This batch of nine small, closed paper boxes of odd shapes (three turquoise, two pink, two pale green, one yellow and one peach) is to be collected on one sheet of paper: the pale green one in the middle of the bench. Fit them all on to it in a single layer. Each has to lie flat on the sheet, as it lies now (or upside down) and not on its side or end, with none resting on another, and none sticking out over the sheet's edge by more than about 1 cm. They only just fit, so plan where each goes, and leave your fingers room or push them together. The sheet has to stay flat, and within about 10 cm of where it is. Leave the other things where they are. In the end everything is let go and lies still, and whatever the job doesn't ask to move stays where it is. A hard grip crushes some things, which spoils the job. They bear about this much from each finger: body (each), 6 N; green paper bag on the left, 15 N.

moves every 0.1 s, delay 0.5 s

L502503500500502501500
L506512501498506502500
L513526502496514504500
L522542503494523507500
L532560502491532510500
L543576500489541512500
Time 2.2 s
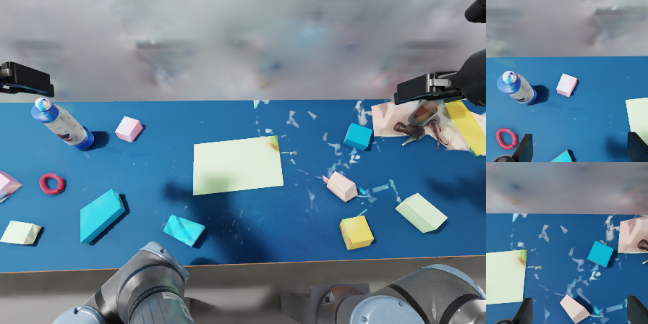C564 R583591327497588547600500507088 L414588322498587549600500505087

L553591495488549515500
L562602489487557516500
L569611480486563517500
L554587482489550513500
L557589473489553513500
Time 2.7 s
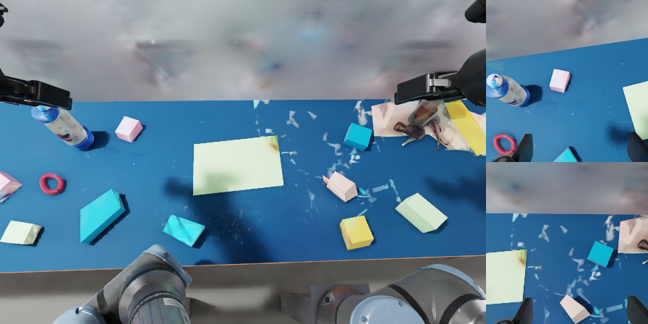C564 R583591327497588547600500507088 L420599323502590544598506484087

L558591464489555513500
L562599453488561514500
L562603443488566515500
L547579453491551511500
L543575448491551510500
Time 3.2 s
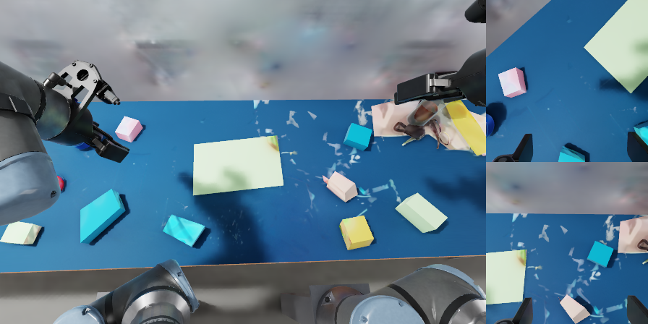C564 R583591327497588547600500507088 L438628319508596528572514432087

L537570445491549509500
L534568442491549509500
L529562442492546509500
L523552449493539507500
L516538460495530505500
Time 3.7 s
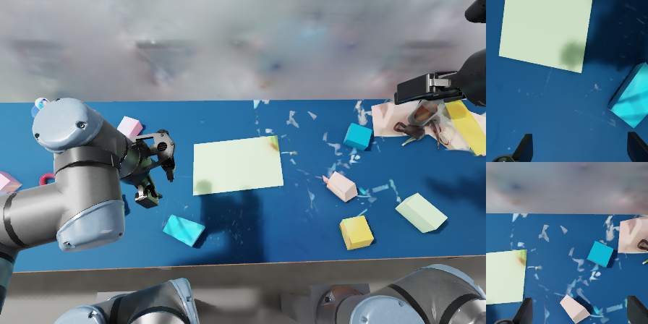C564 R583591327497588547600500507088 L455655305507599513519511403087

L509525474497519503500
L505514484498511502500
L502507492499506501500
L501503496499503501500
L501502498
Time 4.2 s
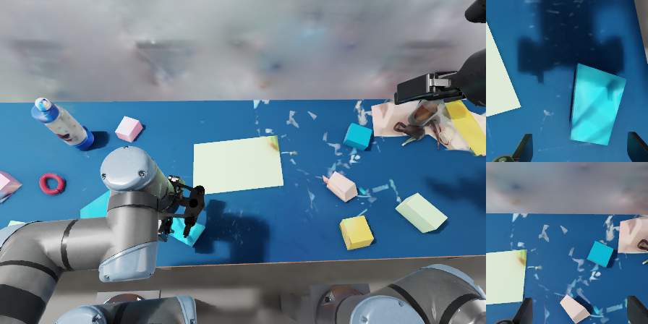C564 R583591327497588547600500507088 L464674289502600502473502404087

hold
hold
hold
hold
hold
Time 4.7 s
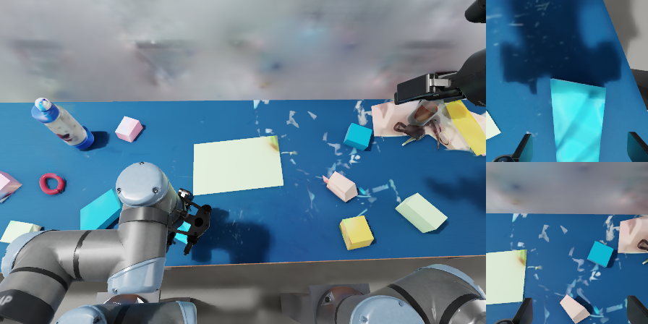C564 R583591327497588547600500507088 L465677286500600500464500407087

hold
L499505501
L499511501
L499517500
L499522500
L499520500
L499521500
L499520500
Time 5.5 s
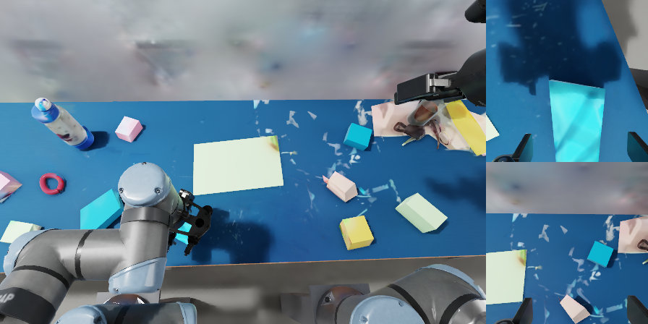C564 R583591327497588547600500507088 L465678285500600500463500407087

L499520500
L500519499
L500518499
L500514499
L500512499
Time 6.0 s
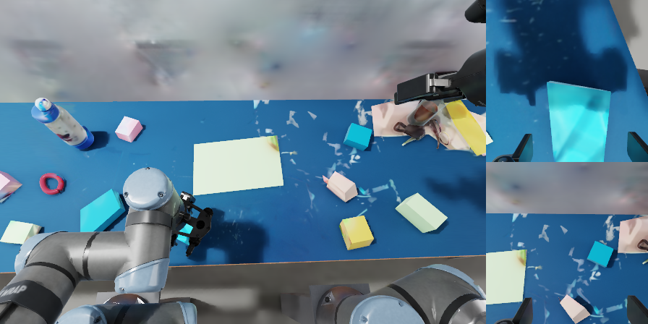C564 R583591327497588547600500507088 L465684286500600500463500407087

L500510500
L500507500500500500460
L500505500500500500460
L500503499500500500460
hold
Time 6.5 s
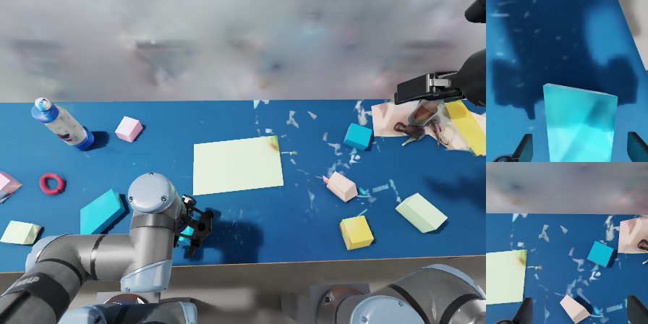C564 R583591327497588547600500507088 L465689286500600500463500407087

L500501499500500500460
L500500499500500500460
L500500500500500500460
L500500500500500500460
L500500500500500500460
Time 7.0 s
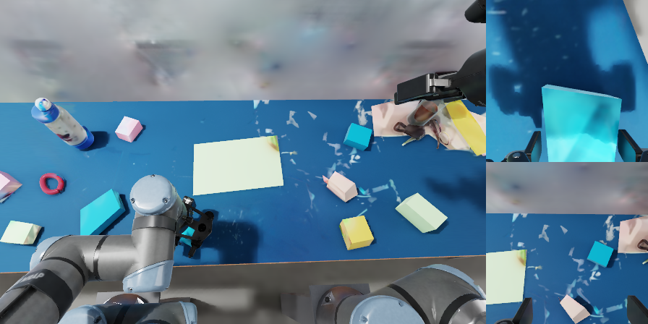C564 R583591327497588547600500507088 L465691286500600500464500407058

hold
hold
hold
hold
L500494500
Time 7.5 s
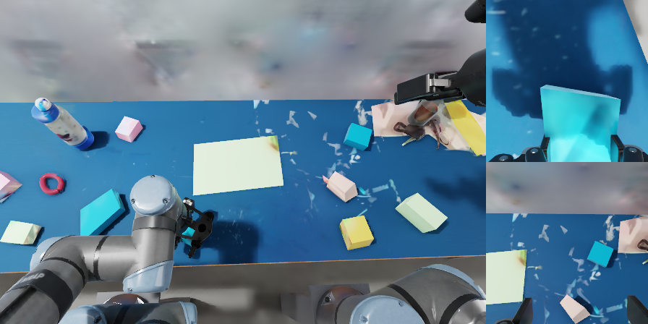C564 R583591327497588547600500507088 L465691285500600500464500407053

L500488500
L500482500
L500477501
L500479501
L500484501
L500489502
L500493502
L500496502
L500498502
L500498501
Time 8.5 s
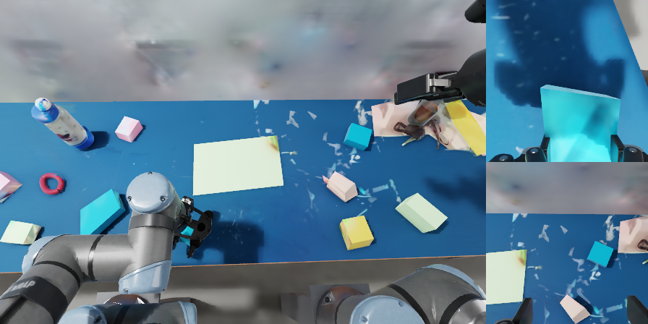C564 R583591327497588547600500507088 L465686285500600500464500407053

hold
hold
hold
hold
hold
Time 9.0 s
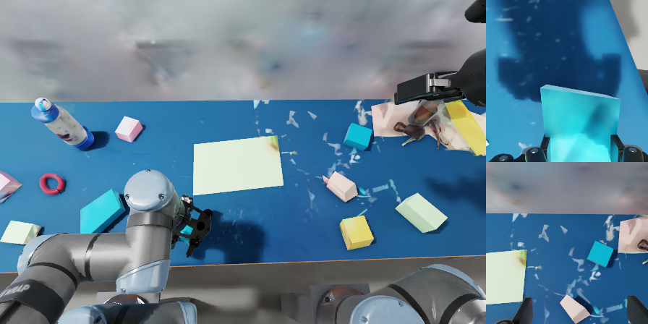C564 R583591327497588547600500507088 L465684285500600500464500407053

hold
L501499504500499500490
L504496515500495500490
L508492531500489500490
L514489550500482500490
L521489566500476500490
L528493578500471500490
L534498583500469500490
L537504582500470500490
L536509572500474500490
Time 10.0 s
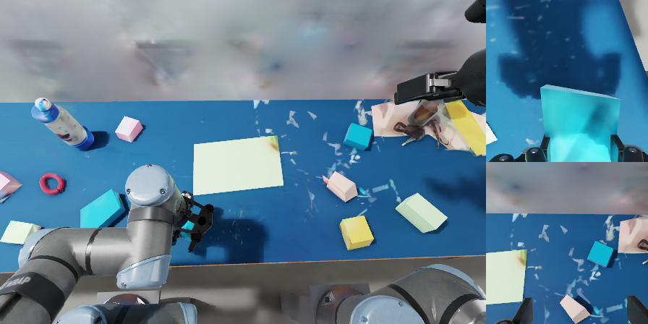C564 R583591327497588547600500507088 L466682290500600500469500405053

L529510556500480500490
L520509537500486500490
L512506522500492500490
L507504511500496500490
L503502505
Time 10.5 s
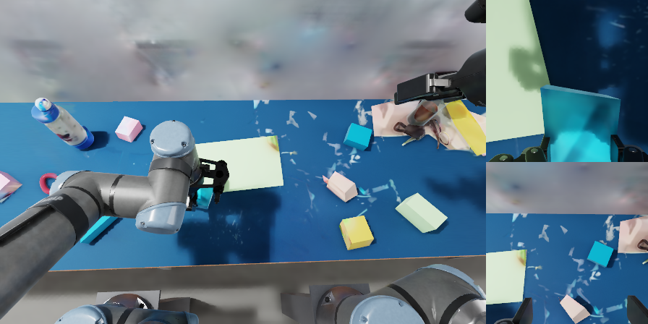C564 R583591327497588547600500507088 L475681313500600500498500400053

L502501502
hold
hold
hold
hold
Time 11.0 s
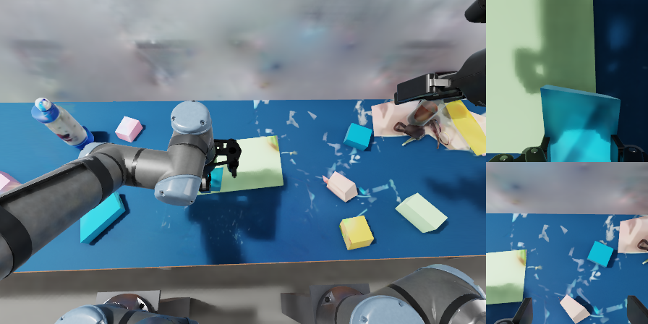C564 R583591327497588547600500507088 L480683322500600500510500400053

hold
L499505500
L498510500
L498515500
L498518500
L498516500
L499514499
L499512499
L499510499
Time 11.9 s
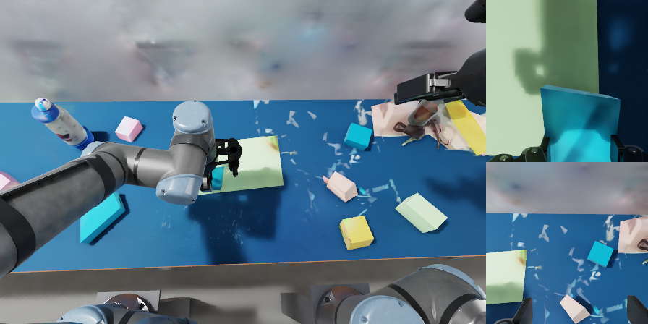C564 R583591327497588547600500507088 L480684323500600500510500400053

L499508499
L499505499500500500514
L499503499500500500508
L499502499500500500508
L499501499500499500508
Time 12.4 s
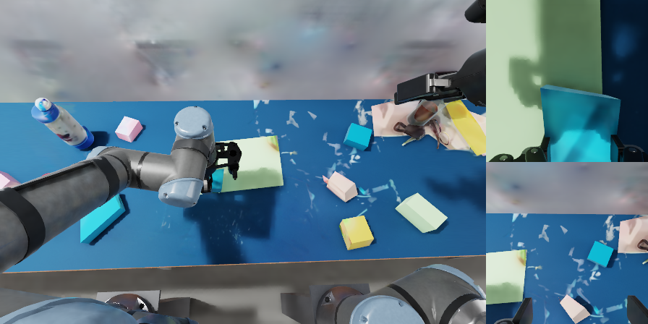C564 R583591327497588547600500507088 L480688323500600500510500400053

L499501500500499500507
hold
hold
hold
hold
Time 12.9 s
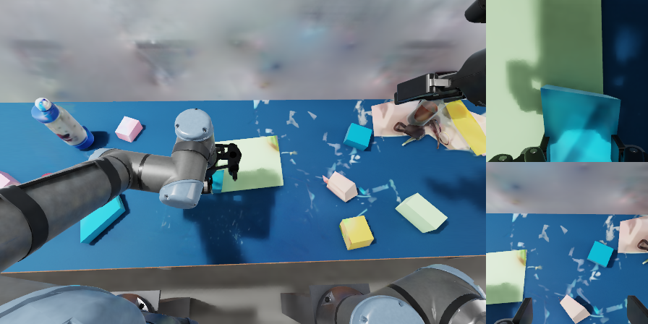C564 R583591327497588547600500507088 L480690323500600500510501400062

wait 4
L500494500
L500488500
L500482500
L501481501
L501480500500501500515
L501480500500501500515
L500485500500501500515
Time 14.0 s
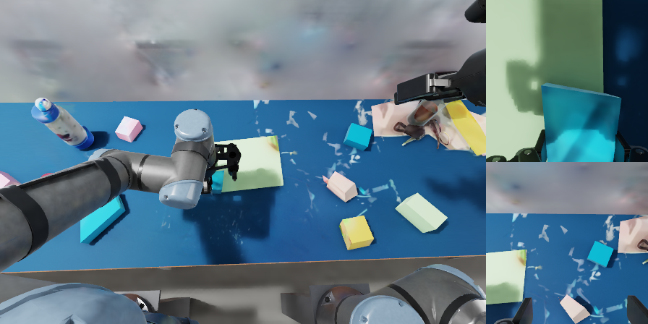C564 R583591327497588547600500507088 L480689322500600500510500401061

L500489500500500500515
L500493501
L500496501
L500497501
L501498501
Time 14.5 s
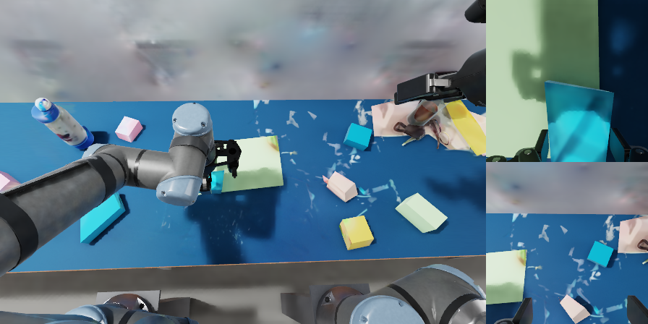C564 R583591327497588547600500507088 L480684322500600500510500401073

hold
hold
hold
hold
hold
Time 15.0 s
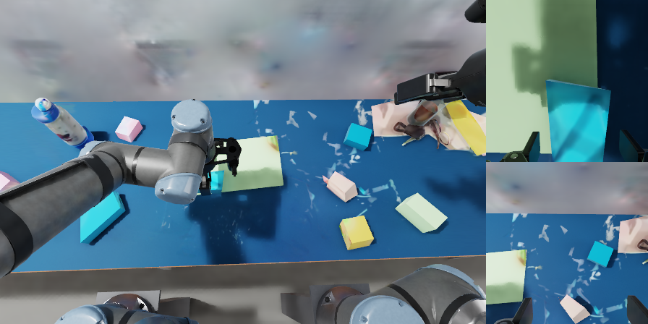C564 R583591327497588547600500507088 L480682322500600500510500401076

hold
L493499509500496500500
L474496533500485500500
L444492567500468500500
L405489598500450500500
L415491586500456500500
L384491597500446500500
L409494570500459500500
L380494576500451500500
L406496554500463500500
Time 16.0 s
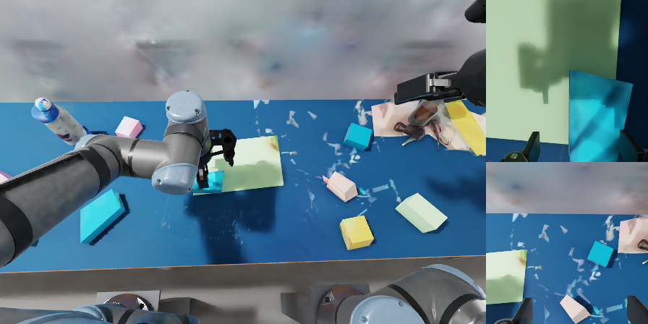C564 R583591327497588547600500507088 L472681333500600500526500403076

L383496556500456500500
L376498549499455499500
L400499537499464499500
L415500527499471499500
L445501516500481500500
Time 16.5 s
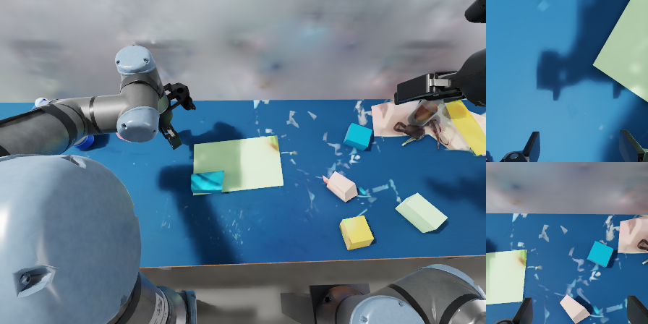C564 R583591327497588547600500507088 L441678358499600500569501428076

L466501509500489500500
L481501504500494500500
L490501501500497500500
L495501500
L497502500
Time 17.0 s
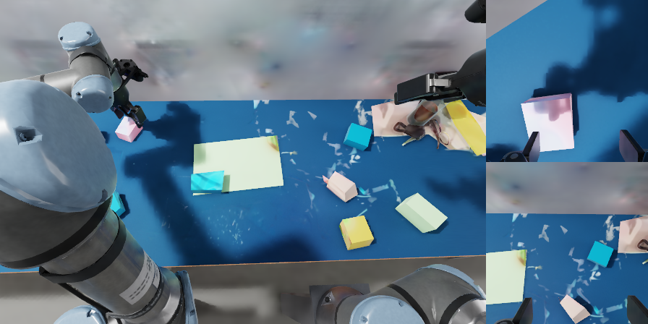C564 R583591327497588547600500507088 L412677371500600500591500458076

L498502500
hold
hold
hold
hold
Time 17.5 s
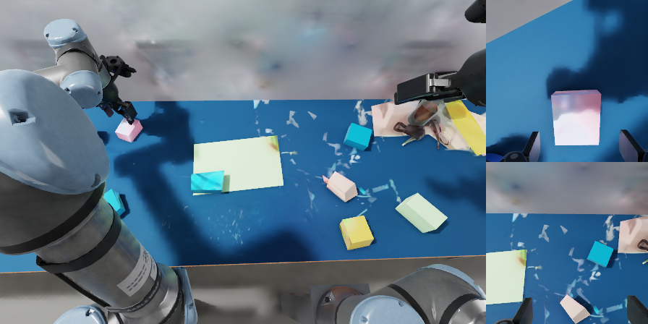C564 R583591327497588547600500507088 L407677372500600500593500463076

hold
L501505499
L501511499
L501517499
L501522498
L501523498
L501523499
L501522499
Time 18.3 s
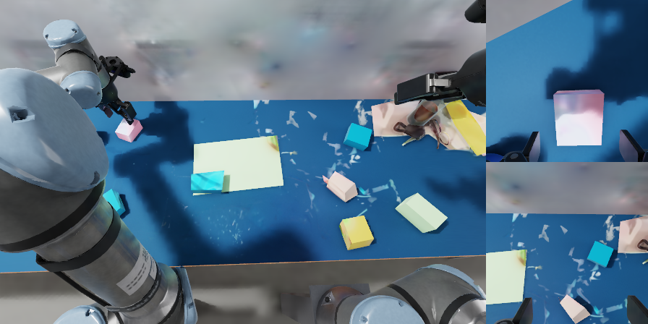C564 R583591327497588547600500507088 L407678372500600500593500463076

L501521499
L501519499
L501515499
L501513499
L501511499
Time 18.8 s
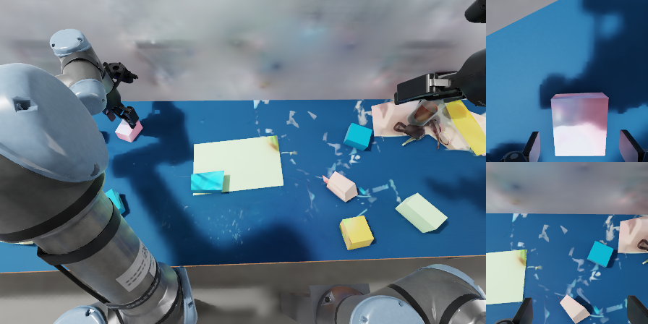C564 R583591327497588547600500507088 L407684372500600500593500463076

L501508499500500500460
L501505499500500500460
L501503499499500500460
L501502499
L501501499499500500460
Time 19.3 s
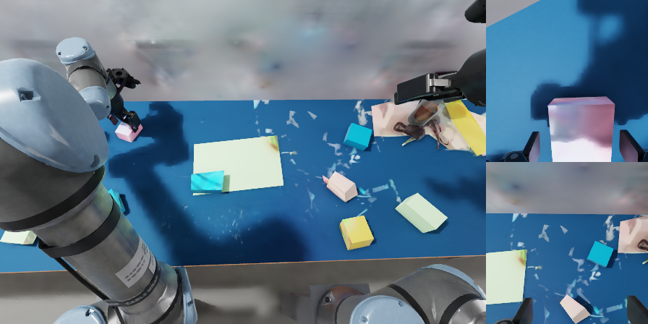C564 R583591327497588547600500507088 L407689372500600500593500463076

L501501500500500500460
L501500500500500500460
L501500500500500500460
hold
hold
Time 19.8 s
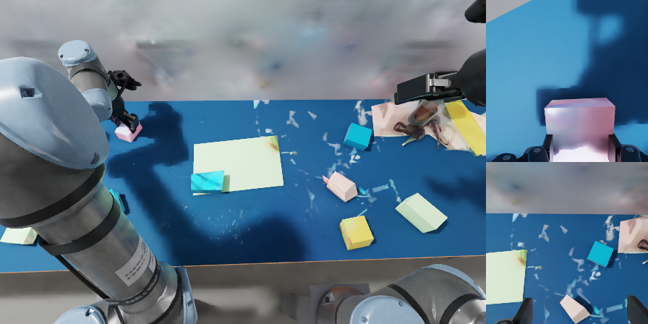C564 R583591327497588547600500507088 L407690371500600500593500463050

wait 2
L500494499
L500488499
L500482499
L499477501
L499477502
L499482502
L499487502
L499492502
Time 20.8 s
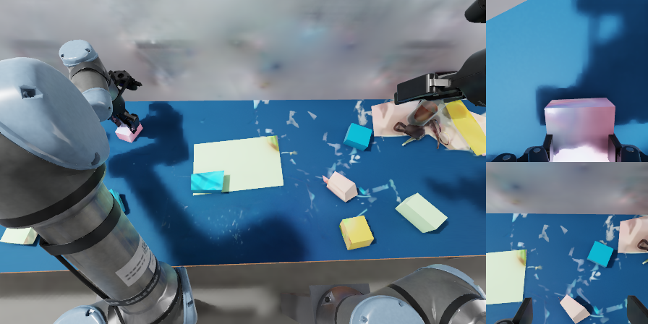C564 R583591327497588547600500507088 L408689371500600499593500463050

L499495501
L499496501
L499498501
hold
hold
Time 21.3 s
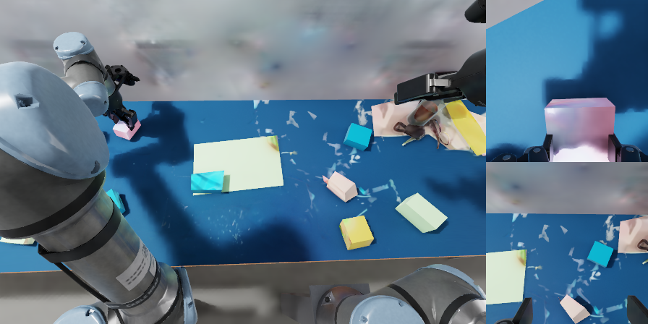C564 R583591327497588547600500507088 L408684371500600499593500463050

hold
hold
L503501500
L513501499500497500490
L529501498500494500490
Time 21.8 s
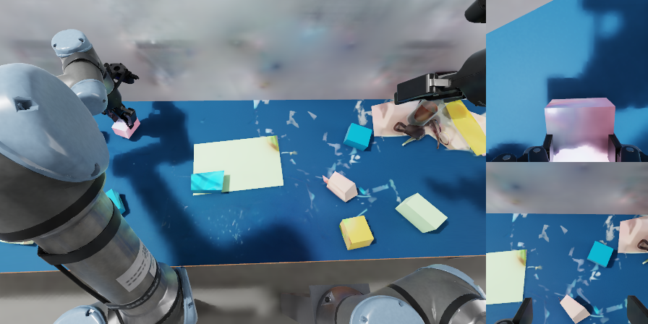C564 R583591327497588547600500507088 L407683371499600500593501463050

L548501496500491499490
L566500493500487500490
L581500489500484500490
L593500484500482500490
L600500478500480500490
L603499473500479500490
L602500468500478500490
L597500465500479500490
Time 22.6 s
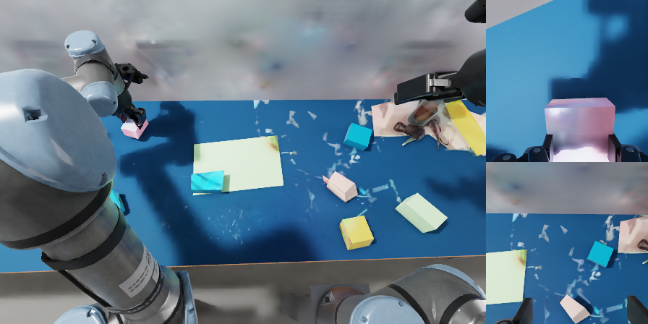C564 R583591327497588547600500507088 L419683371500600500596500471050

L589500463500480500490
L577500465500482500490
L563500468500485500490
L546500475499489500490
L530500483499493500490
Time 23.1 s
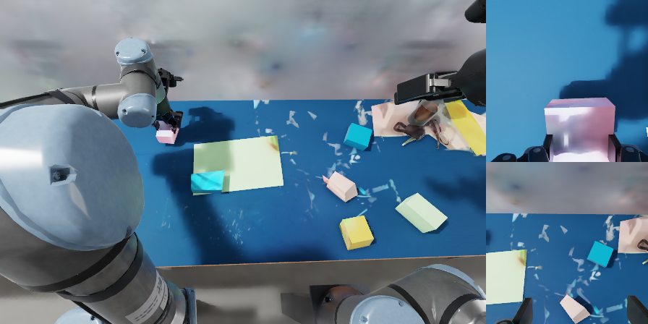C564 R583591327497588547600500507088 L449683364500600500600500492050

L518501490499496500490
L509501494
L505501496
L502501497
L502501498
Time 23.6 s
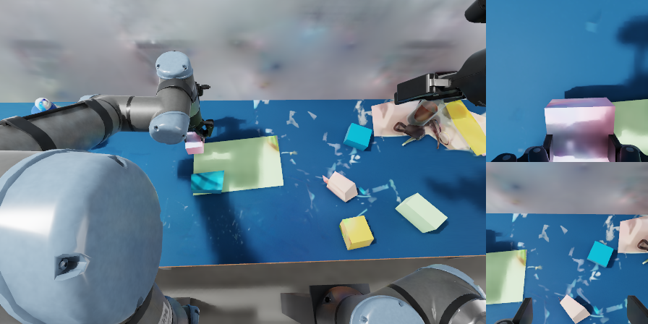C564 R583591327497588547600500507088 L469683355500600500600500509050

L501500498
hold
hold
hold
hold
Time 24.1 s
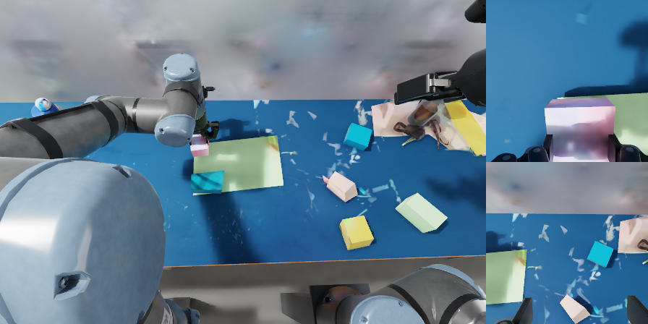C564 R583591327497588547600500507088 L471683354500600500599500510050

hold
L500505500
L500510499
L500516499
L500520499
L500519500
L500517500
L500513500
L500510500
L500507500500501500514
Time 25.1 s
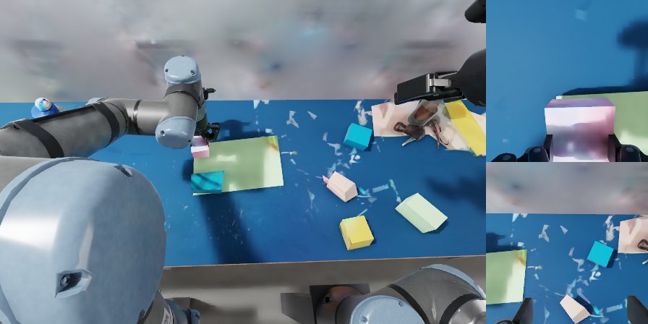C564 R583591327497588547600500507088 L471685353500600500599500510050

L500504500500501500508
L500503500500501500508
L500502500500500500508
L500502500500500500506
hold
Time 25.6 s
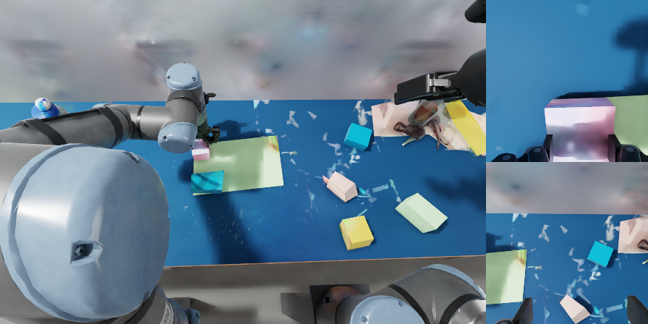C564 R583591327497588547600500507088 L471689353500600500599500510050

hold
hold
hold
hold
hold
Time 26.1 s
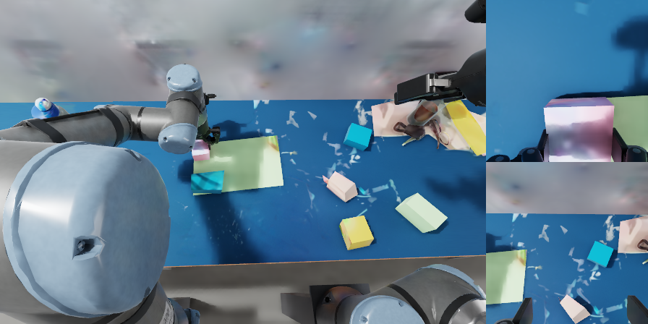C564 R583591327497588547600500507088 L471690353500600500600500510057

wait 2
L500493500
L500487500
L500481500
L500479501
L500477501501500500518
L500476501501500500518
L500475501501500500518
L500474501500500500518
L500473501500500500505
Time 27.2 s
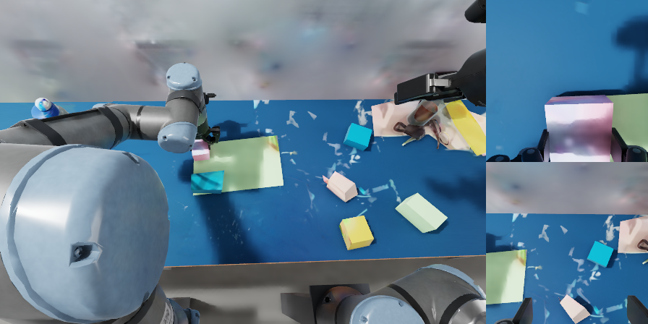C564 R583591327497588547600500507088 L471687353500600499600500510057

L500473501
L500473501
L500477501
L500483501
L500489501
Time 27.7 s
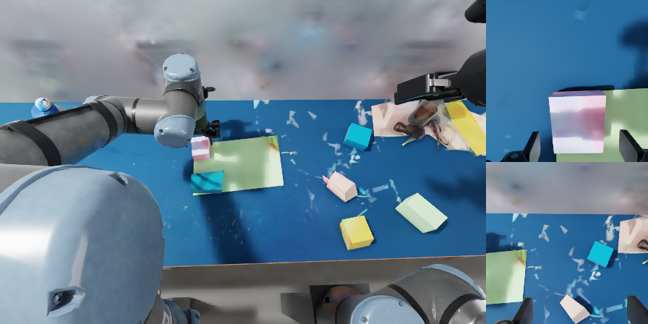C564 R583591327497588547600500507088 L471681353500600499600500510075

L500493501
L500496501
L500497501
hold
hold
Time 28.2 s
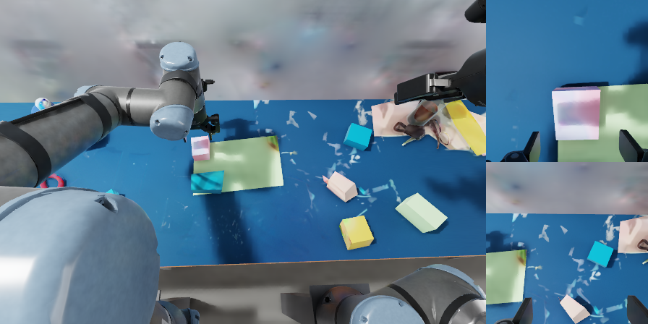C564 R583591327497588547600500507088 L471674353500600499600500510075

hold
hold
hold
L495501501500499500500
L482500502500496500500
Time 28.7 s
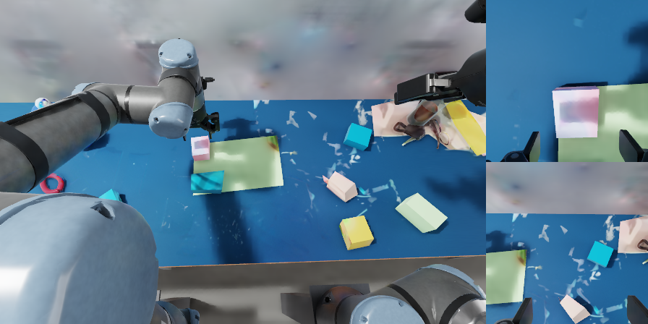C564 R583591327497588547600500507088 L471673353500600500600500510075

L462499503500492500500
L437498502500486500500
L411496499500480500500
L388495494500474500500
L368495485500469500500
L394496485500475500500
L384496475500472500500
L376496463500469500500
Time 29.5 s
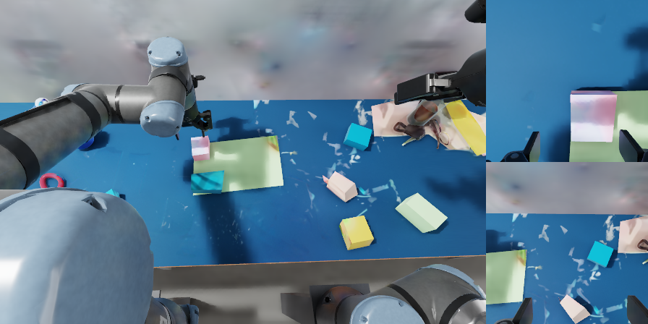C564 R583591327497588547600500507088 L461673354500600500598500518075

L400497468500475500500
L388497454500470500500
L383497440500467500500
L406498449500473500500
L400498435500470499500
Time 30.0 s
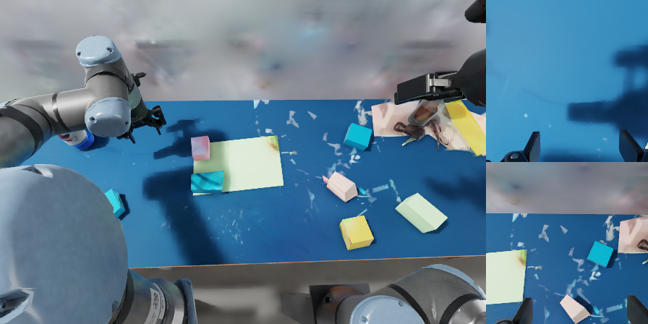C564 R583591327497588547600500507088 L426671350500600500589500545075

L399498423500467499500
L421499435500473499500
L420499424499471500500
L424500415499469500500
L426500406499467500500
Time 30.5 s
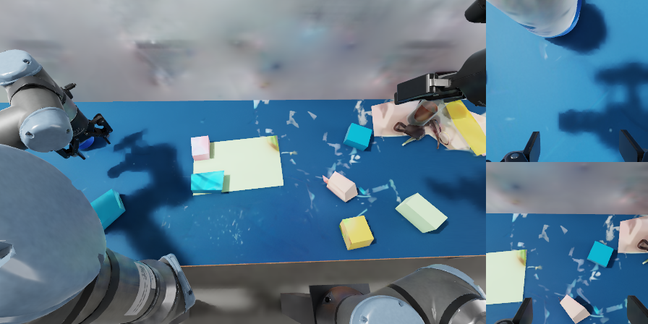C564 R583591327497588547600500507088 L393670336499600500571500570075

L431501401500466500500
L441501404500468500500
L453501413500472500500
L466501428500477500500
L477501447500483500500
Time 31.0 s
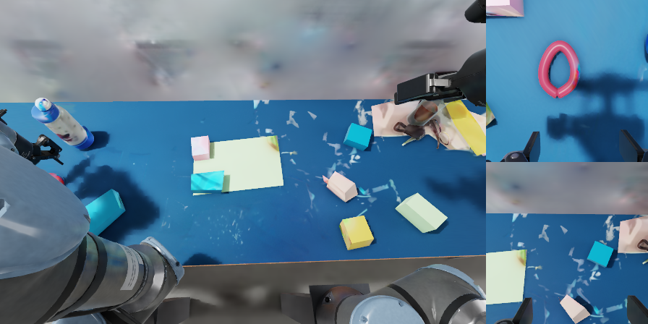C564 R583591327497588547600500507088 L367669314500600500546500589075

L487501466500489499500
L493501480500494499500
L497501490500497499500
L499501495
L500501497
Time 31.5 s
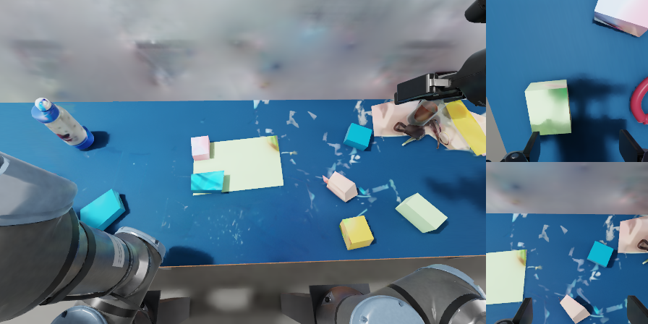C564 R583591327497588547600500507088 L351669288500600500518500598075

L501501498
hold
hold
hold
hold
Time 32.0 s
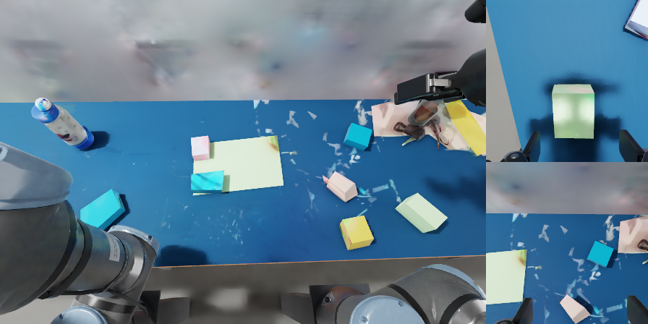C564 R583591327497588547600500507088 L350669283500600500513500599075

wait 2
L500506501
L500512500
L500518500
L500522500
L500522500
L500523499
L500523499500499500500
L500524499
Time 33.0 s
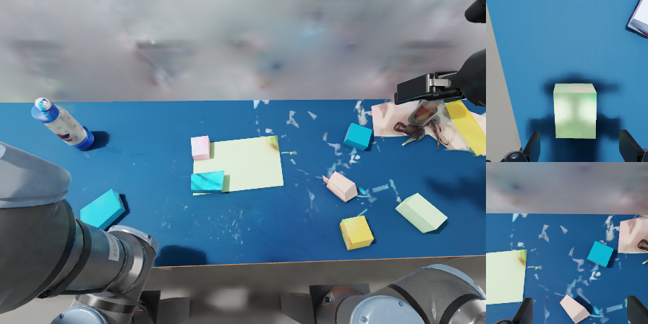C564 R583591327497588547600500507088 L350671283500600500513500599075

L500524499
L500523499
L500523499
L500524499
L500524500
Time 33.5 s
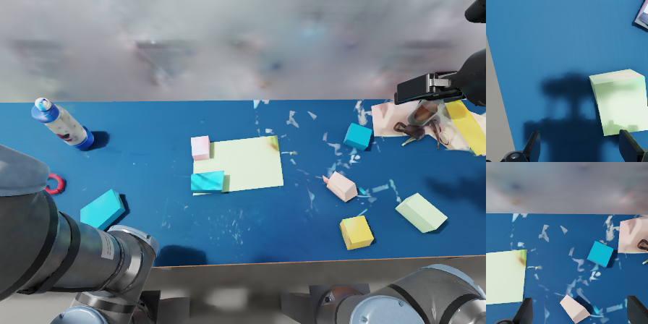C564 R583591327497588547600500507088 L350678283500600500513500599075

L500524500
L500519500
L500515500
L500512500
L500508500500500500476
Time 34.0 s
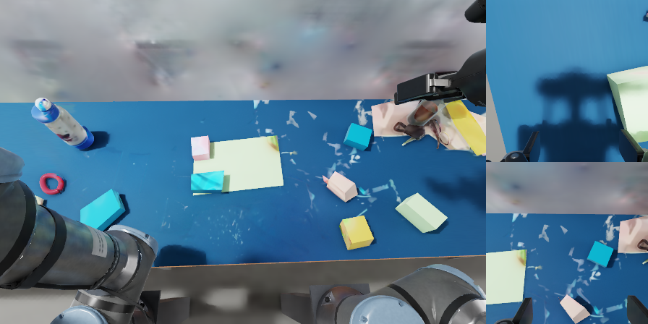C564 R583591327497588547600500507088 L350685282500600500512500599075

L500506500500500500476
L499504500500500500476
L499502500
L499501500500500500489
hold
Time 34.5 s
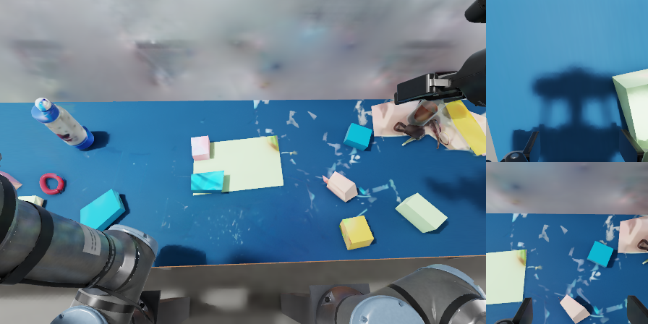C564 R583591327497588547600500507088 L350690282500600500512500599075

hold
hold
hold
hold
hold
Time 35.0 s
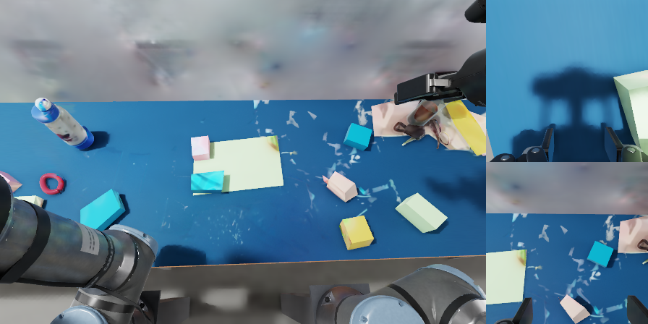C564 R583591327497588547600500507088 L350691282500600500512500599051

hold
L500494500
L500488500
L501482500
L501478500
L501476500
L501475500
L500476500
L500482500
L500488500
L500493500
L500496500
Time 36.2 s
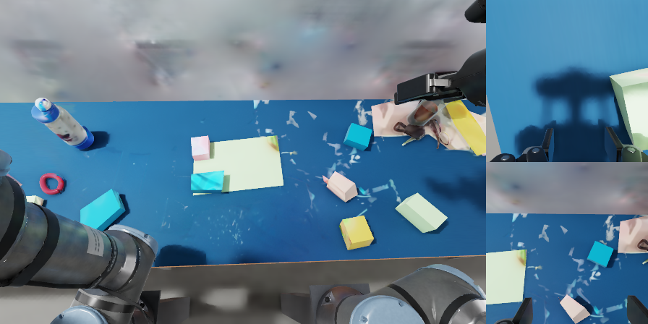C564 R583591327497588547600500507088 L350685282500600500512500599051

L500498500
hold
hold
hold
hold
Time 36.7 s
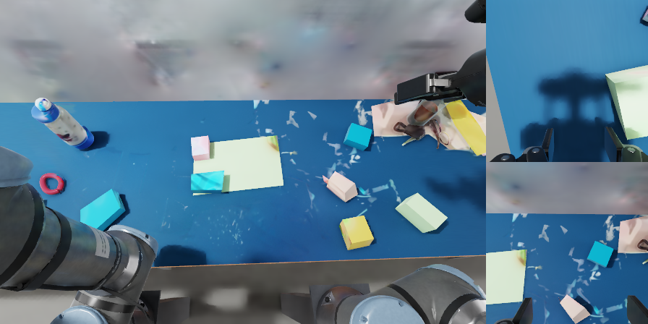C564 R583591327497588547600500507088 L350681282500600500512500599051

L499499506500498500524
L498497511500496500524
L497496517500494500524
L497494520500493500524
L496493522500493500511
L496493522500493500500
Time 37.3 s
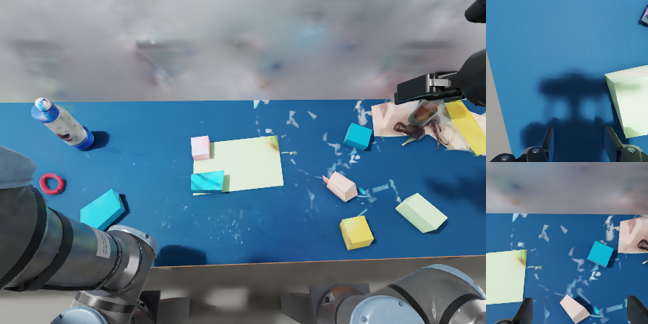C564 R583591327497588547600500507088 L350680282500600500512500599051

L497493521500493500500
L497495517500495500500
L498496516500495500500
L498498514500495499500
L498499514500496499500
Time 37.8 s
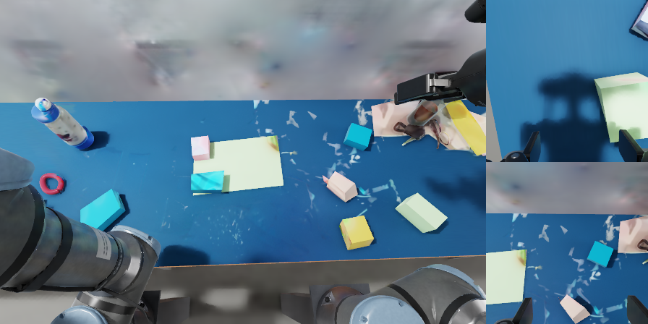C564 R583591327497588547600500507088 L349678287500600500505500600075

L498500513500496499500
L498500513500496500500
L498500512500496500500
L498500511500497500500
L498500510500497500500
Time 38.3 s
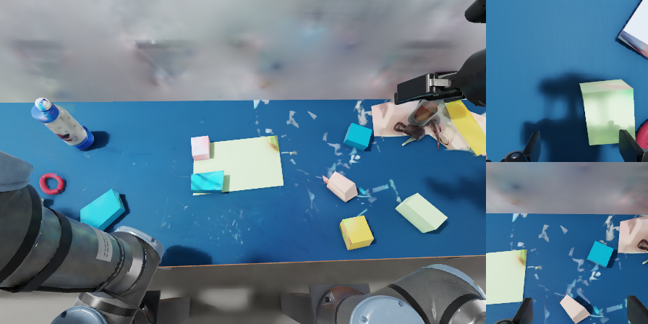C564 R583591327497588547600500507088 L348677292500600500500500600075

L499500509
L499500508499498500500
L499500507499498500500
L499500506
L499500506500498500500
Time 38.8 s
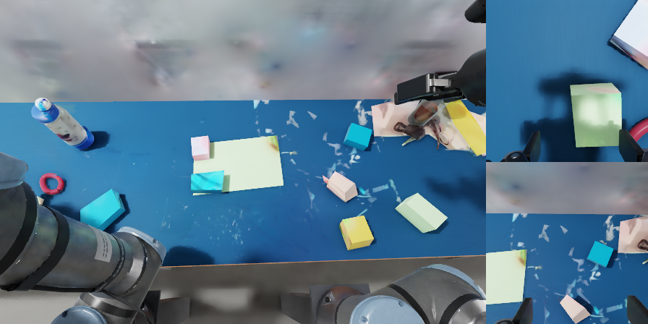C564 R583591327497588547600500507088 L347677296500600500496500600075

L500500505
L500500505
L500500505500498500500
L499500505
L499501505
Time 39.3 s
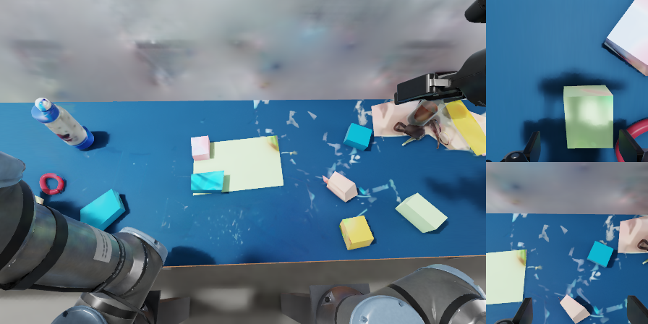C564 R583591327497588547600500507088 L346677298500600500494500600075

L499501505
L500501505500499499500
L500500505
L500500504500498500500
L500500504
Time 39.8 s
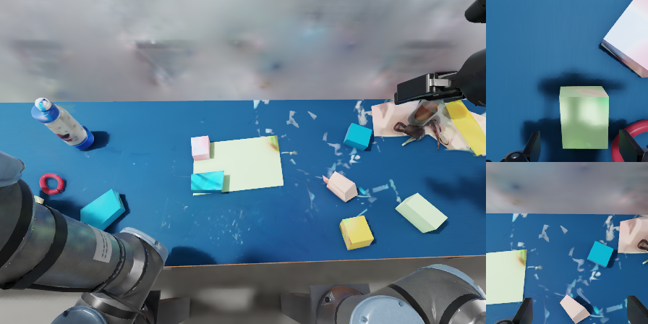C564 R583591327497588547600500507088 L346677299500600500492500600075

L500500503
L500500503
hold
hold
hold
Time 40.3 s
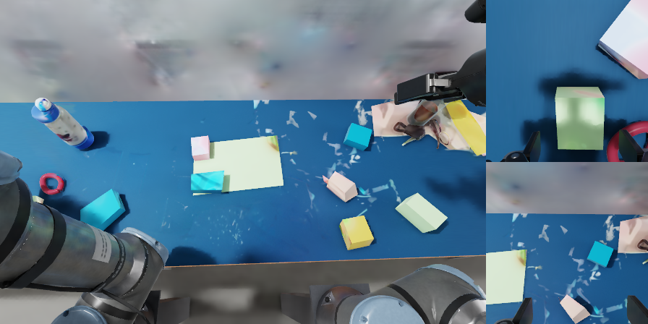C564 R583591327497588547600500507088 L346677300500600500491500600075

hold
hold
hold
hold
hold
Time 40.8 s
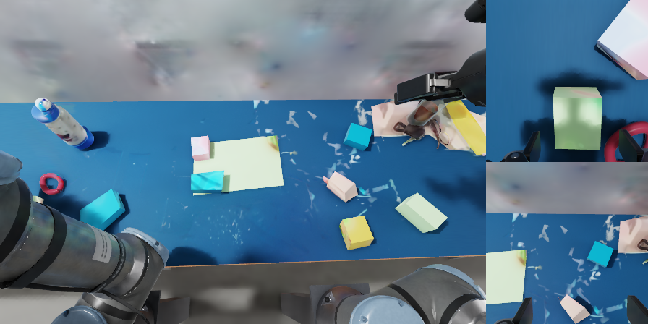C564 R583591327497588547600500507088 L346677301500600500490500599075

L500506500
L500512500
L500518500
L501522500
L501521500
L501522500
L501522499
L501523499
L501523499
L501519499
L501516499
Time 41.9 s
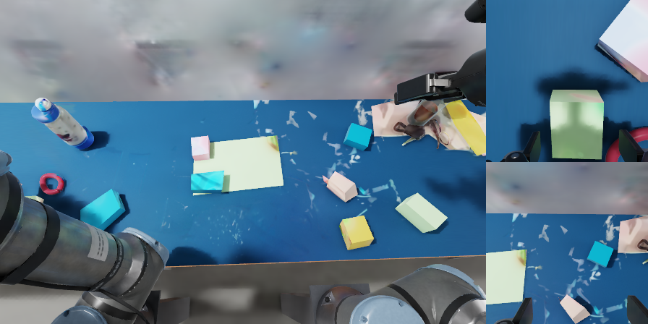C564 R583591327497588547600500507088 L346682301500600500490500599075

L501512499
L501509499500500499476
L501506499500500499476
L500503499500500499476
hold
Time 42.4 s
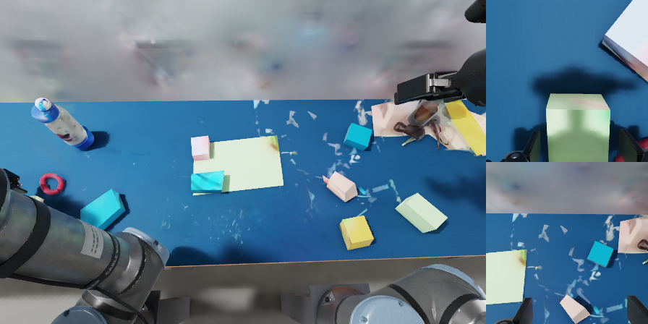C564 R583591327497588547600500507088 L346688301500600500490500599075

L500501500500500500489
hold
hold
hold
hold
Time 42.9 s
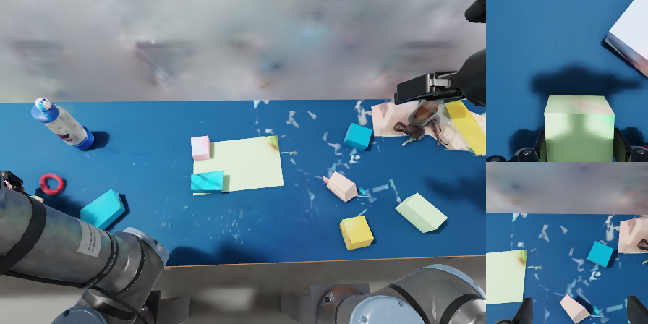C564 R583591327497588547600500507088 L346690301500600500490500599051

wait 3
L501494500
L501488500
L501482500
L499477500
L499475500
L499474500
L499475500
L499480500
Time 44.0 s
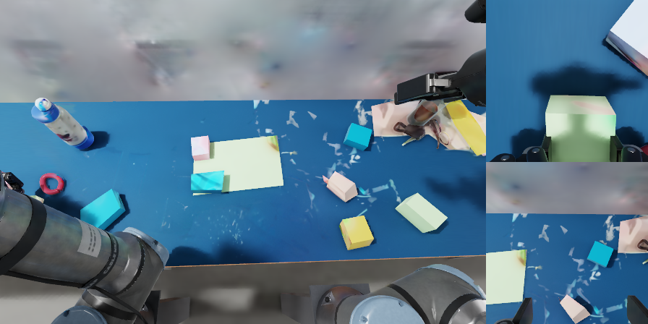C564 R583591327497588547600500507088 L346689301500600500490500599051

L498486500
L498491500
L498495501
L498497500
L499498500
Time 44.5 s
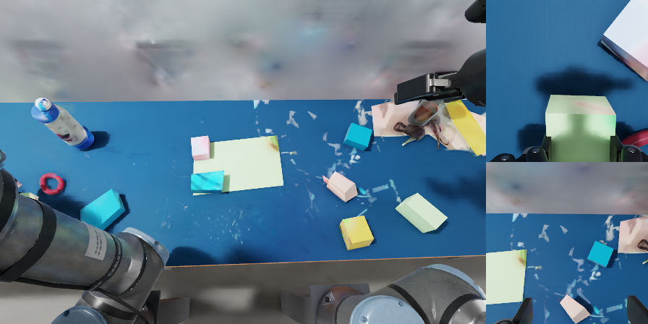C564 R583591327497588547600500507088 L346682301500600500490500599051

L499498500
hold
hold
hold
hold
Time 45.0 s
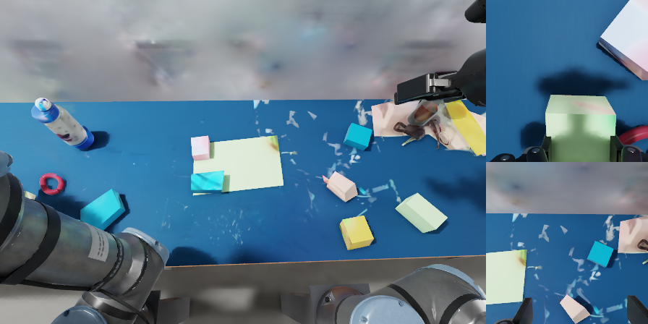C564 R583591327497588547600500507088 L346681301500600500490500599051

hold
L510496504500505500500
L536486511500519500500
L570475518500536500500
L601467521500551500500
L613466517500557500500
L601472511500551500500
L573481506500536500500
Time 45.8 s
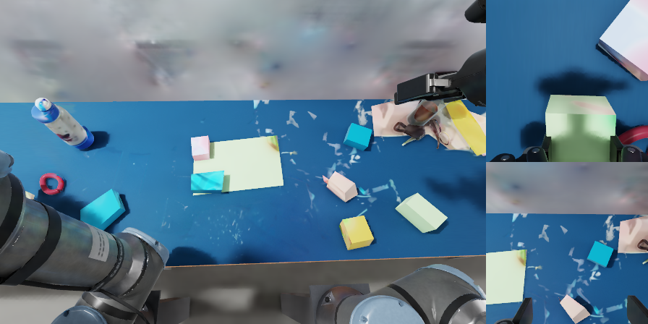C564 R583591327497588547600500507088 L347679302500600500492500600051

L546490502500522499500
L525495500499512499500
L513499500499506499500
L507500500
L504501500
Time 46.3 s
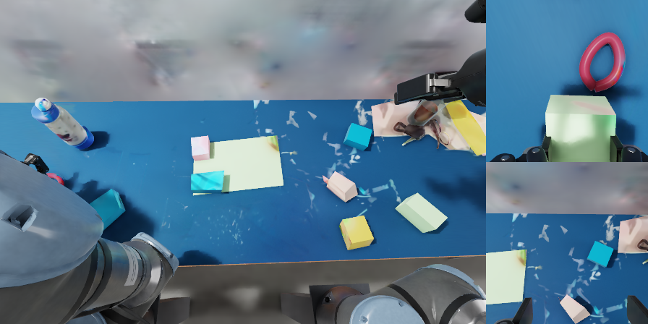C564 R583591327497588547600500507088 L375670307500600500541500591051

hold
hold
hold
hold
L500500503500501500500
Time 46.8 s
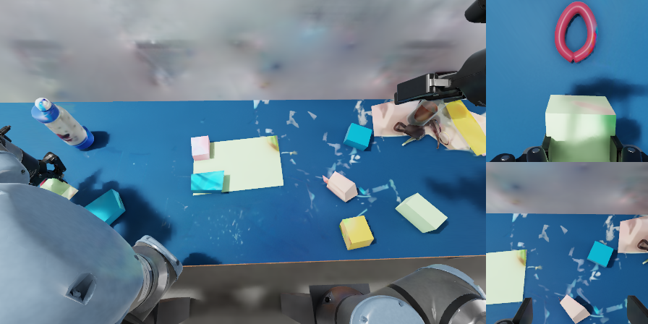C564 R583591327497588547600500507088 L381669307500600500550500587051

L504499512500507500500
L511497526501515500500
L520495543501526501500
L532493561501537501500
L547493577501548500500
L565494591500557500500
L585496601500565500500
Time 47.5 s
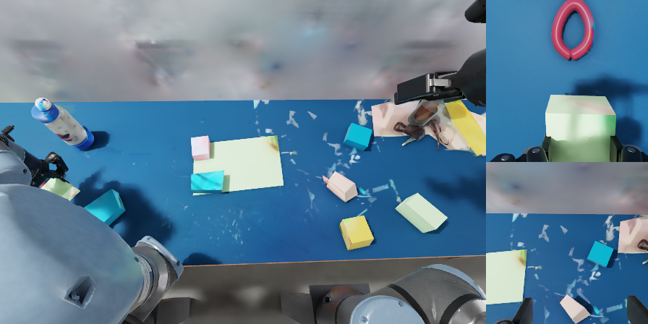C564 R583591327497588547600500507088 L382669309501600499553500585051

L572497580500552500500
L589500583500557500500
L609503583500561500500
L591503566500549500500
L614506567500556500500
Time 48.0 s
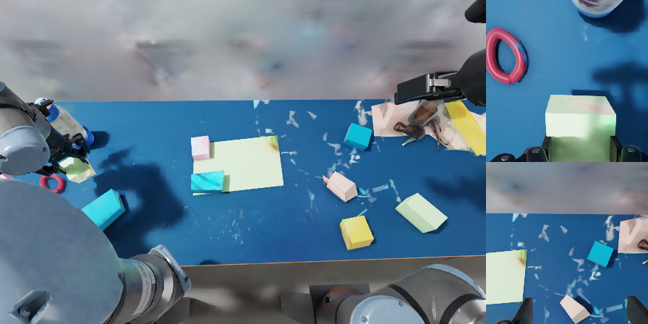C564 R583591327497588547600500507088 L395667329500600500585500552051

L635509564500562500500
L612508549500550500500
L635511545500557500500
L601509530500541500500
L624512526500548500500
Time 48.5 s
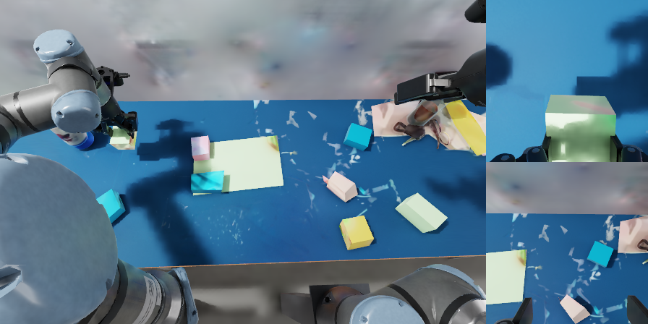C564 R583591327497588547600500507088 L423668353500600499600500496051

L643516518500553500500
L619514512500544500500
L633517504500548500500
L637518494500548500500
L609515493500538499500
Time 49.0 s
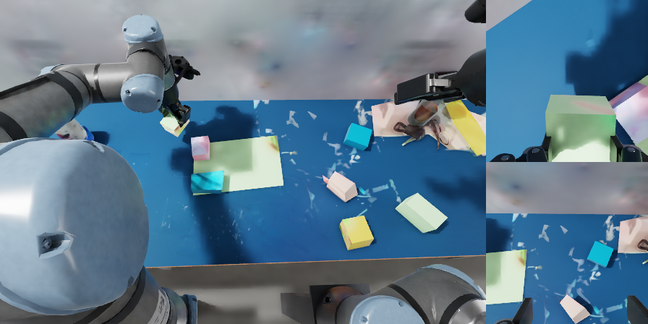C564 R583591327497588547600500507088 L459670367500600500583500445051

L611516486500538499500
L604515482500536499500
L595514480500532500500
L576512482500526500500
L552508487500518500500
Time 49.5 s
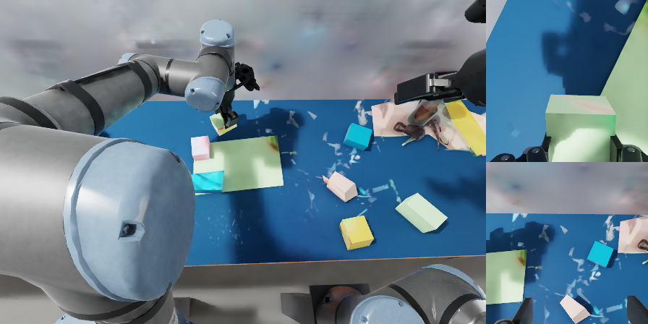C564 R583591327497588547600500507088 L498675369499600500546500411051

L531505492500510500500
L516503496500505500500
L508501498
L503501500
hold
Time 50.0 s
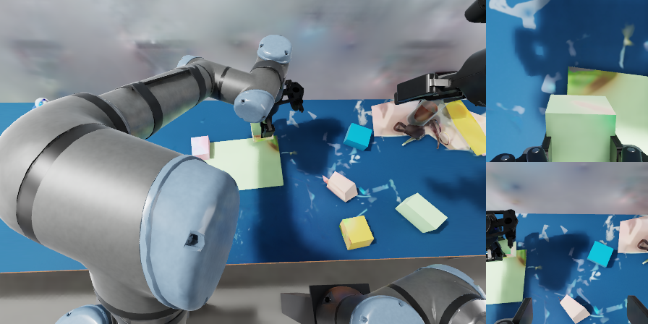C564 R583591327497588547600500507088 L526679364500600500515500401051

hold
hold
hold
L499505500
L499509500
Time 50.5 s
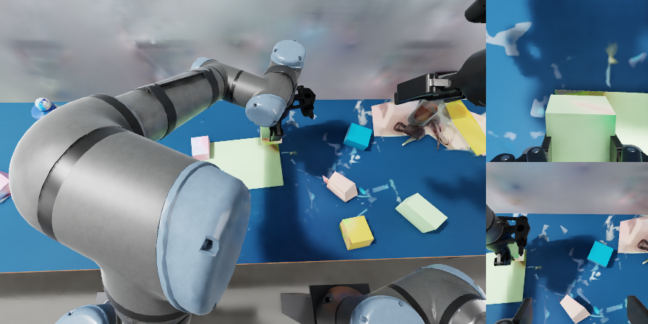C564 R583591327497588547600500507088 L530680363500600500511500401051

L499515500
L499520499
L499523499
L499525499
L499520499
L499517500
L499513500
L499510500
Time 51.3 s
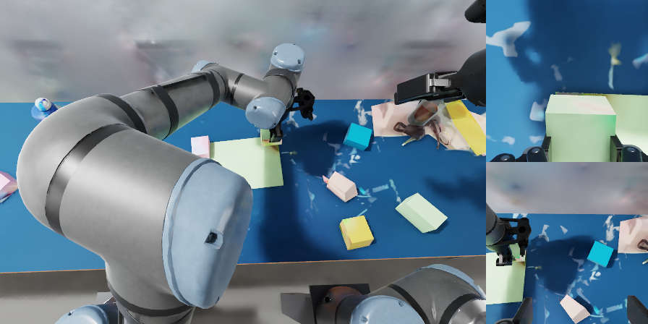C564 R583591327497588547600500507088 L530684363500600500511500401051

L499508499
L499505499500500500508
L499503499500500500508
L499502499500500500508
L499501499500500500508
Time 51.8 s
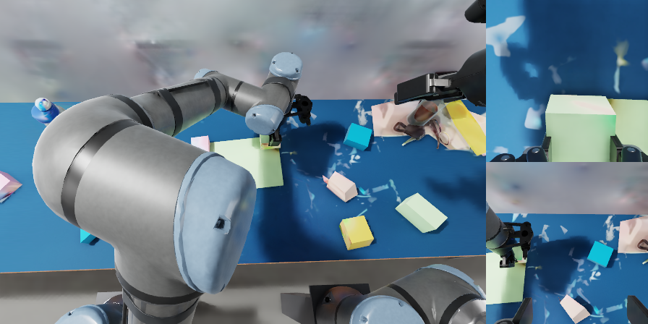C564 R583591327497588547600500507088 L530689363500600500511500401051

hold
hold
hold
hold
hold
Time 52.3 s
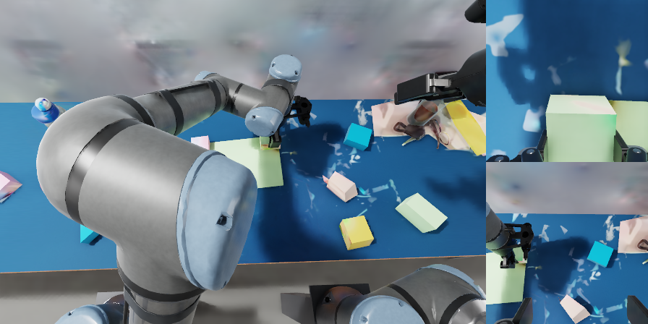C564 R583591327497588547600500507088 L530690363500600500511500401059

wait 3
L500493501
L500487501
L500482501
L501480501
L501478501500500500527
L501477500500500500527
L500476500500500500527
L500475500500500500527
L500475500500500500513
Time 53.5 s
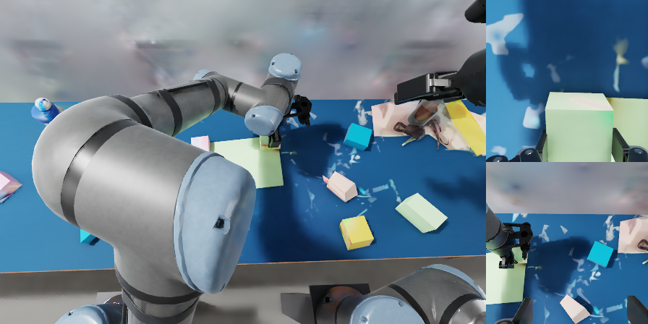C564 R583591327497588547600500507088 L529688363500600500511500401059

L501474500
L501478501
L501484501
L501490501
L501494500
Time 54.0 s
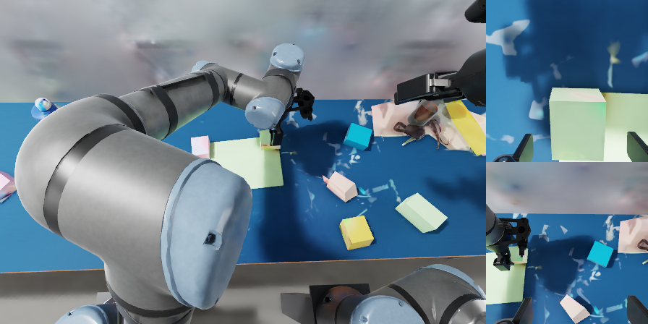C564 R583591327497588547600500507088 L529681363500600500511500401086

L500497500
L500498500
hold
hold
hold
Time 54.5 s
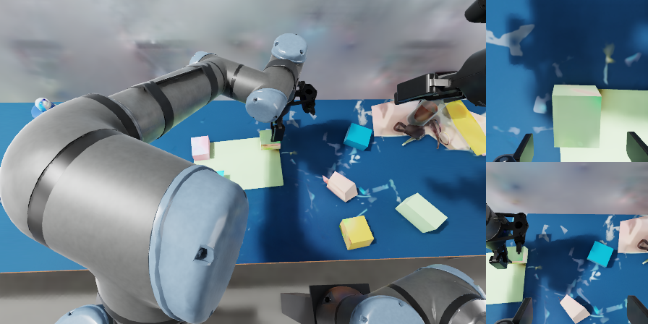C564 R583591327497588547600500507088 L529676363500600500511500401086

hold
L494500501
L475496506500498500500
L445491510500495500500
L410485513500492500500
L375480512499488500500
L394483508499490500500
L372481501499487500500
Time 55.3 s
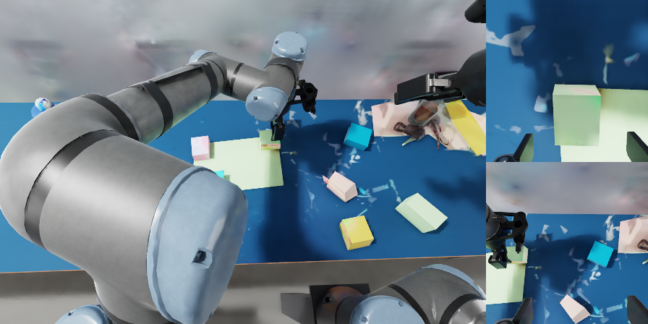C564 R583591327497588547600500507088 L529675363500600500511500401086

L354480488499485500500
L380485487499488500500
L362484473498485500500
L399490476499489500500
L380489461498486500500
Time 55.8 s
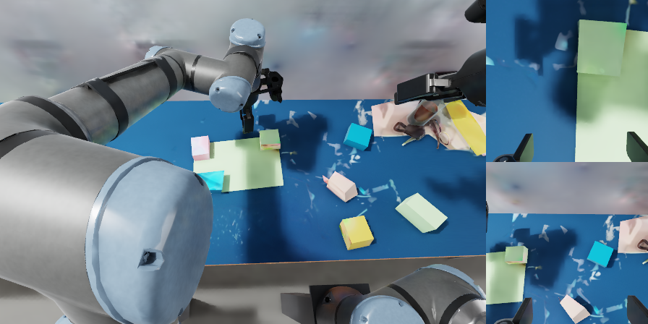C564 R583591327497588547600500507088 L500670367500600500520500402086

L367490443498484500500
L392493450498487500500
L385495434498484500500
L388498421498483500500
L413500434499486500500
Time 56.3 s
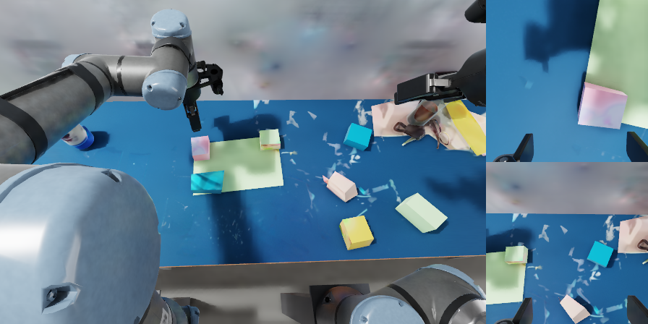C564 R583591327497588547600500507088 L462665362500600499534499406086

L416503424499485499500
L425506419499485499500
L431509415499485499500
L441510417499485499500
L455511427499487499500
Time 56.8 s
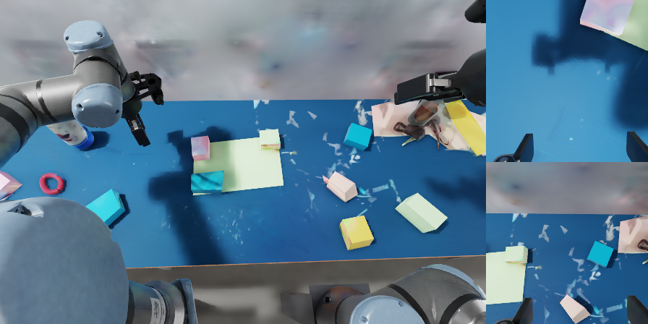C564 R583591327497588547600500507088 L426663344500600497549497413086

L469509444499490499500
L481507463499494499500
L490505478499497499500
L495503489
L498502494
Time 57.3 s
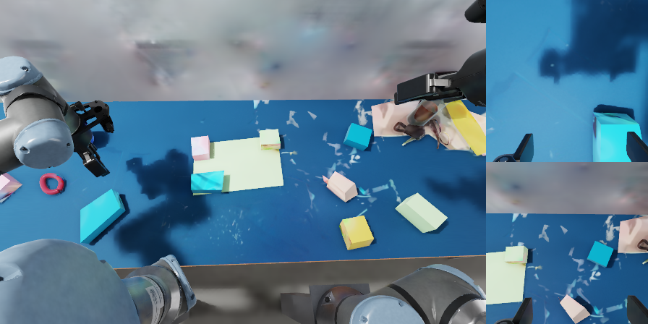C564 R583591327497588547600500507088 L405664320501600496562496421086

L500501497
L500501498
hold
hold
hold
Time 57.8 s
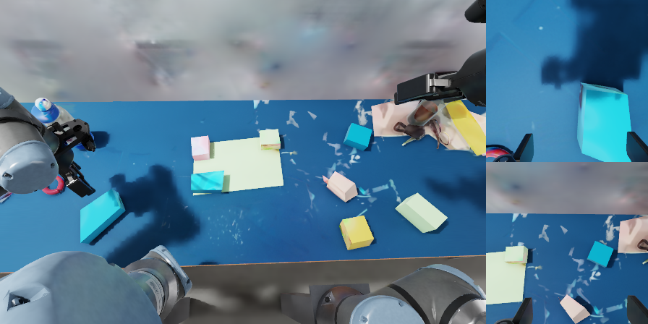C564 R583591327497588547600500507088 L401666312502600496566495425086

L491500504500498500500
L464498514500495500500
L423497526500490500500
L377500535500485499500
L390501529500487499500
L361509525500484499500
L394509516500488499500
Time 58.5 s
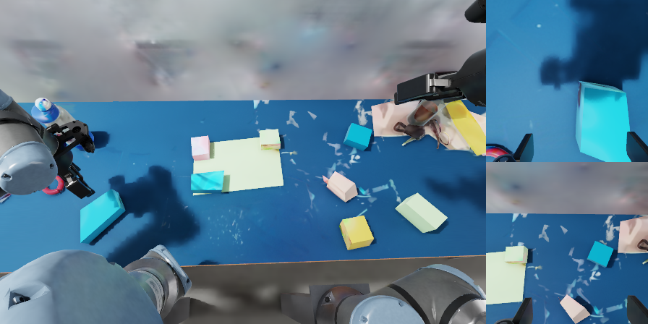C564 R583591327497588547600500507088 L400666311503600495566495425086

L369519509500485499500
L400516504500489499500
L381525497500486499500
L379530490500486499500
L392529487500488499500
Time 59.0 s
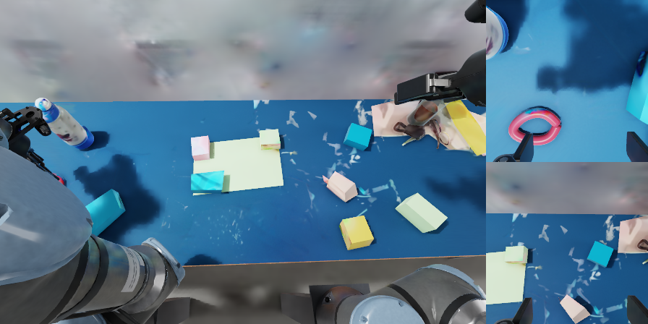C564 R583591327497588547600500507088 L367666320504600495576494435086

L421522489500491500500
L450515492500495500500
L473508496
L487504498
L493502499
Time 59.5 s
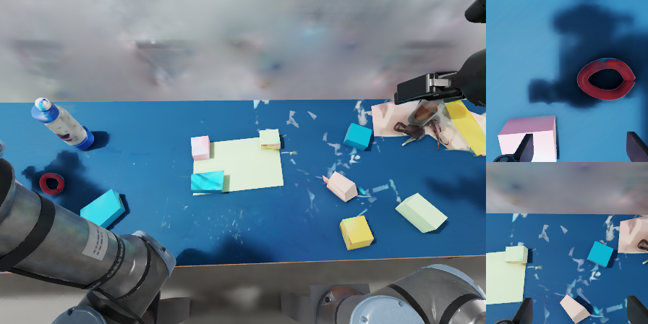C564 R583591327497588547600500507088 L332673320506600496584492446086

L496501500
L498500501
hold
hold
hold
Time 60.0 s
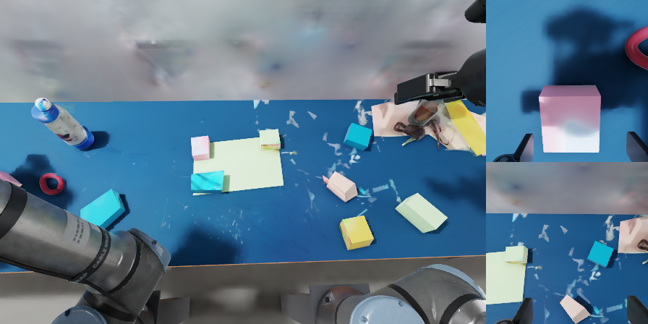C564 R583591327497588547600500507088 L320677317507600496586492450086

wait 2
L501502500500500500494
L501504500500500500494
L501510500500500500494
L501516500
L501521500
L501522500
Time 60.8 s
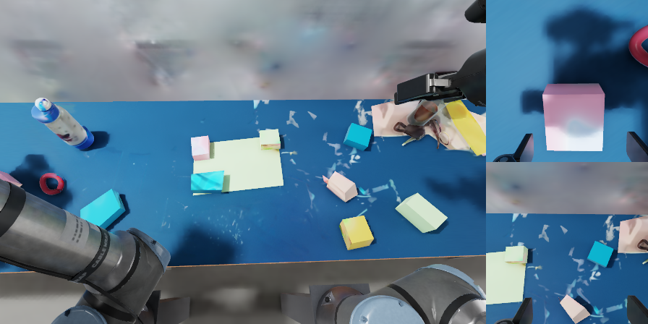C564 R583591327497588547600500507088 L320677318506600496586492450086

L501523499
L501524499
L501525499
L501526499
L501520499
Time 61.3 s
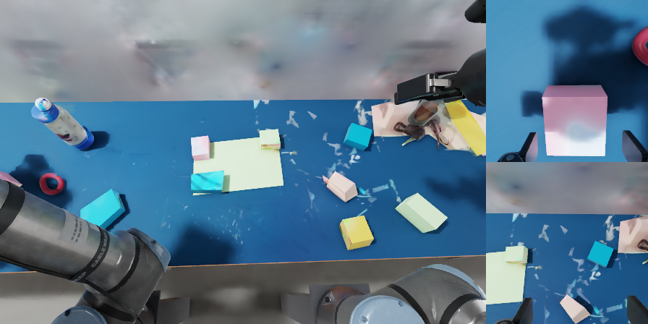C564 R583591327497588547600500507088 L320680318506600496586493450080

L500516499
L500513499
L500509499500500500484
L500506499500500500484
L501504499500500500484
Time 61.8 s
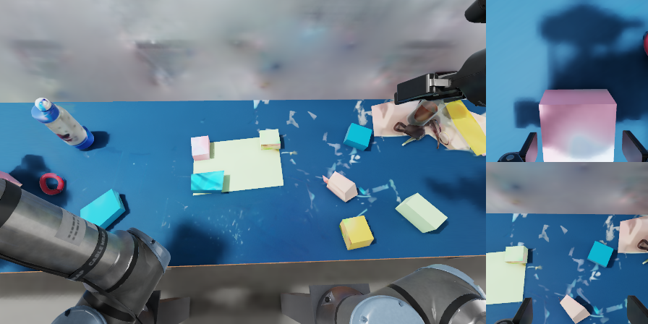C564 R583591327497588547600500507088 L320687318506600496586493450080

L501503499
L501502499
hold
hold
hold
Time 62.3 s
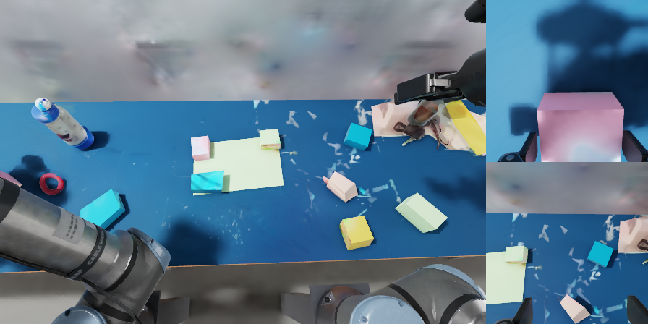C564 R583591327497588547600500507088 L320690318506600496586493450068

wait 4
L500494500
L500488500
L500482500
L498476500
L498473501
L498473501
L498473501
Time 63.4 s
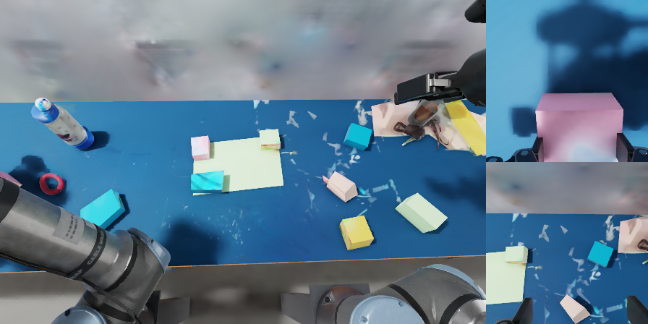C564 R583591327497588547600500507088 L320690317506600496586492450065

L498472501
L498472501
L498472501
L498471501
L498473501
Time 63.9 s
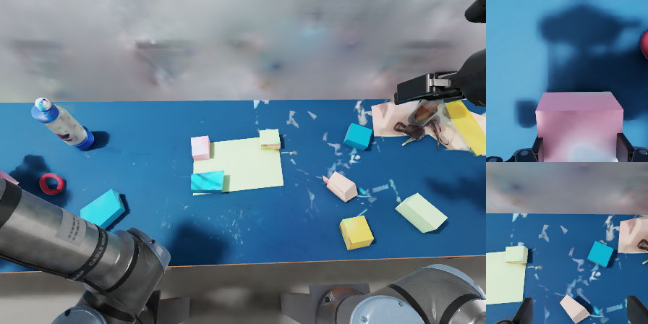C564 R583591327497588547600500507088 L320684317507600496586492450065

L498479500
L499485500
L499490500
L499493500
L498494501
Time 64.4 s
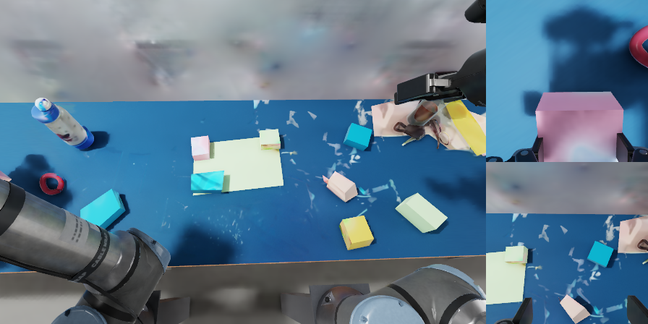C564 R583591327497588547600500507088 L320677317507600496586492450065

L498495501
L498496501
L499497500
hold
hold
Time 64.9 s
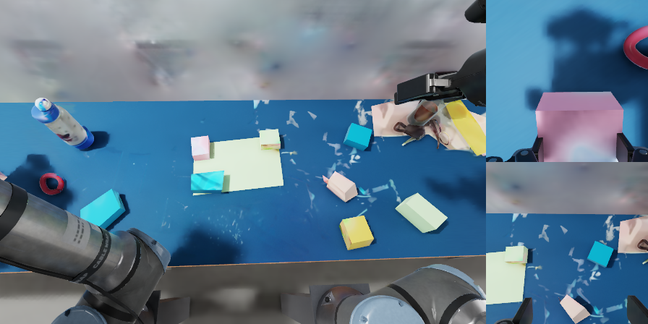C564 R583591327497588547600500507088 L320674317507600496586492450065

hold
hold
hold
hold
L510498502500503500500
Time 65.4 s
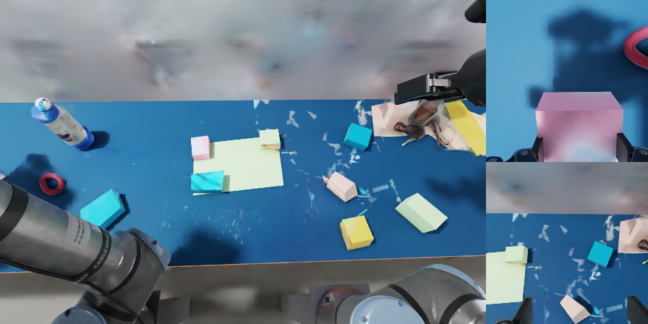C564 R583591327497588547600500507088 L320673318506600496586493450065

L537490507500510500500
L577479511500521500500
L621470512500534500500
L608474509500530500500
L634474500500538500500
L601482497500528500500
L624485486500535500500
L639490474500541500500
L614494476500534500500
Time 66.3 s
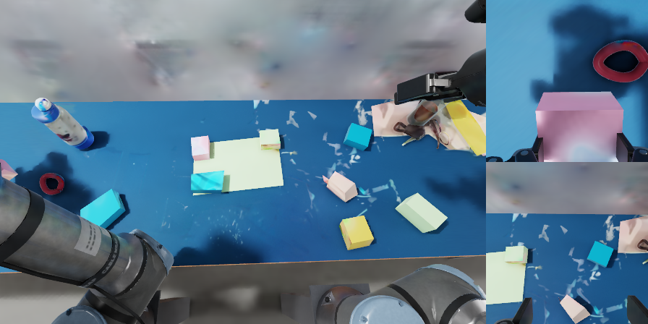C564 R583591327497588547600500507088 L339668320505600495575493435065

L618500467500536500500
L605505464500533500500
L587507467500528500500
L562506475500520500500
L538505484500513500500
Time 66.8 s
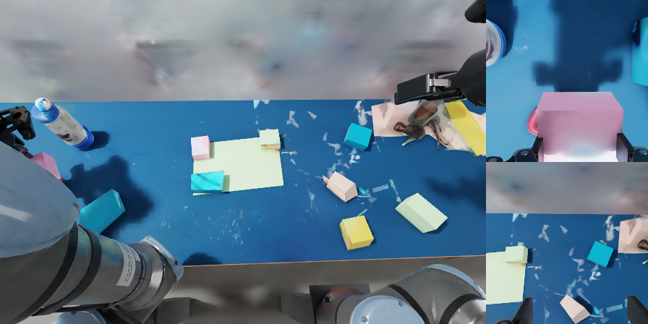C564 R583591327497588547600500507088 L376662317503600494547493412065

L520503491500507500500
L510502496500504500500
L505501498
L503500499
hold
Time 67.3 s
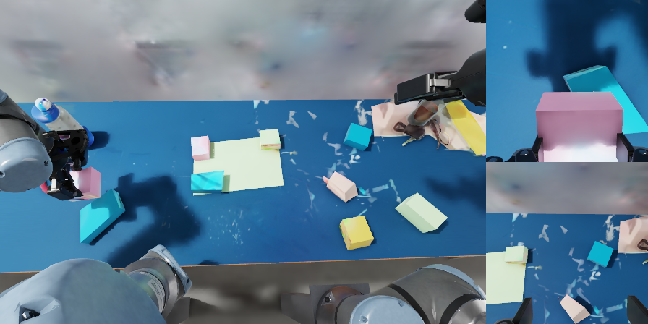C564 R583591327497588547600500507088 L402663308501600494521493402065

hold
L501500503500501499500
L506498511500505499500
L514497523500512500500
L525495539500520500500
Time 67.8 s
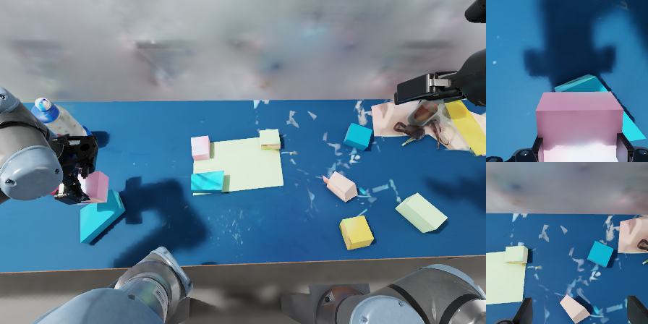C564 R583591327497588547600500507088 L404664307501600494517494402065

L539494554500528500500
L556494568500536500500
L575495578500543500500
L596498584500548500500
L580499566500538500500
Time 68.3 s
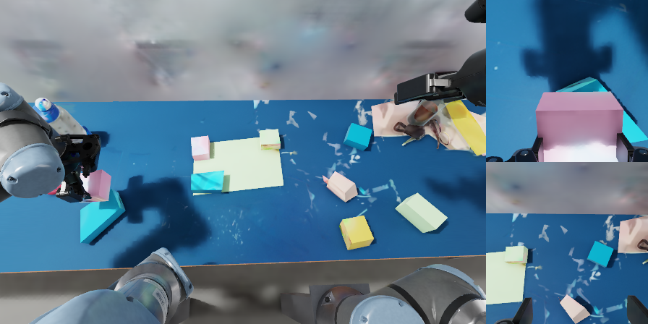C564 R583591327497588547600500507088 L407663310501600493511493401065

L597502565500541500500
L615506561500544500500
L595506547500536500500
L616510545500540500500
L634514537500543500500
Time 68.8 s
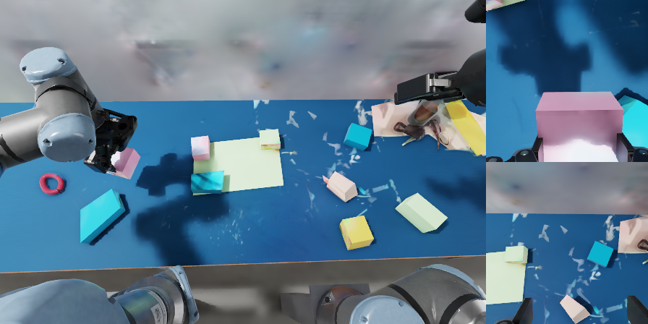C564 R583591327497588547600500507088 L427662331498600493470493405065

L610512528500535500500
L627516520500538500500
L637520510500540500500
L610517505500531500500
L619519497500533500500
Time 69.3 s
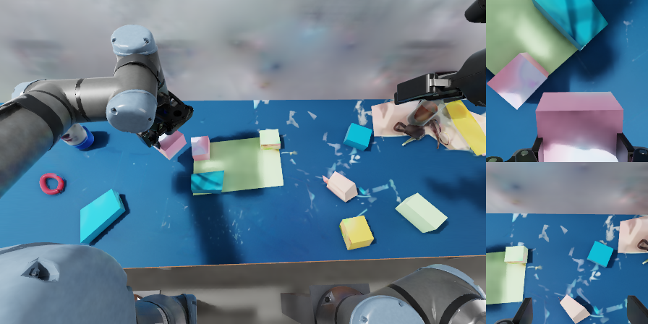C564 R583591327497588547600500507088 L458663347496600495434493425065

L618521489500532500500
L617521483500532500500
L606520480500528500500
L582516482500522500500
L554511487500514500500
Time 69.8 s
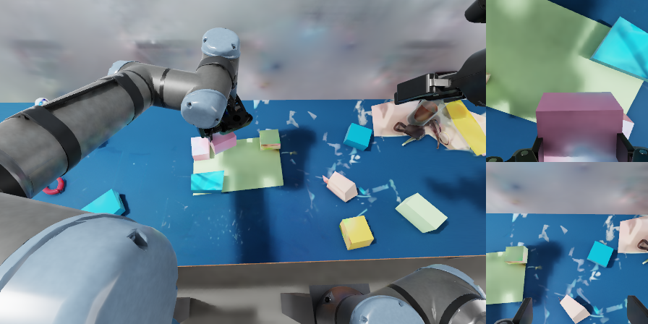C564 R583591327497588547600500507088 L495668351494600496411493455065

L531507492500508500500
L516504497501504500500
L507503499
L503502501
L501501501
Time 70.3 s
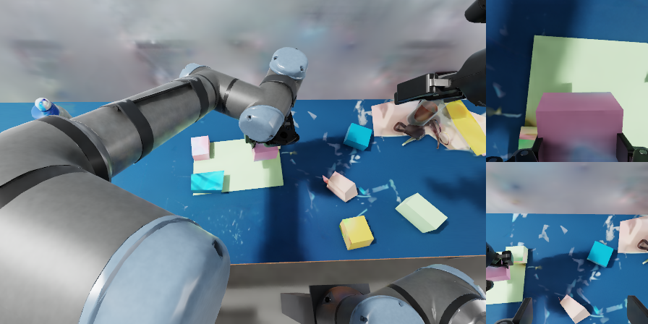C564 R583591327497588547600500507088 L526674346493600498402493483065

hold
hold
hold
hold
hold
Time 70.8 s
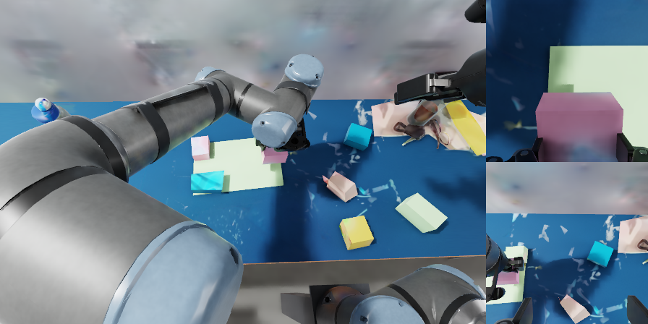C564 R583591327497588547600500507088 L530674345493600499401493486065

L500505500
L500510500
L500516500
L500520500
L500522500
L500523500
L500524500
L500523500
L500522500
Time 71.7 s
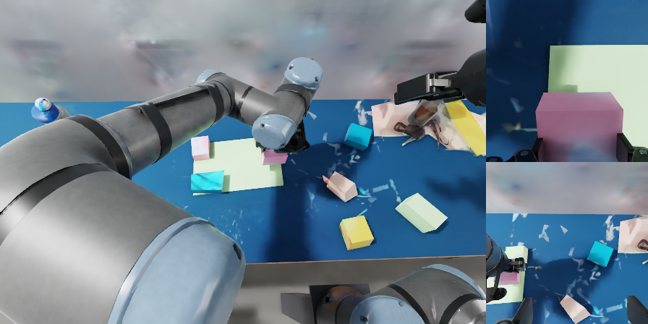C564 R583591327497588547600500507088 L530677345493600499401493486065

L500521500
L500518500
L500515500
L500512500
L500509500
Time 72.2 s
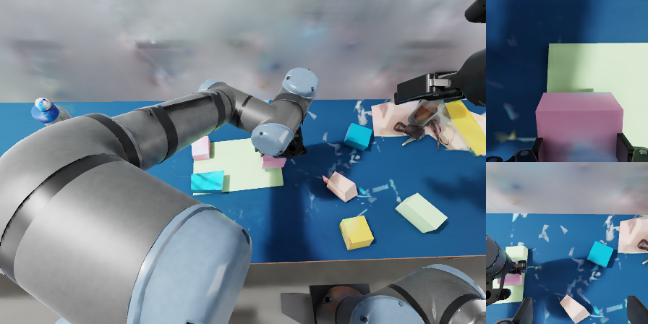C564 R583591327497588547600500507088 L530684345493600499401493486065

L500507501
L500504501500500500508
L500502501500500500508
L500501500500500500508
L500501500500500500508
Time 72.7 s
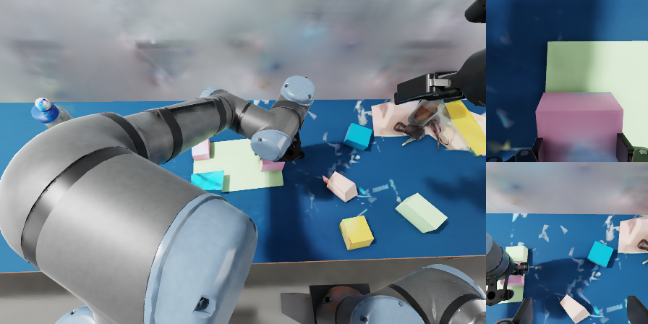C564 R583591327497588547600500507088 L530689345493600499401493486065

hold
hold
hold
hold
hold
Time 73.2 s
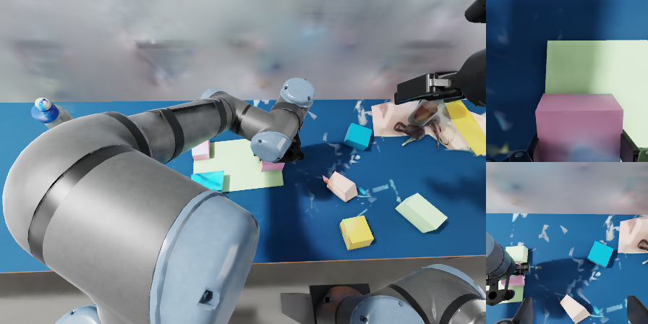C564 R583591327497588547600500507088 L530690345493600499401493486073

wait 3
L500494500
L500488500
L500482500
L501481501
L501479501500500500514
L501478501500500500514
L501482501500500500514
L501487501500500500514
L501491501
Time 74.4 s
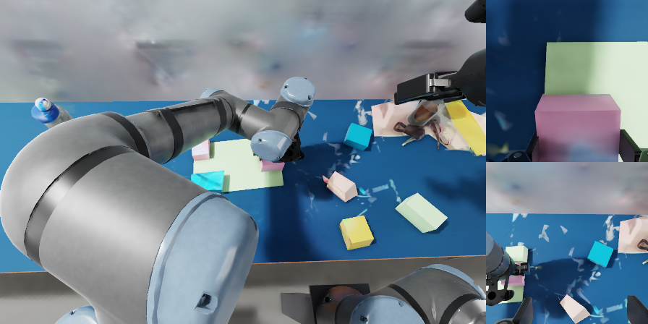C564 R583591327497588547600500507088 L530688345493600499401493486073

L500494501
L500496501
L500496501
L501497501
L500498501
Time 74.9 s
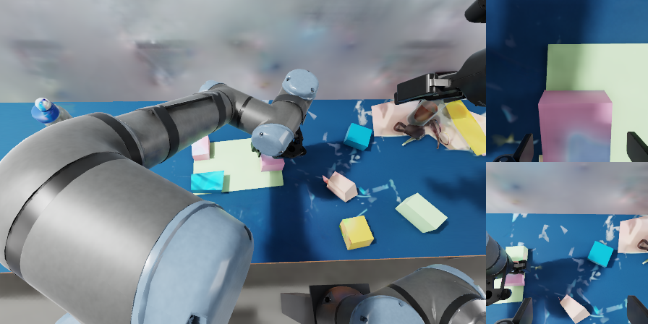C564 R583591327497588547600500507088 L530684345492600498401492486086

hold
hold
hold
hold
L495500502500498500500
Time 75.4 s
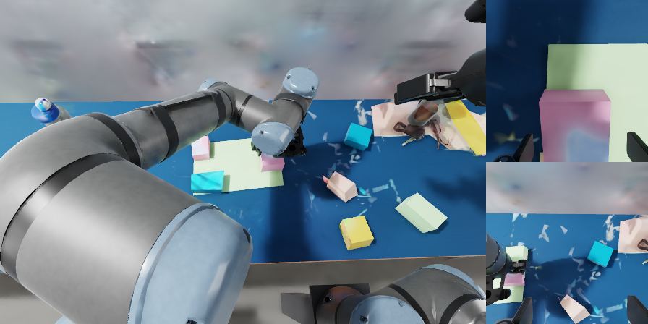C564 R583591327497588547600500507088 L530683345493600499401492486086

L481497506500494500500
L458492511501486500500
L431487516501477499500
L402482518501467499500
L376479516501458499500
L398483511501465499500
L383482504501459499500
L370482494502453499500
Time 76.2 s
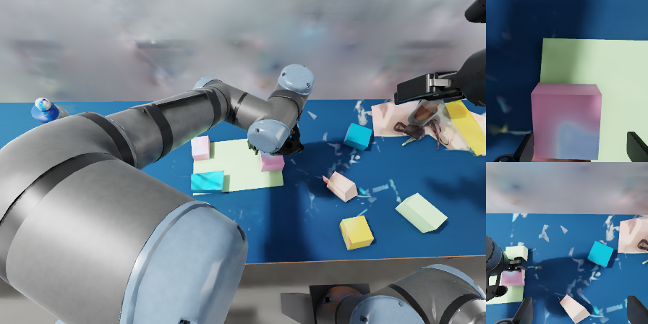C564 R583591327497588547600500507088 L524681347493600499402493479086

L394486492501462499500
L379486481502454499500
L369487467502448499500
L395491470501458499500
L386492456502451499500
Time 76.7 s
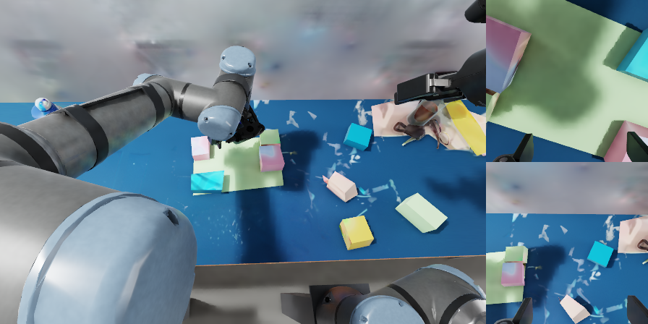C564 R583591327497588547600500507088 L490675352494600498418494443086

L385495443502446499500
L410497451501456499500
L408500439501450499500
L413503430502447499500
L414507420502442499500
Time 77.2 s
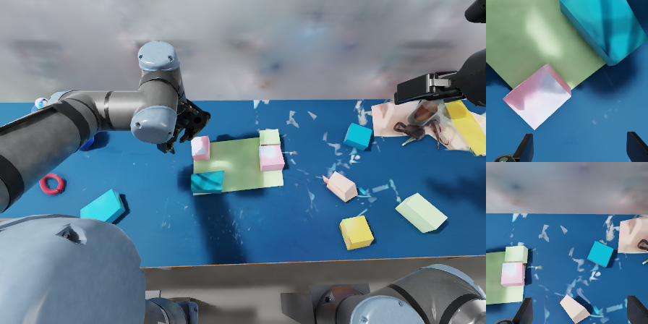C564 R583591327497588547600500507088 L454671345497600497454496411086

L421510415502440499500
L433513415502442499500
L446515421502447499500
L460516431501454500500
L472514445501462500500
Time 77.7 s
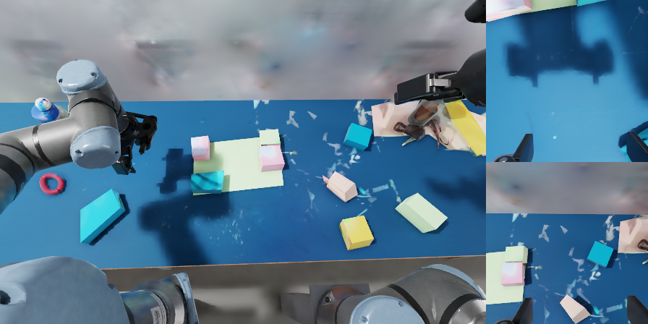C564 R583591327497588547600500507088 L424670327498600498505498400086

L482512460501472500500
L490508474500482500500
L495505485500490500500
L498503492500495499500
L500502496
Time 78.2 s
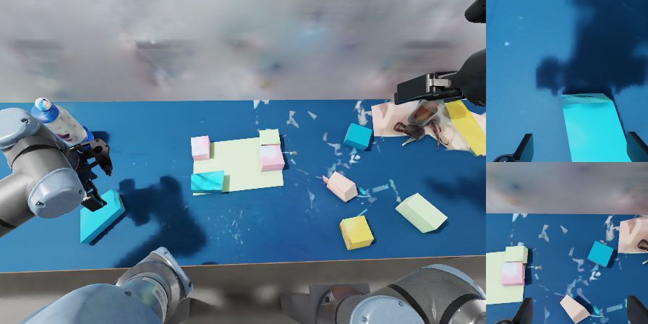C564 R583591327497588547600500507088 L406674304500600500557500418086

L500502498
L501502499
hold
hold
hold
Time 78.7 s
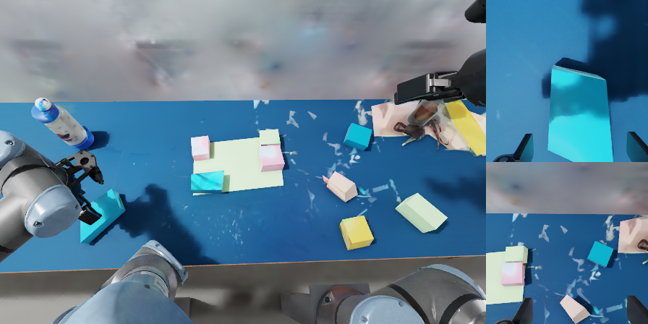C564 R583591327497588547600500507088 L403675298499600500569500428086

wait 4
L500505500
L500511500
L500516500
L500520500
L500522500
L500522500
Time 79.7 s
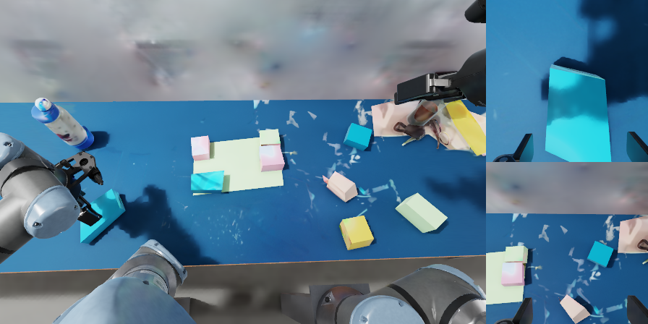C564 R583591327497588547600500507088 L403676297500600500569500428086

L500522500
L500520500
L500519500
L500516500
L500513500
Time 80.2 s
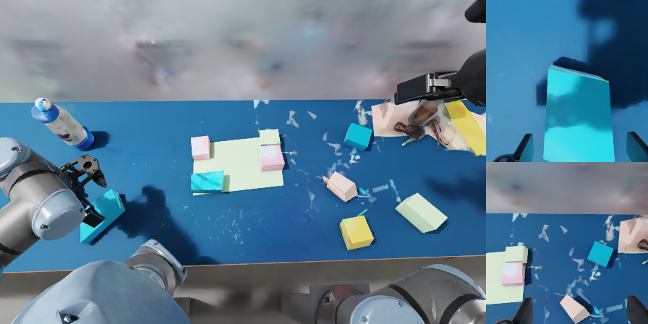C564 R583591327497588547600500507088 L403681297500600500569500428086

L500511500
L500507500500500501460
L500505500500500501460
L500503500500500501460
hold
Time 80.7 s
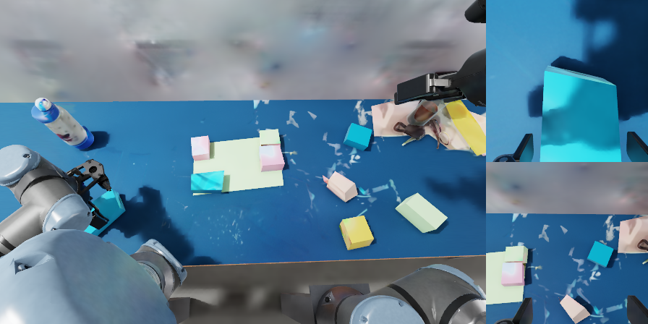C564 R583591327497588547600500507088 L403687297500600500569500428086

L500501500500500500460
L500500500500500500460
L500500500500500500460
L500500500500500500460
hold
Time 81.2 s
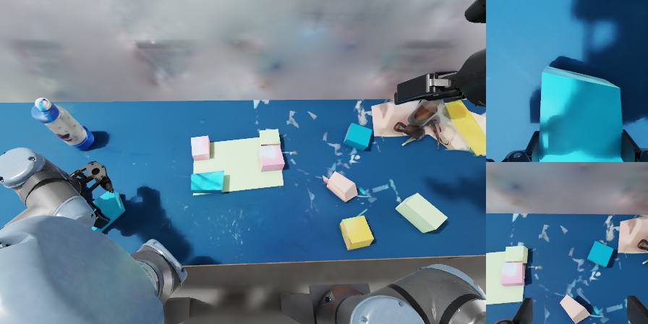C564 R583591327497588547600500507088 L403689297500600500569500428068

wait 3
L500494500
L500488500
L500482500
L499477500
L499478500
L499483500
L499489500
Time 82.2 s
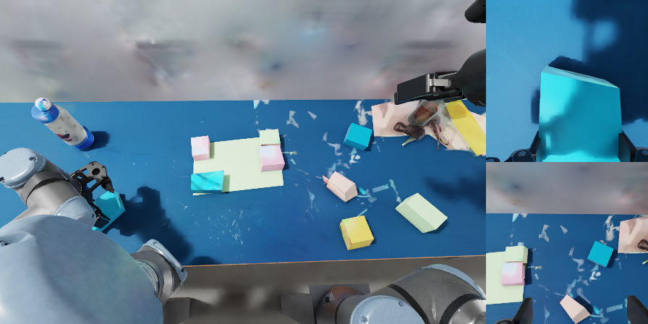C564 R583591327497588547600500507088 L403689297500600500569500428068

L499494501
L499496501
L499498501
L499498501
hold
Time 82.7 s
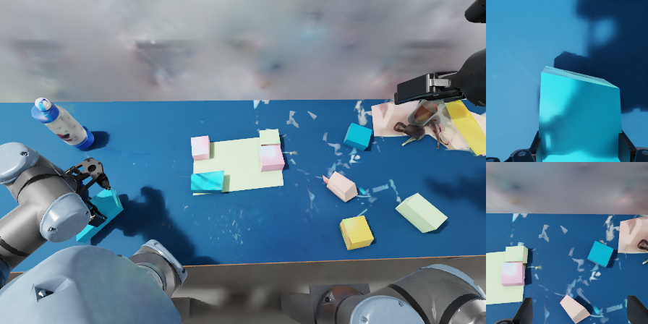C564 R583591327497588547600500507088 L403683297500600500569500428068

hold
hold
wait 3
L502500502
L506498509500501500490
L514495521500503500490
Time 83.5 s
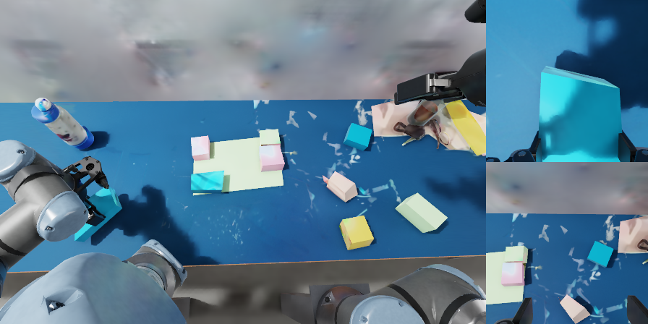C564 R583591327497588547600500507088 L403682298500600500569500428068

L525492535500505500490
L538489548500508500490
L554486560500510500490
L572485569500511500490
L591485574500512500490
L610486574500513500490
L590490556500510500490
L604492550500511500490
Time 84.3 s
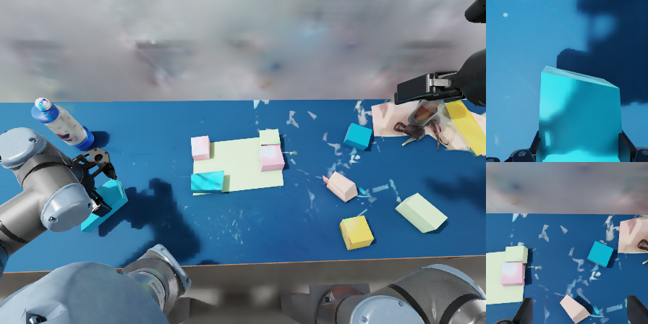C564 R583591327497588547600500507088 L410680307500600500566500425068

L616494543499511500490
L595496532499509500490
L610497527499510500490
L620498518500510500490
L632499511500511500490
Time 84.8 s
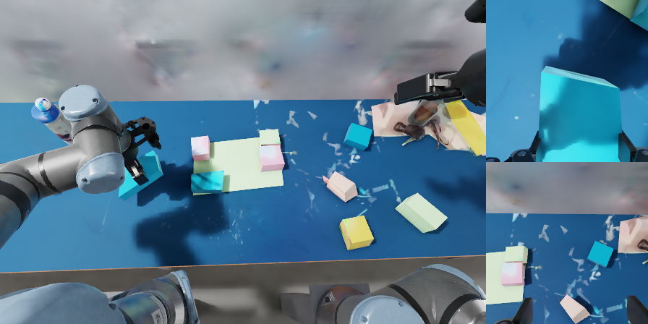C564 R583591327497588547600500507088 L436676327500600501556501417068

L606500505500508500490
L604501498500508500490
L596502492500507500490
L587503489500507500490
L570503489500505500490
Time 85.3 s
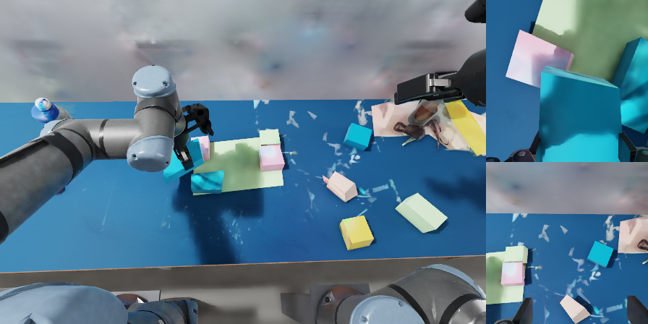C564 R583591327497588547600500507088 L470674337500600500547500412068

L548503491500504500490
L528502494
L515502496
L507501498
L503501499
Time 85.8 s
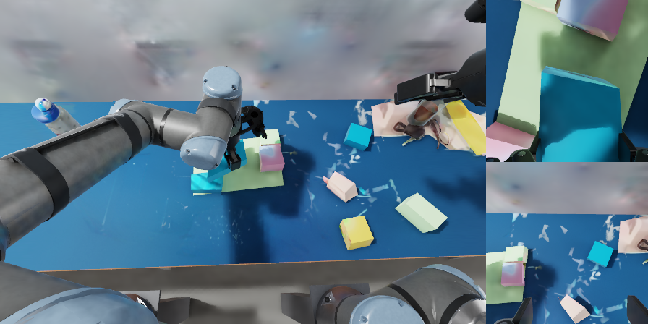C564 R583591327497588547600500507088 L499674336500600500540501408068

hold
hold
hold
hold
hold
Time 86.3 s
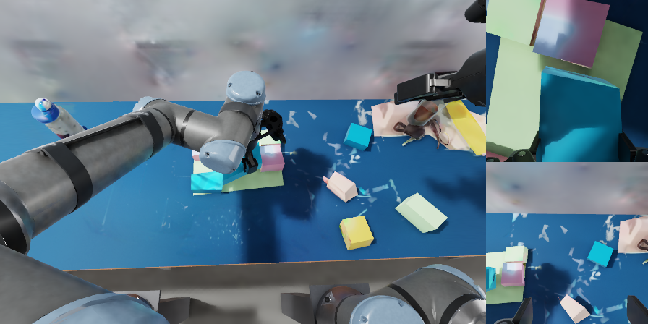C564 R583591327497588547600500507088 L506675334500600501538501408068

L499505500
L499510500
L499516500
L499520500
L499523500
L499524500
L499524500
L499523500
L499521500
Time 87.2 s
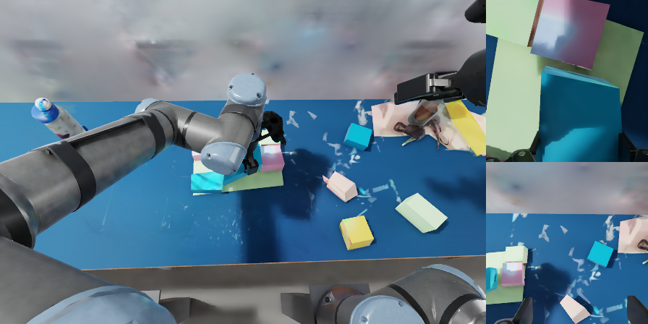C564 R583591327497588547600500507088 L507677334500600500538501408068

L499517500
L499514500
L499512500
L499509500
L499507500
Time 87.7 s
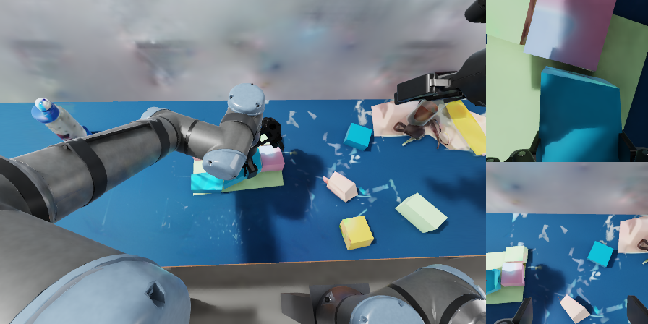C564 R583591327497588547600500507088 L507684334500600500538501408068

L499504500500499500514
L499503500500499500508
L499502500500499500508
L499501500500499500508
L499501500500500500506
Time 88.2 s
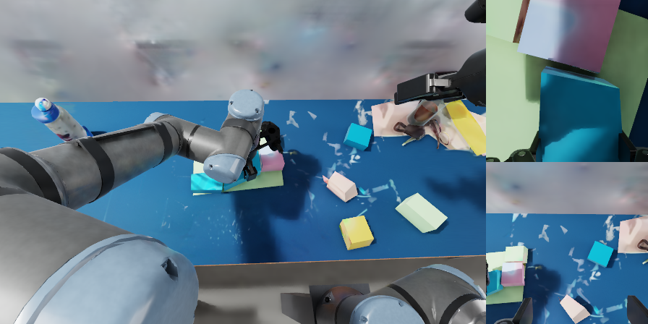C564 R583591327497588547600500507088 L507688334500600500538501408068

hold
hold
hold
hold
hold
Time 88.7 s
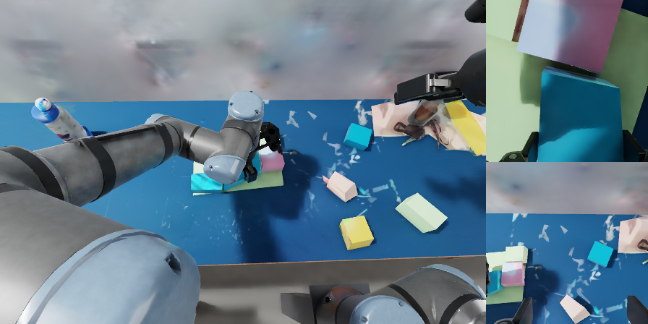C564 R583591327497588547600500507088 L506689334500600500539501408076

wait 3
L500493500
L500487500
L500481500
L500477501
L500480501
L500483501500500500512
L500485501500500500512
L500489501500500500512
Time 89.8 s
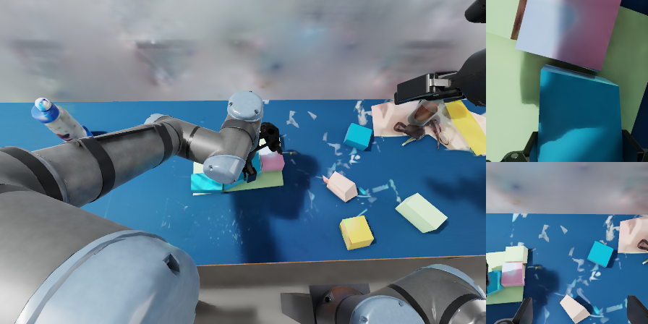C564 R583591327497588547600500507088 L506687334500600500538500408075

L500492501500500500512
L500495501
L500497501
L500498501
L501498501
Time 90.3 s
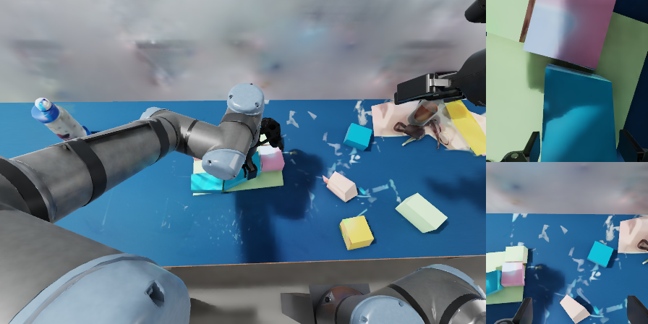C564 R583591327497588547600500507088 L506682334499600500538500408085

L501498501
hold
hold
hold
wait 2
L496497502500498499500
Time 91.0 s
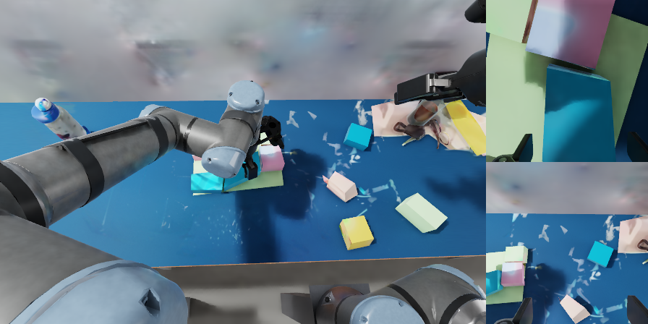C564 R583591327497588547600500507088 L506681334499600500538500408087

L486486509501495498500
L468469520502489496500
L446448530504482494500
L423427538506475491500
L401408540508468489500
L417424531506474491500
L403413525508470491500
L391403515510467490500
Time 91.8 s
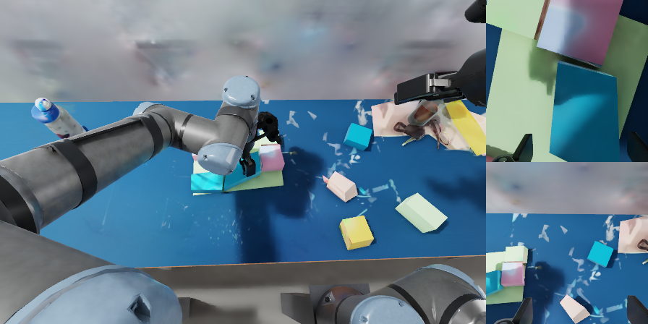C564 R583591327497588547600500507088 L502677337502600501543500410087

L411421509508473492500
L399410499510468492500
L392403486512465492500
L414422485510471493500
L408414473512468493500
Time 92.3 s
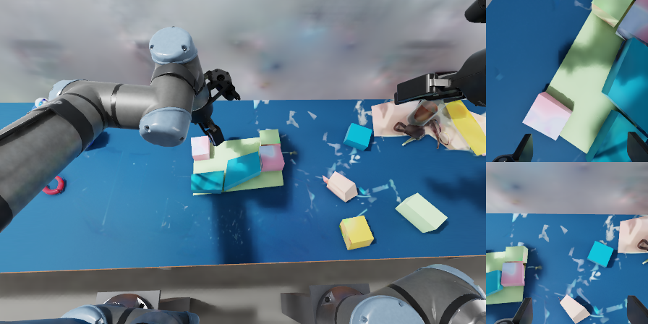C564 R583591327497588547600500507088 L475652348510599510568501427087

L410411462513466494500
L430430467510473495500
L432427458512471496500
L439429452512471496500
L444430448513470497500
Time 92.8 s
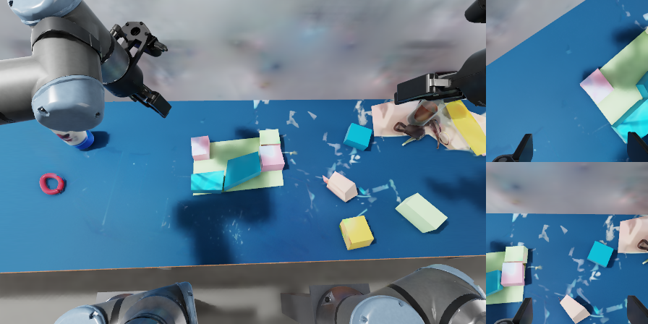C564 R583591327497588547600500507088 L445625346512596525588501453087

L453436448512472498500
L464447454510476499500
L476462465508482499500
L485476477505488499500
L492486487503493500500
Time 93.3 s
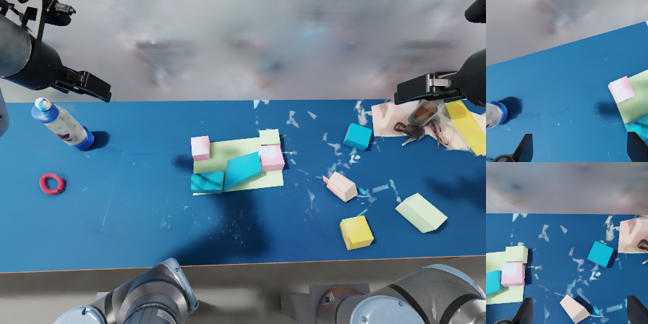C564 R583591327497588547600500507088 L423602334507592540598500482087

L495493493502496500500
L497497497
L498499499
hold
hold
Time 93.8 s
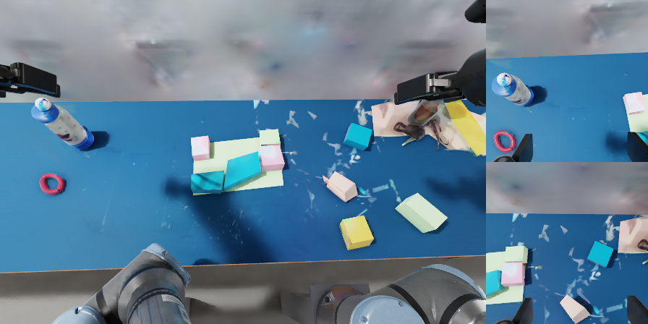C564 R583591327497588547600500507088 L415588323499588548600500503087

R500507499499500500500
R500527494496499499500
R501557487491498498500
R502591477486496497500
R505623464482495497500
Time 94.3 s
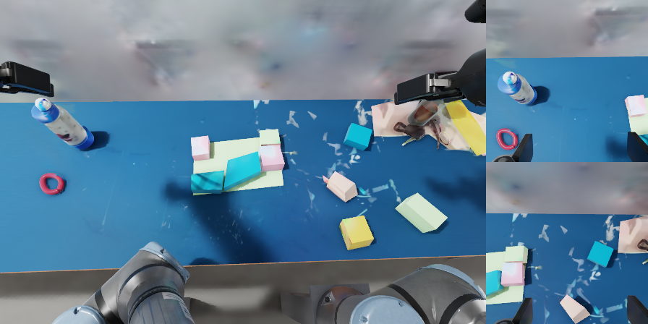C564 R583591327497588547600500507088 L414588322498587549600500505087

R504604468485496497500
R507620456482495497500
R510631443480495497500
R509606451483496498500
R512616439481495498500
R514618431480495499500
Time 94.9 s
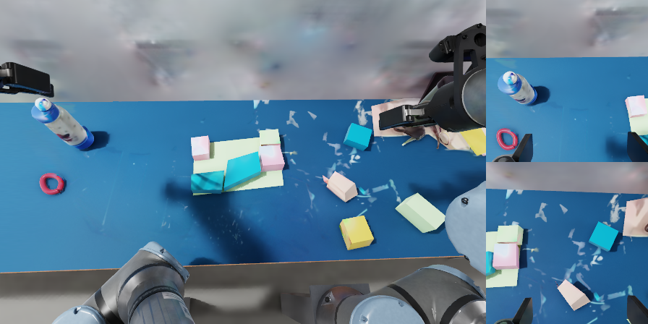C564 R583614321498593535599498510088 L414588322498587549600500505087

R511593444485496499500
R512591439484497499500
R512580442486497499500
R510565450488498500500
R507546464492499500500
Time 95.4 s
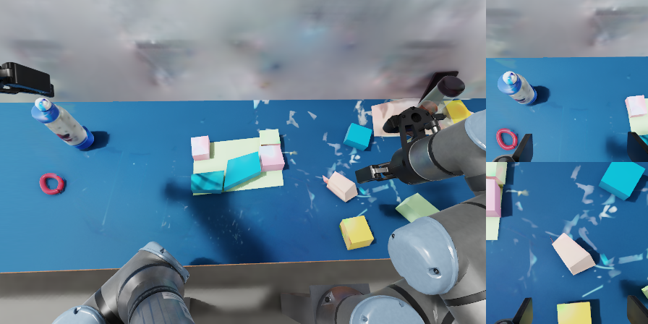C564 R586649305500599517599498515088 L414588322498587549600500505087

R504528478495499500500
R502515488
R501507494
R501503497
hold
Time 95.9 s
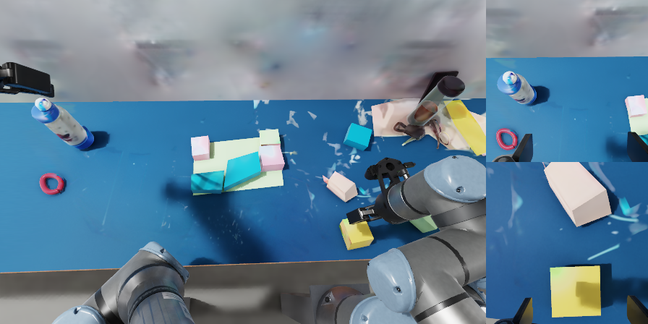C564 R590674289500600502598500518088 L414588322498587549600500505087

hold
hold
hold
hold
R500506501
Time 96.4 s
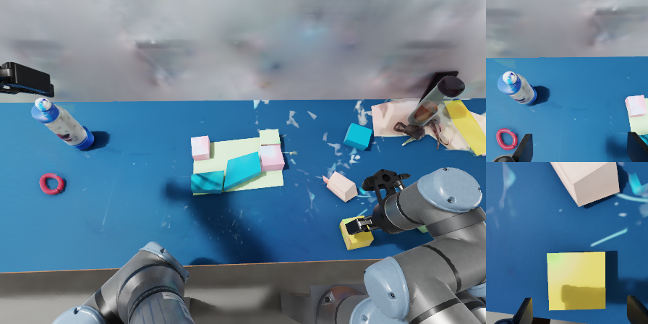C564 R590677286500600500598500519088 L414588322498587549600500505087

R500512501
R500518500
R500521500
R500518499
R500519499
R500520500
R500522500
R500523500
R500520500
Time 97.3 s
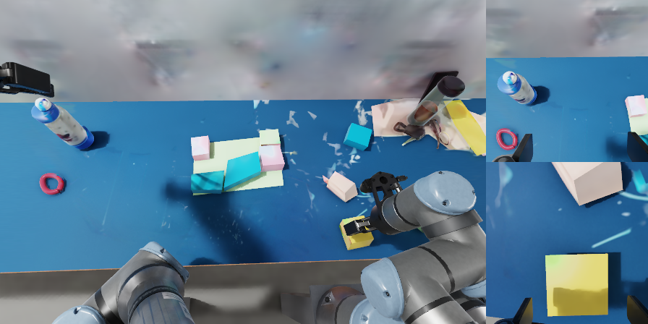C564 R590681286500600500598500519088 L414588322498587549600500505087

R500517500
R500511500500499500460
R500507499500499500460
R500504499500499500460
R500502499
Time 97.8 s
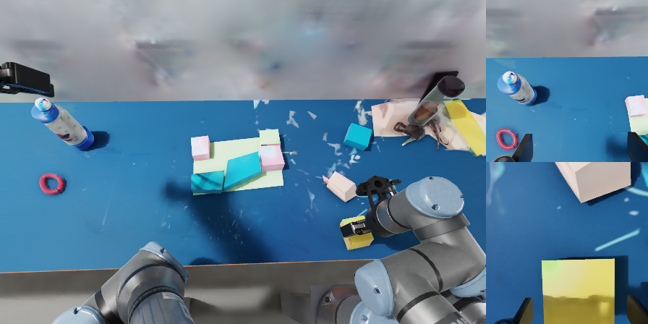C564 R590688286500600500598500519088 L414588322498587549600500505087

R500501500500500500460
R500501500500500500460
R500501500500500500460
R500500500500500500460
hold
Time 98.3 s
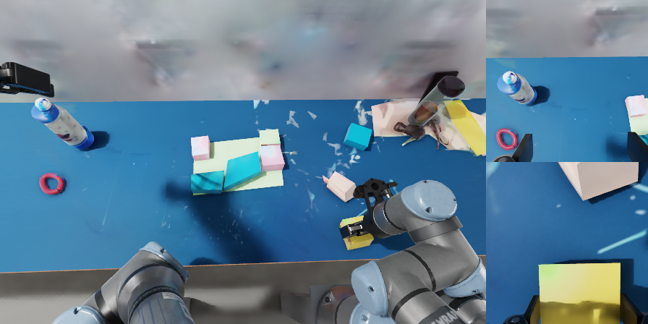C564 R590690285500600500598500520061 L414588322498587549600500505087

hold
hold
hold
R500494500
R500488500
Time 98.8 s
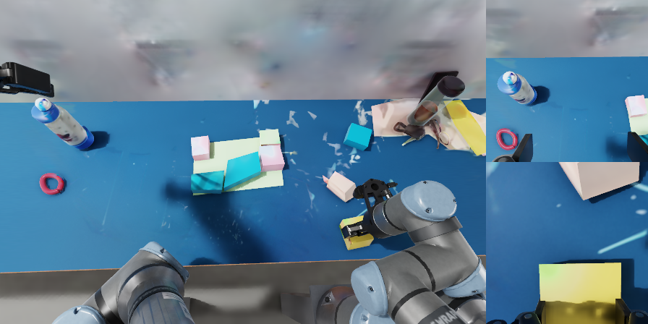C564 R590690285500600500598500520061 L414588322498587549600500505087

R500482501
R500478501
R500479501
R500478500
R500477500
R500476500
R500475501
R500477501
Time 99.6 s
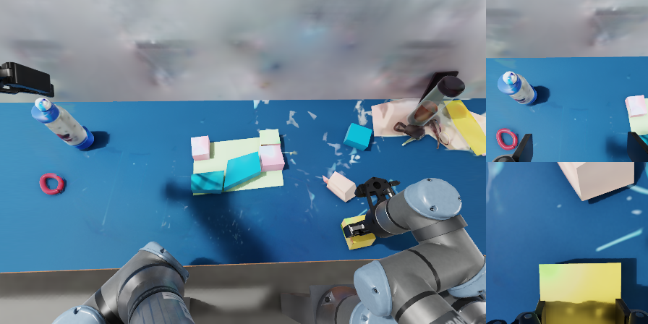C564 R590686285500600500598500520061 L414588322498587549600500505087

R500483501
R500489501
R500494500
R500497500
R500498500
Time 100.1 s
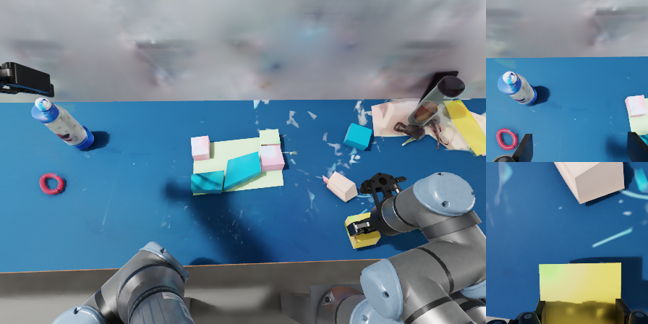C564 R590679285500600500598500520061 L414588322498587549600500505087

hold
hold
hold
hold
hold
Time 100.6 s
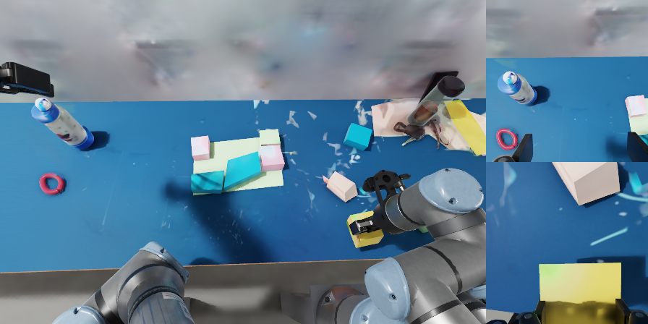C564 R590677285500600500598500520061 L414588322498587549600500505087

hold
R497498504500498500490
R490490515500493500490
R479480532500485500490
R463469553500475500490
R445461574500465500490
R424457593500456500490
R435467577500463500490
R418470586500458500490
R399477593500454500490
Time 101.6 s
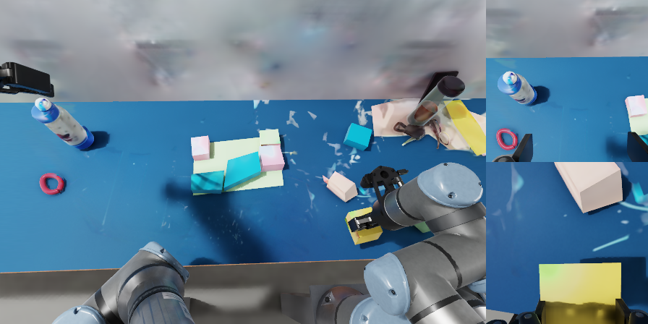C564 R587673290500600500596500527061 L414588322498587549600500505087

R416484575500462500490
R395490582500457500490
R378500583500453500490
R399503566500462500490
R384513566500458500490
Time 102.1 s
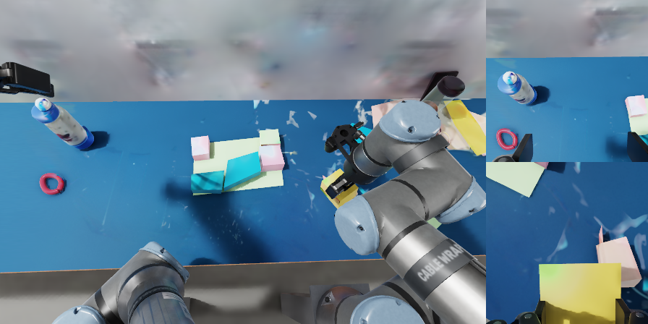C564 R567662315500600500577500563061 L414588322498587549600500505087

R375522561500457500490
R400520546500466500490
R394527542500465500490
R398531535500467500490
R404532529500469500490
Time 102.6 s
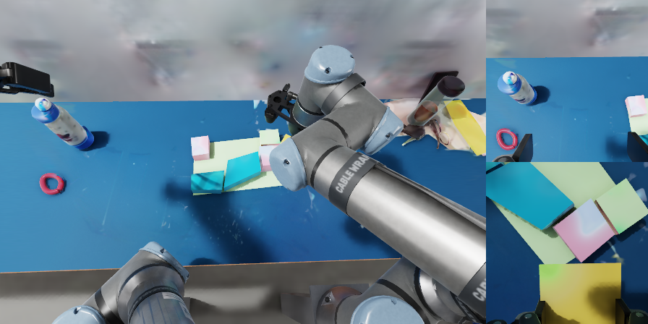C564 R535660339500600500543500590061 L414588322498587549600500505087

R422529521500475500490
R446521513500483500490
R468514507500489500490
R483508503500494500490
R491504501500497500490
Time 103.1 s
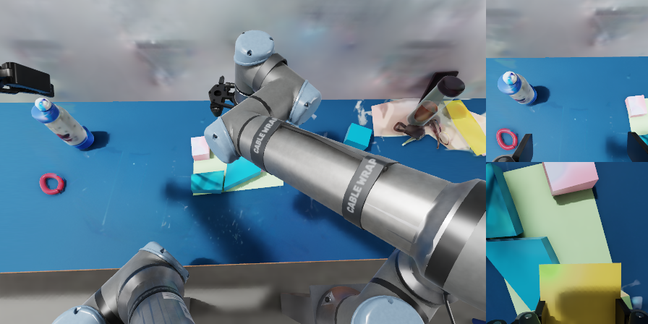C564 R503667353500600500507500600061 L414588322498587549600500505087

R496502501
R498501500
hold
hold
hold
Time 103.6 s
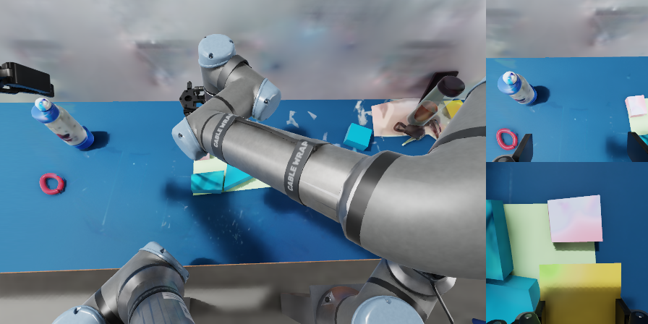C564 R490672356500600500492500600061 L414588322498587549600500505087

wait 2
R501505500
R501510501
R501516501
R501521501
R501523501
R501525500
R501522500
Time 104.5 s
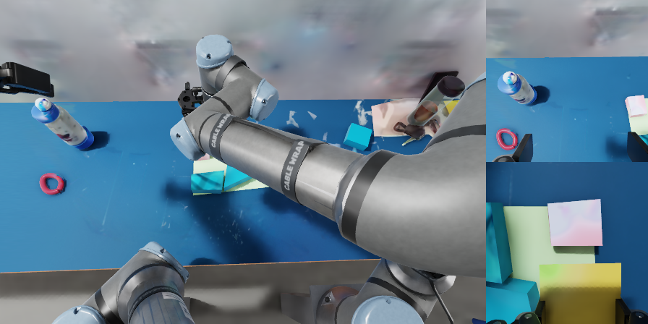C564 R489673356500600500491500600061 L414588322498587549600500505087

R501522500
R501522500
R501523500
R501523500
R501522500
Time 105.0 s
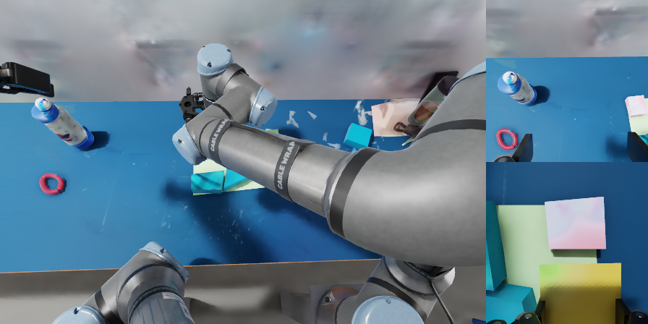C564 R489679356500600500491500600061 L414588322498587549600500505087

R501519500
R501515500
R501511500
R501508500
R501505500500501500514
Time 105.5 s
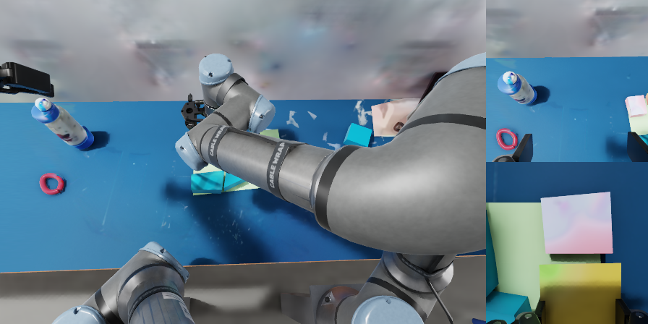C564 R489686356500600500491500600061 L414588322498587549600500505087

R501504500500501500508
R501502500500501500508
R501502500500500500508
R501501500500500500507
hold
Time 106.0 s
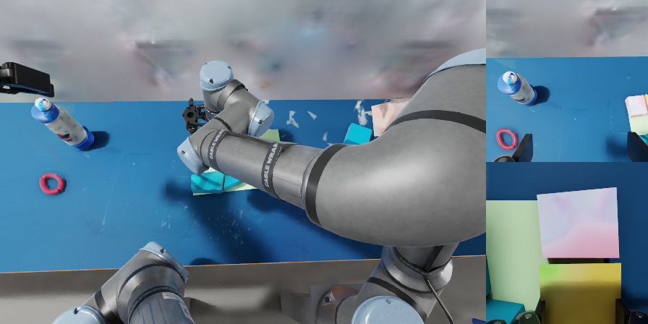C564 R489689356500600500491500600061 L414588322498587549600500505087

hold
hold
hold
hold
hold
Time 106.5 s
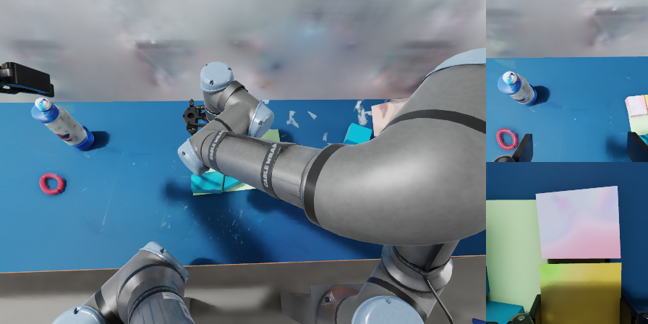C564 R489690356500600500492500600069 L414588322498587549600500505087

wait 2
R500494500
R500488500
R500482500
R500481501
R500479500
R500478500
R500478500
R499482501
R499487501
R499492501
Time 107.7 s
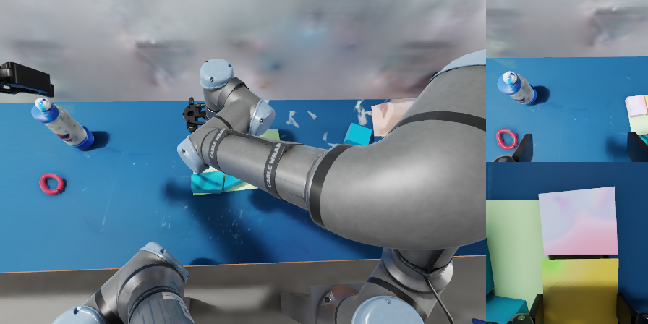C564 R490686356500600500492500600069 L414588322498587549600500505087

R499495501
R500497500
hold
hold
hold
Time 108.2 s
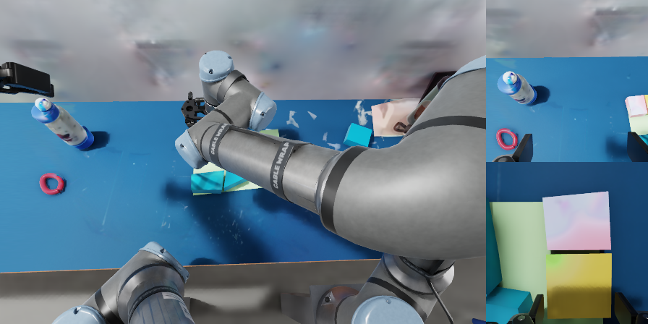C564 R490682356500600500492500600069 L414588322498587549600500505087

hold
hold
hold
R512499500500503499500
R546492501500509500500
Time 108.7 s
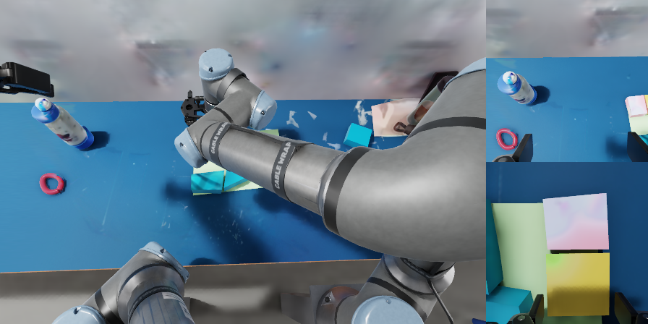C564 R490681356500600500492500600069 L414588322498587549600500505087

R594484497500519500500
R646478486500530500500
R628481486500526500500
R655482467500533500500
R615488471500525500500
R638491451500531500500
R603494459500524500500
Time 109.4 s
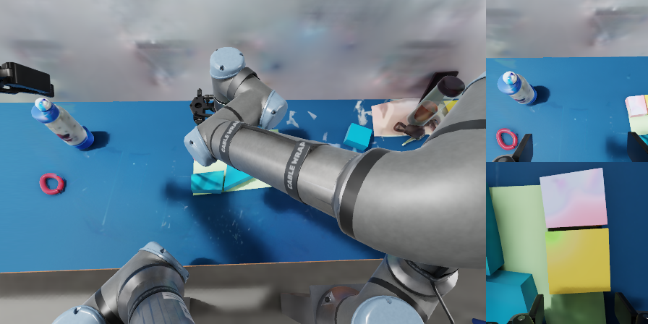C564 R504678356500600500501500600069 L414588322498587549600500505087

R621498439500530500500
R590500451500523500500
R599504436500527500500
R593508431500527500500
R580508436500523500500
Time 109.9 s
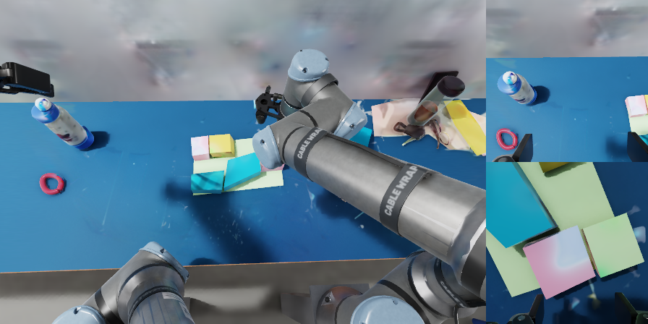C564 R545674347500600500532500595069 L414588322498587549600500505087

R556507452500517500500
R534505470500511500500
R517503484500506500500
R508502492
R504501497
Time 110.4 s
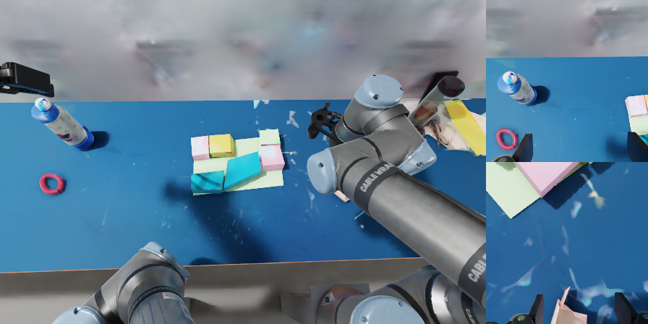C564 R575674329500600500556500583069 L414588322498587549600500505087

R502500499
hold
hold
hold
hold
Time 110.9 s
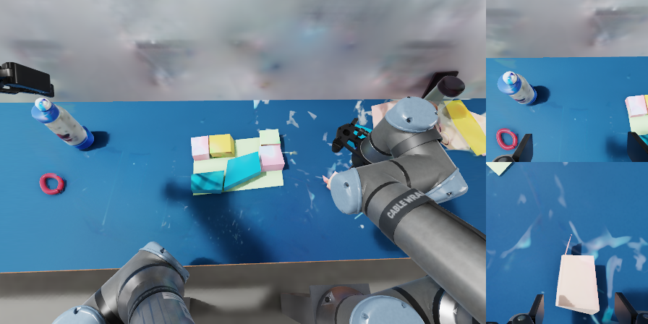C564 R583676321500600500563500577069 L414588322498587549600500505087

R499506501
R499512501
R499518501
R500516500
R500518500
R500519500
R500521499
R500521499
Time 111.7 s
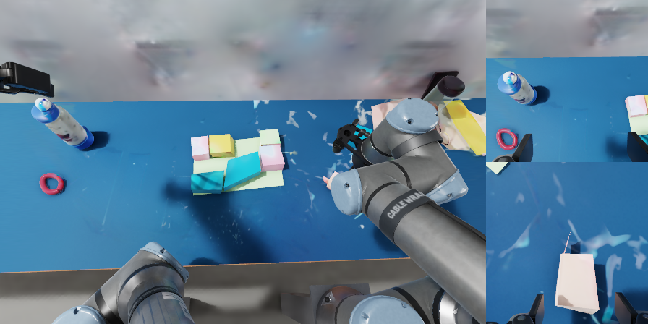C564 R584677321500600500564500577069 L414588322498587549600500505087

R500520499
R500519499
R500516499
R500514499
R500512500
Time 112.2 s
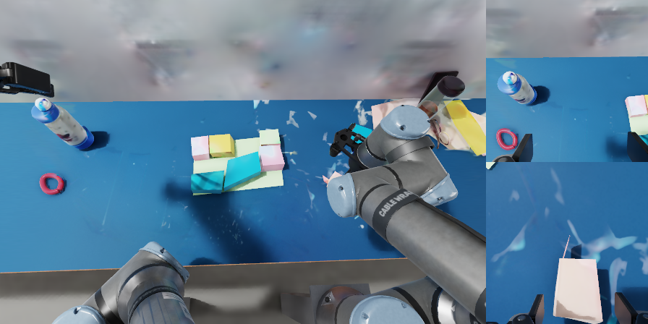C564 R584683321500600500564500577069 L414588322498587549600500505087

R500508500500500500460
R500505500500500500460
R500503499500500500460
R500502499
R500502499500500500460
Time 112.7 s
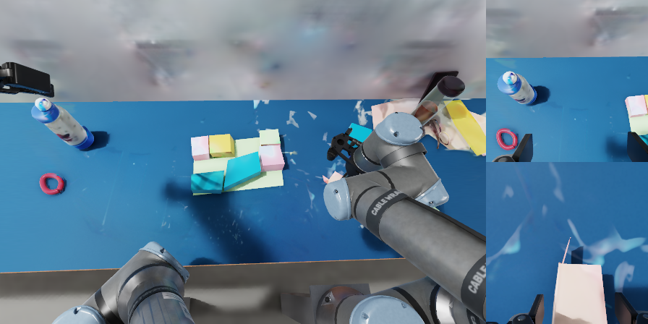C564 R584687321500600500564500577069 L414588322498587549600500505087

R500501499500500500460
R500501499500500500460
R500501499500500500460
R500500499500500500460
hold
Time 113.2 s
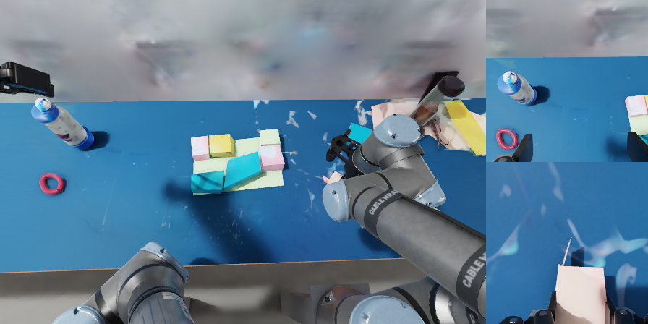C564 R584689321500600500564500577040 L414588322498587549600500505087

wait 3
R500494501
R500488501
R499482501
R499477502
R499478502
R499484502
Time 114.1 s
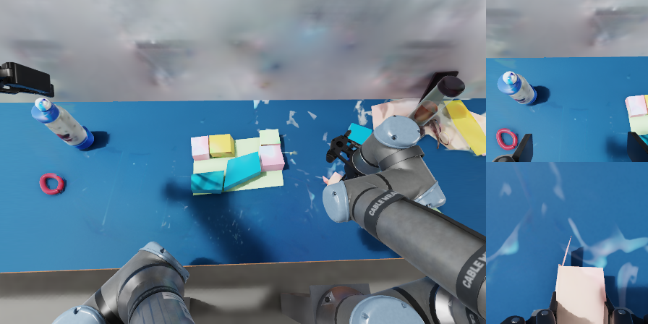C564 R584689321500600500564500577040 L414588322498587549600500505087

R500489502
R500494502
R500496502
R500498502
R500498502
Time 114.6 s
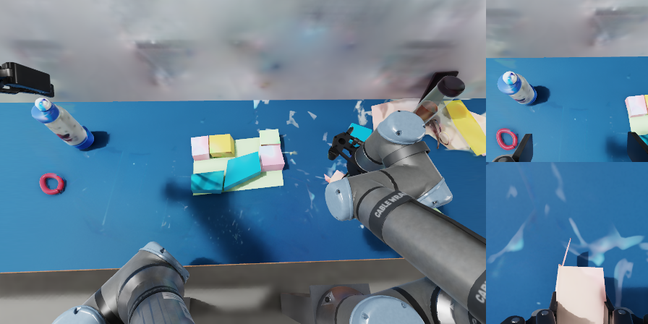C564 R584684321500600500564500577040 L414588322498587549600500505087

hold
hold
hold
hold
hold
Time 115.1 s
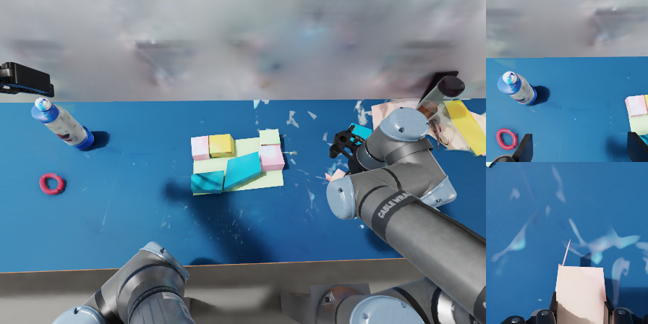C564 R584682321500600500564500577040 L414588322498587549600500505087

hold
R493499502499496500490
R474494510499486500490
R445486519499472500490
R413478525500456500490
R384471525500443500490
R402475518500453500490
R391473510500449500490
R389472501500448500490
R390472494500449500490
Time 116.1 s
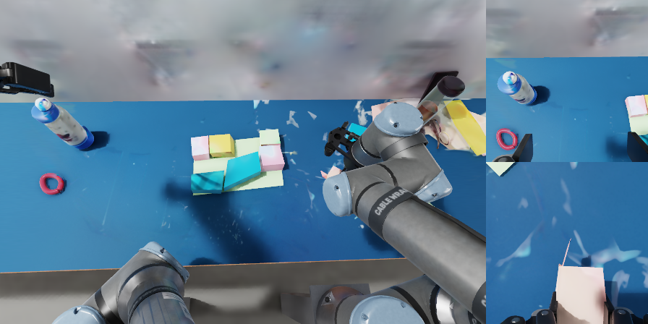C564 R576680324500600500552500585040 L414588322498587549600500505087

R407477491500457499490
R435484491500470499490
R460491493500482499490
R479495496500491500490
R490498498500496500490
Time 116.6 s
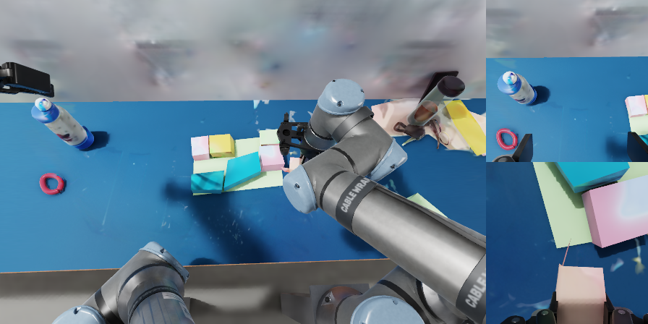C564 R543671329500600500500500600040 L414588322498587549600500505087

R495500499
R498500499
hold
hold
hold
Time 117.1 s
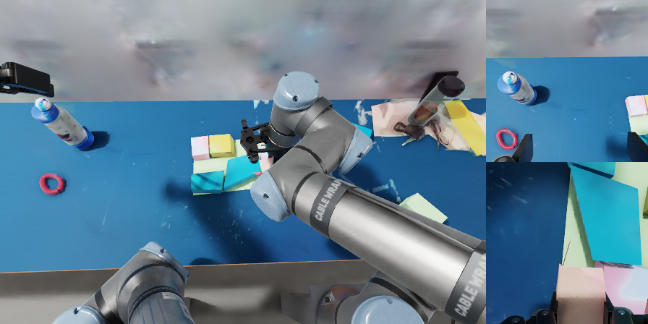C564 R527667327500600500475500597040 L414588322498587549600500505087

hold
R500505501
R500510501
R500516502
R500521501
R500523501
R501524501
R501525500
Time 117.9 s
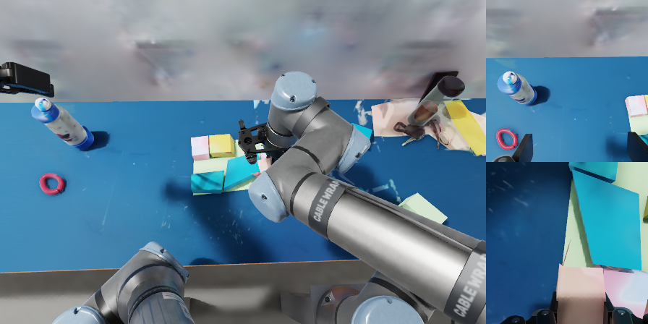C564 R527668327500600500474500597040 L414588322498587549600500505087

R501523500
R501523500
R501523500
R501524500
R501524500
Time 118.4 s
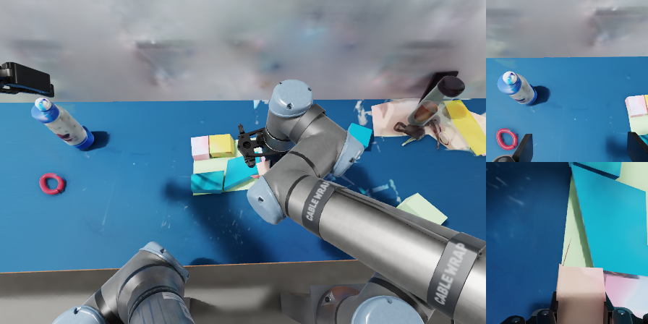C564 R526674327500600500474500597040 L414588322498587549600500505087

R501524500
R501523500
R501519500
R501516500
R501511500
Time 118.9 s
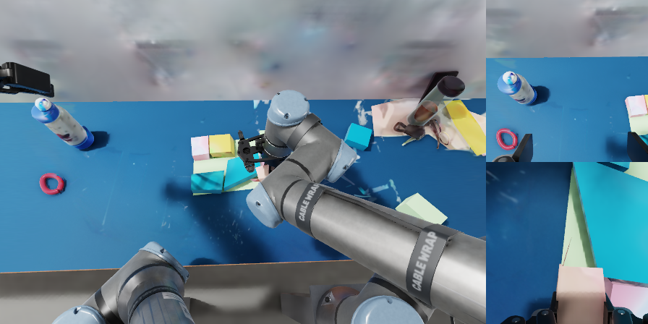C564 R526681327500600500474500597040 L414588322498587549600500505087

R501508500
R501505500500500500514
R501503501500500500508
R501502501500500500508
R501501501500500500508
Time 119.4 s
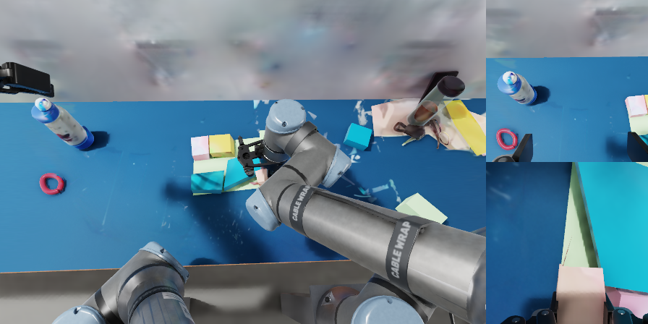C564 R527687327500600500474500597040 L414588322498587549600500505087

R501501500500500500506
hold
hold
hold
hold
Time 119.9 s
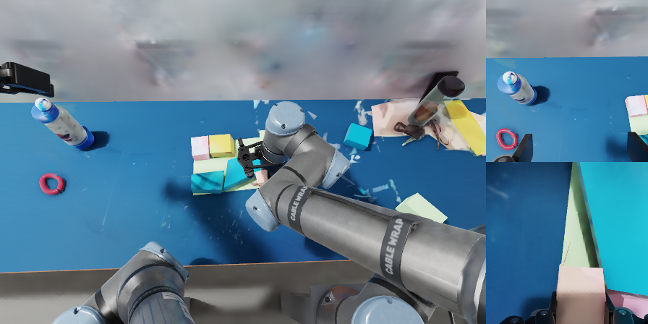C564 R527688327500600500474500597049 L414588322498587549600500505087

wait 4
R499493500
R499487500
R499482500
R499478501
R499476501
R499480501
R499483501500500500527
R500486500500500500527
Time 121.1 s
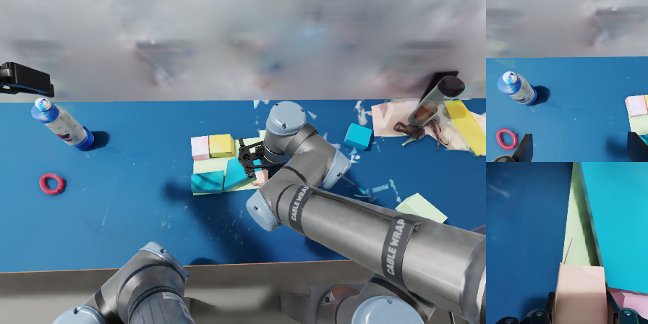C564 R527687327500600500474500597047 L414588322498587549600500505087

R500490500500500500527
R500493500500500500527
R499496500500500500515
R499498501
hold
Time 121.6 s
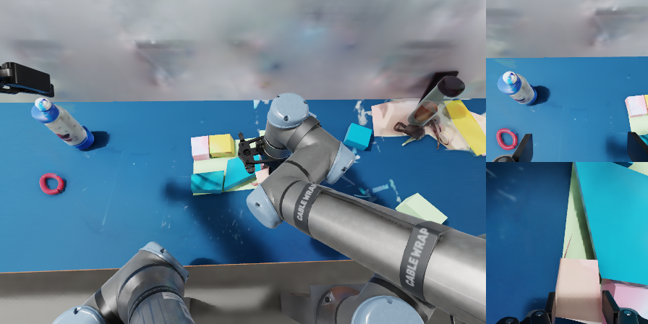C564 R527681327500600500474500597047 L414588322498587549600500505087

hold
hold
hold
hold
R505501501500501500500
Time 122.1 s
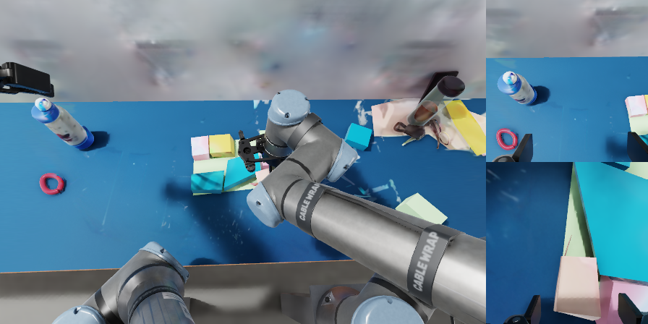C564 R527679327500600500474500597075 L414588322498587549600500505087

R517500506500504500500
R537499512500509500500
R561498518500516500500
R587496521500522500500
R611496520500528500500
R631495515500532500500
R607496508500526500500
R617496499500529500500
R626496488500532500500
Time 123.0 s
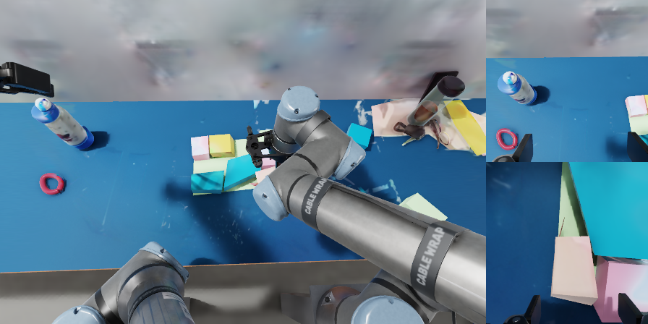C564 R536679331500600500483500599075 L414588322498587549600500505087

R602497487500526500500
R614496476500529500500
R620496463500531500500
R596497467500525500500
R602496455500528500500
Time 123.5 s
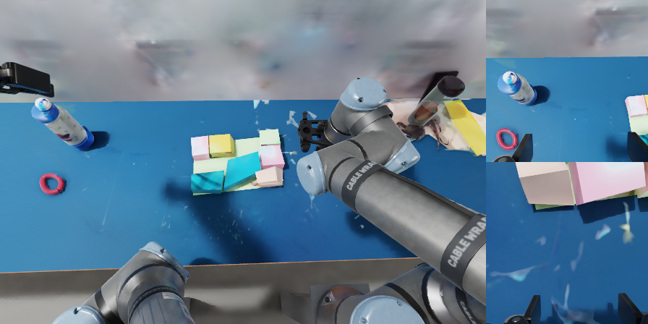C564 R571677335500600500513500599075 L414588322498587549600500505087

R602496445500530500500
R604496435500532500500
R599496429500532500500
R586497430500529500500
R568498437500524500500
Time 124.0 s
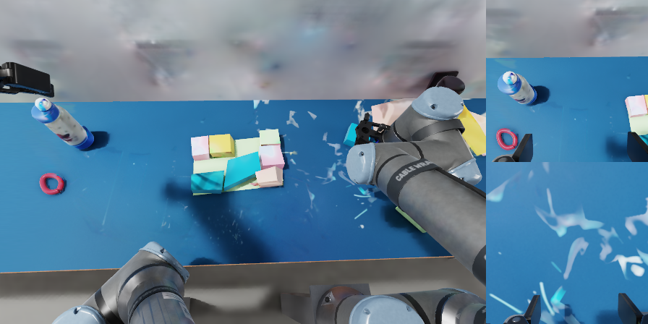C564 R604676327500600500542500591075 L414588322498587549600500505087

R549498451499518500500
R530499467499511500500
R517499480499506500500
R509500489500503500500
R504500494
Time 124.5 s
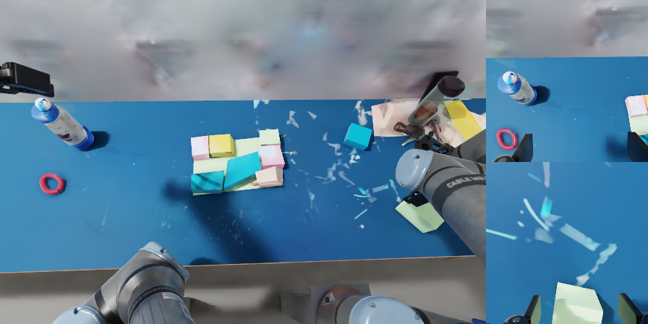C564 R633675308500600500568500573075 L414588322498587549600500505087

R502500497
R501500498
hold
hold
hold
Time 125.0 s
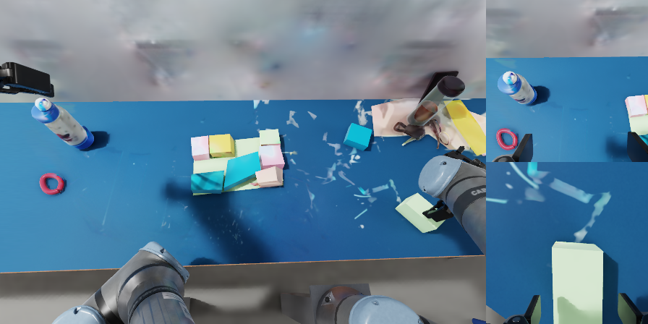C564 R641675301500600500575500566075 L414588322498587549600500505087

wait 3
R500506500
R501512500
R501518500
R501517500
R501517500
R501517499
R500517499
R500517499
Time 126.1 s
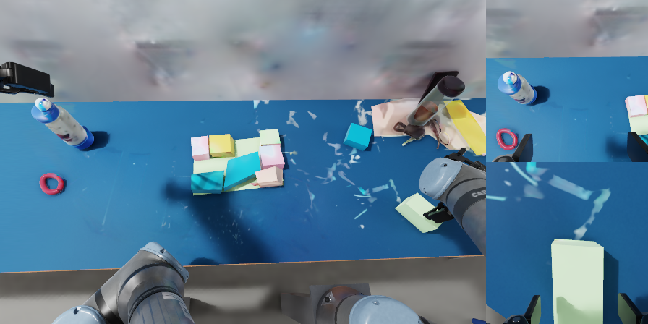C564 R641676300500600500575500566075 L414588322498587549600500505087

R500514500
R500512500
R500510500
R500507500500500500480
R500505500500500500480
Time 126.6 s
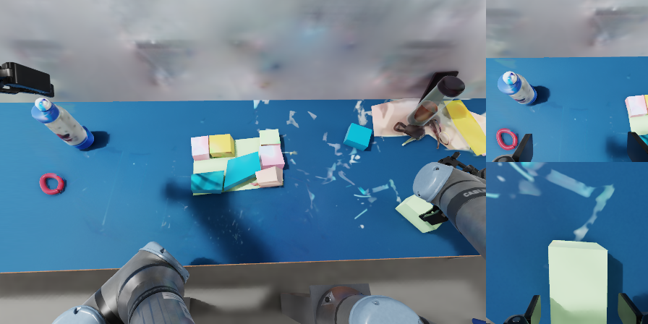C564 R641681300500600500575500566075 L414588322498587549600500505087

R500503500500500500480
R500502499
R500501499499500500492
hold
hold
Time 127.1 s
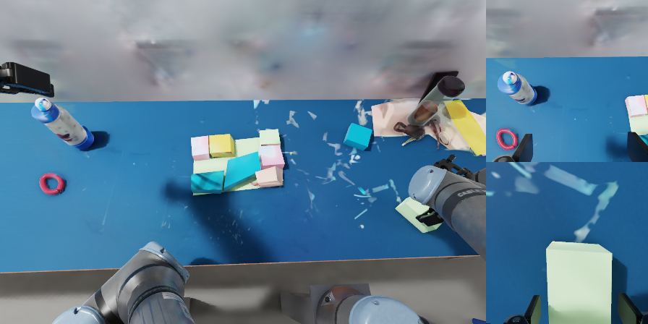C564 R641684300500600500575500566075 L414588322498587549600500505087

hold
hold
hold
hold
hold
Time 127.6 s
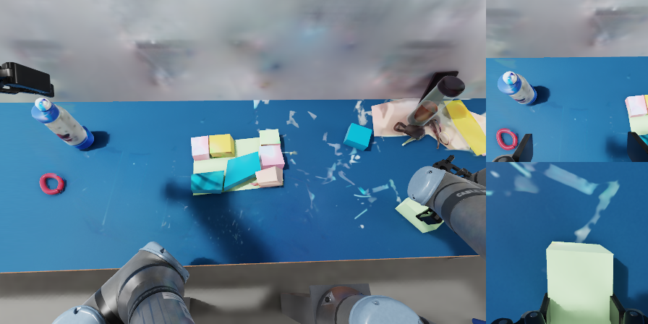C564 R641685300500600500575500566055 L414588322498587549600500505087

R500494501
R500488501
R500482501
R500478500
R500479500
R500485500
R500490500
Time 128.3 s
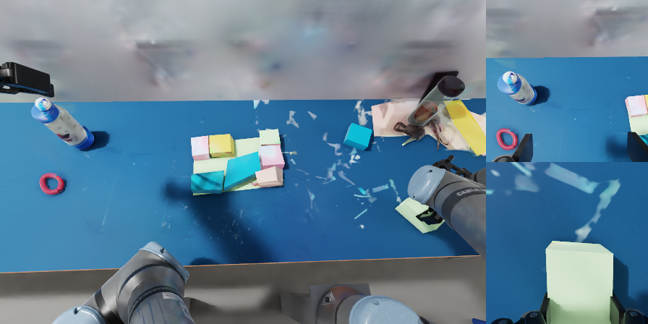C564 R641684300500600499575500566055 L414588322498587549600500505087

R500495500
R500497500
hold
hold
hold
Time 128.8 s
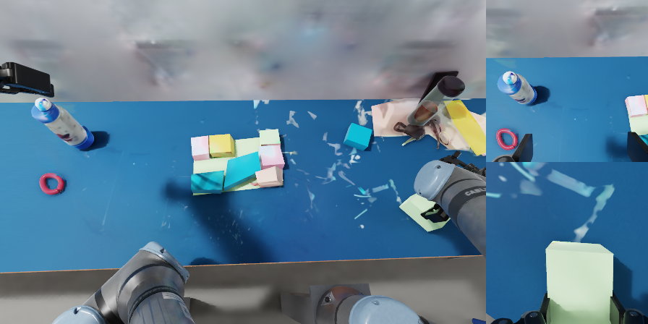C564 R641679300500600499575500566055 L414588322498587549600500505087

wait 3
R498500503500499500500
R492499514500497500500
R482496530500493500500
R468494550500489500500
R450492568500485500500
R431490584500481500500
R409488596500478500500
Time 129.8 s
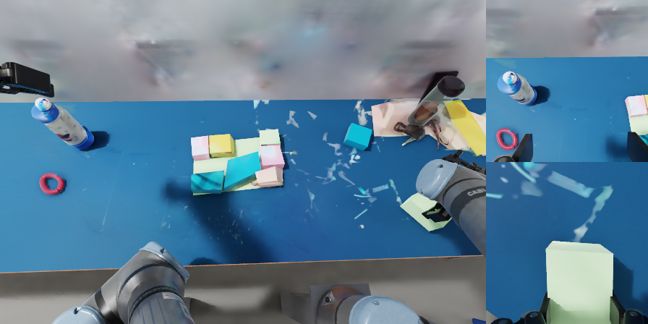C564 R641678300500600500575500567055 L414588322498587549600500505087

R423490576500482500500
R405489579500480500500
R384489579500477500500
R403491561500481500500
R379490562500478500500
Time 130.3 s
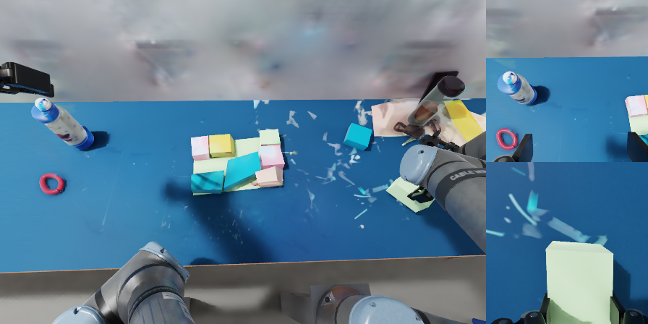C564 R628675319500600500564500577055 L414588322498587549600500505087

R408493542499484500500
R381492543499480500500
R355491538499477500500
R378492529500481500500
R355491520500478500500
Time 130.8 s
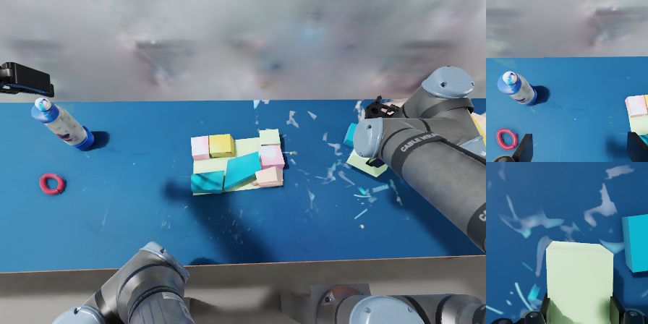C564 R598672342500600500546500589055 L414588322498587549600500505087

R392494511500484500500
R370493502500481500500
R354493491500479500500
R380495489500483500500
R368495478500481500500
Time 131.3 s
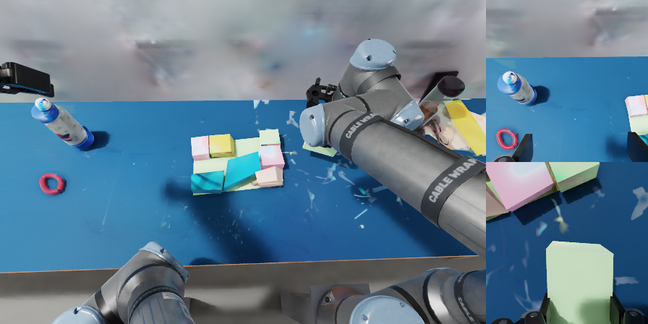C564 R562669354500600500527500596055 L414588322498587549600500505087

R367495467499481500500
R396496471499485500500
R396496464499485500500
R404497461500486500500
R413497461500487500500
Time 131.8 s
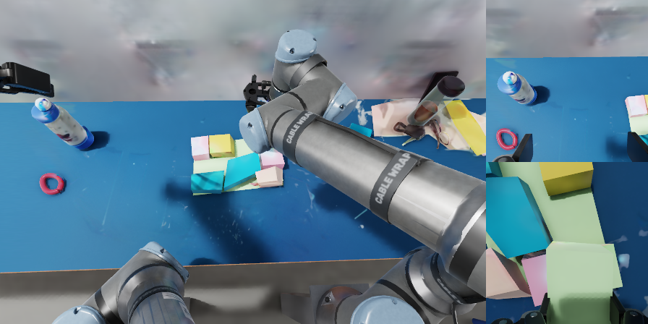C564 R523667354500600500508500600055 L414588322498587549600500505087

R431498467500490500500
R454499477500493500500
R473500486500496500500
R486501492
R493501496
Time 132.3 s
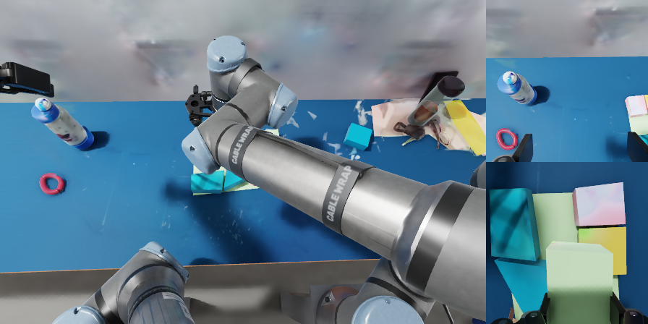C564 R491665344500600500491500600055 L414588322498587549600500505087

R497502498
R498502499
hold
hold
hold
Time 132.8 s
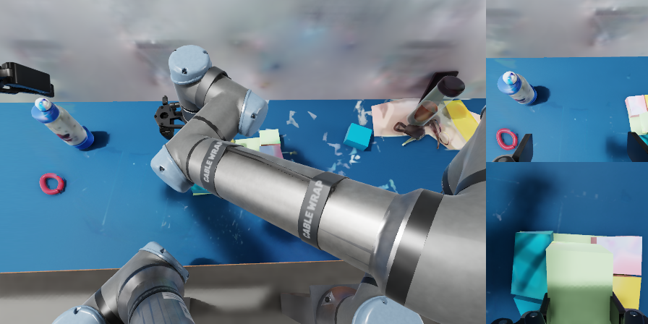C564 R479665338500600500485500599055 L414588322498587549600500505087

hold
hold
hold
R501504500
R501509500
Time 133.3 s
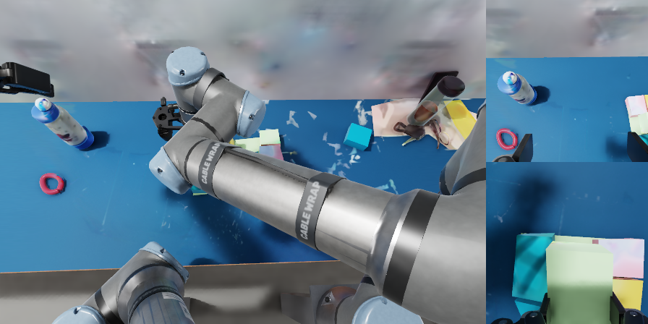C564 R479665338500600500485500599055 L414588322498587549600500505087

R501515500
R502520500
R502523500
R502525500
R502525500
R502520500
R501520500
R501520500
R501520500
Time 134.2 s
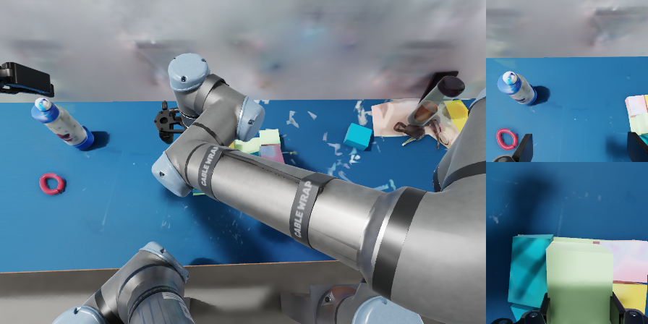C564 R479670338499600500485500599055 L414588322498587549600500505087

R501520500
R502520500
R502518499
R502516499
R502514499
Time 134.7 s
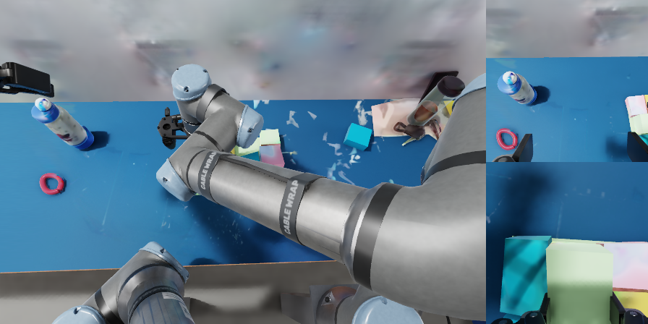C564 R479676338499600500485500599055 L414588322498587549600500505087

R501512500
R501509500
R501507500
R501505500500500499508
R501504500500500499508
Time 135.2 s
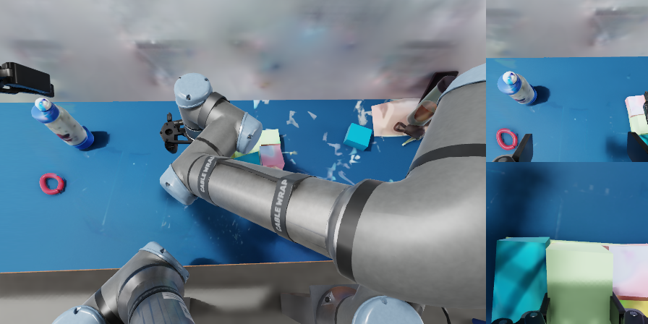C564 R479682338499600500485500599055 L414588322498587549600500505087

R501502500500500499508
R501501500500500500508
hold
hold
hold
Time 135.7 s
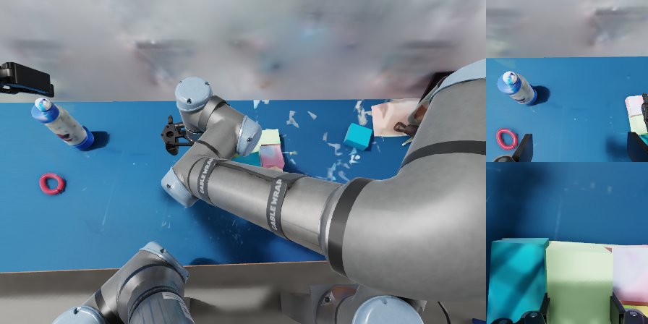C564 R479684338500600500485500599055 L414588322498587549600500505087

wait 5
R500494500
R500488500
R500486500
R500483500500500500524
R500482500500500500524
R500486500500500500524
R500490500500500499524
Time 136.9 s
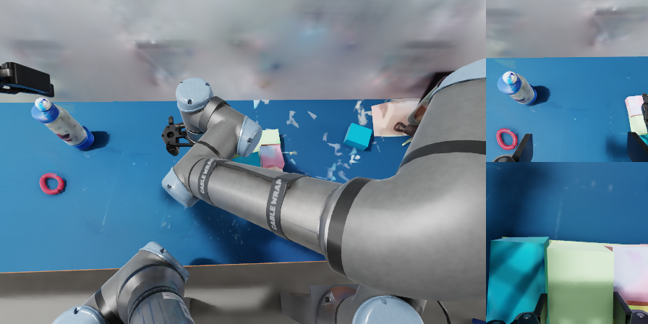C564 R479684338500600500485500599063 L414588322498587549600500505087

R499494500500500499512
R499497500
hold
hold
hold
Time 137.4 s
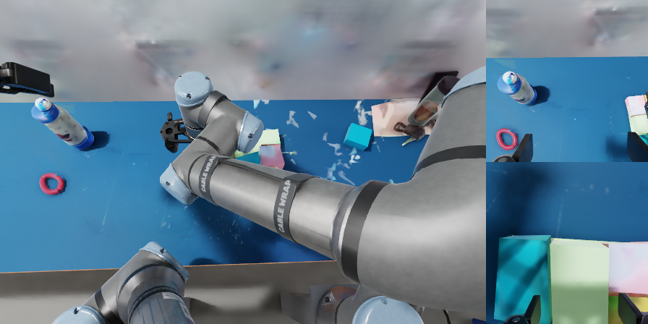C564 R479679338500600500485500599087 L414588322498587549600500505087

hold
hold
hold
hold
hold
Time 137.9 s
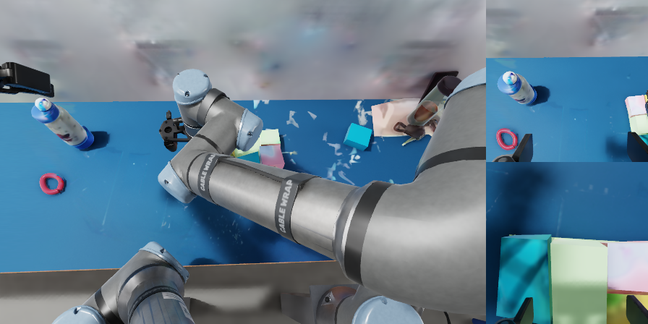C564 R479678338500600500485500599087 L414588322498587549600500505087

R504501503500502500500
R515500512500508500500
R532500526500518500500
R554500541500530500500
R578500555500542500500
R601500564500553499500
R623500569501563499500
R601500553501551499500
R615499551501556499500
R630499547501561499500
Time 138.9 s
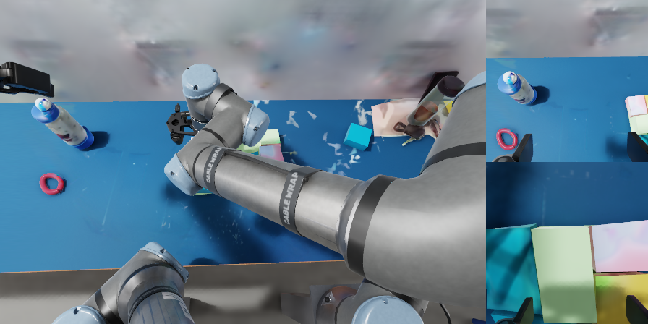C564 R487678345500600500502500600087 L414588322498587549600500505087

R606499535501549499500
R623499532501556499500
R636499526501561499500
R610499518500550499500
R623499512500555499500
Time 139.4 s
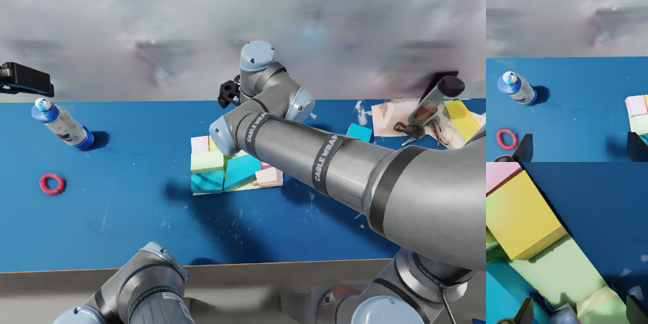C564 R520678363502600500557499582087 L414588322498587549600500505087

R628499505501557499500
R602499502501545499500
R608499496501548499500
R605499490501547499500
R604499486501547499500
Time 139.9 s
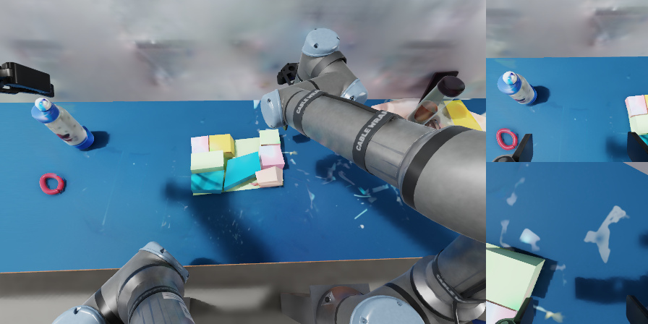C564 R557678372503600500593497537087 L414588322498587549600500505087

R593499484500542499500
R572499486500533499500
R547499489500521499500
R528499494500512499500
R515499496500506499500
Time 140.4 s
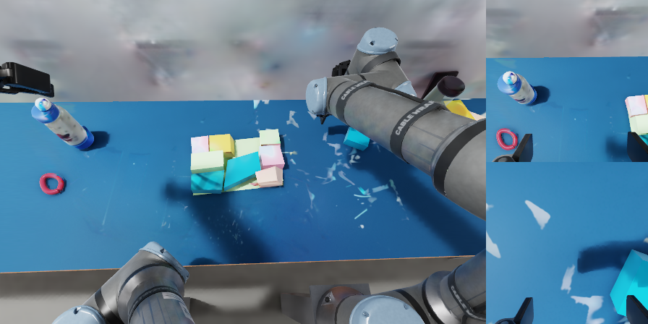C564 R590678372504600499599496487087 L414588322498587549600500505087

R508499498500503500500
R504499499
R502499500
hold
hold
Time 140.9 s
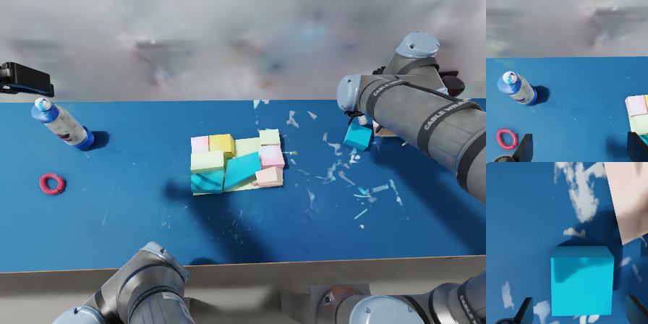C564 R606678368504600498592495461087 L414588322498587549600500505087

hold
hold
hold
R499506500
R500512500
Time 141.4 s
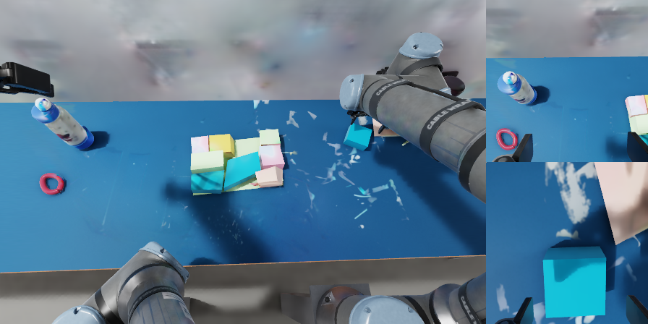C564 R608677368504600498591495460086 L414588322498587549600500505087

R499518500
R499524500
R499521500
R500521500
R500521500
R500521499
R500521499
R499520499
R499518499
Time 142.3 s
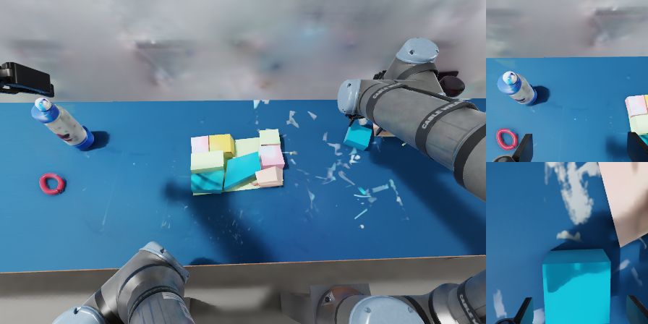C564 R608682369504600498591496460087 L414588322498587549600500505087

R499516499
R500514499
R500511499500500500480
R500508499500500500480
R500505499500500500480
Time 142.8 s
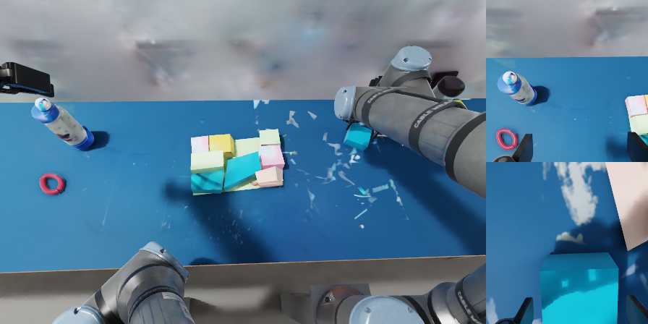C564 R608688369504600498591496460087 L414588322498587549600500505087

R500504499
R500503499500500500492
R500502499
R500502499
hold
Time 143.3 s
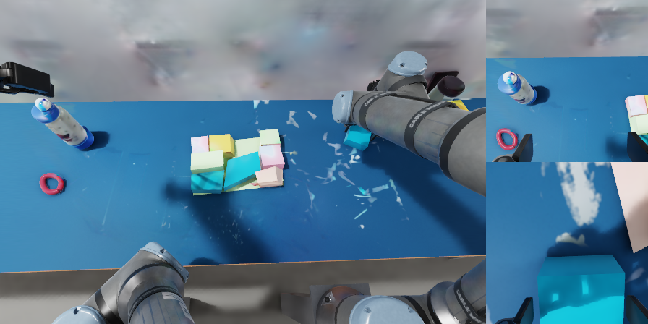C564 R607691369504600498591496460074 L414588322498587549600500505087

hold
hold
hold
hold
R500493500
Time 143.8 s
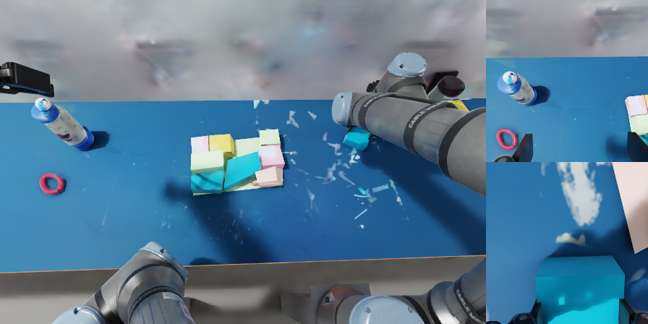C564 R607691369504600499591496460067 L414588322498587549600500505087

R500487500
R500481500
R500476502
R500477502
R500482502
R500487502
R500491502
R500494502
R500496502
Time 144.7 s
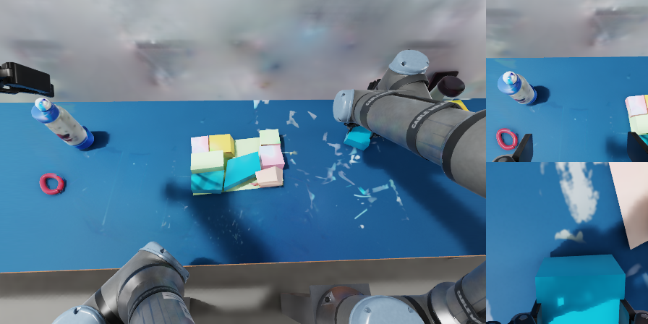C564 R607688368504600498591495460067 L414588322498587549600500505087

R500498502
hold
hold
hold
hold
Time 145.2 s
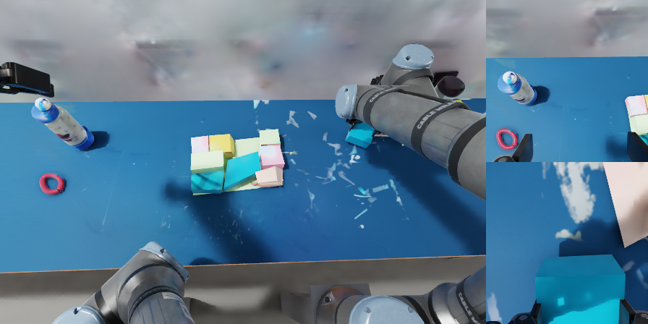C564 R607685368504600498591496460067 L414588322498587549600500505087

R492500502500498500500
R471498506500495500500
R439493512499490500500
R401488515499484500500
R366483513500479500500
R386485509500482500500
R366482501500479500500
R352480490500477500500
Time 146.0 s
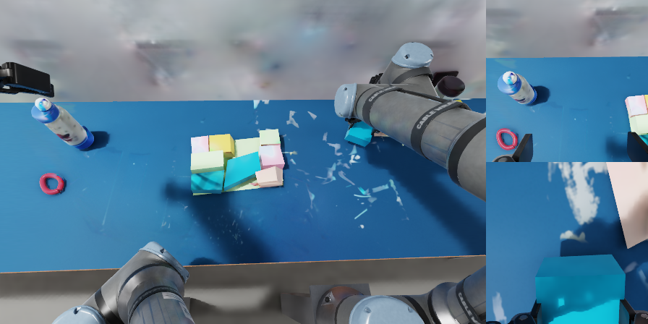C564 R604684369504600499592496462067 L414588322498587549600500505087

R380484489500481500500
R367482478500479500500
R364482468500479500500
R392485472500483500500
R393485465500483500500
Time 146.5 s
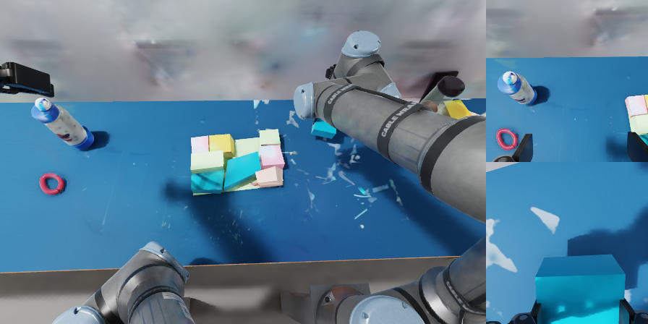C564 R568679373504600499598496481067 L414588322498587549600500505087

R406486464500484500500
R423488467500487500500
R446492476500491500500
R467495484500494500500
R482497491500497500500
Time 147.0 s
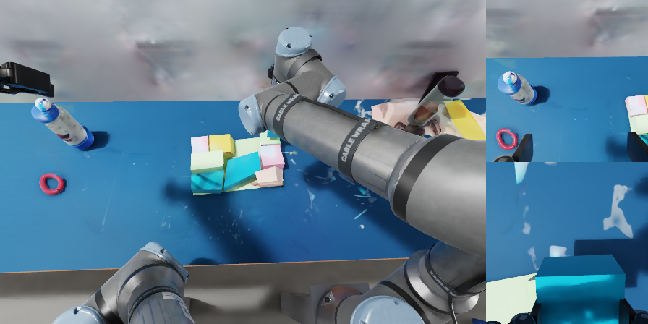C564 R529675366504600500600496501067 L414588322498587549600500505087

R491498495
R496499497
R498499498
hold
hold
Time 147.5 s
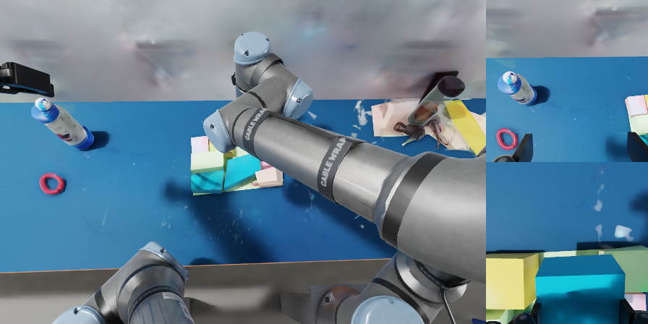C564 R511672359504600501599496512067 L414588322498587549600500505087

hold
hold
hold
R501505500
R501510500
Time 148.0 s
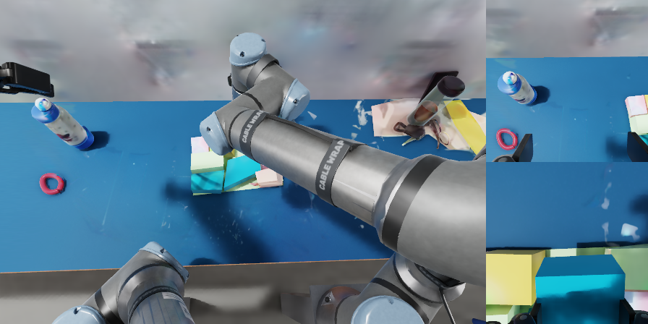C564 R510671358504600501599496513067 L414588322498587549600500505087

R501516500
R500521500
R500524501
R500526501
R500527501
R501521500
R501521500
R501521500
R501522500
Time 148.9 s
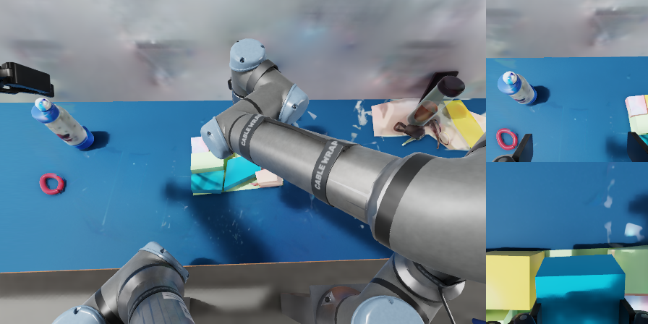C564 R510676358504600501599496513067 L414588322498587549600500505087

R501523500
R501522500
R501520500
R501518500
R500515500
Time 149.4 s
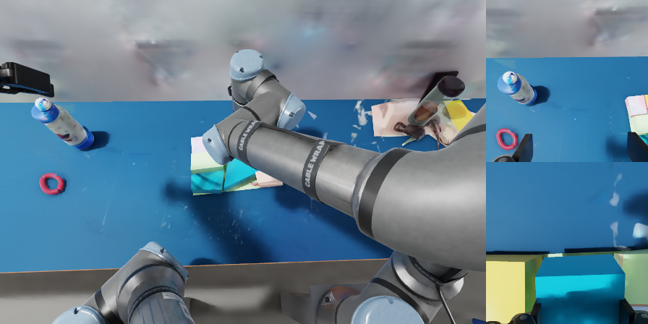C564 R510683358504600501599496513067 L414588322498587549600500505087

R500512501
R500509501
R500506500500500500508
R501504500500500500508
R501503500500500500508
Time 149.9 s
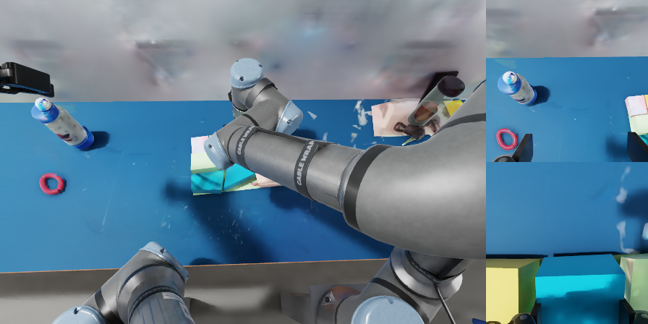C564 R510688358504600501599496513067 L414588322498587549600500505087

R501503500499500500508
R501502500
hold
hold
hold
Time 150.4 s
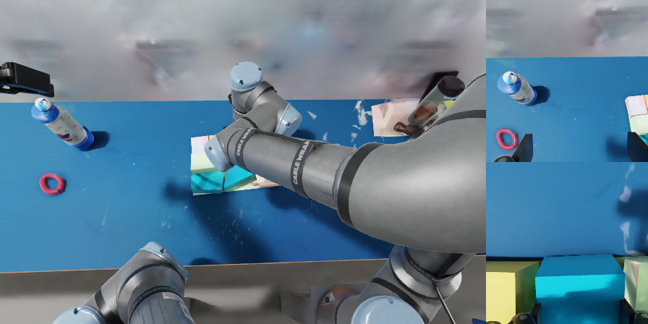C564 R510690358504600501599496513073 L414588322498587549600500505087

hold
hold
hold
hold
R499494500
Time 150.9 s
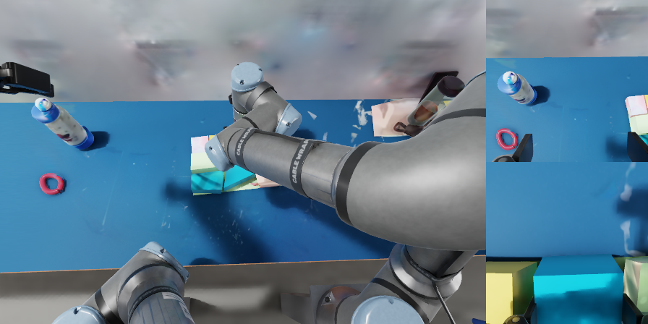C564 R510691358504600500599496513075 L414588322498587549600500505087

R499488500
R499482500
R499481500
R500480500501500500513
R500480500501500500513
R500485500501500500513
R499489500501500500513
R499493500
R499496500
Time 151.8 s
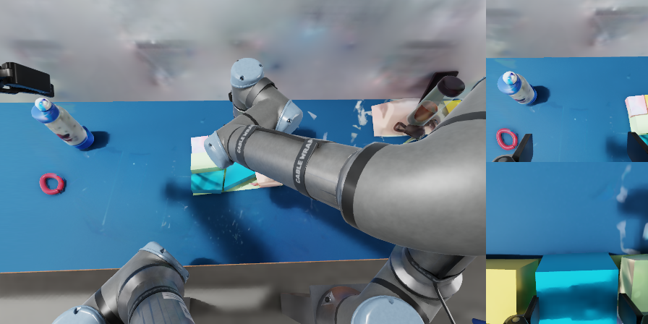C564 R510687358504600500599496513075 L414588322498587549600500505087

R499498501
hold
hold
hold
R503493501
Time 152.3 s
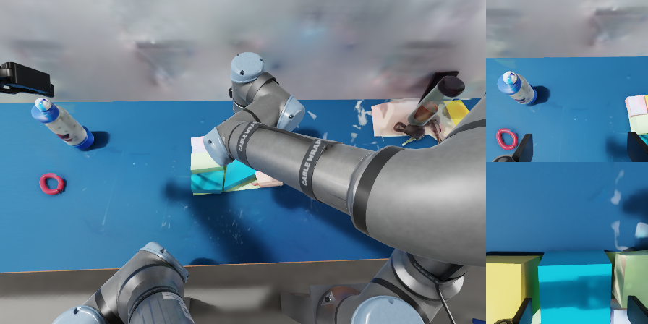C564 R510684358504600501599496513088 L414588322498587549600500505087

R511476504502500501500
R524451506505500502500
R542421508508500504500
R561393506512501505500
R554411503510501504500
R568395496512501505500
R583384486514501505500
R569406486512501504500
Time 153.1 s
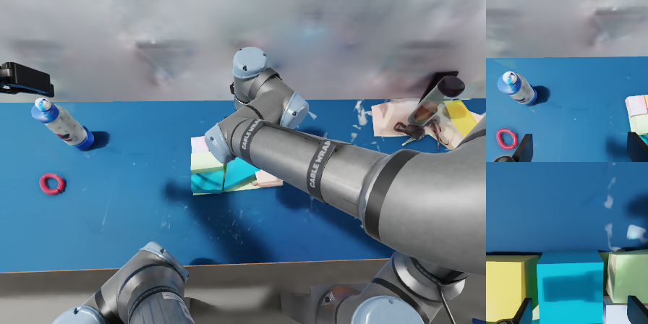C564 R513675359503600504599496513088 L414588322498587549600500505087

R583394474514502504500
R563423477511501502500
R577412465513502502500
R588406451515502501500
R573425458512502501500
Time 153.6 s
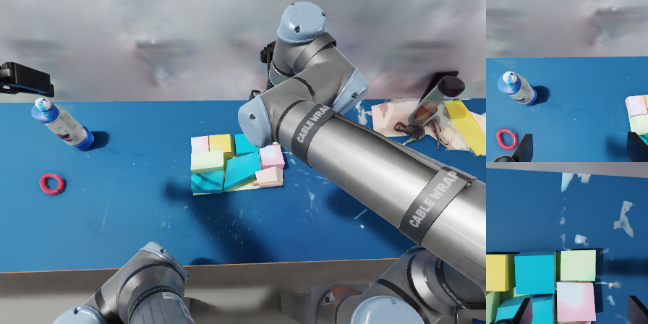C564 R533643359498599517599500512088 L414588322498587549600500505087

R579422446514502501500
R579428439514503500500
R578432434514503500500
R570442436513503499500
R554457448510502499500
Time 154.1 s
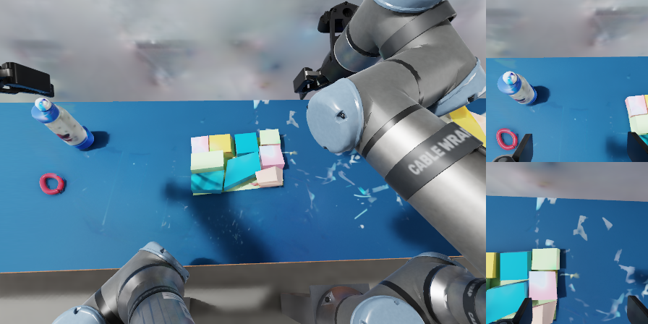C564 R556615350496595530599501510088 L414588322498587549600500505087

R536474464507502499500
R521486478504501499500
R511494489
R506498495
R503500498
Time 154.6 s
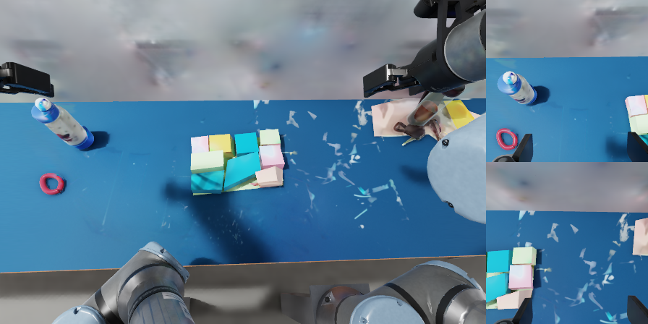C564 R578594332496590544600500507088 L414588322498587549600500505087

R502501499
R501502499
hold
hold
hold
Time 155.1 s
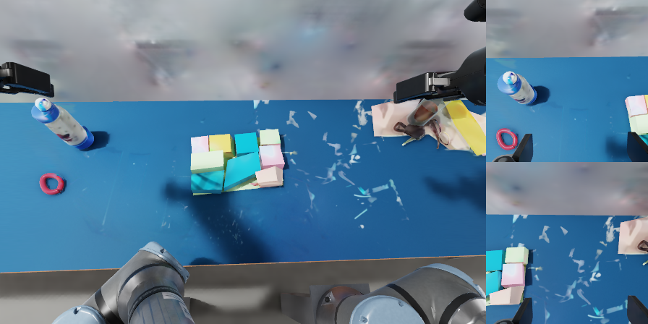C564 R583590327497588547600500506088 L414588322498587549600500505087

hold
hold
hold
hold
hold
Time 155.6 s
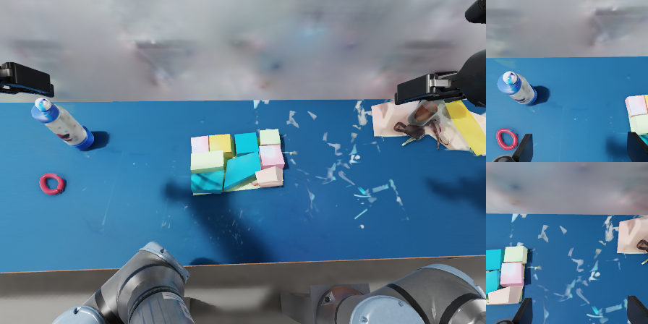C564 R583591326498588547600499506088 L414588322498587549600500505087

hold
hold
hold
hold
hold
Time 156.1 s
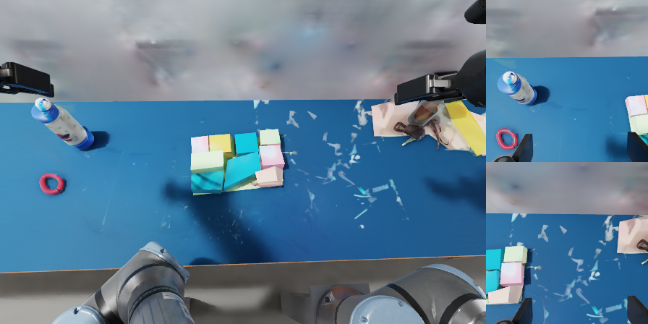C564 R583591326498588547600499506088 L414588322498587549600500505087

hold
hold
hold
hold
hold
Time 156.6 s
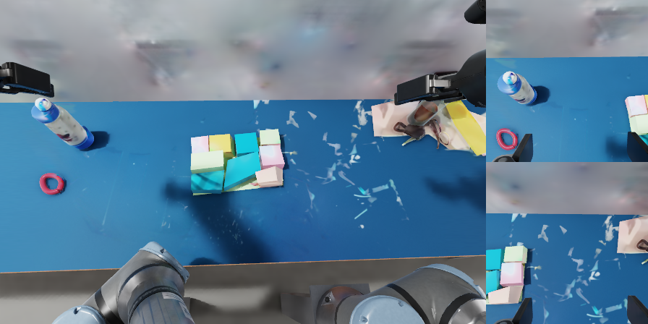C564 R583591327498588547600499506088 L414588322498587549600500505087

done
